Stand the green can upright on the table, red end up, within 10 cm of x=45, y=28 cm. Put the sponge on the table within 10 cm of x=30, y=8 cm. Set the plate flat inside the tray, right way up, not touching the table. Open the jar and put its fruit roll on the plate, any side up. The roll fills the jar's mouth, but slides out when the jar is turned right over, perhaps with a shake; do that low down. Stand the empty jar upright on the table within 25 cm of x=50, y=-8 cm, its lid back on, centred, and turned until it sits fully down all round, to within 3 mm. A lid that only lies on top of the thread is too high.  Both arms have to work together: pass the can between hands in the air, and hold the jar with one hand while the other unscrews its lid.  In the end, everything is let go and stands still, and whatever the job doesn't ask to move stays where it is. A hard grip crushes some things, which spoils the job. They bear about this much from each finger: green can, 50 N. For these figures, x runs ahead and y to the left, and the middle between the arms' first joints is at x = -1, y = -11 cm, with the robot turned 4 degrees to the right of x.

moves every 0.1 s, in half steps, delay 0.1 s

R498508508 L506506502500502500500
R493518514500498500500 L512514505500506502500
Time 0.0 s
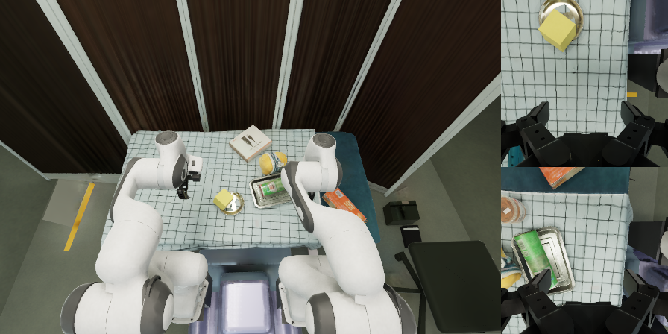C558 R558743369502600500502500400085e557660250 L435747371502600499498499400085e431660254

R484540531500494498500 L525530513500514504500
R478562547498490498500 L539548520498520506500
R476566545498488498500 L537552518498520506500
R474576549496488498500 L543564520496524506500
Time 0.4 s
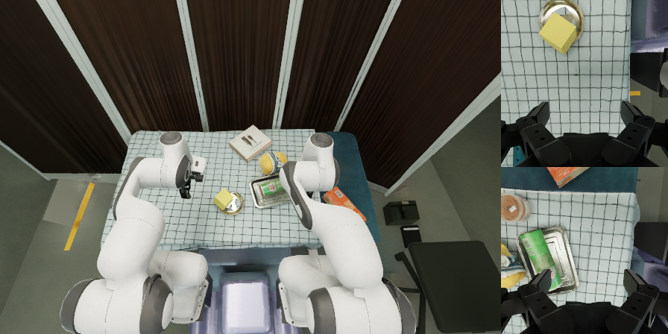C558 R556746373502600502504502400085e557658254 L438749372500600499494499400085e430659256

R473582553496486498500 L545568522496526506500
R471586557496484496500 L549574526496530508500
R478568543496486498500 L537560520496524508500
R478568547496486496500 L537562522496526508500
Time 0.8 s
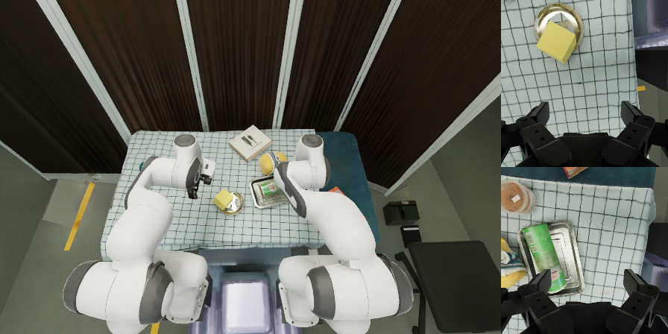C558 R552756380503600502508502400085e557654265 L445757375498600498483498401085e430656263

R477566553496486496500 L539564524498528508500
R475572563498484496500 L545568528498530508500
R481560553496486496500 L535556522498524508500
R481566555496486496500 L537560524496526508500
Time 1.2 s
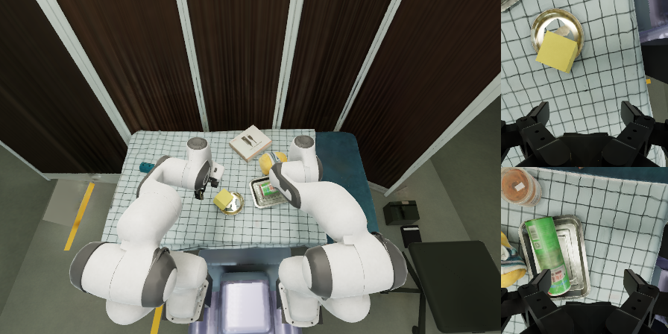C558 R549764386504600503513502401085e556652276 L451764378495600498472497404085e432653272

R479570559496484496500 L541560528496528508500
R475576567498482496500 L548566532496530510500
R479562553498486496500 L539554528498524508500
R479568555496486496500 L543558528496524508500
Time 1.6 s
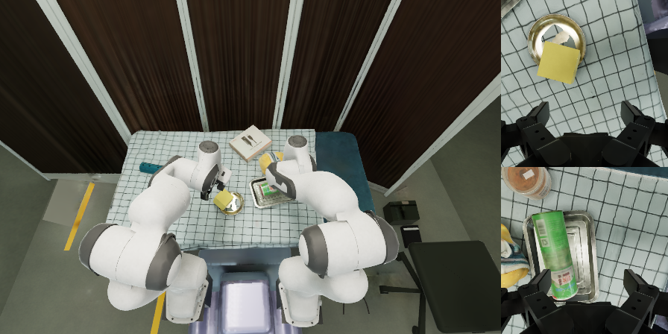C558 R546773393504600503518502402085e555652289 L456772380491600498462495408085e433652281

R479570557496484496500 L543558530496526508500
R477570561498484496500 L544560532496526508500
R477564555498486496500 L541554528498524506500
R479560549498488496500 L535550526498520504500
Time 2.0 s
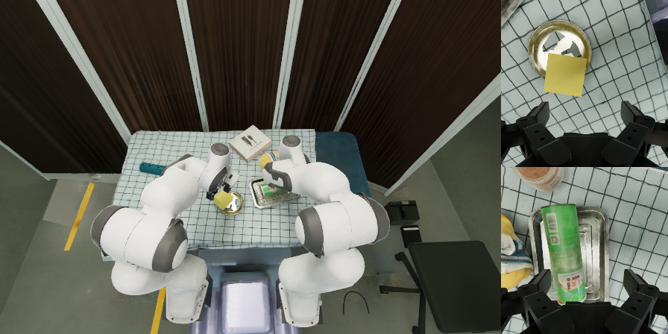C558 R543781400506600503524502403085e554653301 L462779383488599498452492413085e436652290

R484552543498490496500 L529542523498518504500
R486546537498492496500 L523536519498516504500
R486540533498492496500 L521530517498514504500
R489534527498494498500 L519526515498512504500
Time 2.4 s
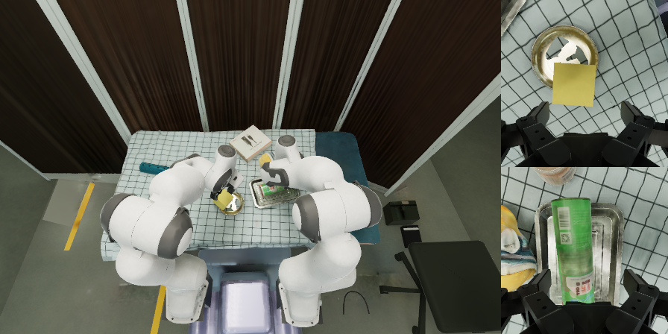C558 R541787405506600503528501404085e554655310 L466784385486599498446491416085e438652298

R489530525 L517524515498510504500
R491526522 L515522513498508502500
R491526520500496498500 L513522513500508502500
R491526520500494496500 L513522511500508502500
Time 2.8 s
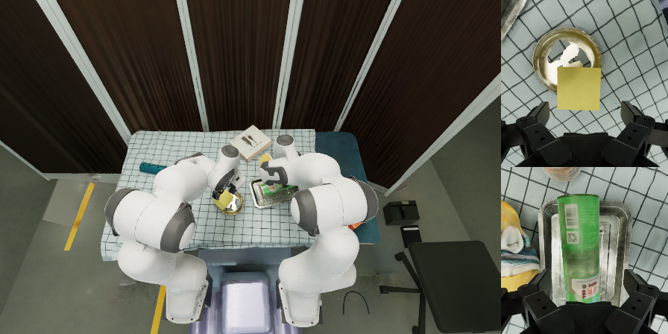C558 R540790407506600502529500404085e553656314 L468786386485599498443490418085e439653301

R491526518500494496500 L513520511500508502500
R493522514 L512518509500506502500
R493518512 L510514506
R496516510 L508512506
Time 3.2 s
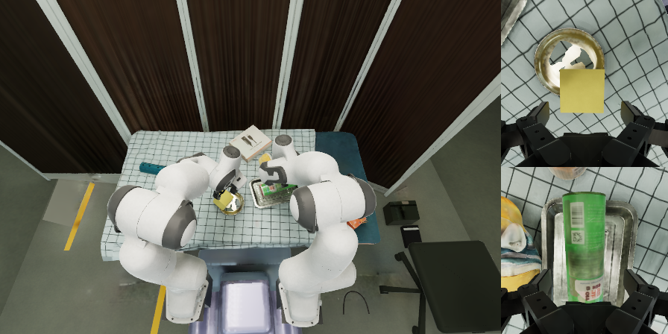C558 R539791409507600503531500405085e553657316 L469787387485599498442489420085e439653303

R496514508 L506510504
R496512506 L506510504
R498512506 L506510504
R498510506 L506508504
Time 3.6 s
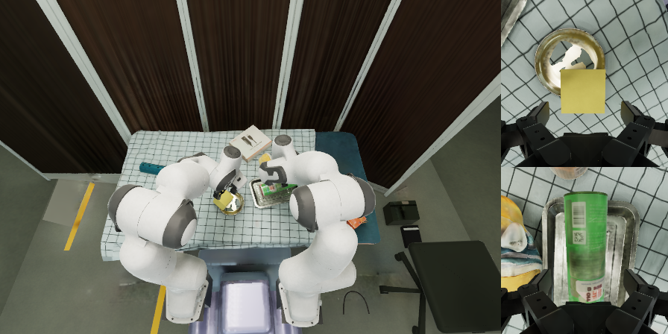C558 R539792409507600503532500405085e553658317 L469788387484599498441489420085e439653304

R498508504 L504506504
R498504504 L502504502
R500502502
hold
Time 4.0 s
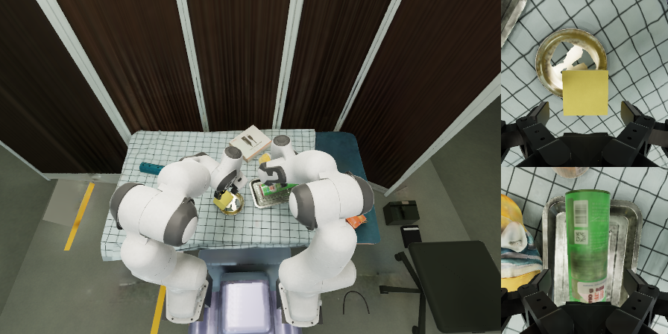C558 R539793410508600503532500405085e553658319 L469789388484599498440489421085e440654305

hold
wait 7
R502508498 L498506498502502498500
R502516496 L494516498
R504542496 L490542496
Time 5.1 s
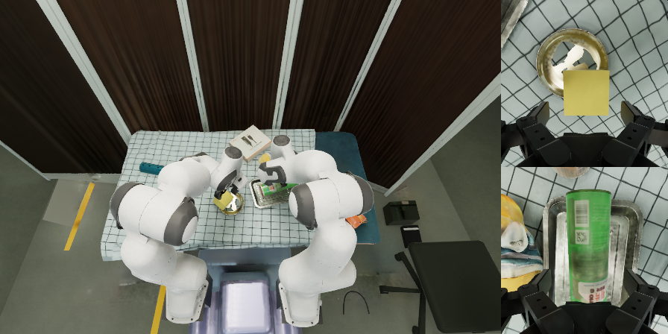C558 R539794410508600503532500405085e553659319 L470789388484599499440490420085e440654306

R506568496 L484566493502502498500
R510590497 L480588493
R510602497 L476600495
R508592496 L476592497
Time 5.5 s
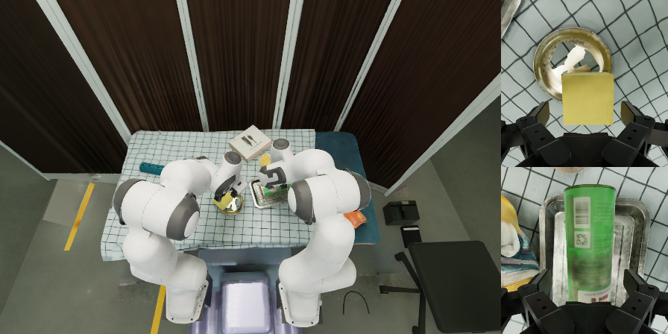C558 R539801410508600503532500405085e553661324 L469796388485599501439491421085e441655310

R506576498 L478580501
R504550500 L484556503
R502528504 L486536503
R500514508500498500460 L490520505500498498460
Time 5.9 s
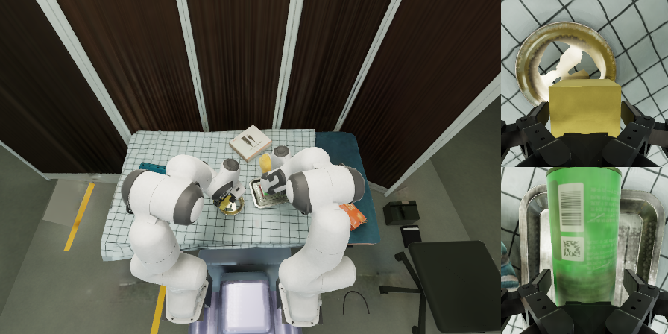C558 R541812409508600502532500405085e553665331 L467807387485599500439491421085e442658319

R500508508500498500460 L490510507500498498460
R500506508500498500460 L490508507500498500460
R500508506500498500460 L488510507500498500460
R500510504500498500460 L488510507500498500460
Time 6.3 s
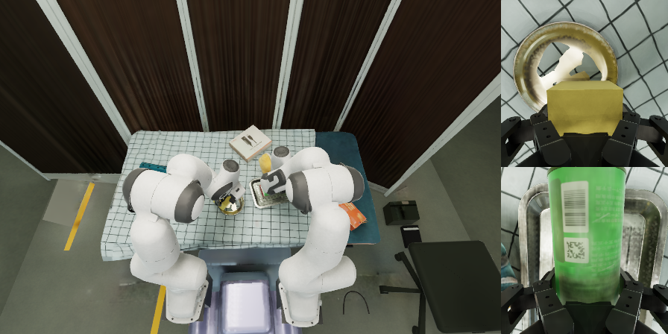C558 R540812410508600503532500405062e553666332 L468808387485599501439491421061e442658320

R502514502500498500460 L488512505498498500460
R502504502500498500460 L488504505498498500460
R502494502500498500460 L488494505498498500460
R498456502 L488458503
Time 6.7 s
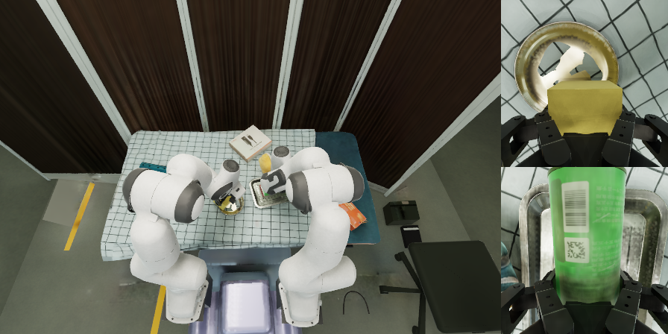C558 R540812410508600503532500405061e553665332 L468808387485599501439492421057e442658320

R494416500500500502490 L486422503
R476398491497502512490 L478416497496496498490
R457390478495504520490 L474422491498496496490
R438404465492506530490 L465446482496494494490
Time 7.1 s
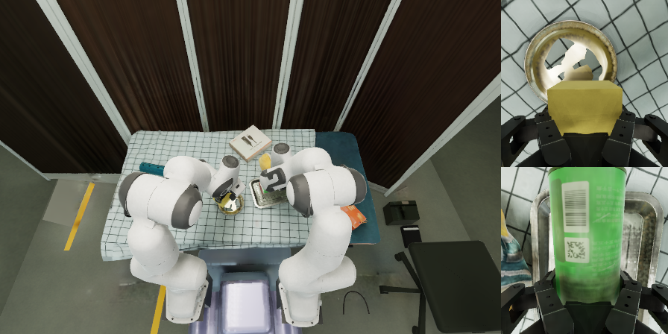C558 R539805411506600503530502405060e553663328 L467801389486599501441492420057e441656315

R426424452490506536490 L457472470494492492490
R439450449490504534490 L458488466494494494490
R437458447490504536490 L452496464494492492490
R433460447490504538490 L448496463495488490490
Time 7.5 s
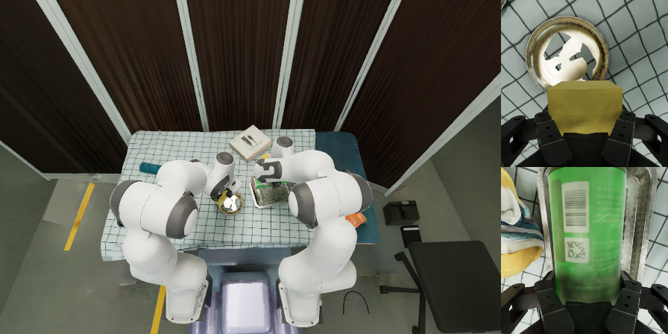C558 R528795408490600501525503403060e553659320 L464796387488599500444494417057e439654308

R438460451492504534490 L451494470497490488490
R432456451492504536490 L445494469499488486490
R427452448494504538490 L442492467499486484490
R432454453494504536490 L448492467499486486490
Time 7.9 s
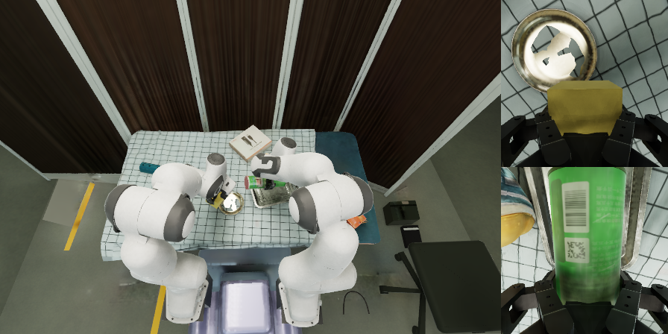C558 R518792404474597497520503402060e552657316 L458797384492600498450494414057e437653305

R430452452494504538490 L444494465499486486490
R426450452494504540490 L444496463501486484490
R434454457496504536490 L450498467501488486490
R428452454496504538490 L448506465501486486490
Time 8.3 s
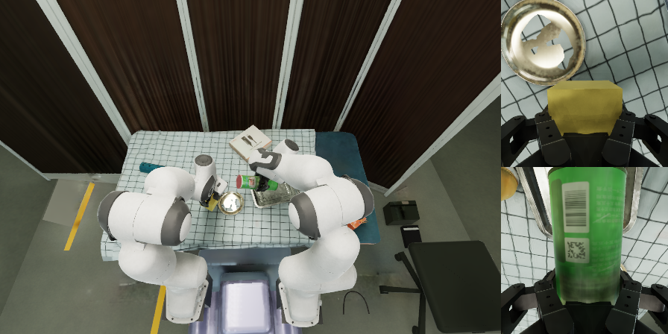C558 R507787399458591495515502401060e551656313 L451797380498600496457496410057e435653302

R422450452496506540490 L448512467501486484490
R430454456498506536490 L453514470501488486490
R432454459498506536490 L457518472501490488490
R436454461500504534490 L463516476503492490490
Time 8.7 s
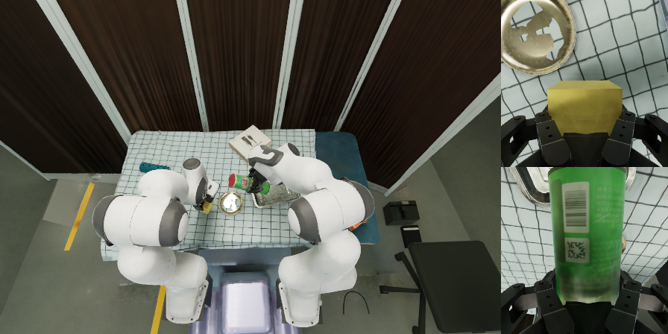C558 R497783394444582495510500400060e551655310 L445799377504600495464497407057e434652300

R438456463500504532490 L469516480503494490490
R446460465501502528490 L473516483503494490490
R453464470503502526490 L477516485500496492490
R461466474503502522490 L481516487500496494490
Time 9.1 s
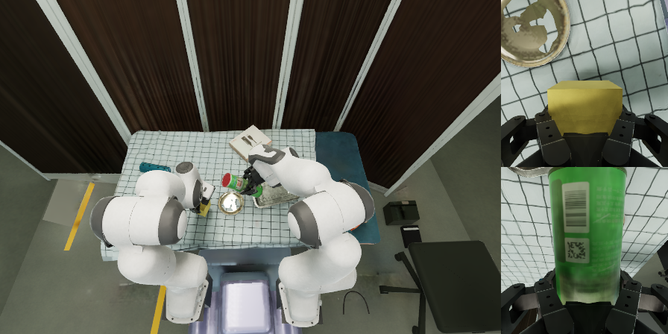C558 R489779391434575495506499400060e550655308 L441801375507600496468499405057e433652300

R467468476503502520490 L483516489
R471470479503500518490 L484516491
R471470479503500518490 L484516491500500494490
R473472481505500516490 L482516491
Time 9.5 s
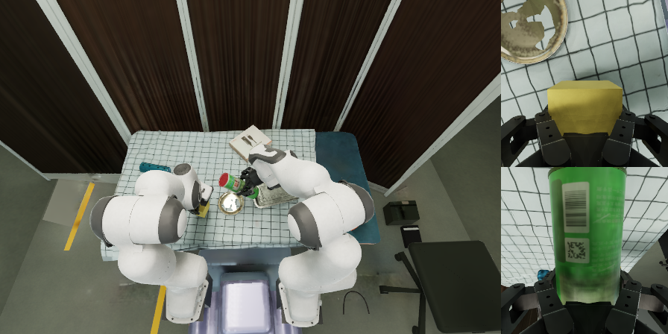C558 R485777389429570495504498400060e550655307 L440802374508600496469499405057e433652301

R475472481505500516490 L482516491500498494490
R477474481505500514490 L484516491
R481474483505500512490 L486514493
R485476485505500510490 L490510494
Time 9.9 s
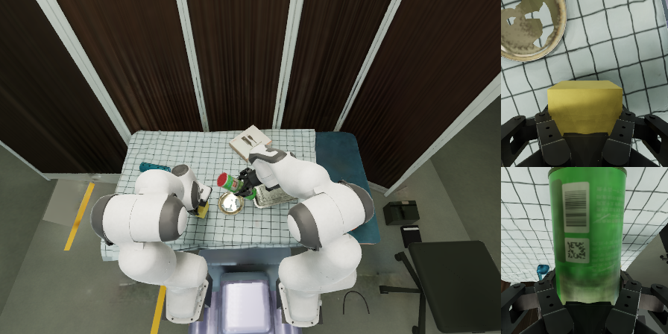C558 R483776388426567496504497400060e550654307 L439803373510599496470499404057e433653302

R487478487505498510490 L490508494
R489478487505498510490 L490508496
R491478488506498508490 L490506496
R491480490506498508490 L492506496
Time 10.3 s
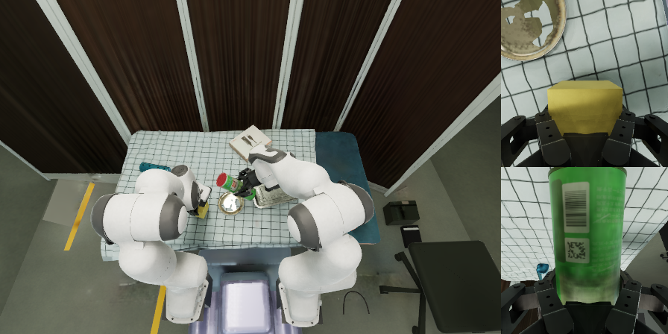C558 R482776388426567496504497400060e549654306 L439804373510599496471500404057e433653303

R493482490506500506490 L494504496
R496486492504500504490 L496502498
R498492494
hold
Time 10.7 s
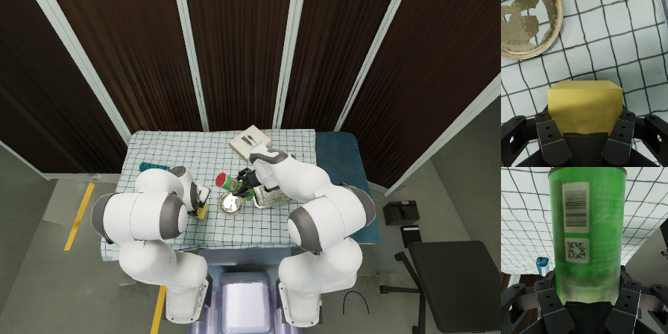C558 R481774387424564497504500400060e549654304 L438804373511599496470500405057e432653303

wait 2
R500504502
R500504504
R500504504
R500504504
R500504504
R500504504
R500504504
R500504504 L502506500
R500502504 L504512500
R500502504 L508526498
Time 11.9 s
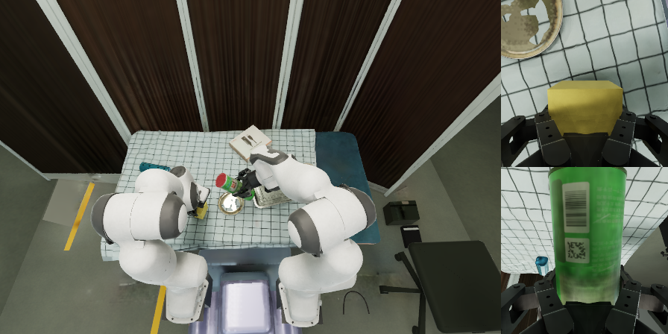C558 R481774386424564497504500400060e549654303 L438804373511599497470500405058e432653304

R500500504 L512540497502500502490
R500498504 L514542497
R500498506 L514538495
R500498506 L514528497
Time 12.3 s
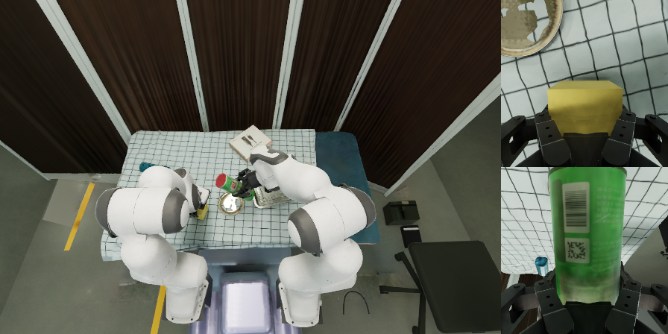C558 R481774386424564497504500400060e549654304 L438808373511599498471501404058e433654307

R500498504 L512518499
L512510501500502500527
L512508503500502500527
L512508503500502500527
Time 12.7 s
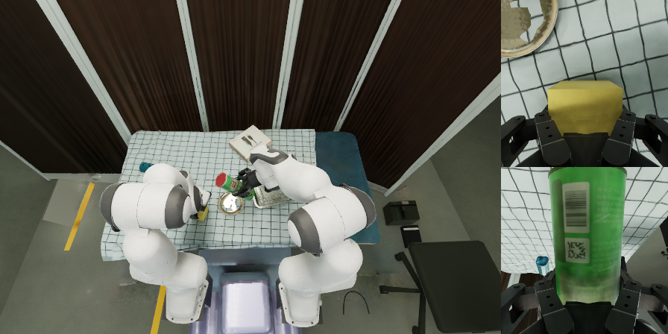C558 R481773386423564497504500400060e549654304 L438811372510599498471501404061e434654311

L512508503500502500521
L512494503500502500513
L512478503
L512438505
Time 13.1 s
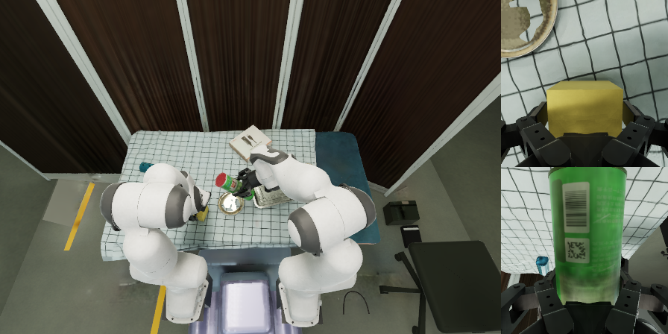C558 R481773386423564497504500400060e549654304 L438811372510599498471501404085e434654310

L514400505498502498500
L520378507497494490500
L522368509497490484500
L531362514497482476500
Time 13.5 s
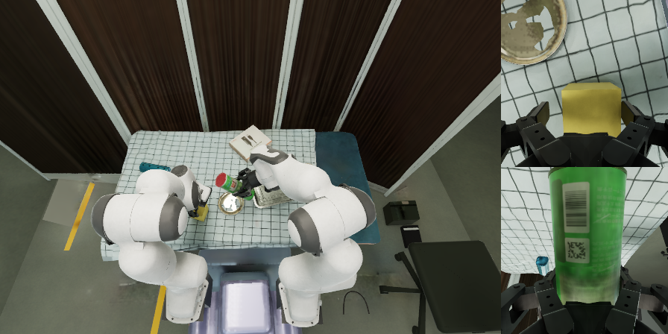C558 R481773386423564497504500400060e549654304 L440801374513599497470501405085e432652300

L541360516494478468500
L553356521492474460500
L561352525492472456500
L567352527490472453500
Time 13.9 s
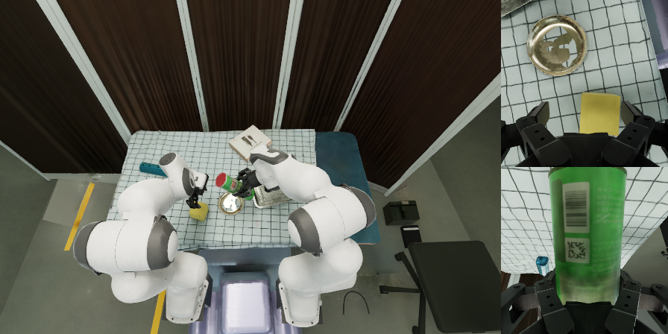C558 R481773386423564497504500400060e549654304 L445782378529596498480504402085e429652284

L571352526490474453500
L571354526488474453500
L569356524488476455500
L561376519490478461500
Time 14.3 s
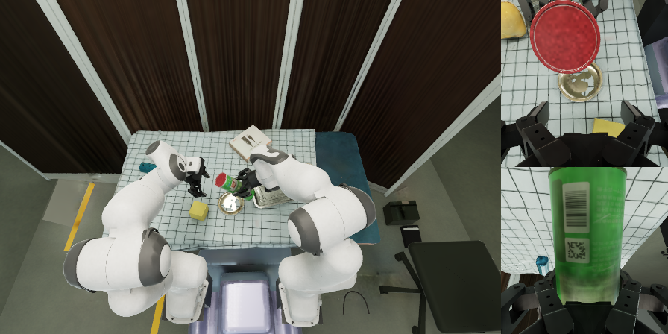C558 R481773386423564497504500400060e549654304 L453761383550587501494505400085e427653276

L551396513490482467500
L538430504491488478500
L528456495491494486500
L520474491491498490500
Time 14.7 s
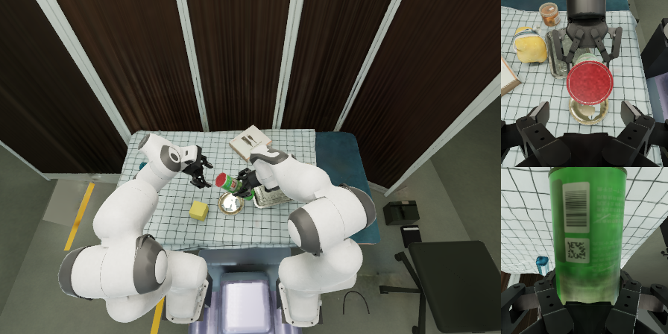C558 R481773386423564497504500400060e549654304 L459748387561579505504504400085e426653273

L517484489492500494500
L514486491492500494500
L514486491492500496500
L514486491492500496500
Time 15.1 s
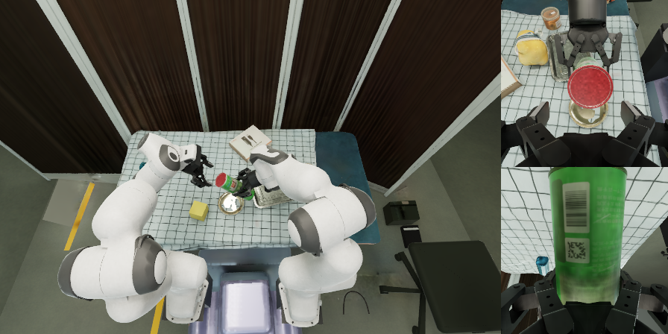C558 R481773386423564497504500400060e549654304 L460747387563578505504503400085e425654272

L512488493494500498500
L508492494
L502496496
hold
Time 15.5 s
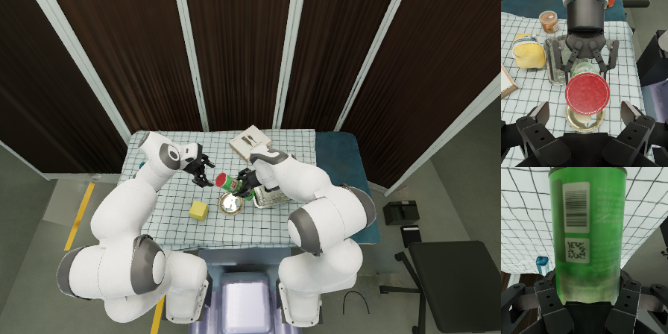C558 R481773386423564497504500400060e549654304 L462745386564577503504500400085e425654272

L496500498
L496502498
hold
L498502498
L498502498
L498502498
L498504498
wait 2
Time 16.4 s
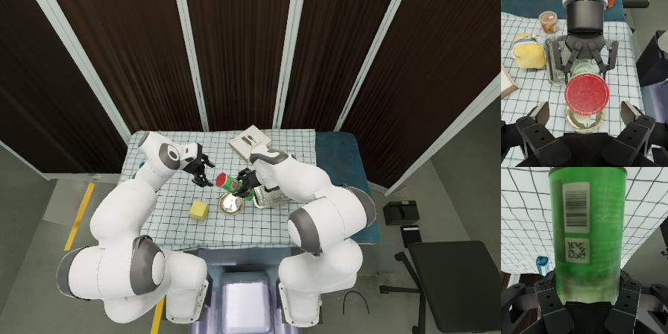C558 R481773386423564497504500400060e549654304 L461745386564577503504500400085e424654272

hold
L506508498
L514514497500498498500
L530532498
L546550500
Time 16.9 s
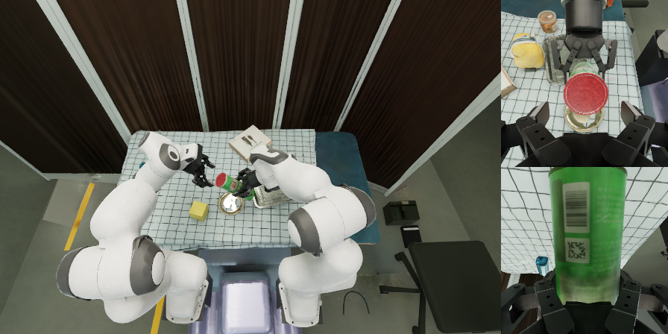C558 R481774386423564497504500400060e549654304 L462746385564577502504499400085e424654272

L560564505
L568576509
L563576513
L555572515
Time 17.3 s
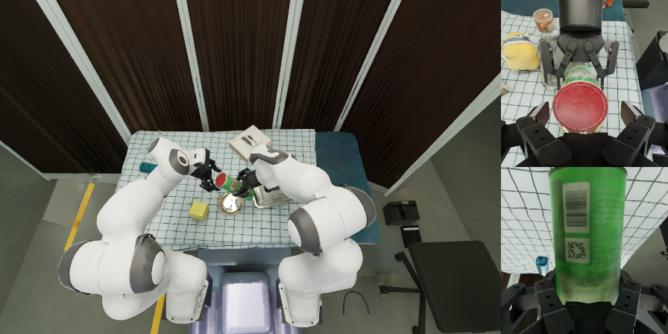C558 R481774386423564497504500400060e549654304 L469753384564577502505498400085e425653275

L537556516
L523540517
L511526517506500498460
L507518516506498498460
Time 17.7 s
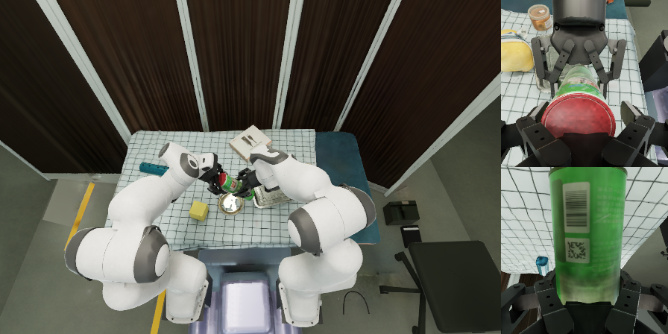C558 R481774386424564497504500400060e549654304 L475760384564577501505497400083e426652280

L505514514506498498460
L509514510504500498460
L512516505502502498460
R498498502 L512516505502502498460
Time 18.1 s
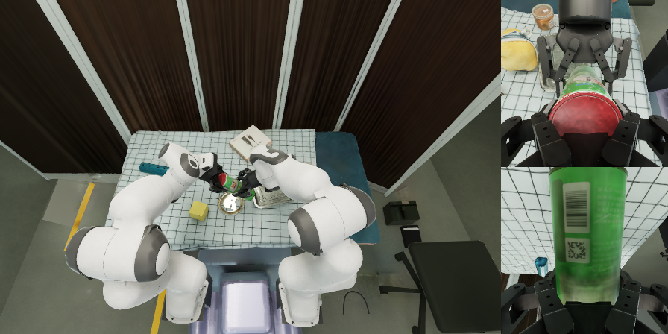C558 R481774386424565496505500400060e549654304 L475760385564577503506499400063e426652281

L512518505502502498460
L514518505502502498460
R498496502500500502525 L512518503
R498492500500500502525 L510516503
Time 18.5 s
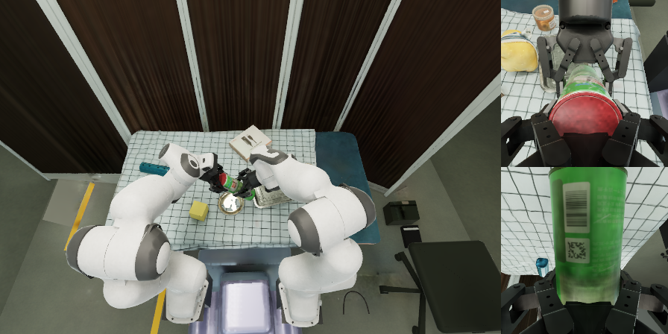C558 R482774386424565497504500400060e549654304 L475761386565576503506499400062e426652282

R498490500500500504525 L510512503
R500490500500500504517 L506510502
R518480497498500502509 L502502506
R536470494 L500496508
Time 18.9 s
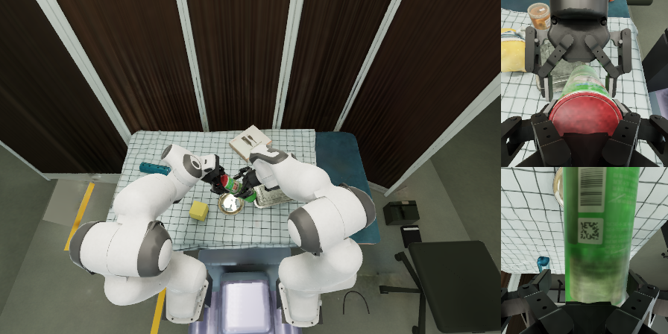C558 R481773387424565497504501400085e550654304 L477763385564577501505498400062e427652284

R560456495 L498492508
R581444492 L498492506
R587442490 L500494502
R594454495494506492500 L494494504
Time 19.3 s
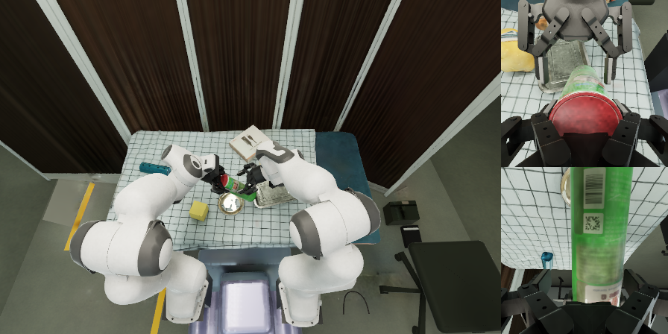C558 R487767390423563498504502400085e551653300 L476763386564577503505499400062e427652284

R596470497491510486500 L490494505502498500490
R577488492491508486500 L490494505
R574504500489510483500 L472494509500494506490
R574518510487514479500 L453492514497492510490
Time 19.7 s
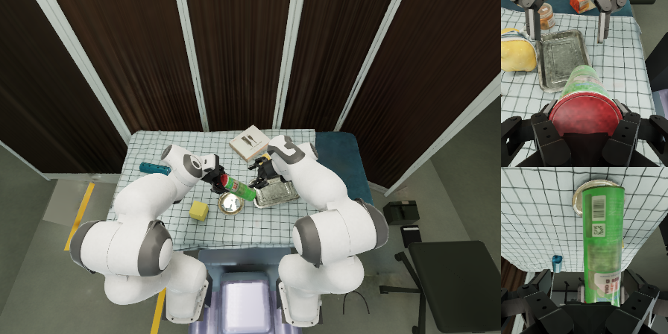C558 R500761394426567501499501400085e552652294 L476763386564577503505500400062e427652284

R575526518485516477500 L441492515495490512490
R580528532485520473500 L421492518493488518490
R584530542485522473500 L409490521491484520490
R584534548487522471500 L401490523489482521490
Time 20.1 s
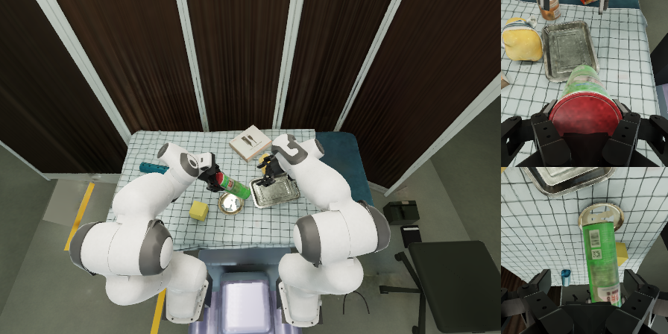C558 R510762397433574504491497400085e553652294 L469763389560580505509500400062e427652284

R586536550485522473500 L397490523489482523490
R585540552485522473500 L395490523489482523490
R585540552485522473500 L395490523487480525490
R585540554485522471500 L393492523487480525490
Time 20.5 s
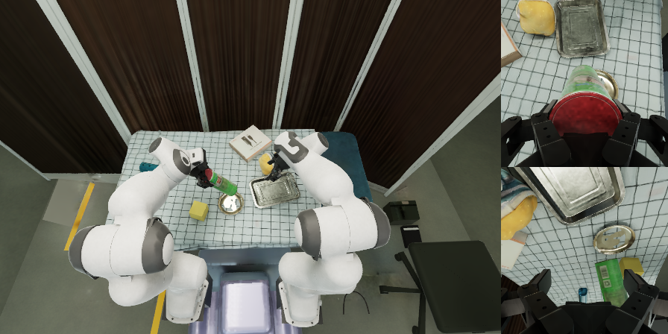C558 R522764405443582507479494402085e554652298 L455762393550586508517499402062e428652283

R585540554485524471500 L393494523485480525490
R583540554485524473500 L393496523485480525490
R583540556485524473500 L393500523483480525490
R585540556485524473500 L391500525483480525490
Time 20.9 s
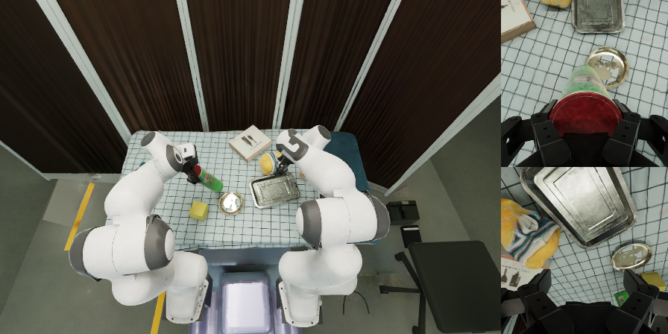C558 R534767413456589509467493406085e556653304 L441761397539591510526499404062e428652284

R585540556485522473500 L391500525483480525490
R585540556487522473500 L389502524483480525490
R585540558487524473500 L389504524483480525490
R585540558487524473500 L389506524483480525490
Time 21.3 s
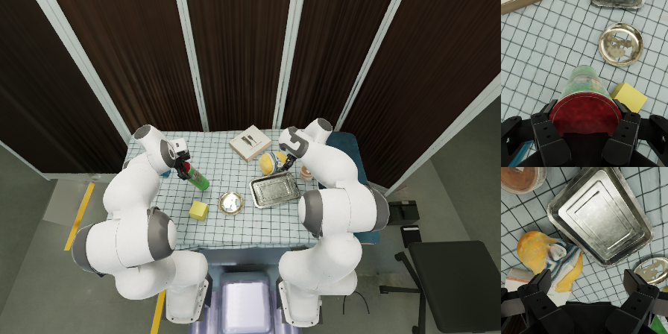C558 R546770421469595508456493411085e558655311 L427761401528596509535499406062e429652288

R583546558487524473500 L389516524483480525490
R581550556487522473500 L389524524485480525490
R581556556487522473500 L389532524485478525490
R560550543489518479500 L411528520487482519490
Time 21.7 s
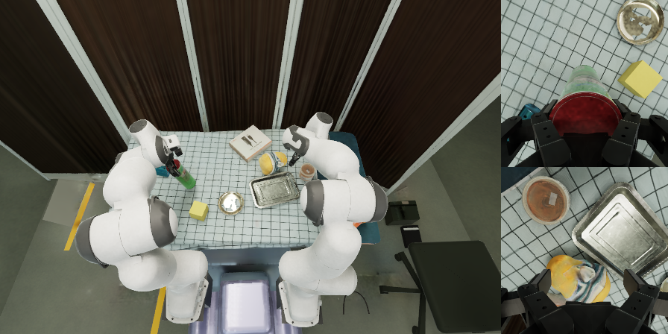C558 R558774428482598507445495417085e561658319 L413762404517598507542499409062e428652294

R554560541491516482500 L417534520489484519490
R548566536491514484500 L423536520491486520490
R546568534491514482500 L425538520491486520490
R544566532491512484500 L429536518491486518490
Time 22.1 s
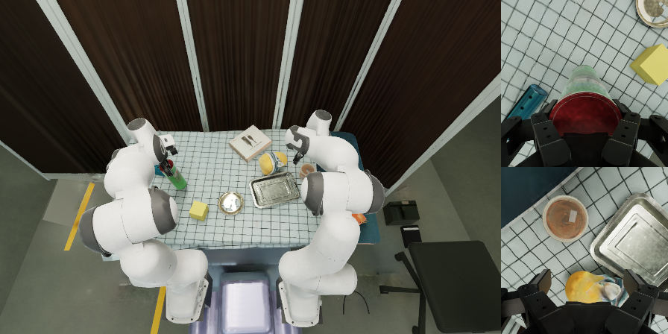C558 R566780434490599504438497422085e563662326 L403767406510599504547499412062e427653301

R533554526495508488500 L443526513493488514490
R525548521495506490500 L451522512495490512490
R521544515497506490500 L458520508495492512490
R517542513497504490500 L460518506495492512490
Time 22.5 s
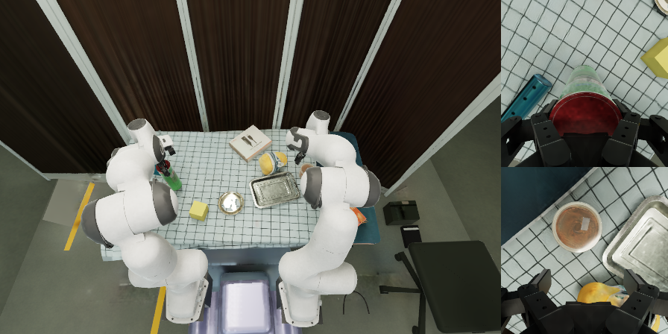C558 R570786437495600502434498425085e564666332 L398771408506600502550499413062e426654306

R515540511496504492500 L464518504496492510490
R516538509498502492500 L464516504496492510490
R516536507498502492500 L464516504496492510490
R516534507498502492500 L464516502496494510490
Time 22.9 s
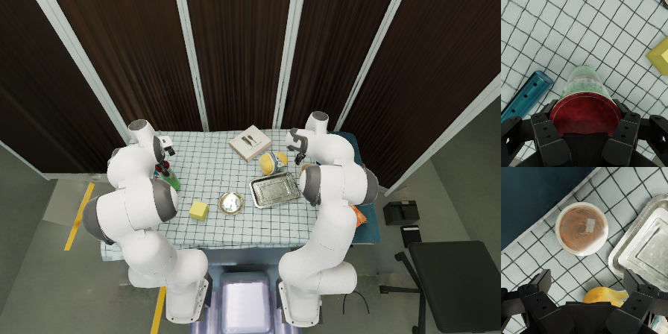C558 R571789439497600501433498426085e564668335 L397773409504600502551499414062e426654308

R514530505498502494500 L468512502498494508490
R510528503498502494500 L470510500498494508490
R508526500498502494500 L474508501498494508490
R508524500498500494500 L474506501498494508490
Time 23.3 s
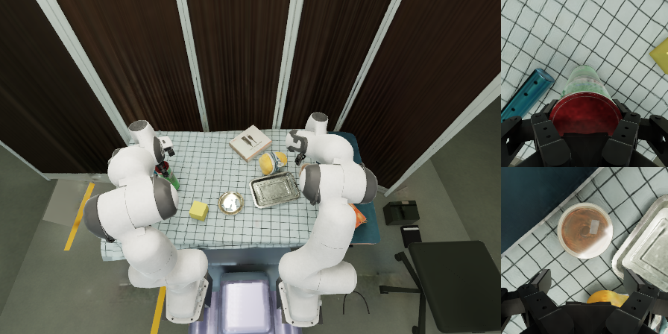C558 R572791439497600501433499426085e564669336 L395775409503600501552500414062e426654310

R508520500498500494500 L476506499498496508490
R508518500 L476504499498496506490
R508516500 L476504499496496506490
R508516498 L476504499498496506490
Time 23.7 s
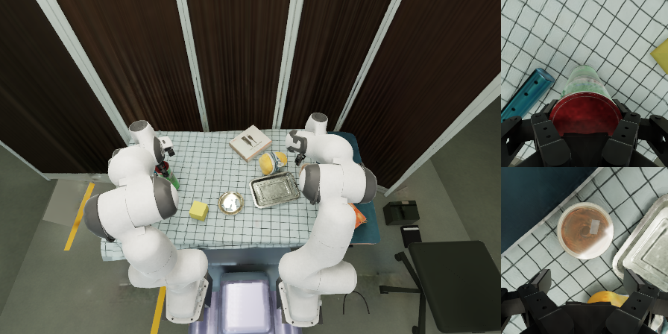C558 R572792439498600501432499426085e564669337 L395775409503600501552500415062e426655310

R506516498 L476504499498496506490
R504512500 L478502499498496506490
R502506500 L486500499498496504490
L494500502
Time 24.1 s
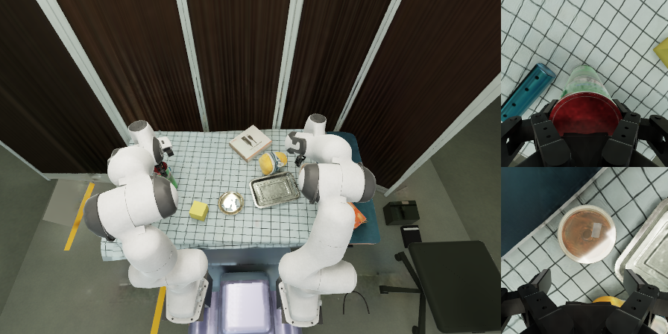C558 R573794439500600500432500426085e564670338 L393776409501600501553500415062e425655311

hold
hold
hold
hold
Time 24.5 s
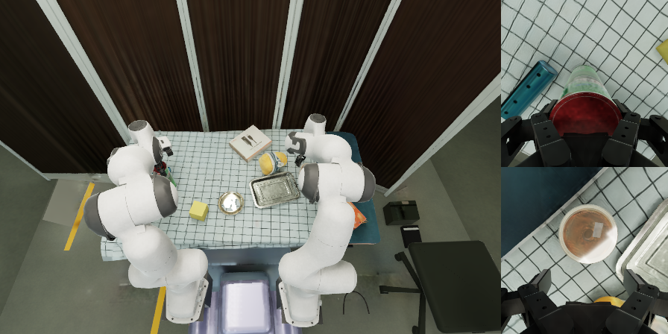C558 R573794439500600500432500426085e564671338 L392776409500600500554500416062e425655311

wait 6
R500506496 L502508498
R502514494 L502516498498500500490
R502536494 L502526498
R502558494 L502536498496500502490
R502574496 L502530500
R502580496 L502524504
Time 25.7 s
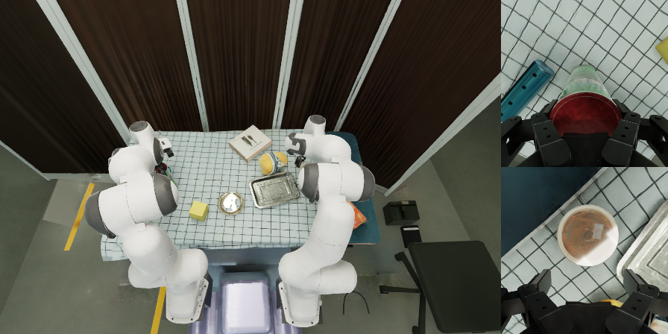C558 R573798439500600500432500426085e564672340 L392779409500600498554498416062e425655313

R508564492 L500516506502500502523
R513546489 L500518506502500502523
R521524481 L500518506502500500523
R529510473 L500518506502500500517
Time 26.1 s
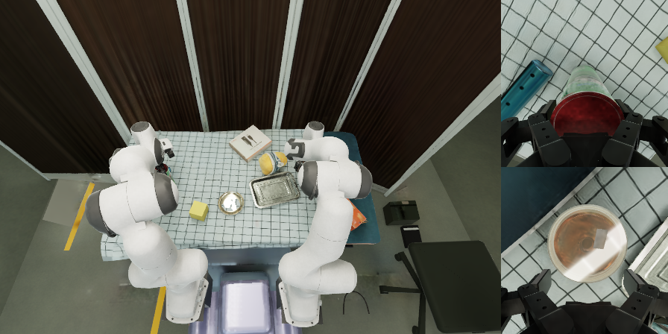C558 R574807438500600499432500427085e565675343 L393779409500600497554498416072e425656313

R534504468 L500510506502500500509
R536500464 L500502506
R532496464 L500470506
R524492467 L500440504
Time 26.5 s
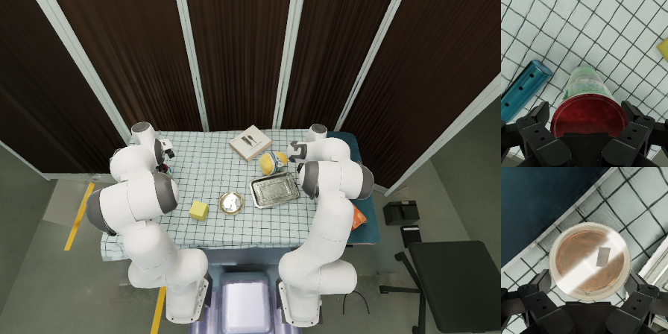C558 R579808436500600499431500428085e566675343 L392780409500600497554498416085e425656314

R517492473502494502500 L500436500
R509492478502494502500 L502418494
R505492482502494502500 L504408490
R503494486502494502500 L505420488
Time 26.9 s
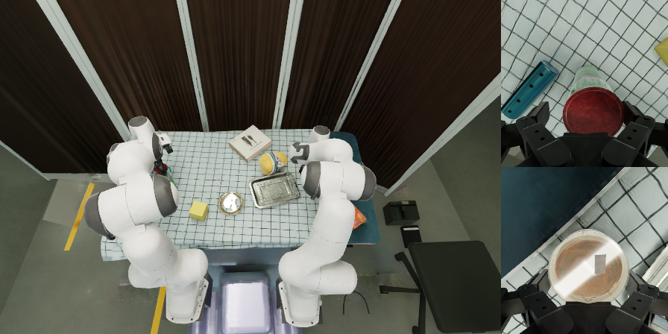C558 R581808434501600499431500428085e566674342 L392772411500600499554499416085e425655311

R503494486502494502500 L517438485498498498500
R503494486502494502500 L531458482494494496500
R503494488 L559480477489488489500
R500496492 L583490474485482483500
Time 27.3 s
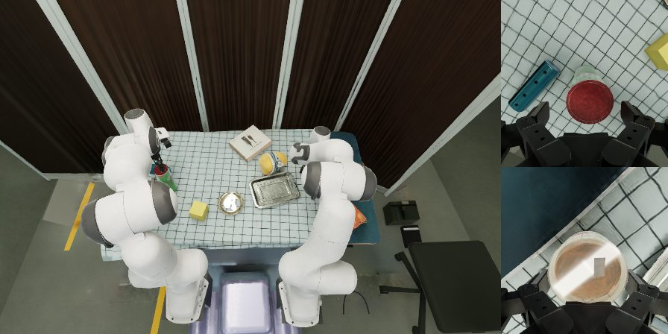C558 R582808433501600500432500427085e567673341 L394763410500600498555498417085e426654306

R496496496 L581496478487484483500
R494500500 L589496478485482479460
R492500502 L593494477485478477460
R494502502 L595494477483476477460
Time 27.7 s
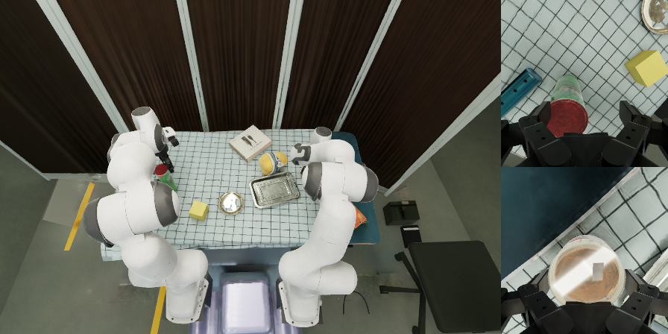C558 R582807431500600500433500426085e567672340 L405762407507599490561488422077e427653306

R496502502 L599504479483476477460
R496502502 L601514479483476475460
L603522479483476475467
L575522484487484481476
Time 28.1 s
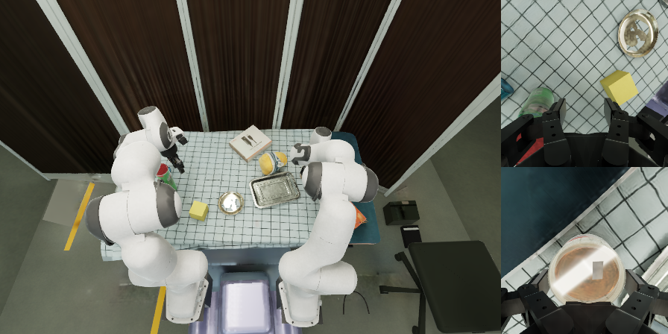C558 R581807432500600500433500426085e567672340 L419763405518597484568476431042e428654307

L569536483487484481484
L569548481487484481493
L577560478485480479500
L565552481489484483500
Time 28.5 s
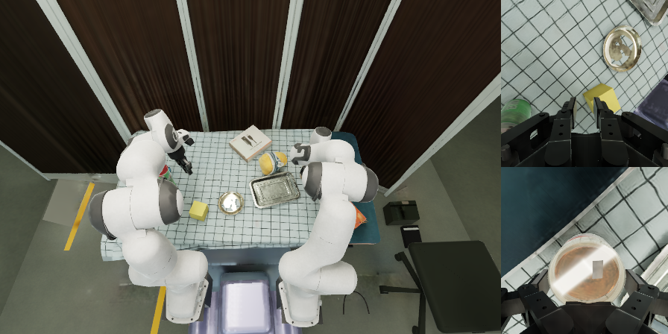C558 R581807432500600500432500426085e567672340 L429767403527594480571466438022e429654310

L565558483489484483500
L567562487491484486500
L571570488491482484500
L559562489493484486500
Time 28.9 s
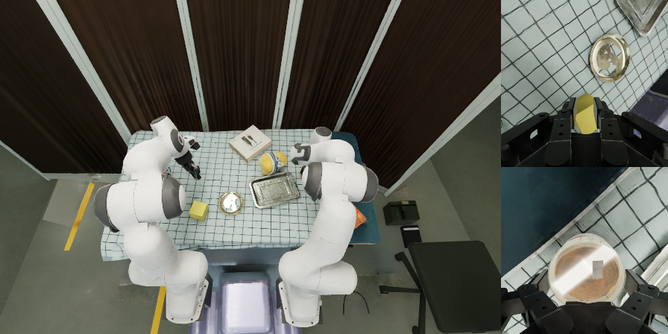C558 R581807432500600500432500426085e567672340 L438775401535590475572457446022e430656315

L559568489493484488500
L557570491493484488500
L563578491493482486500
L552566493495486488500
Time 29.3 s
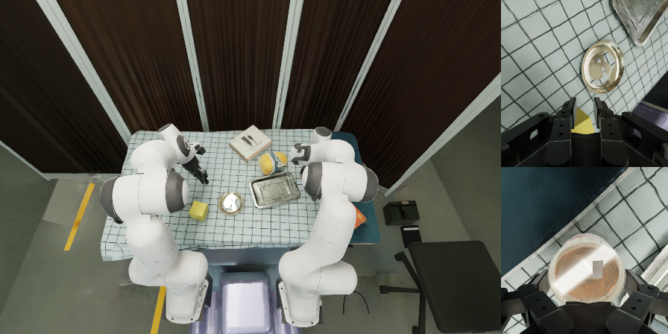C558 R581807432500600500432500426085e567672340 L446784399542587473573450453022e430658321

L542568492497488490500
L532564496498490492500
L528560495498490492500
L524554497500492492500
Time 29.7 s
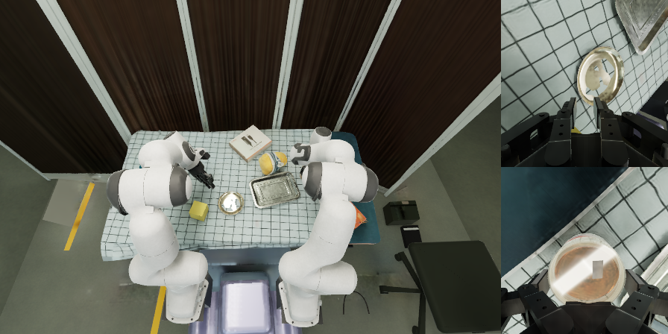C558 R581807432500600500432500426085e567672340 L452794398547584472573445460022e431661327

L520546497502494494500
L516536499504496494500
L512530501504498494500
L508526500504500494500
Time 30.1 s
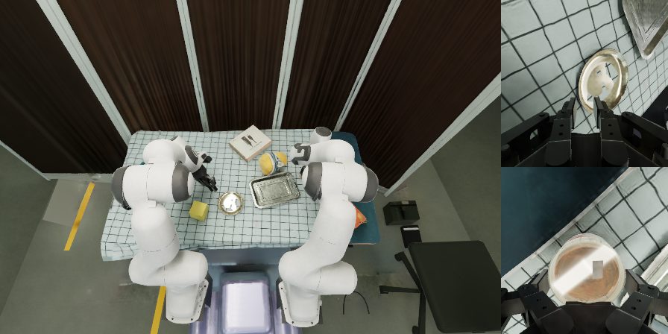C558 R581807432500600500433500426085e567672340 L455800397549582471574443463022e431663331

L506526500506500496500
L504526502506500496500
L506526504506500496500
L506522504506500496500
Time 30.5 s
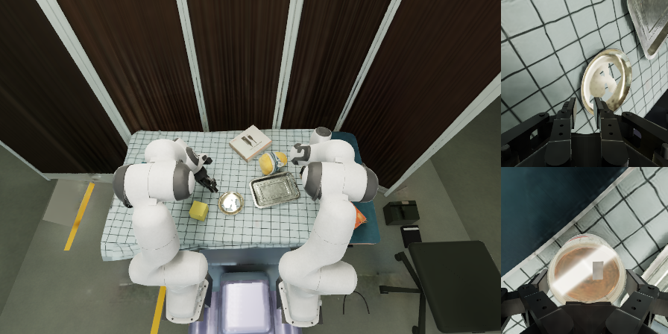C558 R581808431500600500433500426085e567673340 L455803397549582471574443463022e432664333

L506518504506500496500
L506512504506500496500
L504508504506500496500
L504506506506500496500
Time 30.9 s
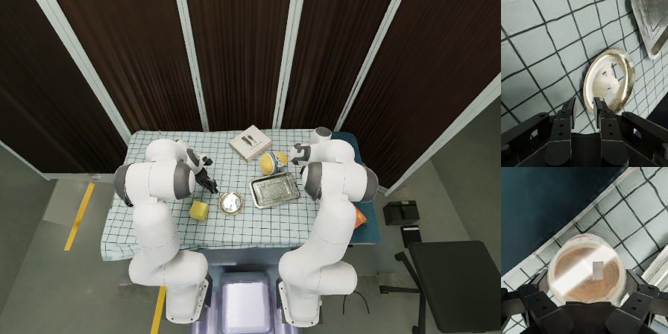C558 R581808431500600500433500426085e567673340 L455804397549582471574443463022e432665334

L504506506506500496500
L504506502
L502506500
L500504498
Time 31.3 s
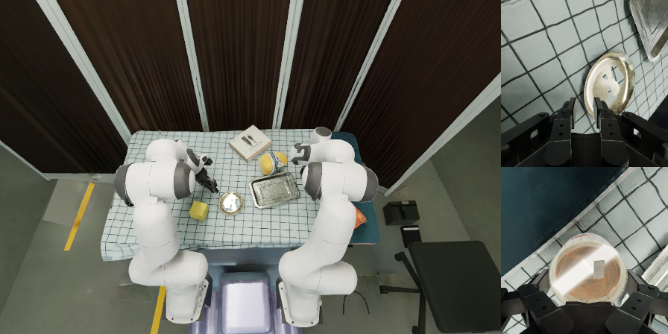C558 R581807432500600500433500426085e567673340 L455805398550582473573443462022e432665334

hold
L500500496
L500498496
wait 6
R506500496 L502502496
R510500493 L506506494
R510500491 L515520489
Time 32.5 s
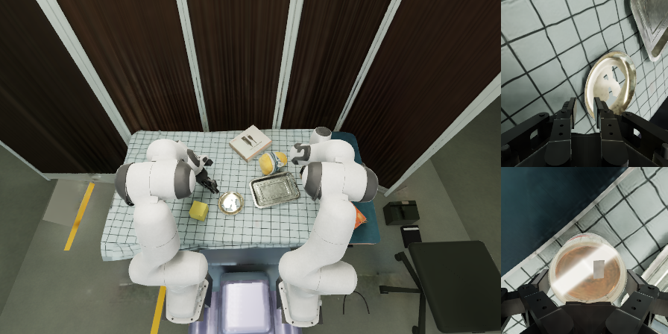C558 R581807432500600500433500426085e567673340 L456806397550582473573443462022e432665335

R510500491 L525534485
R508500490 L529544483
R508500490 L533554484
R508500490500500500460 L527548487
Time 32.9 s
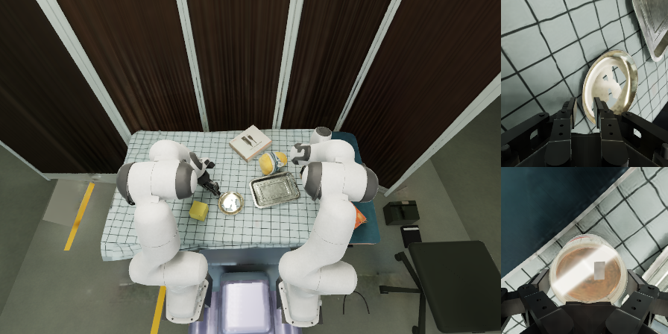C558 R582807432500600500432500426085e567673340 L459809395550582474573443462022e433666335

R508500490500500500460 L520540493
R506500492500500500460 L512528499
R504500492500500500460 L508518502
R502500492500500500460 L506514504500500498478
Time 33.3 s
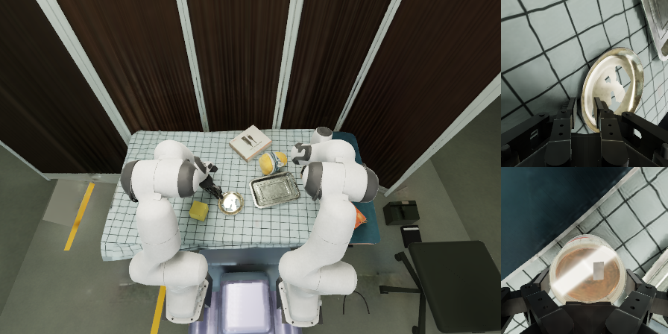C558 R582807431499600500432500426082e567673340 L461814393550582474573443462022e434668338

R500500492 L506512504500500498478
R500488494 L506512504500500498481
R500476494 L506512502498500498490
R498446494 L508514502498502498495
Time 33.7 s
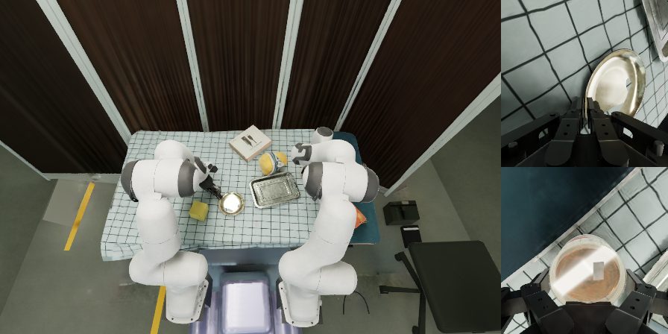C558 R583807431499600500432499426082e567672340 L461814393550582474573443462005e434668338

R496418496 L508514502498502498495
R494416502 L508514502498502498495
R488408499500504504490 L508510502
R484412493498510508490 L506506502
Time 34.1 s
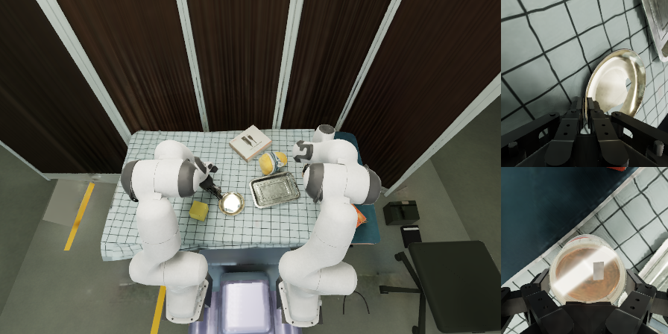C558 R583801430499600499432499427081e567670337 L462814393550582474573443462005e434668338

R475426483493518518490 L506484502
R469436478491524524490 L504460502
R463444474488530529490 L508436504498500498495
R461448474486532531490 L512414505498498500495
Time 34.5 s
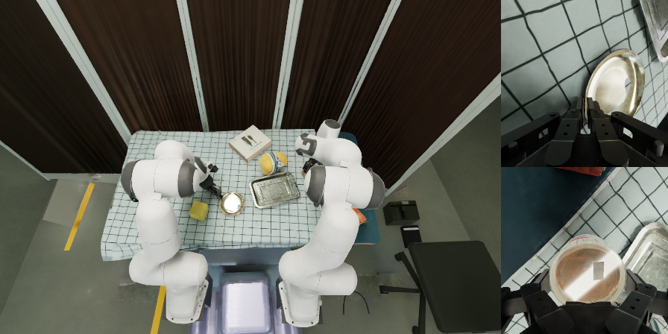C558 R581793427490599495426490434081e567666332 L462813394551582474573443462005e434667337

R457448474486534533490 L534422506498490500495
R457446476486534533490 L552438507496484502496
R459448480487532529490 L576460504494478502496
R463450482489530527490 L592476507494474502496
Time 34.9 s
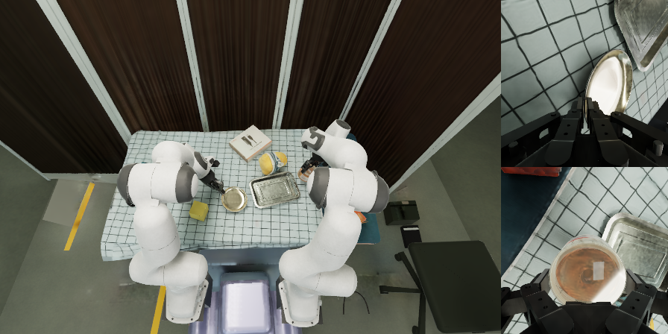C558 R576789421472596491420472447081e568664329 L467804396552582477574443464004e435664332

R465454484489530523490 L594488511496472502496
R465456484487530521490 L595490515496470502496
R467456482487528521490 L593492519498468502496
R465456480487528521490 L593492521498468502496
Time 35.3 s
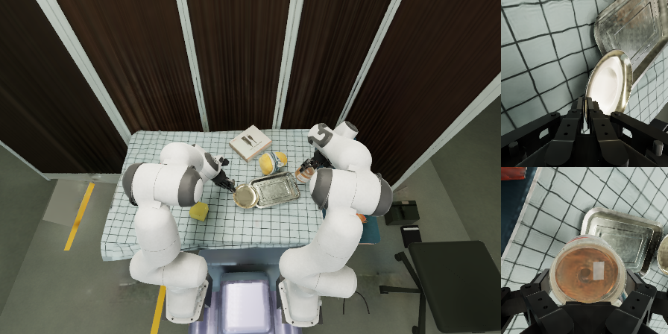C558 R573785418459590490419458459081e569663327 L481803398555582483578443474004e439663330

R465456480487528521490 L593494523496468502496
R465456478487530521490 L595494523496468500496
R465456478485530521490 L597496527496468500496
R467456478485528521490 L597500531496468500496
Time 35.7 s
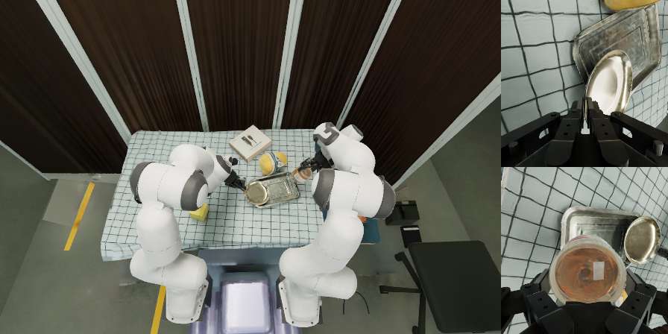C558 R569782415447584492420447472081e570663325 L495802400556582492581443486004e443663330

R469458478487526521490 L592504535496472500496
R471460483487524517490 L582506534496474498496
R475462485489520515490 L570506534496478498496
R479466489490516509490 L551504529496484498496
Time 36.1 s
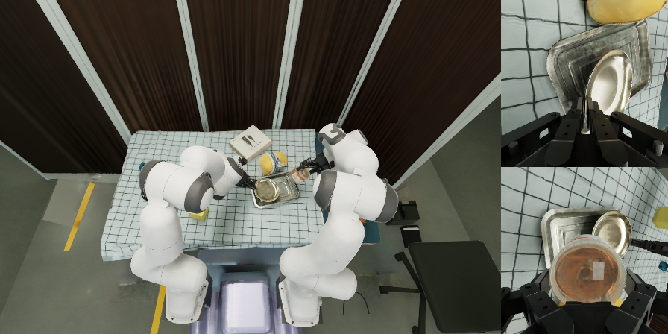C558 R566779412437578494424437483081e571662323 L507802402556583499582444496004e447665331

R480468491492514510490 L541506528496486498496
R482470493492512508490 L537506526498488498496
R482470493492512508490 L537508524498488498496
R484470493492512508490 L537508522498488498496
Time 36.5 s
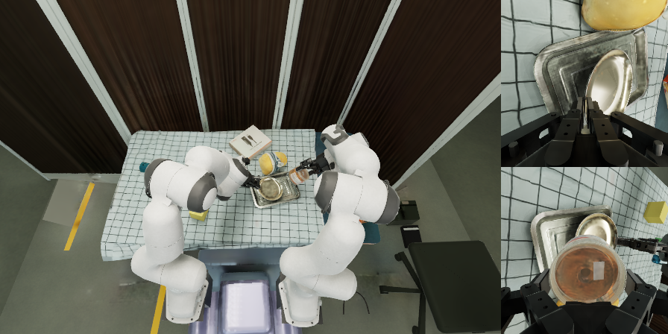C558 R564778410433575496426433488081e571661322 L511803404556583502583444501004e449666332

R484470493492512506490 L537506520498490498496
R484470493492510506490 L535506522498490498496
R486472495492508506490 L531502520498492498496
R486472497494508506490 L527504519498492498496
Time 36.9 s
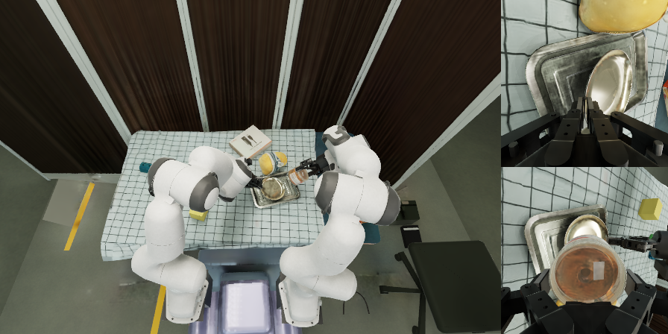C558 R563777409431572497428431492081e571661321 L514804405556583503583444503004e451667334

R488474497494508506490 L525504519498492496496
R490474497494508504490 L521502519496494496496
R490476497494506502490 L519500517498494496496
R490476499494506502490 L517498517
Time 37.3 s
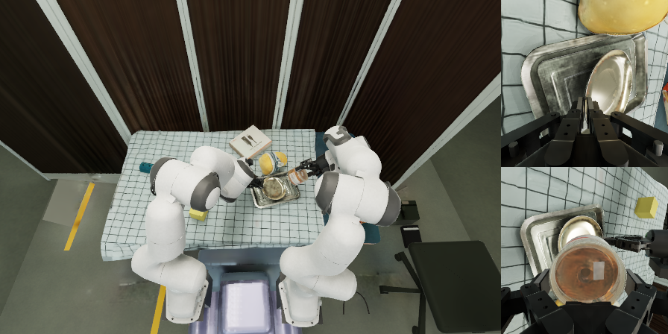C558 R563776409430571497429430494081e571660321 L516805405556583504583444505004e452668335

R490476501494506502490 L515498517
R490476501494504500490 L515496515
R492478502 L513498515
R494484502 L509498510
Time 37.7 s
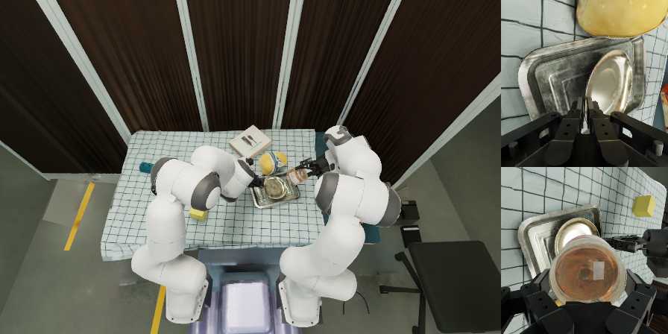C558 R562775409429570497430429496081e570660320 L517805406557582505582443506004e452669335

R496492502 L504500506
hold
R500506500
R502508498
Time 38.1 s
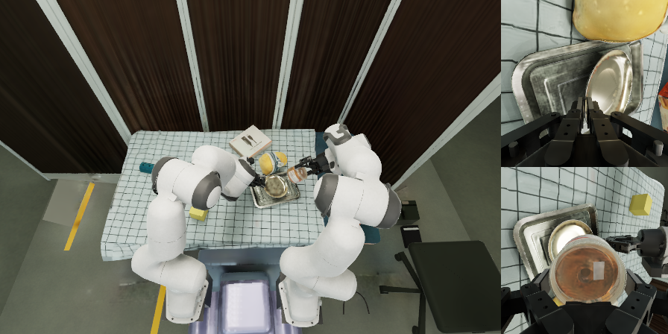C558 R561772409429571498429429497081e570659319 L518805407557582505582443507004e452669336

R502508498
R502508498
R504508500
R504506500
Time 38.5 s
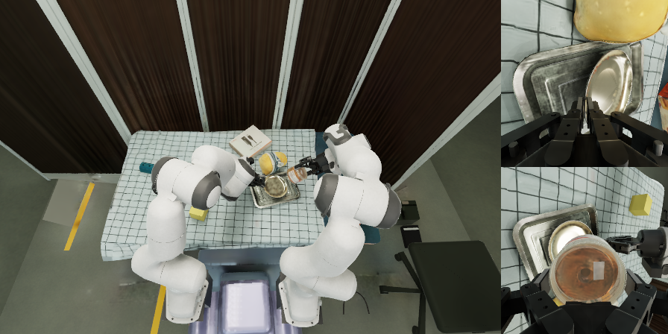C558 R561773409429571497430429497081e570659319 L518805407557582505581442507004e452670336

R504506500
R502504502
R502504502
R502502504
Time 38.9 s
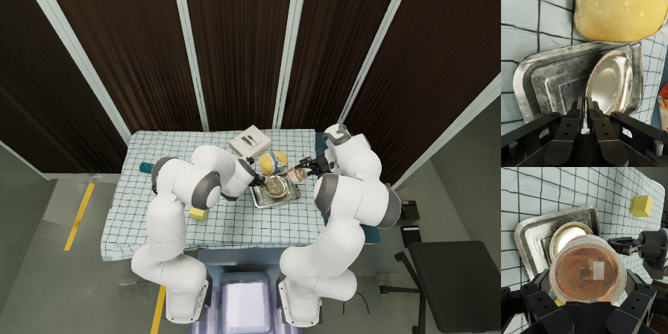C558 R561773408429571497429429497081e570659319 L518805407557582505581442507004e452670336

R502500504
R502500504
R502500504
R502500504 L498504496
R502500504 L496510494
R502500504 L494526492
R502500504 L493540490500498500496
L492546492
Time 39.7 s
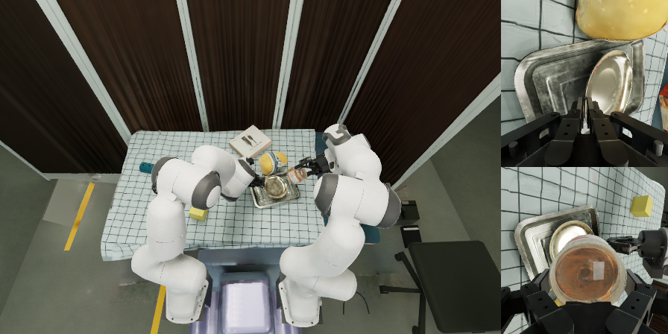C558 R561773409430571497429429497081e570659319 L518806407557582505581443508004e452670336

L494546494
L496536498
L498530500
L498530502502502502518
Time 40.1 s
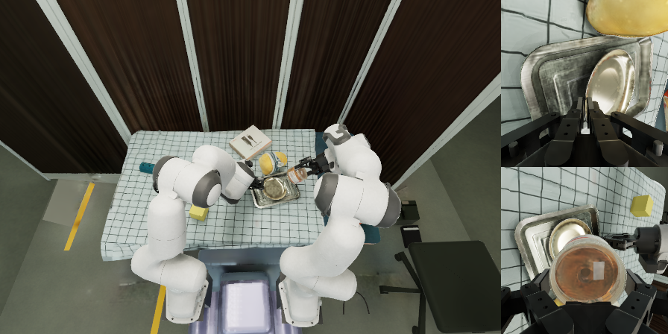C558 R561773409430571497429429497081e570660319 L517810405558581505581442509004e452671338

L498530502502502502518
L500530502502502502516
L502524504502502502508
L502512508
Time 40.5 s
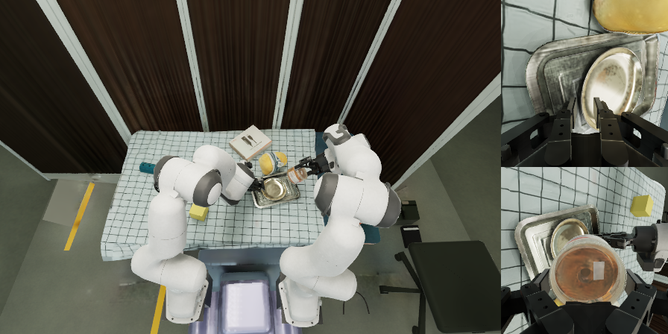C558 R561773409430571497429429497081e570660319 L516812405557582505582443509022e452672339

L501506510
L490488509
L478470507
L474460505506504498500
L472452501508506498500
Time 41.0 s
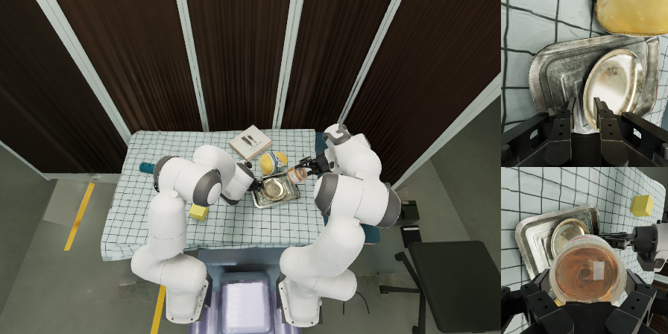C558 R562773409430571497429430497081e570660319 L515811406557582506582443509022e452672339

L484454493516514495500
L497458490522520491500
L509460488531526488540
L517460489535530484540
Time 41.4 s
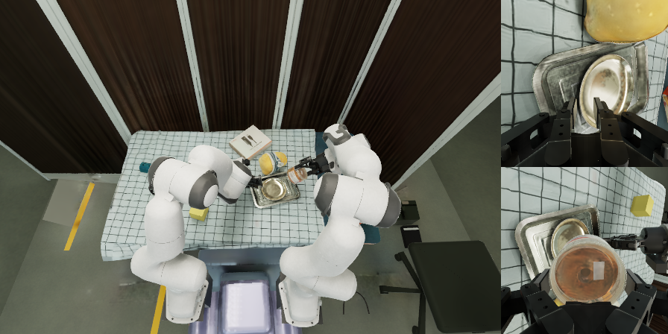C558 R562773409430571497429430497081e570660319 L513806407558581510581441501023e450668336

L520458491539532484540
L520456493541532482540
L520454495543532482540
L520454497545534482535
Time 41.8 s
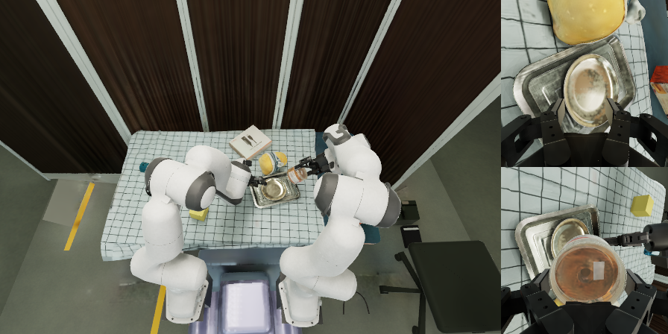C558 R562773409430571497429430497081e570660319 L516801406565574515575438479054e448667334

L520454497545534482527
L522454497545532482519
L522454497545532482510
L522452497545532482500
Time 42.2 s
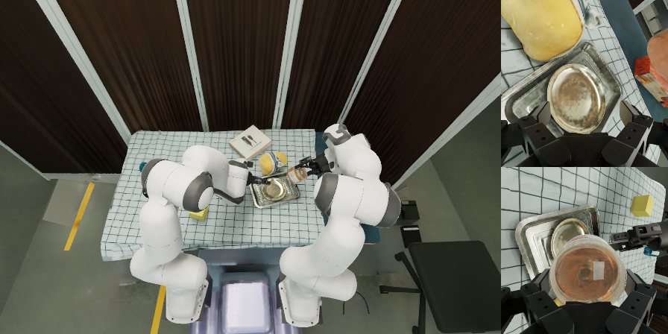C558 R562773409430571497429430497081e570660319 L520796407574565519565440454084e447665332

L520452497545530482500
L520452499545530482500
L518454499545530480500
L518454499545530480500
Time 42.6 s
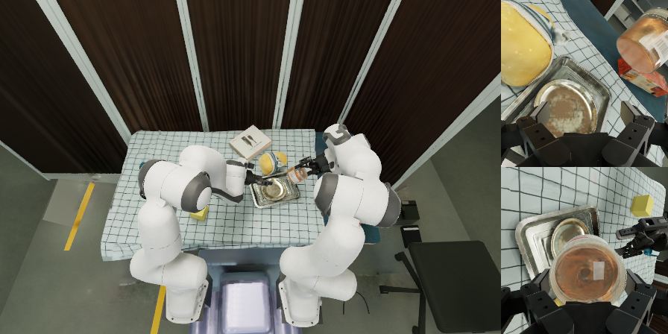C558 R562773409430571497429430497081e570660319 L524790407581555520552447433084e445664331

L518454499545530480500
L516454499547528482500
L516454499547528482500
L518454501547528482500
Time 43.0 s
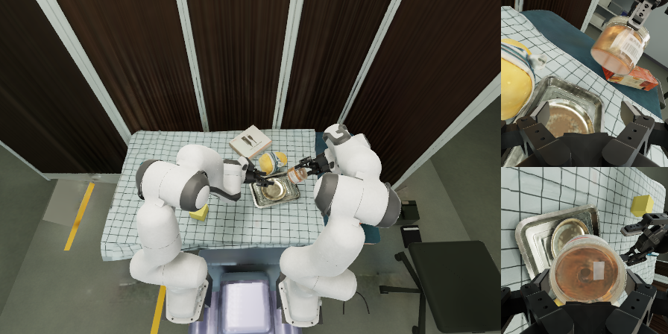C558 R562773409430571497429430497081e570660319 L527784407588544517537459416084e444664331

L524456501547530480500
L532458504547530480500
L544466504543530482500
L550476507539526486500
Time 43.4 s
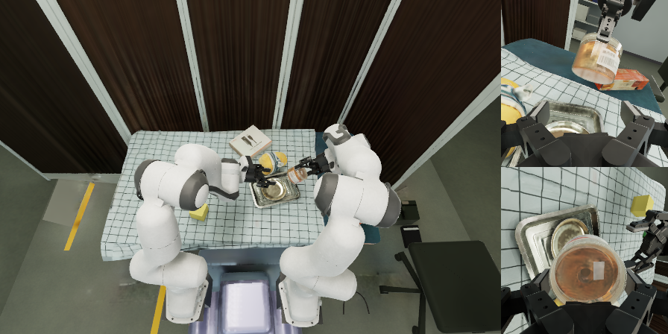C558 R562773409430571497429430497081e570660319 L531778406593533513522476405084e443665332

L550488509533524488500
L542498506522518491500
L540504506516516493500
L536506504514514495500
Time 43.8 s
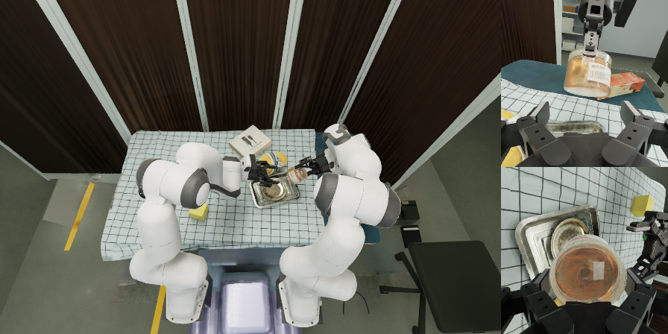C558 R562773409430571497429430497081e570660319 L536775407596527509513489401084e444666334

L534504504514512495500
L534504504512512495500
L532504504512510495500
L530504504510510495500
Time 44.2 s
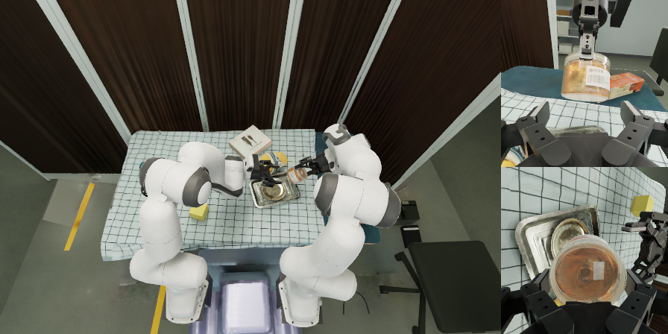C558 R562773409430571497429430497081e570660319 L540775407596526507509493401084e445667336

L528504503510510495500
L526504503508508494500
L520504503506508496500
L516506503506506496500
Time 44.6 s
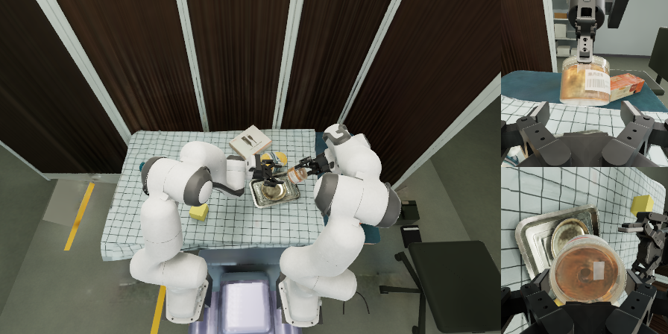C558 R562773409430571497429430497081e570660319 L542774407597524506507496400084e445668337

L512506503506506496500
L510506501504506498500
L510504501504506498500
L510504501504506498500
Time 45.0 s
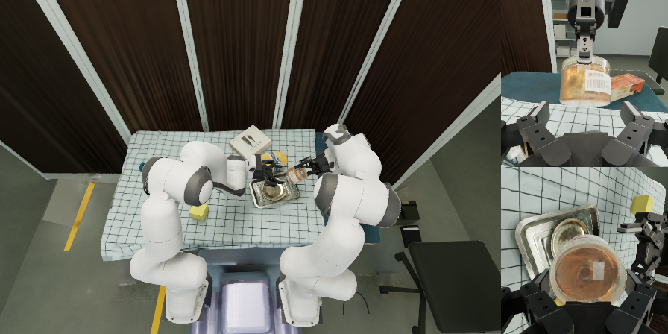C558 R562773409430571497429430497081e570660319 L543774407597524506507497400084e446669337

L510504501504504498500
L506506502
L502504502
hold
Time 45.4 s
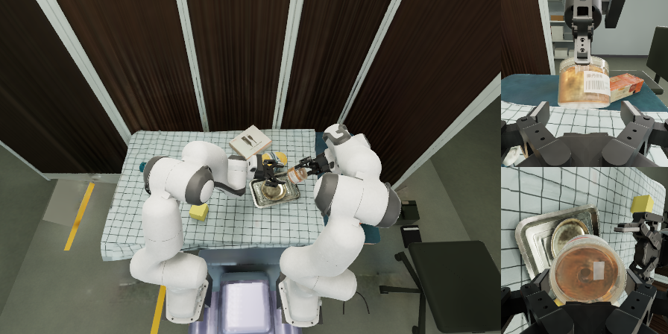C558 R562773409430571497429430497081e570660319 L544775407597523504505498400084e446669338

hold
hold
hold
hold
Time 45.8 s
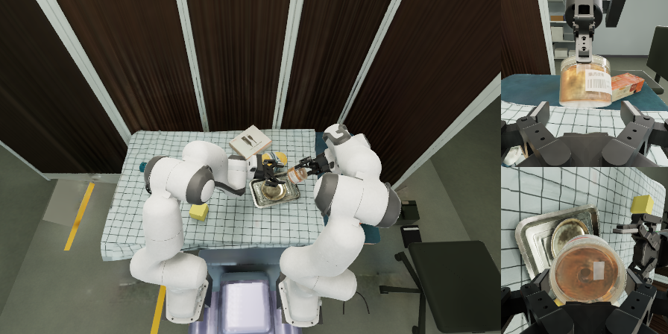C558 R562773409430571497429430497081e570660319 L544775408597523504505499400084e447670339

hold
L508500498
L518500499
L540506502
L556510505
L552514509
L552518511
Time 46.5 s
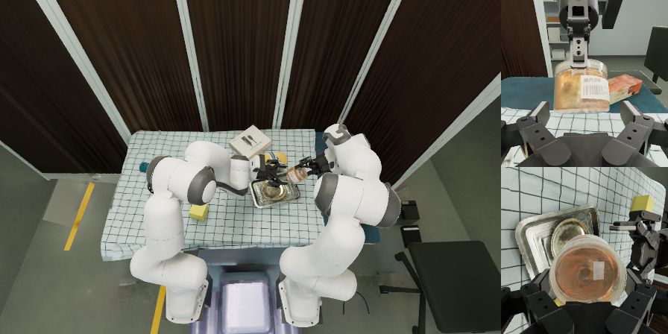C558 R562773409430571497429430497081e570660319 L549775406597523502502499400084e448671339

L547518514498494500500
L543516516498494500500
L539516512498494500500
L538514510498494500500
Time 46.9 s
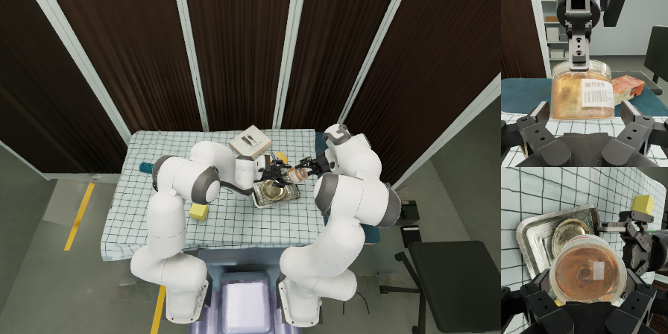C558 R562773409430571497429430497081e570660319 L554776407597522501502499400084e451673341

L534514510498494500500
L532512510500494500500
L524510509500492502500
L524508509500492502500
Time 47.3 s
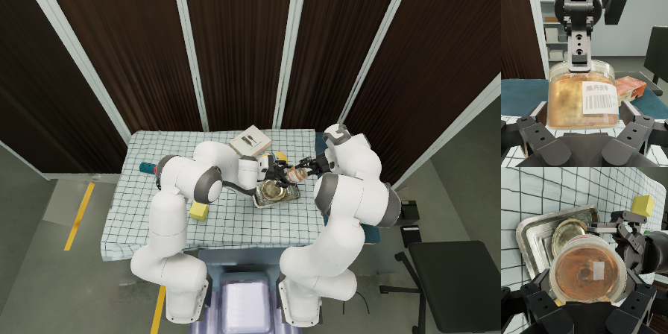C558 R562773409430571497429430497081e570660319 L558777407598522501501499400084e452675342

L524508509500492502500
L520506509500494500500
L516506509498494500500
L512506509498494500500
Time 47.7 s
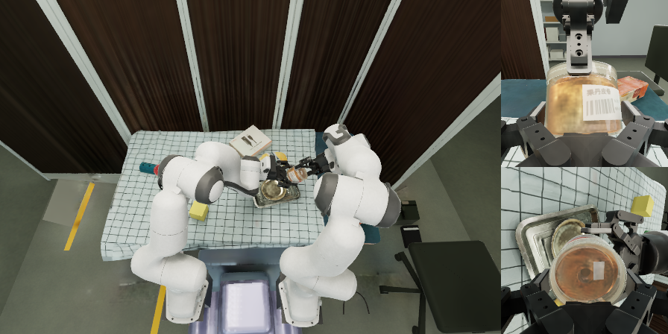C558 R562773409430571497429430497081e570660319 L560778407597522501501499400084e453676343

L508506508498494500500
L508504508498494500500
L508504508500494500500
L506504506500494502500
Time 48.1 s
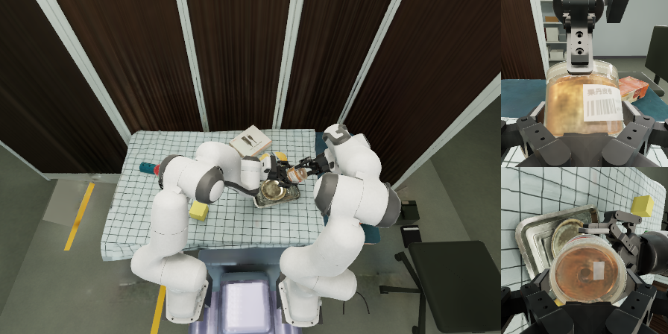C558 R561773409430571496429430497081e570660319 L561778407598522502502499400084e454676343

L504502506
hold
hold
hold
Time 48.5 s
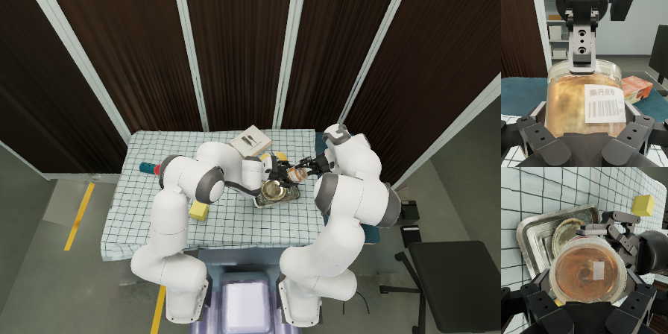C558 R562774409430571497429430497081e570660319 L561779408597523504504499400084e454676343

hold
hold
R498500500502498502490 L498500500500500500460
R498500500504496500490 L498500500500500500460
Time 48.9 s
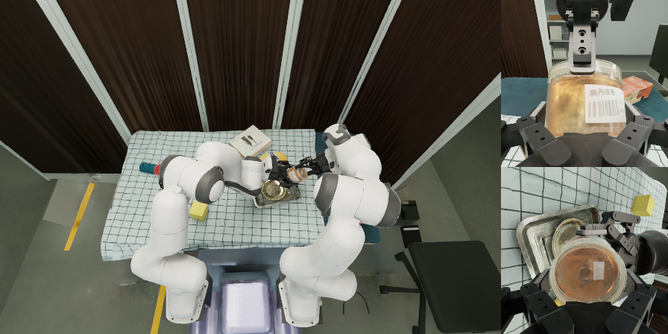C558 R562773409430571497429430497081e570660319 L561779408597523504504499400083e454676343

R498502500506494500490 L498500500500500500460
R498502500508492500490 L498500500500500500460
R498500500522476501490 L498500500500500500460
R498500500536464502490 L498500500500500500460
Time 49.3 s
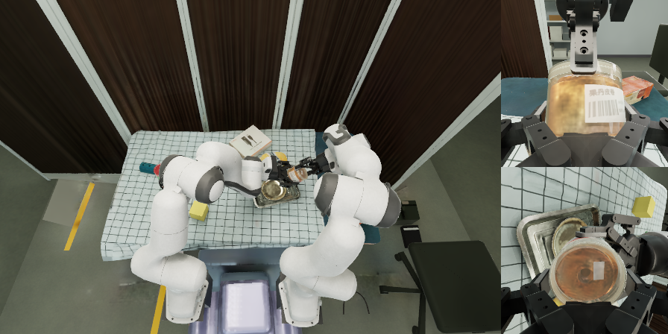C558 R562773409430571497429430493081e570660319 L561779408597523504504499400078e454676344

R496500500546452502490
R496500498552448503490
R498500498554446503490
R498498498554444503490
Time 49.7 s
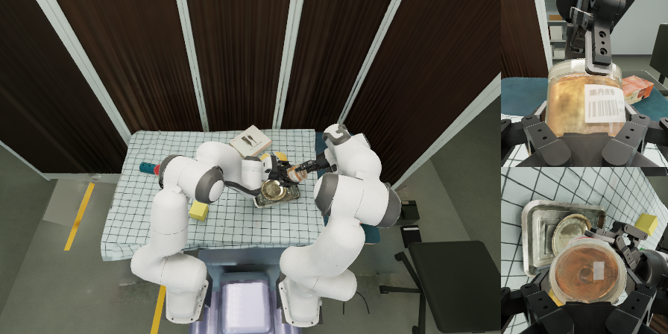C558 R561773409430571497435434462081e570660319 L561779408597523504504499400078e454676344

R498498496554444503490
R498498496554446503490
R498498494554446503490
R498498494554446503490
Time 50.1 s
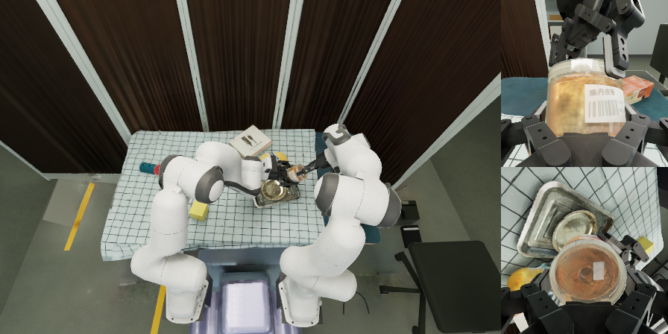C558 R561773409430571497451449429081e570660319 L561779409597523504504499400078e453676344

R498498494554444501490
R498498494556444501490
R498498494552448501490
R498498494548452500490
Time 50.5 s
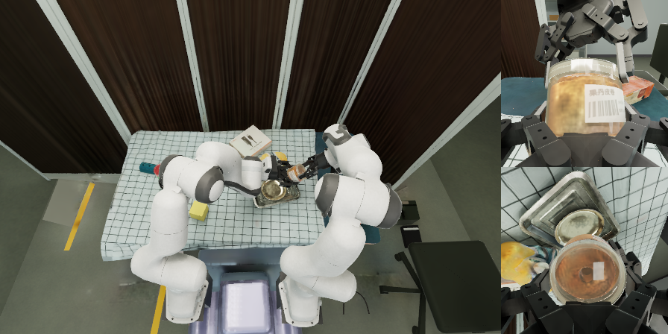C558 R561773409429571497475471408081e570659319 L561779409597523504504499400078e453676344

R504494494538460500490
R508490494530468500490
R514484495524474499490
R518480495518480499490
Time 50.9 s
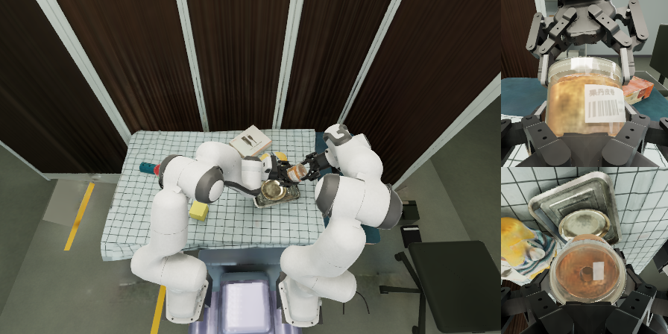C558 R562772409429571498494490401081e570659318 L561779409597523504504499400078e453676344

R518480495512484499490
R518480495510486499490
R516488497506488498490
R520492497508486498490 L502494500
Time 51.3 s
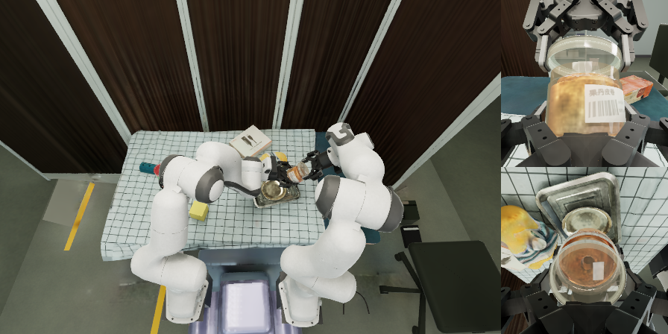C558 R563769409429571499500498400081e570658316 L561779408597523504504499400078e453677344

R524496497508484498490 L502492502
R526498497508484498490 L502492502
R524502499504488498490 L500492502
R522504499500492496490 L500492502
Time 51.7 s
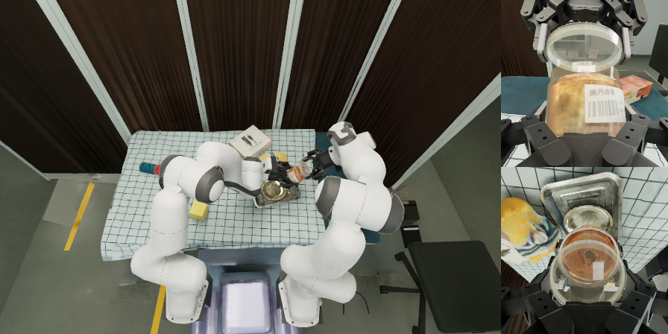C558 R564767408429570499505504400081e570658315 L561780408597523504504499400078e454677344

R518506499498494496490 L500494502
R516508499498494496490 L500494502
R516508499498494496490 L500496502
R516508499498494496490
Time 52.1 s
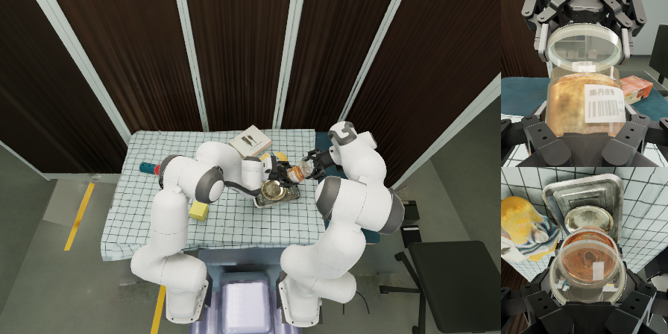C558 R564767408429570499506505400081e570658315 L561779408597523504504499400078e454676344

R514508499
R510506501
R508506502
R504508504
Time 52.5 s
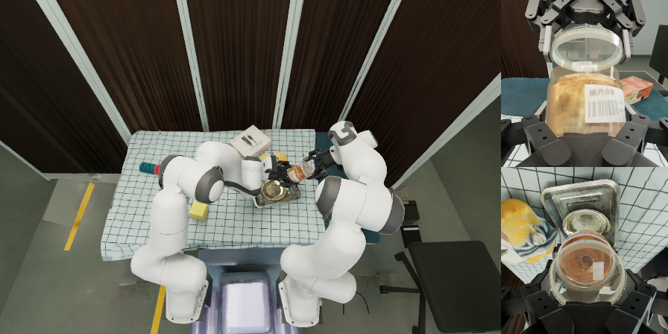C558 R566767408430572497509504400081e570658315 L561778408597523504504499400078e453676343

R502506504
R500506502
hold
hold
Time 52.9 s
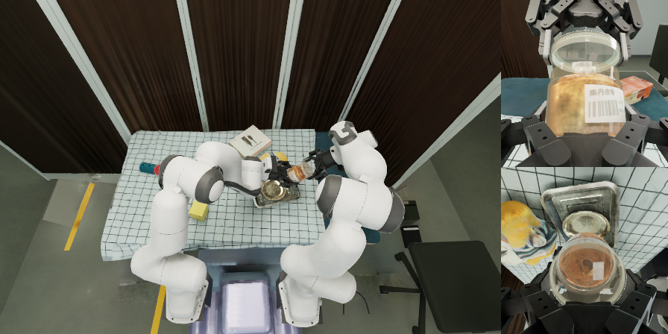C558 R566768408430571497509504400081e571659316 L561778408597523504504499400078e453676343

hold
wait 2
L484518499498500502490
L470534498496498504490
L450554497487496511490
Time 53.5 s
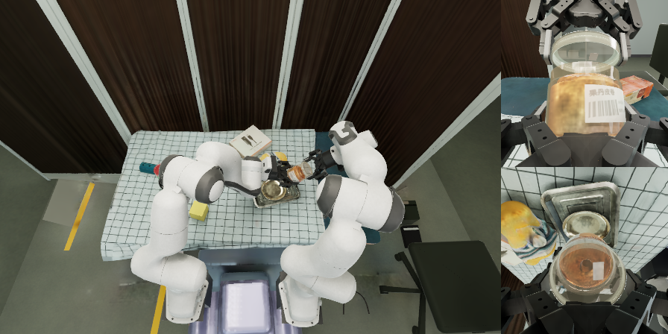C558 R566768408430571497509504400081e571659317 L560779408597523504505499400078e453676344

L438570495479494517490
L448560493479494517490
L446564493475492521490
L446564493471492525490
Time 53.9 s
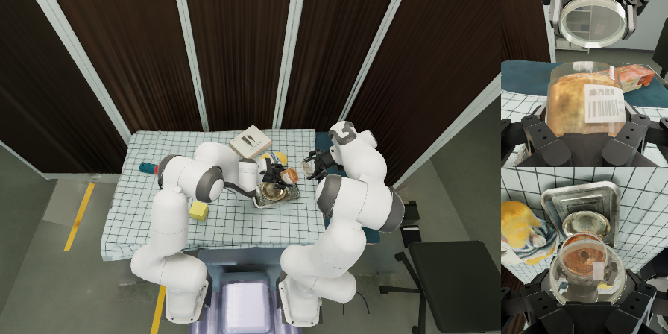C558 R566768408430571497509504400081e571659317 L553787409595529506508493401078e453677344

L450558493473492523490
L452554496473492523490
L456550496475494521490
L460546494477494519490
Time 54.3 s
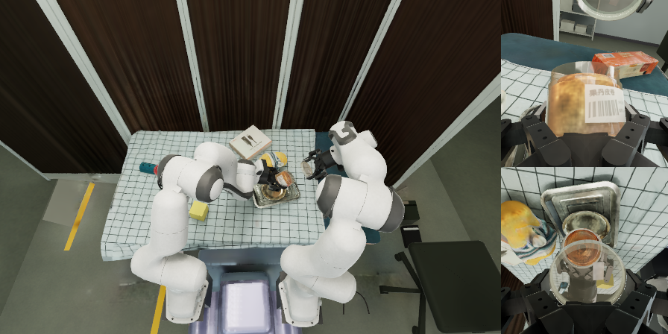C558 R566768408430571497509504400081e571659317 L546794409592539506514483402078e453677344

L466542494481496517490
L472538493483496515490
L480530493487498511490
L484526493488498509490
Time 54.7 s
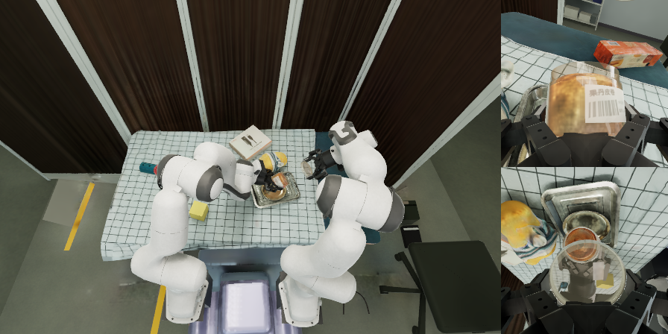C558 R566768408430571497509504400081e571659317 L541799409589545506518477404078e452677345

L484524493490498509490
L484526495487498511490
L482528495487498511490
L482528495487498511490
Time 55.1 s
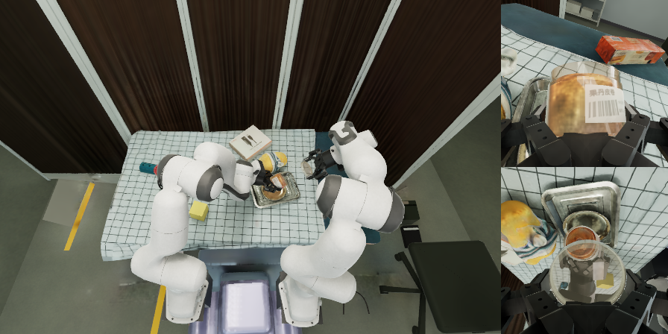C558 R566768408430571497509504400081e571659317 L540801409588548505520474405077e452677345

L486522495472488509490
L490518494456478506490
L494514494422456504490
L494514494394440501490
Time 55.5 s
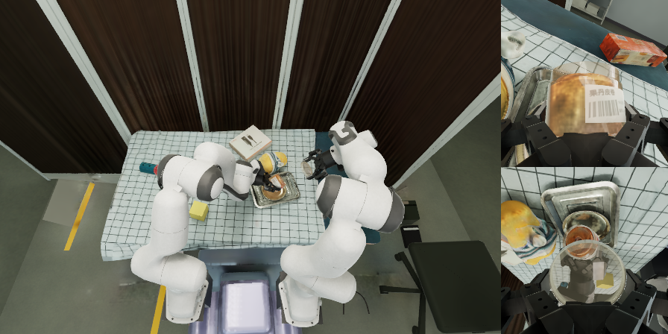C558 R566768408430571497509504400081e571659317 L538802409587549505527461412077e452678345

L496512494378432500490
L496512494404448501490
L496510494400444501490
L496510496388436498490
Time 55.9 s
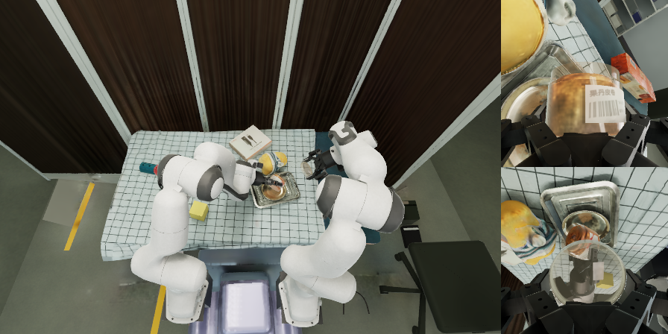C558 R566768408430571497509504400081e571658316 L538803408586550505546425453077e452678345

L498510496376430498490
L496508496404446499490
L496508498400442499490
L494508500388436498490
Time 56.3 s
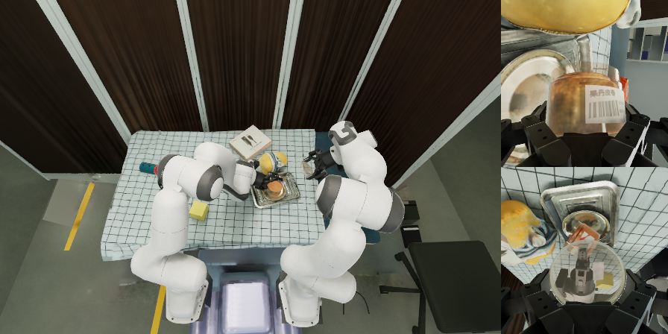C558 R566768408430571497509504400081e571658316 L538803408586551504550414513077e452678345

L494508498378428498490
L494508498404444499490
L494508498400442499490
L496508498388436496490
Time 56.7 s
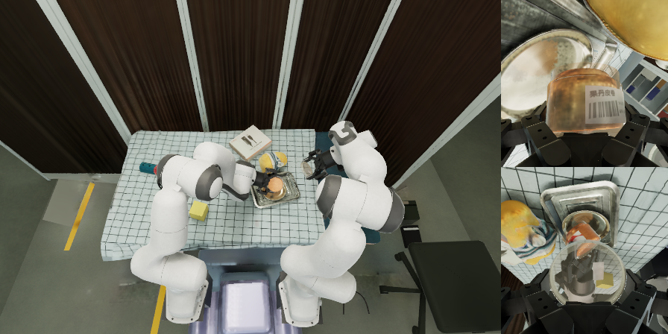C558 R566768408430571497509504400081e571658316 L538803408586551504535435568077e452678346

L494508498376430496490
L494508498404446497490
L494508498408448499490
L496508498406446499490
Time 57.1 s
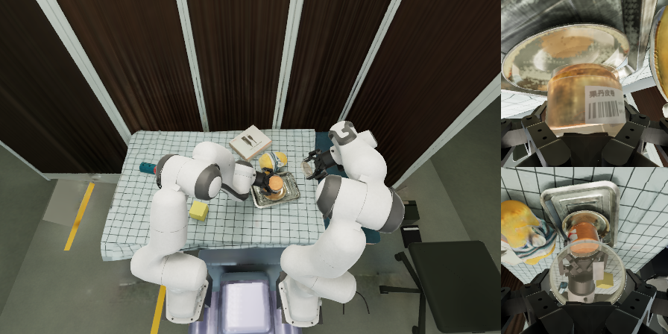C558 R566768408430571497509504400081e571658316 L538803408586551504507479598077e451678346

L496508498444468501490
L496510498488496503490
L494510498508506504490
L494510498510508504490
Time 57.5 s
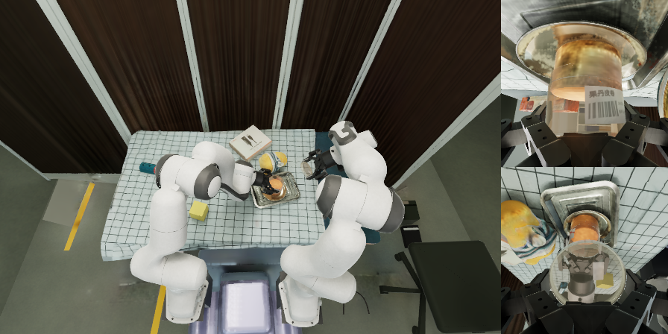C558 R566768408430571497509504400081e571658316 L538803408586550504493504600077e451678346

L494510498506506504490
L494510498504504504490
L494510498
L494510498
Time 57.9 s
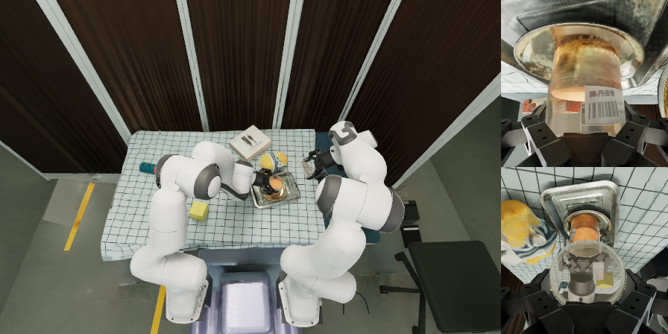C558 R566768408430571497509504400081e571658316 L538803408586551504495501600077e450678346

L494510500
L496510500
L496510500
L498508498
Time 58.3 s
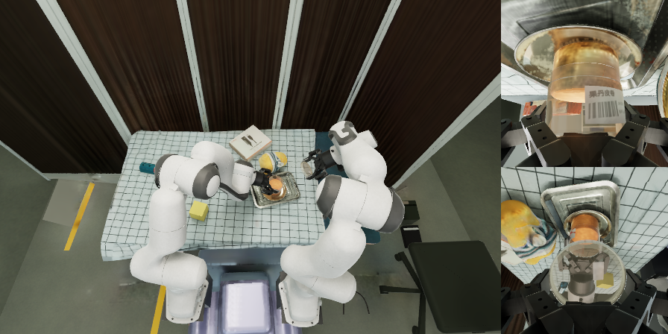C558 R566768408430571497509504400081e571658316 L538803408585552504496500600077e450678347

L500506500
hold
hold
hold
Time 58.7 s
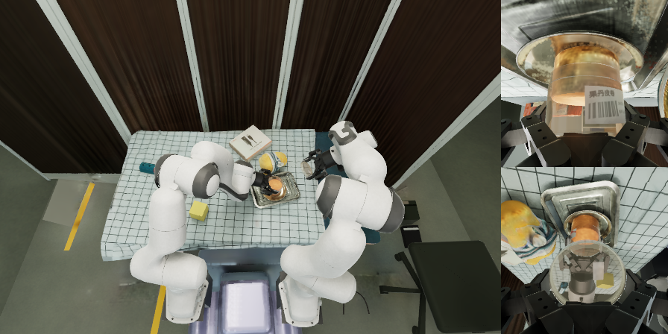C558 R566768408430571497509504400081e571658316 L538804408585552503496500600077e449678347

hold
L502488502
L502478502
L502448502
L500420500
L498404498
L494400494
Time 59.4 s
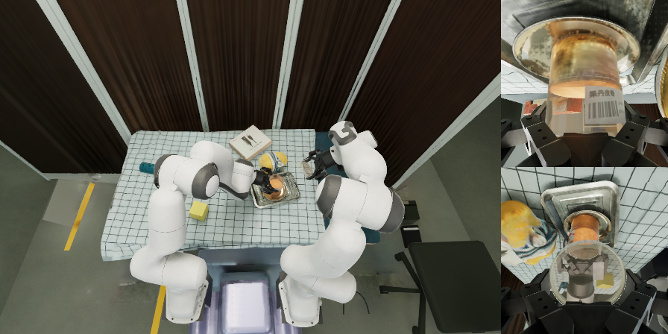C558 R566768408430571497509504400081e571658316 L539800409586552503497499600077e449677345

L491422488502500500490
L489446483506504500490
L489470479540526502490
L489482479572546504490
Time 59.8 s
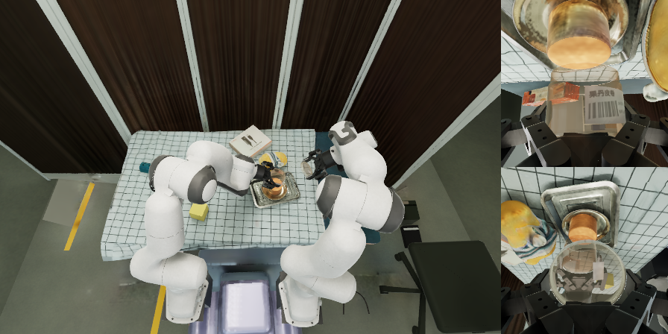C558 R566768408430571497509504400081e571658316 L539790410586552504499494600077e448672340

L491488482604564505490
L491488484620574506490
L491486484624578506490
L493486486594560505490
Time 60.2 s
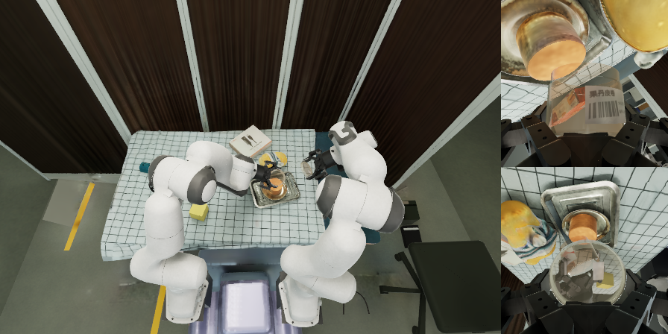C558 R566768408430571497509504400081e571658316 L539790410585552504528448581077e448671340

L493486486598560503490
L493486486608566503490
L493484486618574504490
L493484486594558503490
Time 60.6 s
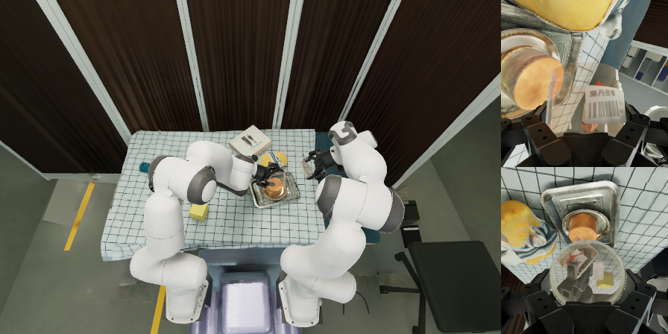C558 R566768408430571497509504400081e571658316 L539790410585552504549419532077e448671340

L493484488598560503490
L493484488608566503490
L493484486618572504490
L495484486590556503490
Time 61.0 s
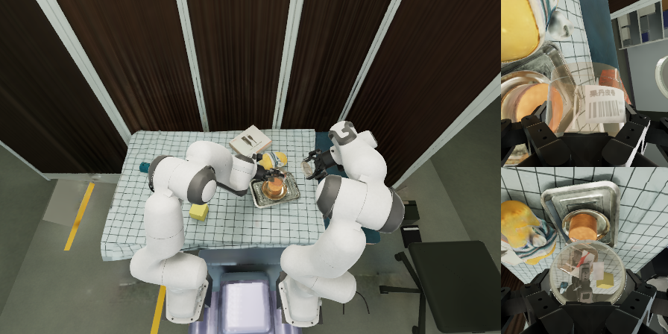C558 R566768408430571497509504400081e571658316 L538790410585552504551419470077e448671340

L495484486594560503490
L497484484596560503490
L497482484602564503490
L503480484574546500490
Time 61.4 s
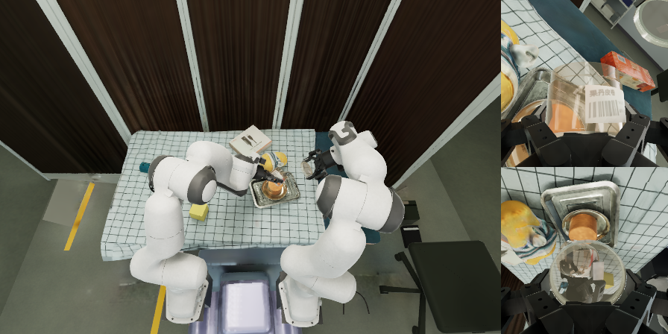C558 R566768408430571497509504400081e571658316 L538791410585553504536448422077e448671340

L507478484548530496490
L527468485533518488490
L547460488529514479490
L569452491531512472490
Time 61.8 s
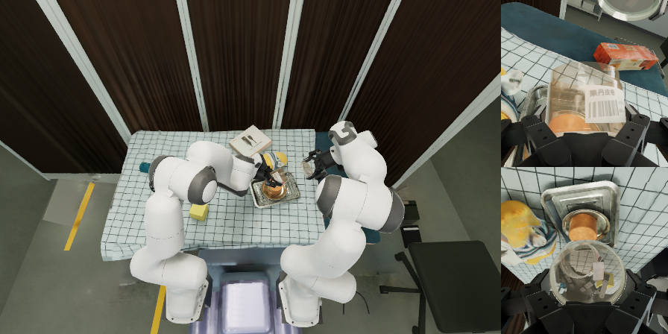C558 R566768408430571497509504400081e571658316 L540790409586551504520472406077e449671340

L578450494532512468490
L568460497525510473490
L562468501521508475490
L556474507519506477490
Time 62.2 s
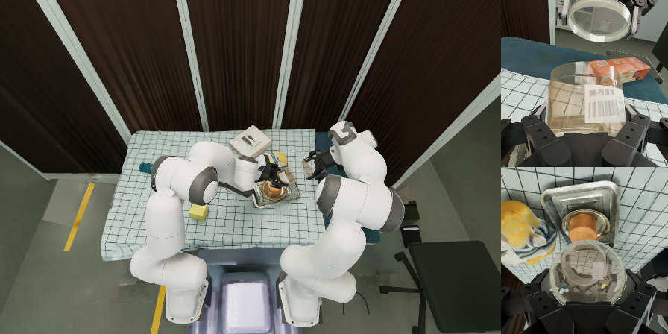C558 R566768408430571497509504400081e571658316 L549784407592540504511485402077e450672340

L552476507517504477490
L546478506515504481490
L542480504513502483490
L536480504511502485490
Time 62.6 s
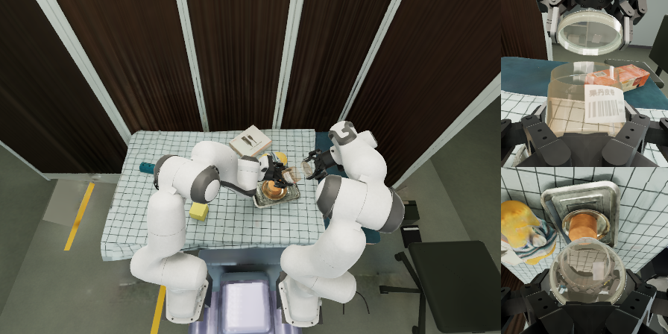C558 R566768408430571497509504400081e571658316 L555782408595532503506492400077e451674342

L534480504509500484490
L532480504507500486490
L530482504507500486490
L528482503507500486490
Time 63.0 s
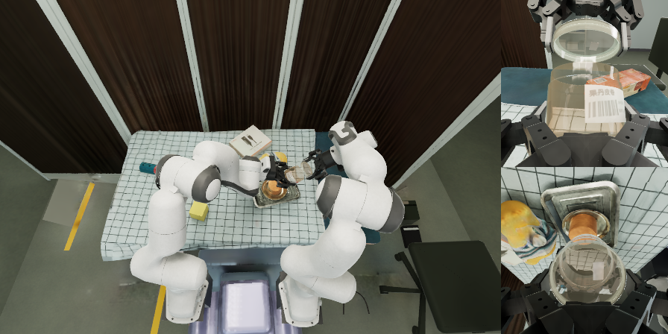C558 R566768408430571497509504400081e571658316 L558781408596528503504497400077e451676344

L522484503505500488490
L518486503503500490490
L514488503500498492490
L512488503500498494490
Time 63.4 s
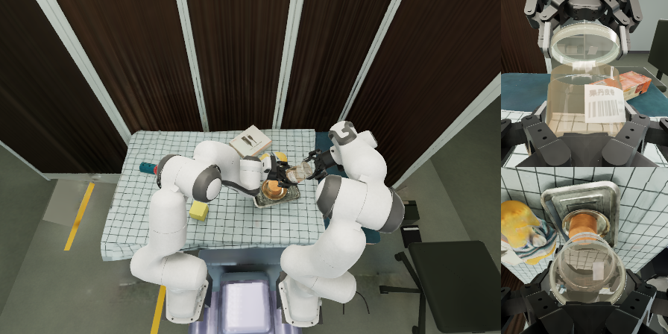C558 R566768408430571497509504400081e571658316 L560780408597526503503499400077e452676344

L512488501500498494490
L512488501500498494490
L510490501
L506496500
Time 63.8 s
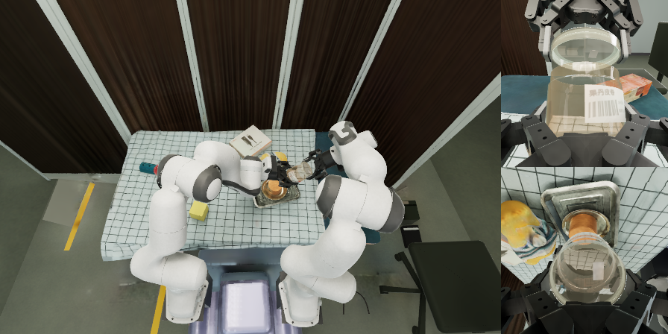C558 R566768408430571497509504400081e571658316 L561779408597524503504499400077e452677344

hold
hold
L496500502
hold
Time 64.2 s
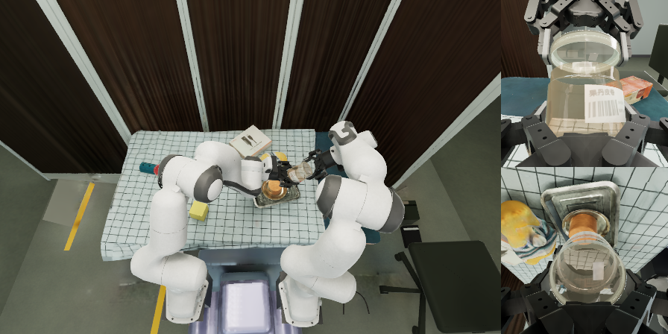C558 R566768408430571497509504400081e571658316 L561779408597523504504499400077e453677344

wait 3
R498502502
R494506502500498500490
R486514501
R480522501
R480522499
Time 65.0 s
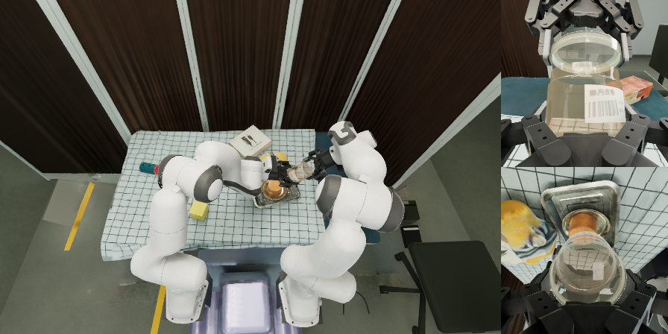C558 R565768408430571497509504400081e571659317 L561779408597523504504499400077e453677344

R480522499
R484518499498500500490
R486516499496502500490
R486516499496504500490
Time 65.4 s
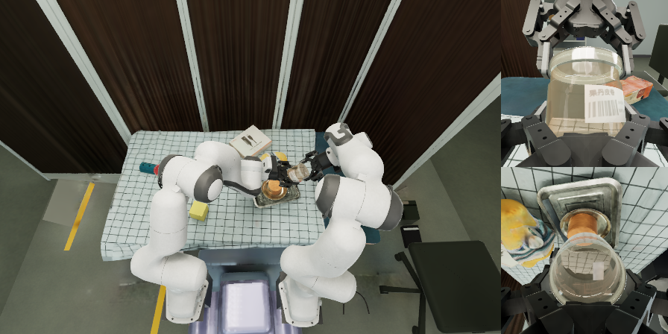C558 R563771408430572496509503400081e570659318 L561779408597523504504499400077e453677344

R488512499496504500490
R484512497488512499490
R484512497480518499490
R488508499482516499490
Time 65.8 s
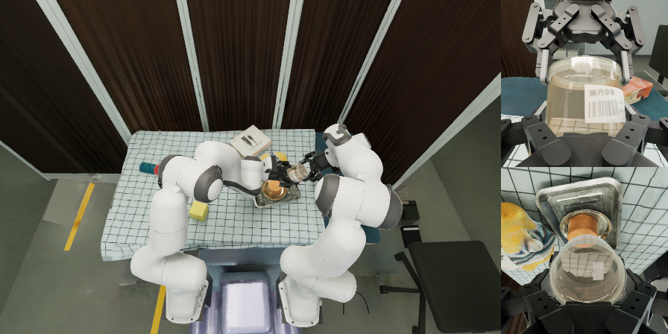C558 R562773408430572497505501400081e570659318 L561779408597523504504499400077e453677344

R492504500486512499490
R492502498492506502490
R492502498494504502490
R492502498
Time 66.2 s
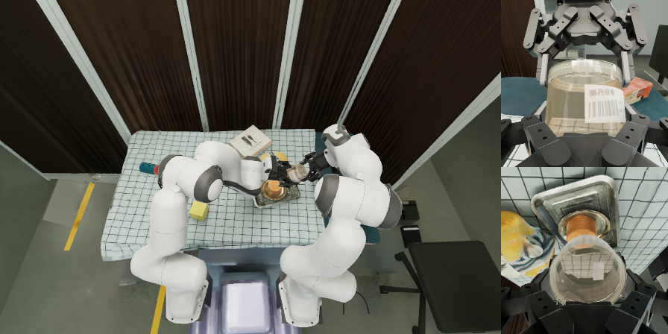C558 R561773408431572497500495400081e570659318 L561779408597523504504499400077e453677344

R492502498
R494502498
R494502498
R494502498
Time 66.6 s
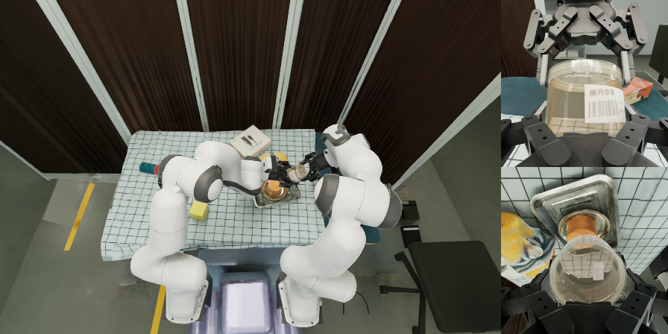C558 R561773408431572497498494400081e570659318 L561779408597523504504499400077e453677344

R494502498
R494502498
R494500498
R496500498 L502496500
R496500498 L502496500
R496500498 L502496500
R496500498 L502496500
L502496500
L504496500
R496500500492508500490 L504496500
R496502500484516499490 L504496500
R496502500474526499490 L504496500
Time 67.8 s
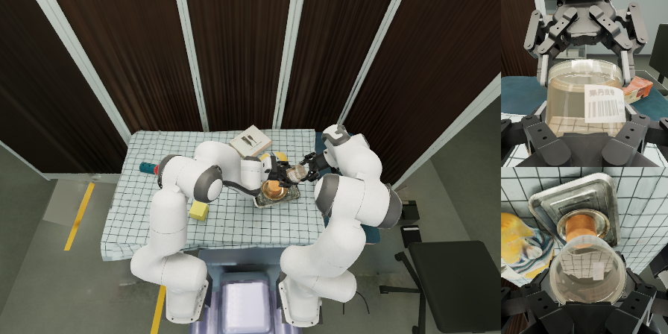C558 R561774408430571496497492400081e570659319 L561779408597524504504499400077e452676344

R496502500468532498490 L504496500
R496502502462538498490 L504496500
R496504502458542498490 L504498500
R498504502454546498490 L504498500
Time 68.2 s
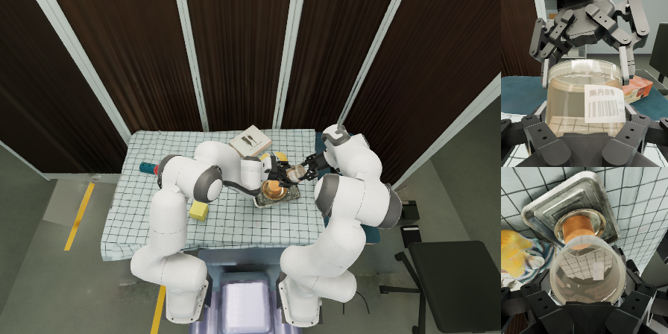C558 R561774408430571497480476405082e570659319 L560779408597524504504499400077e452676344

R498504502450550495490 L504498500
R498504502448552497490 L504498500
R498504504446554497490 L504498502
R498506504446554497490 L504498502
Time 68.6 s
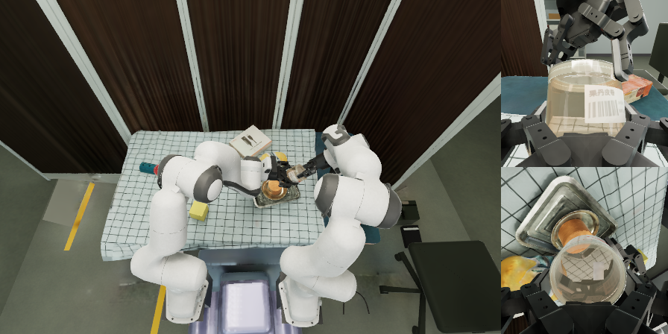C558 R561774408430571497458455422082e570659319 L560779408597524504504499400077e452676344

R498506504446554497490 L504498502
R498506504446554497490 L504498502
R498506504446554497490 L504498502
R498506504444556497490 L504498502
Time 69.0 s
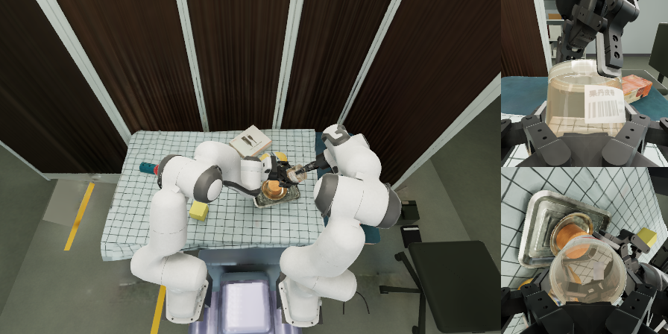C558 R561774408430572497439438451082e570659319 L561779408597524504504499400077e452676344

R498508504444556497490 L504498502
R498508504444554497490 L504498502
R498508504446552497490 L504500502
R502506504458542498490
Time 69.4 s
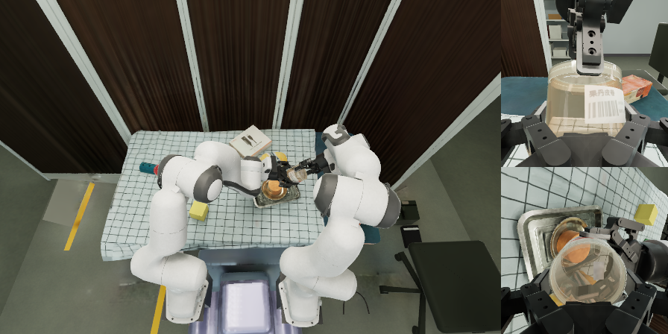C558 R561774409430572497429431488082e570659319 L561779408597524504504499400077e452676344

R504502504468532498490
R506500504478520499490
R508498504480518499490 L502500504
R508498504482516499490 L500502504
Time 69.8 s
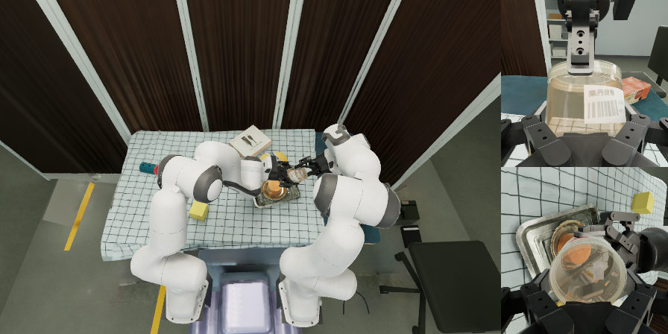C558 R562773409430572497428430502082e569659319 L561778407597523503504496400078e452676344

R506498504482516499490 L500502506506500500490
R506498504484514499490 L498502506506500500490
R506500504484514499490 L498504506508500500490
R504500504484514499490 L498504506508500500490
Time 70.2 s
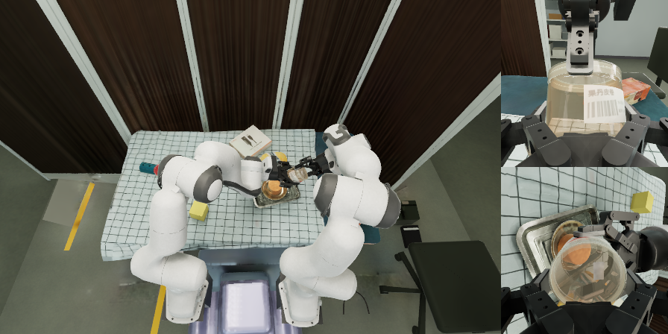C558 R562773408430572497428430503082e570659319 L561778407597523503504496400078e452676344

R504500504484514499490 L498504506508500500490
R504500506484514499490 L498504506508500500490
R504500506484514499490 L498504508508500500490
R504500506484514499490 L498504508508500500490
R504500506484514499490 L498504508508500500490
R504500504484514499490 L498504506508500500490
R504500504484514499490 L498504506508500500490
R504500504484514499490 L498504506508500500490
R502500502490508499490 L496504506508500500490
R500500502498502500490 L496504506508500500490
R500500500 L494504506508500500514
R500502500500500500490 L492502506508500500507
L490502505508500500507
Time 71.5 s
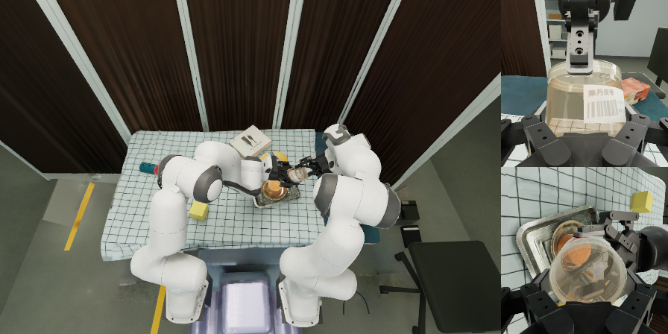C558 R562773408430572497428430504081e570659319 L561778407597523503504496400080e452676344

L488504505
L476506501
L464506500
L436500499
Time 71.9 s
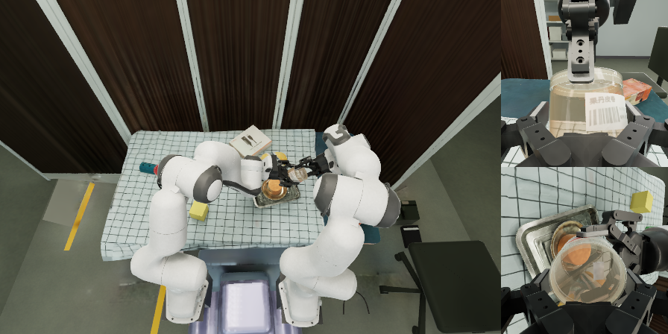C558 R562774408430571497429430504081e570659319 L561777408597523503504498400085e452676343

L410494497
R508498498 L384492496
R516498499 L366494493
R520498497 L364498491
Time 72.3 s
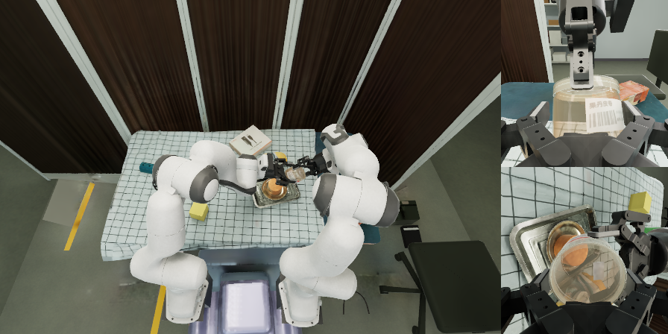C558 R559774409430571496429430503081e569660319 L555773408598520503503499400085e449673342

R518498497 L362500491498498506500
R512498499 L367500483498500506500
R504496500 L369500475496500508500
R500496502 L369498471494500508500
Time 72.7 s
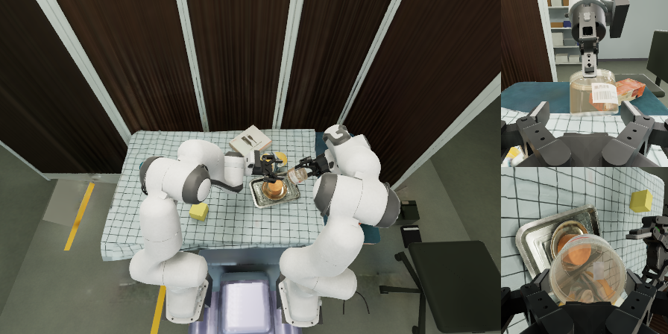C558 R562774408430571497429430505081e569660319 L541769410598520504504501400085e443668337

R498496502 L387502472494500508500
R486498503504494496490 L387500470494500506500
R472500505506490492490 L385498470494500506500
R468500506506490490490 L389500472494500506500
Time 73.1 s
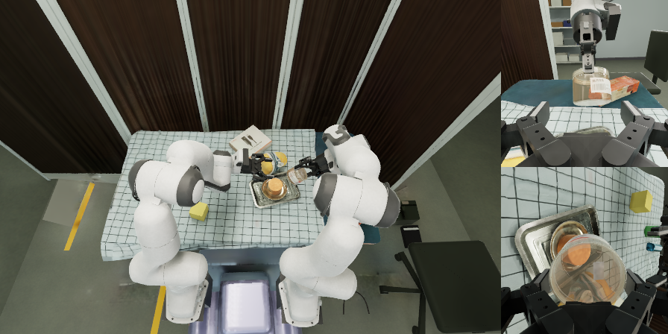C558 R561774408430571496429430504081e569659319 L528766410598521504503502400085e439664332

R447506509509484484490 L383498474494498506500
R429510510511480481490 L381498474494498506500
R421512510511480479490 L387498472494498504500
R414512508513480479490 L389498470494498504500
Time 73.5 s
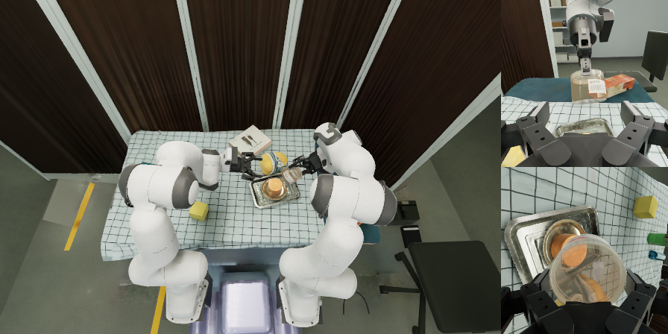C558 R553774410434575493425434495081e567659319 L515763409598521503503502400085e436662328

R412514506513480477490 L393498471494498504500
R412514506513480475490 L393498471494498504500
R438510503509488480490 L415502472494498504500
R436510505509488480490 L415502474494498504500
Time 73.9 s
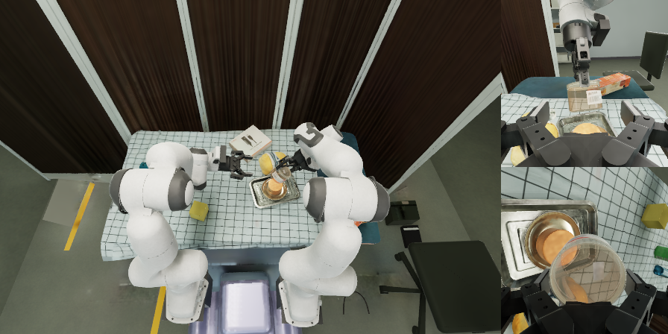C558 R539776412442581490421442481081e562659319 L503760409598521504503502400085e433660324

R434510507509486478490 L413500472492498504500
R423512508511484477490 L403498473492498504500
R438510507509490480490 L417502474494498504500
R431510509509488480490 L413502474494498504500
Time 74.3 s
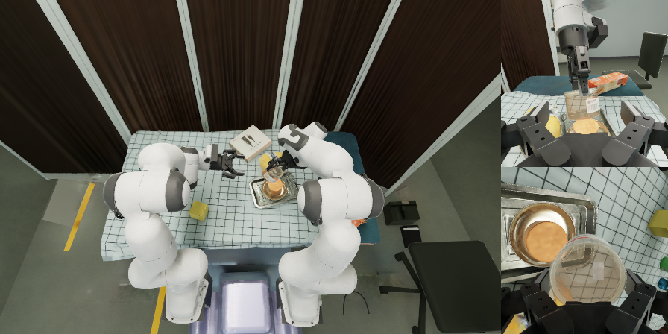C558 R529777413451586489418450471081e559658319 L494757408598521503503502400085e431658322

R429512510511486481490 L413500472494498504500
R421514514511484479490 L405498471492498502500
R435512513509490482490 L421502474492498502500
R429514516509488482490 L417500474494498502500
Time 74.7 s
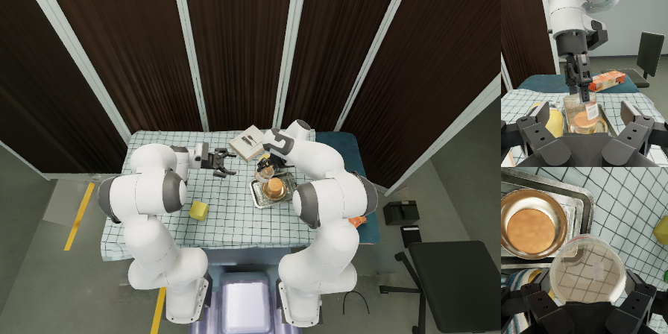C558 R518778413460591489418459461081e555658319 L484754408598522503503502400085e428658320

R425516524511486483490 L415500474494498502500
R414518530511484481490 L407496475494498502500
R428518528509490484490 L423500478494498502500
R422518530509488484490 L419498480494498502500
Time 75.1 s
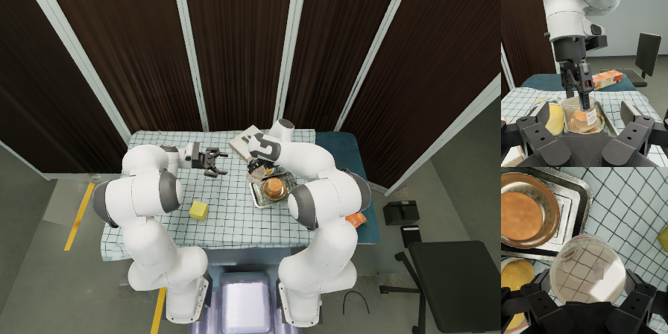C558 R508779413469595490419468451081e552659320 L474752407598522503503502400085e426657318

R420520532511486485490 L419496482492498502500
R410520536511484481490 L409494481492498502500
R424518530509490486490 L425498482494498502500
R416520530509488486490 L423498482494498502500
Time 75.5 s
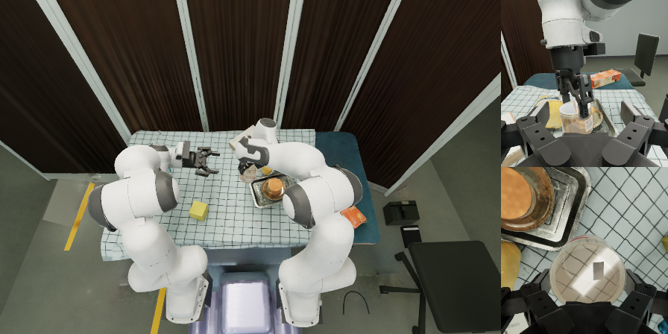C558 R497780414479597492421478442081e548661323 L465749406598522503503502400085e424657316

R414524532511486485490 L423498482494498502500
R406526535513484483490 L415496480494498502500
R420524532509490488490 L427500482494498502500
R420538530509490488490 L433500483492498502500
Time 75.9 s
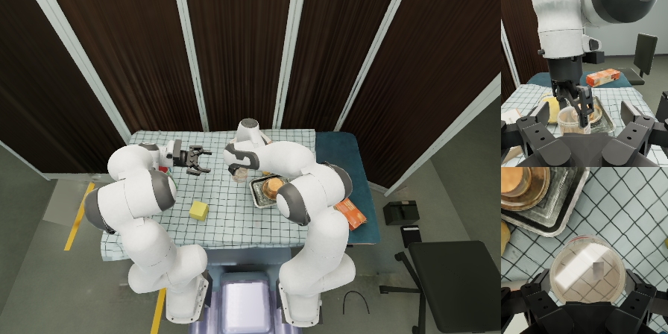C558 R486782416488599495426487434081e543664327 L456747406597522504503502400085e423657316

R426552532509490488490 L439502483492500502500
R426562534511488487490 L441504481492500502500
R432582533509490488490 L445506483494500500500
R440594529508494490490 L451510483494498500500
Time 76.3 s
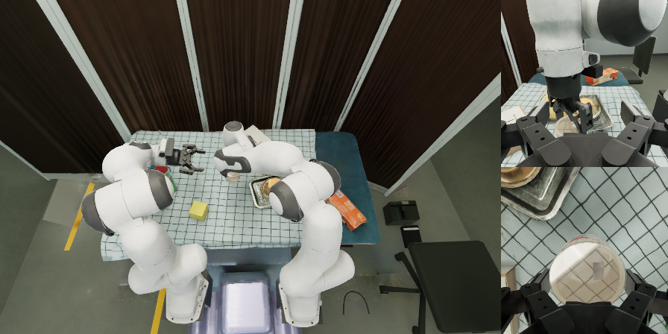C558 R477787417495600497431495428081e538668332 L450744405597523504503502400085e421657315

R457580528506498494490 L463514484492498500500
R473578527 L471518485492498500500
R483572525 L477520485492500500500
R487562525 L479520485494500500500
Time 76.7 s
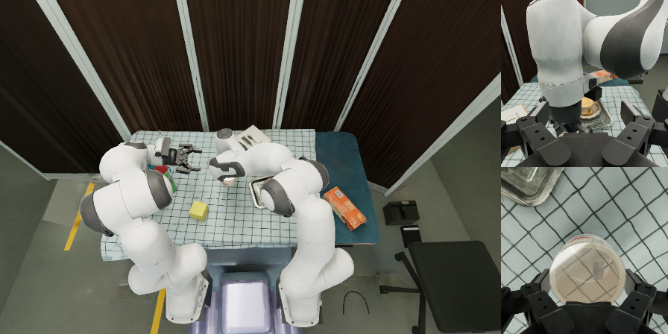C558 R472798418498600499434498425081e533674337 L447743405597523504504502400085e421657315

R487554521 L479520485494500500500
R485538519 L479520487494500500500
R485526517 L481518489494498500500
R485516517504504500514 L488514491
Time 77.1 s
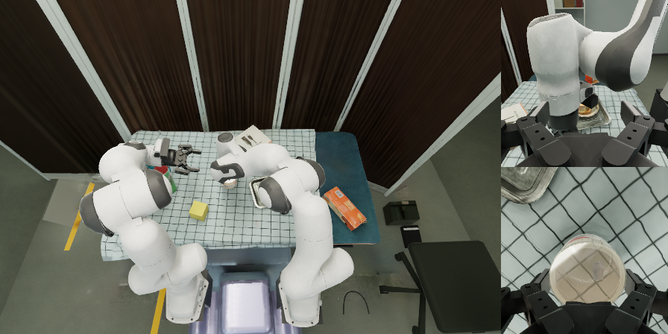C558 R472805418498600498434498425081e532677340 L445744404597523503503501400085e420657315

R485512517504504500500 L494508496
R487512515504504500500 L502504496
R487514515 L504500498
R487514513 L504498498
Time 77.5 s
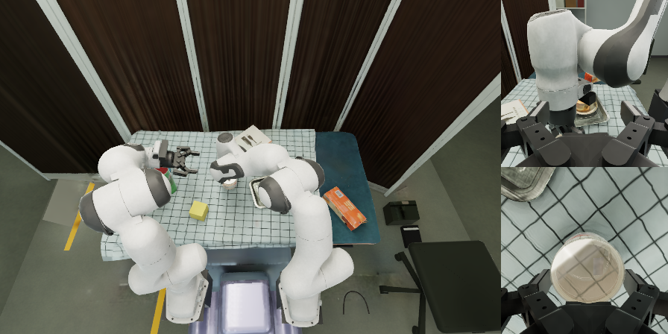C558 R472805419498600499434498425085e532678341 L444746404597523504504499400085e419657316

R487512513 L504498498
R487502513 L504498498
R487492513 L504498498
R489466511 L504498498
R492440510
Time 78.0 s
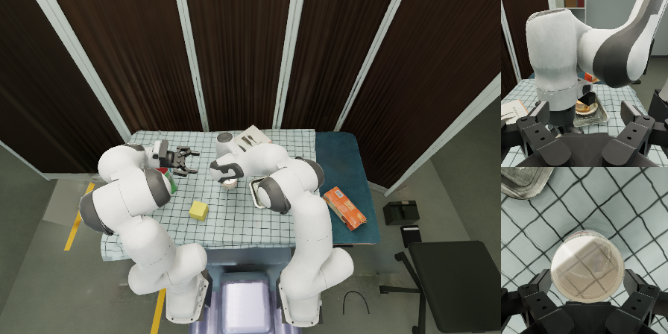C558 R471805420498600499433498425085e532677340 L444746404597523504504499400085e419657316

R496418506
R498408498
R498410492
R499424488
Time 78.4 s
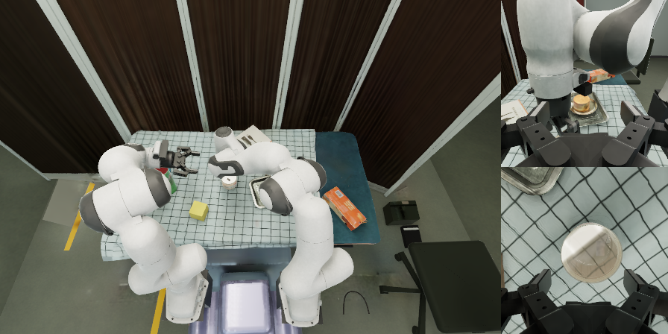C558 R471796422498600502433500425085e533675338 L444746403597523503504499400085e420657316

R497444484
R495456484496504502500
R495466484494504502500
R493470484494504504500
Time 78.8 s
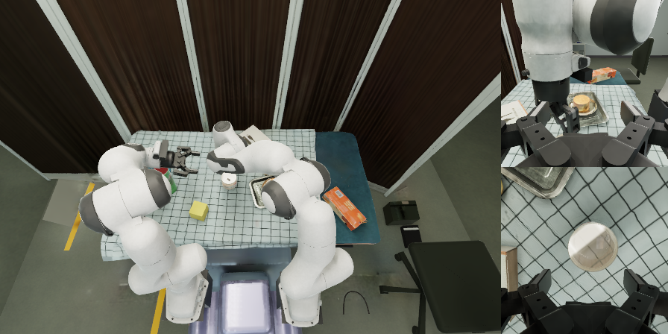C558 R471787422499600503434502425085e534671334 L444746403597523503504499400085e420657316

R493472484494504504500 L498502502
R493472486494504504500 L498502504
R493472486494502504500 L498502504
R493472486494502504500 L498502504
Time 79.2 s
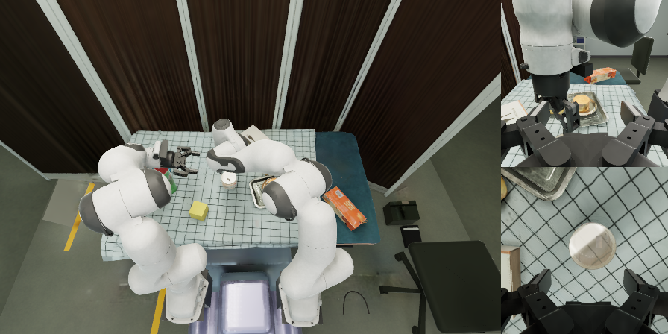C558 R471784422500600503433502426085e534670333 L444746403597523503504499400085e420657316

R491476486494502504500 L498502504
R491482486494502504500
R493486486494502504500
R493490486494502504500
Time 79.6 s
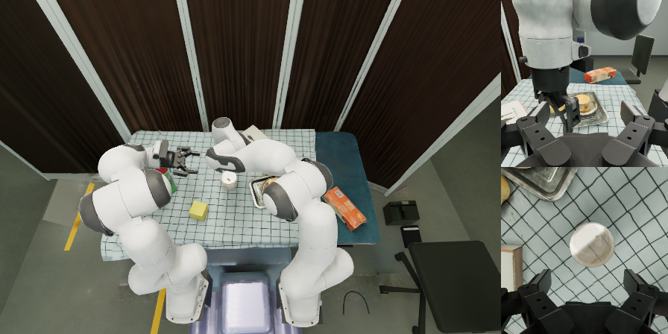C558 R471782422500600503433502426085e535669332 L444746403597523504504499400085e420657316

R493492486494502504500
R495492490
R496494494
R498496498
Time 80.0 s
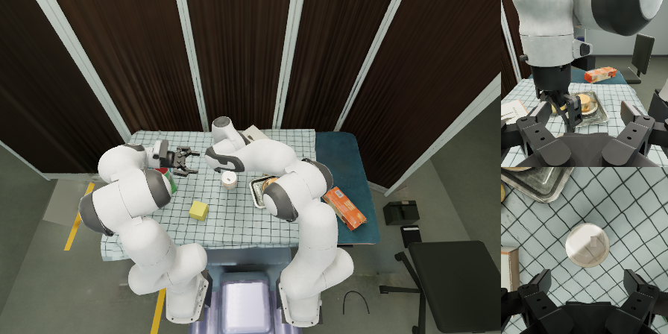C558 R470781421499600500432499427085e535669332 L444746403597523504504499400085e420657316

hold
hold
hold
hold
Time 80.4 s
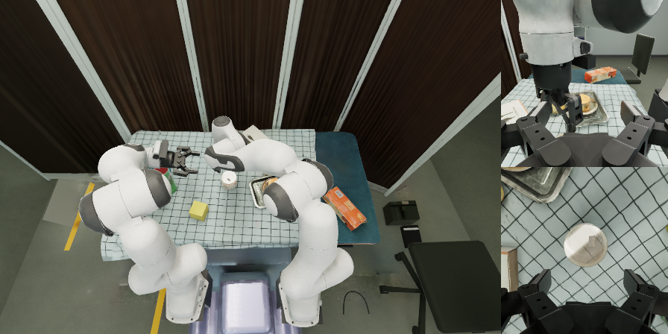C558 R470780420498600500432499427085e535669332 L444746403597523504504499400085e420657316

hold
hold
hold
hold
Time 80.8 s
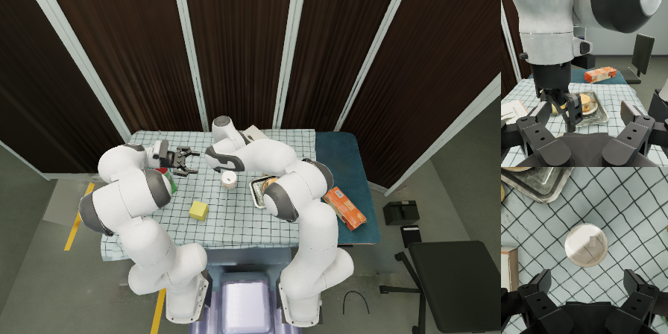C558 R470780421498600500432499426085e535669332 L444746403597523504504499400085e420657316

hold
hold
hold
hold
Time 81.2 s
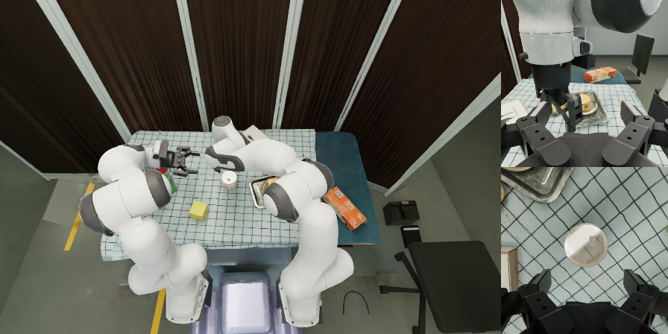C558 R470780420498600500432499426085e535669332 L444746403597523504504499400085e420657316

hold
hold
hold
hold
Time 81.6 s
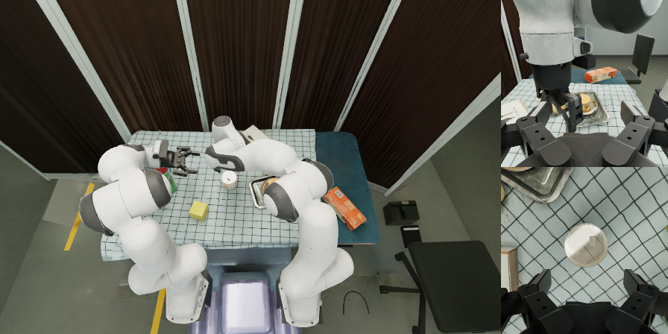C558 R470780421498600500432499426085e535669332 L444746403597523504504499400085e420657316

hold
hold
hold
hold
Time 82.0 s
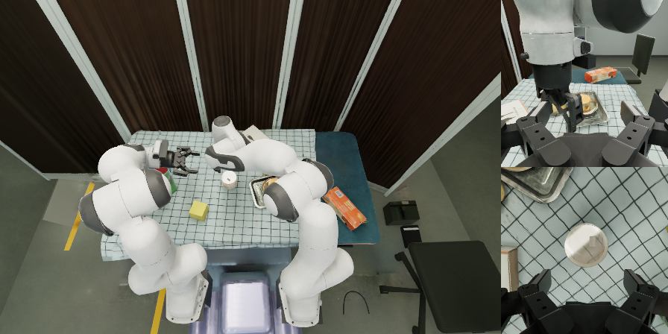C558 R470780421498600500432499426085e535669332 L444746403597523504504499400085e420657316

done
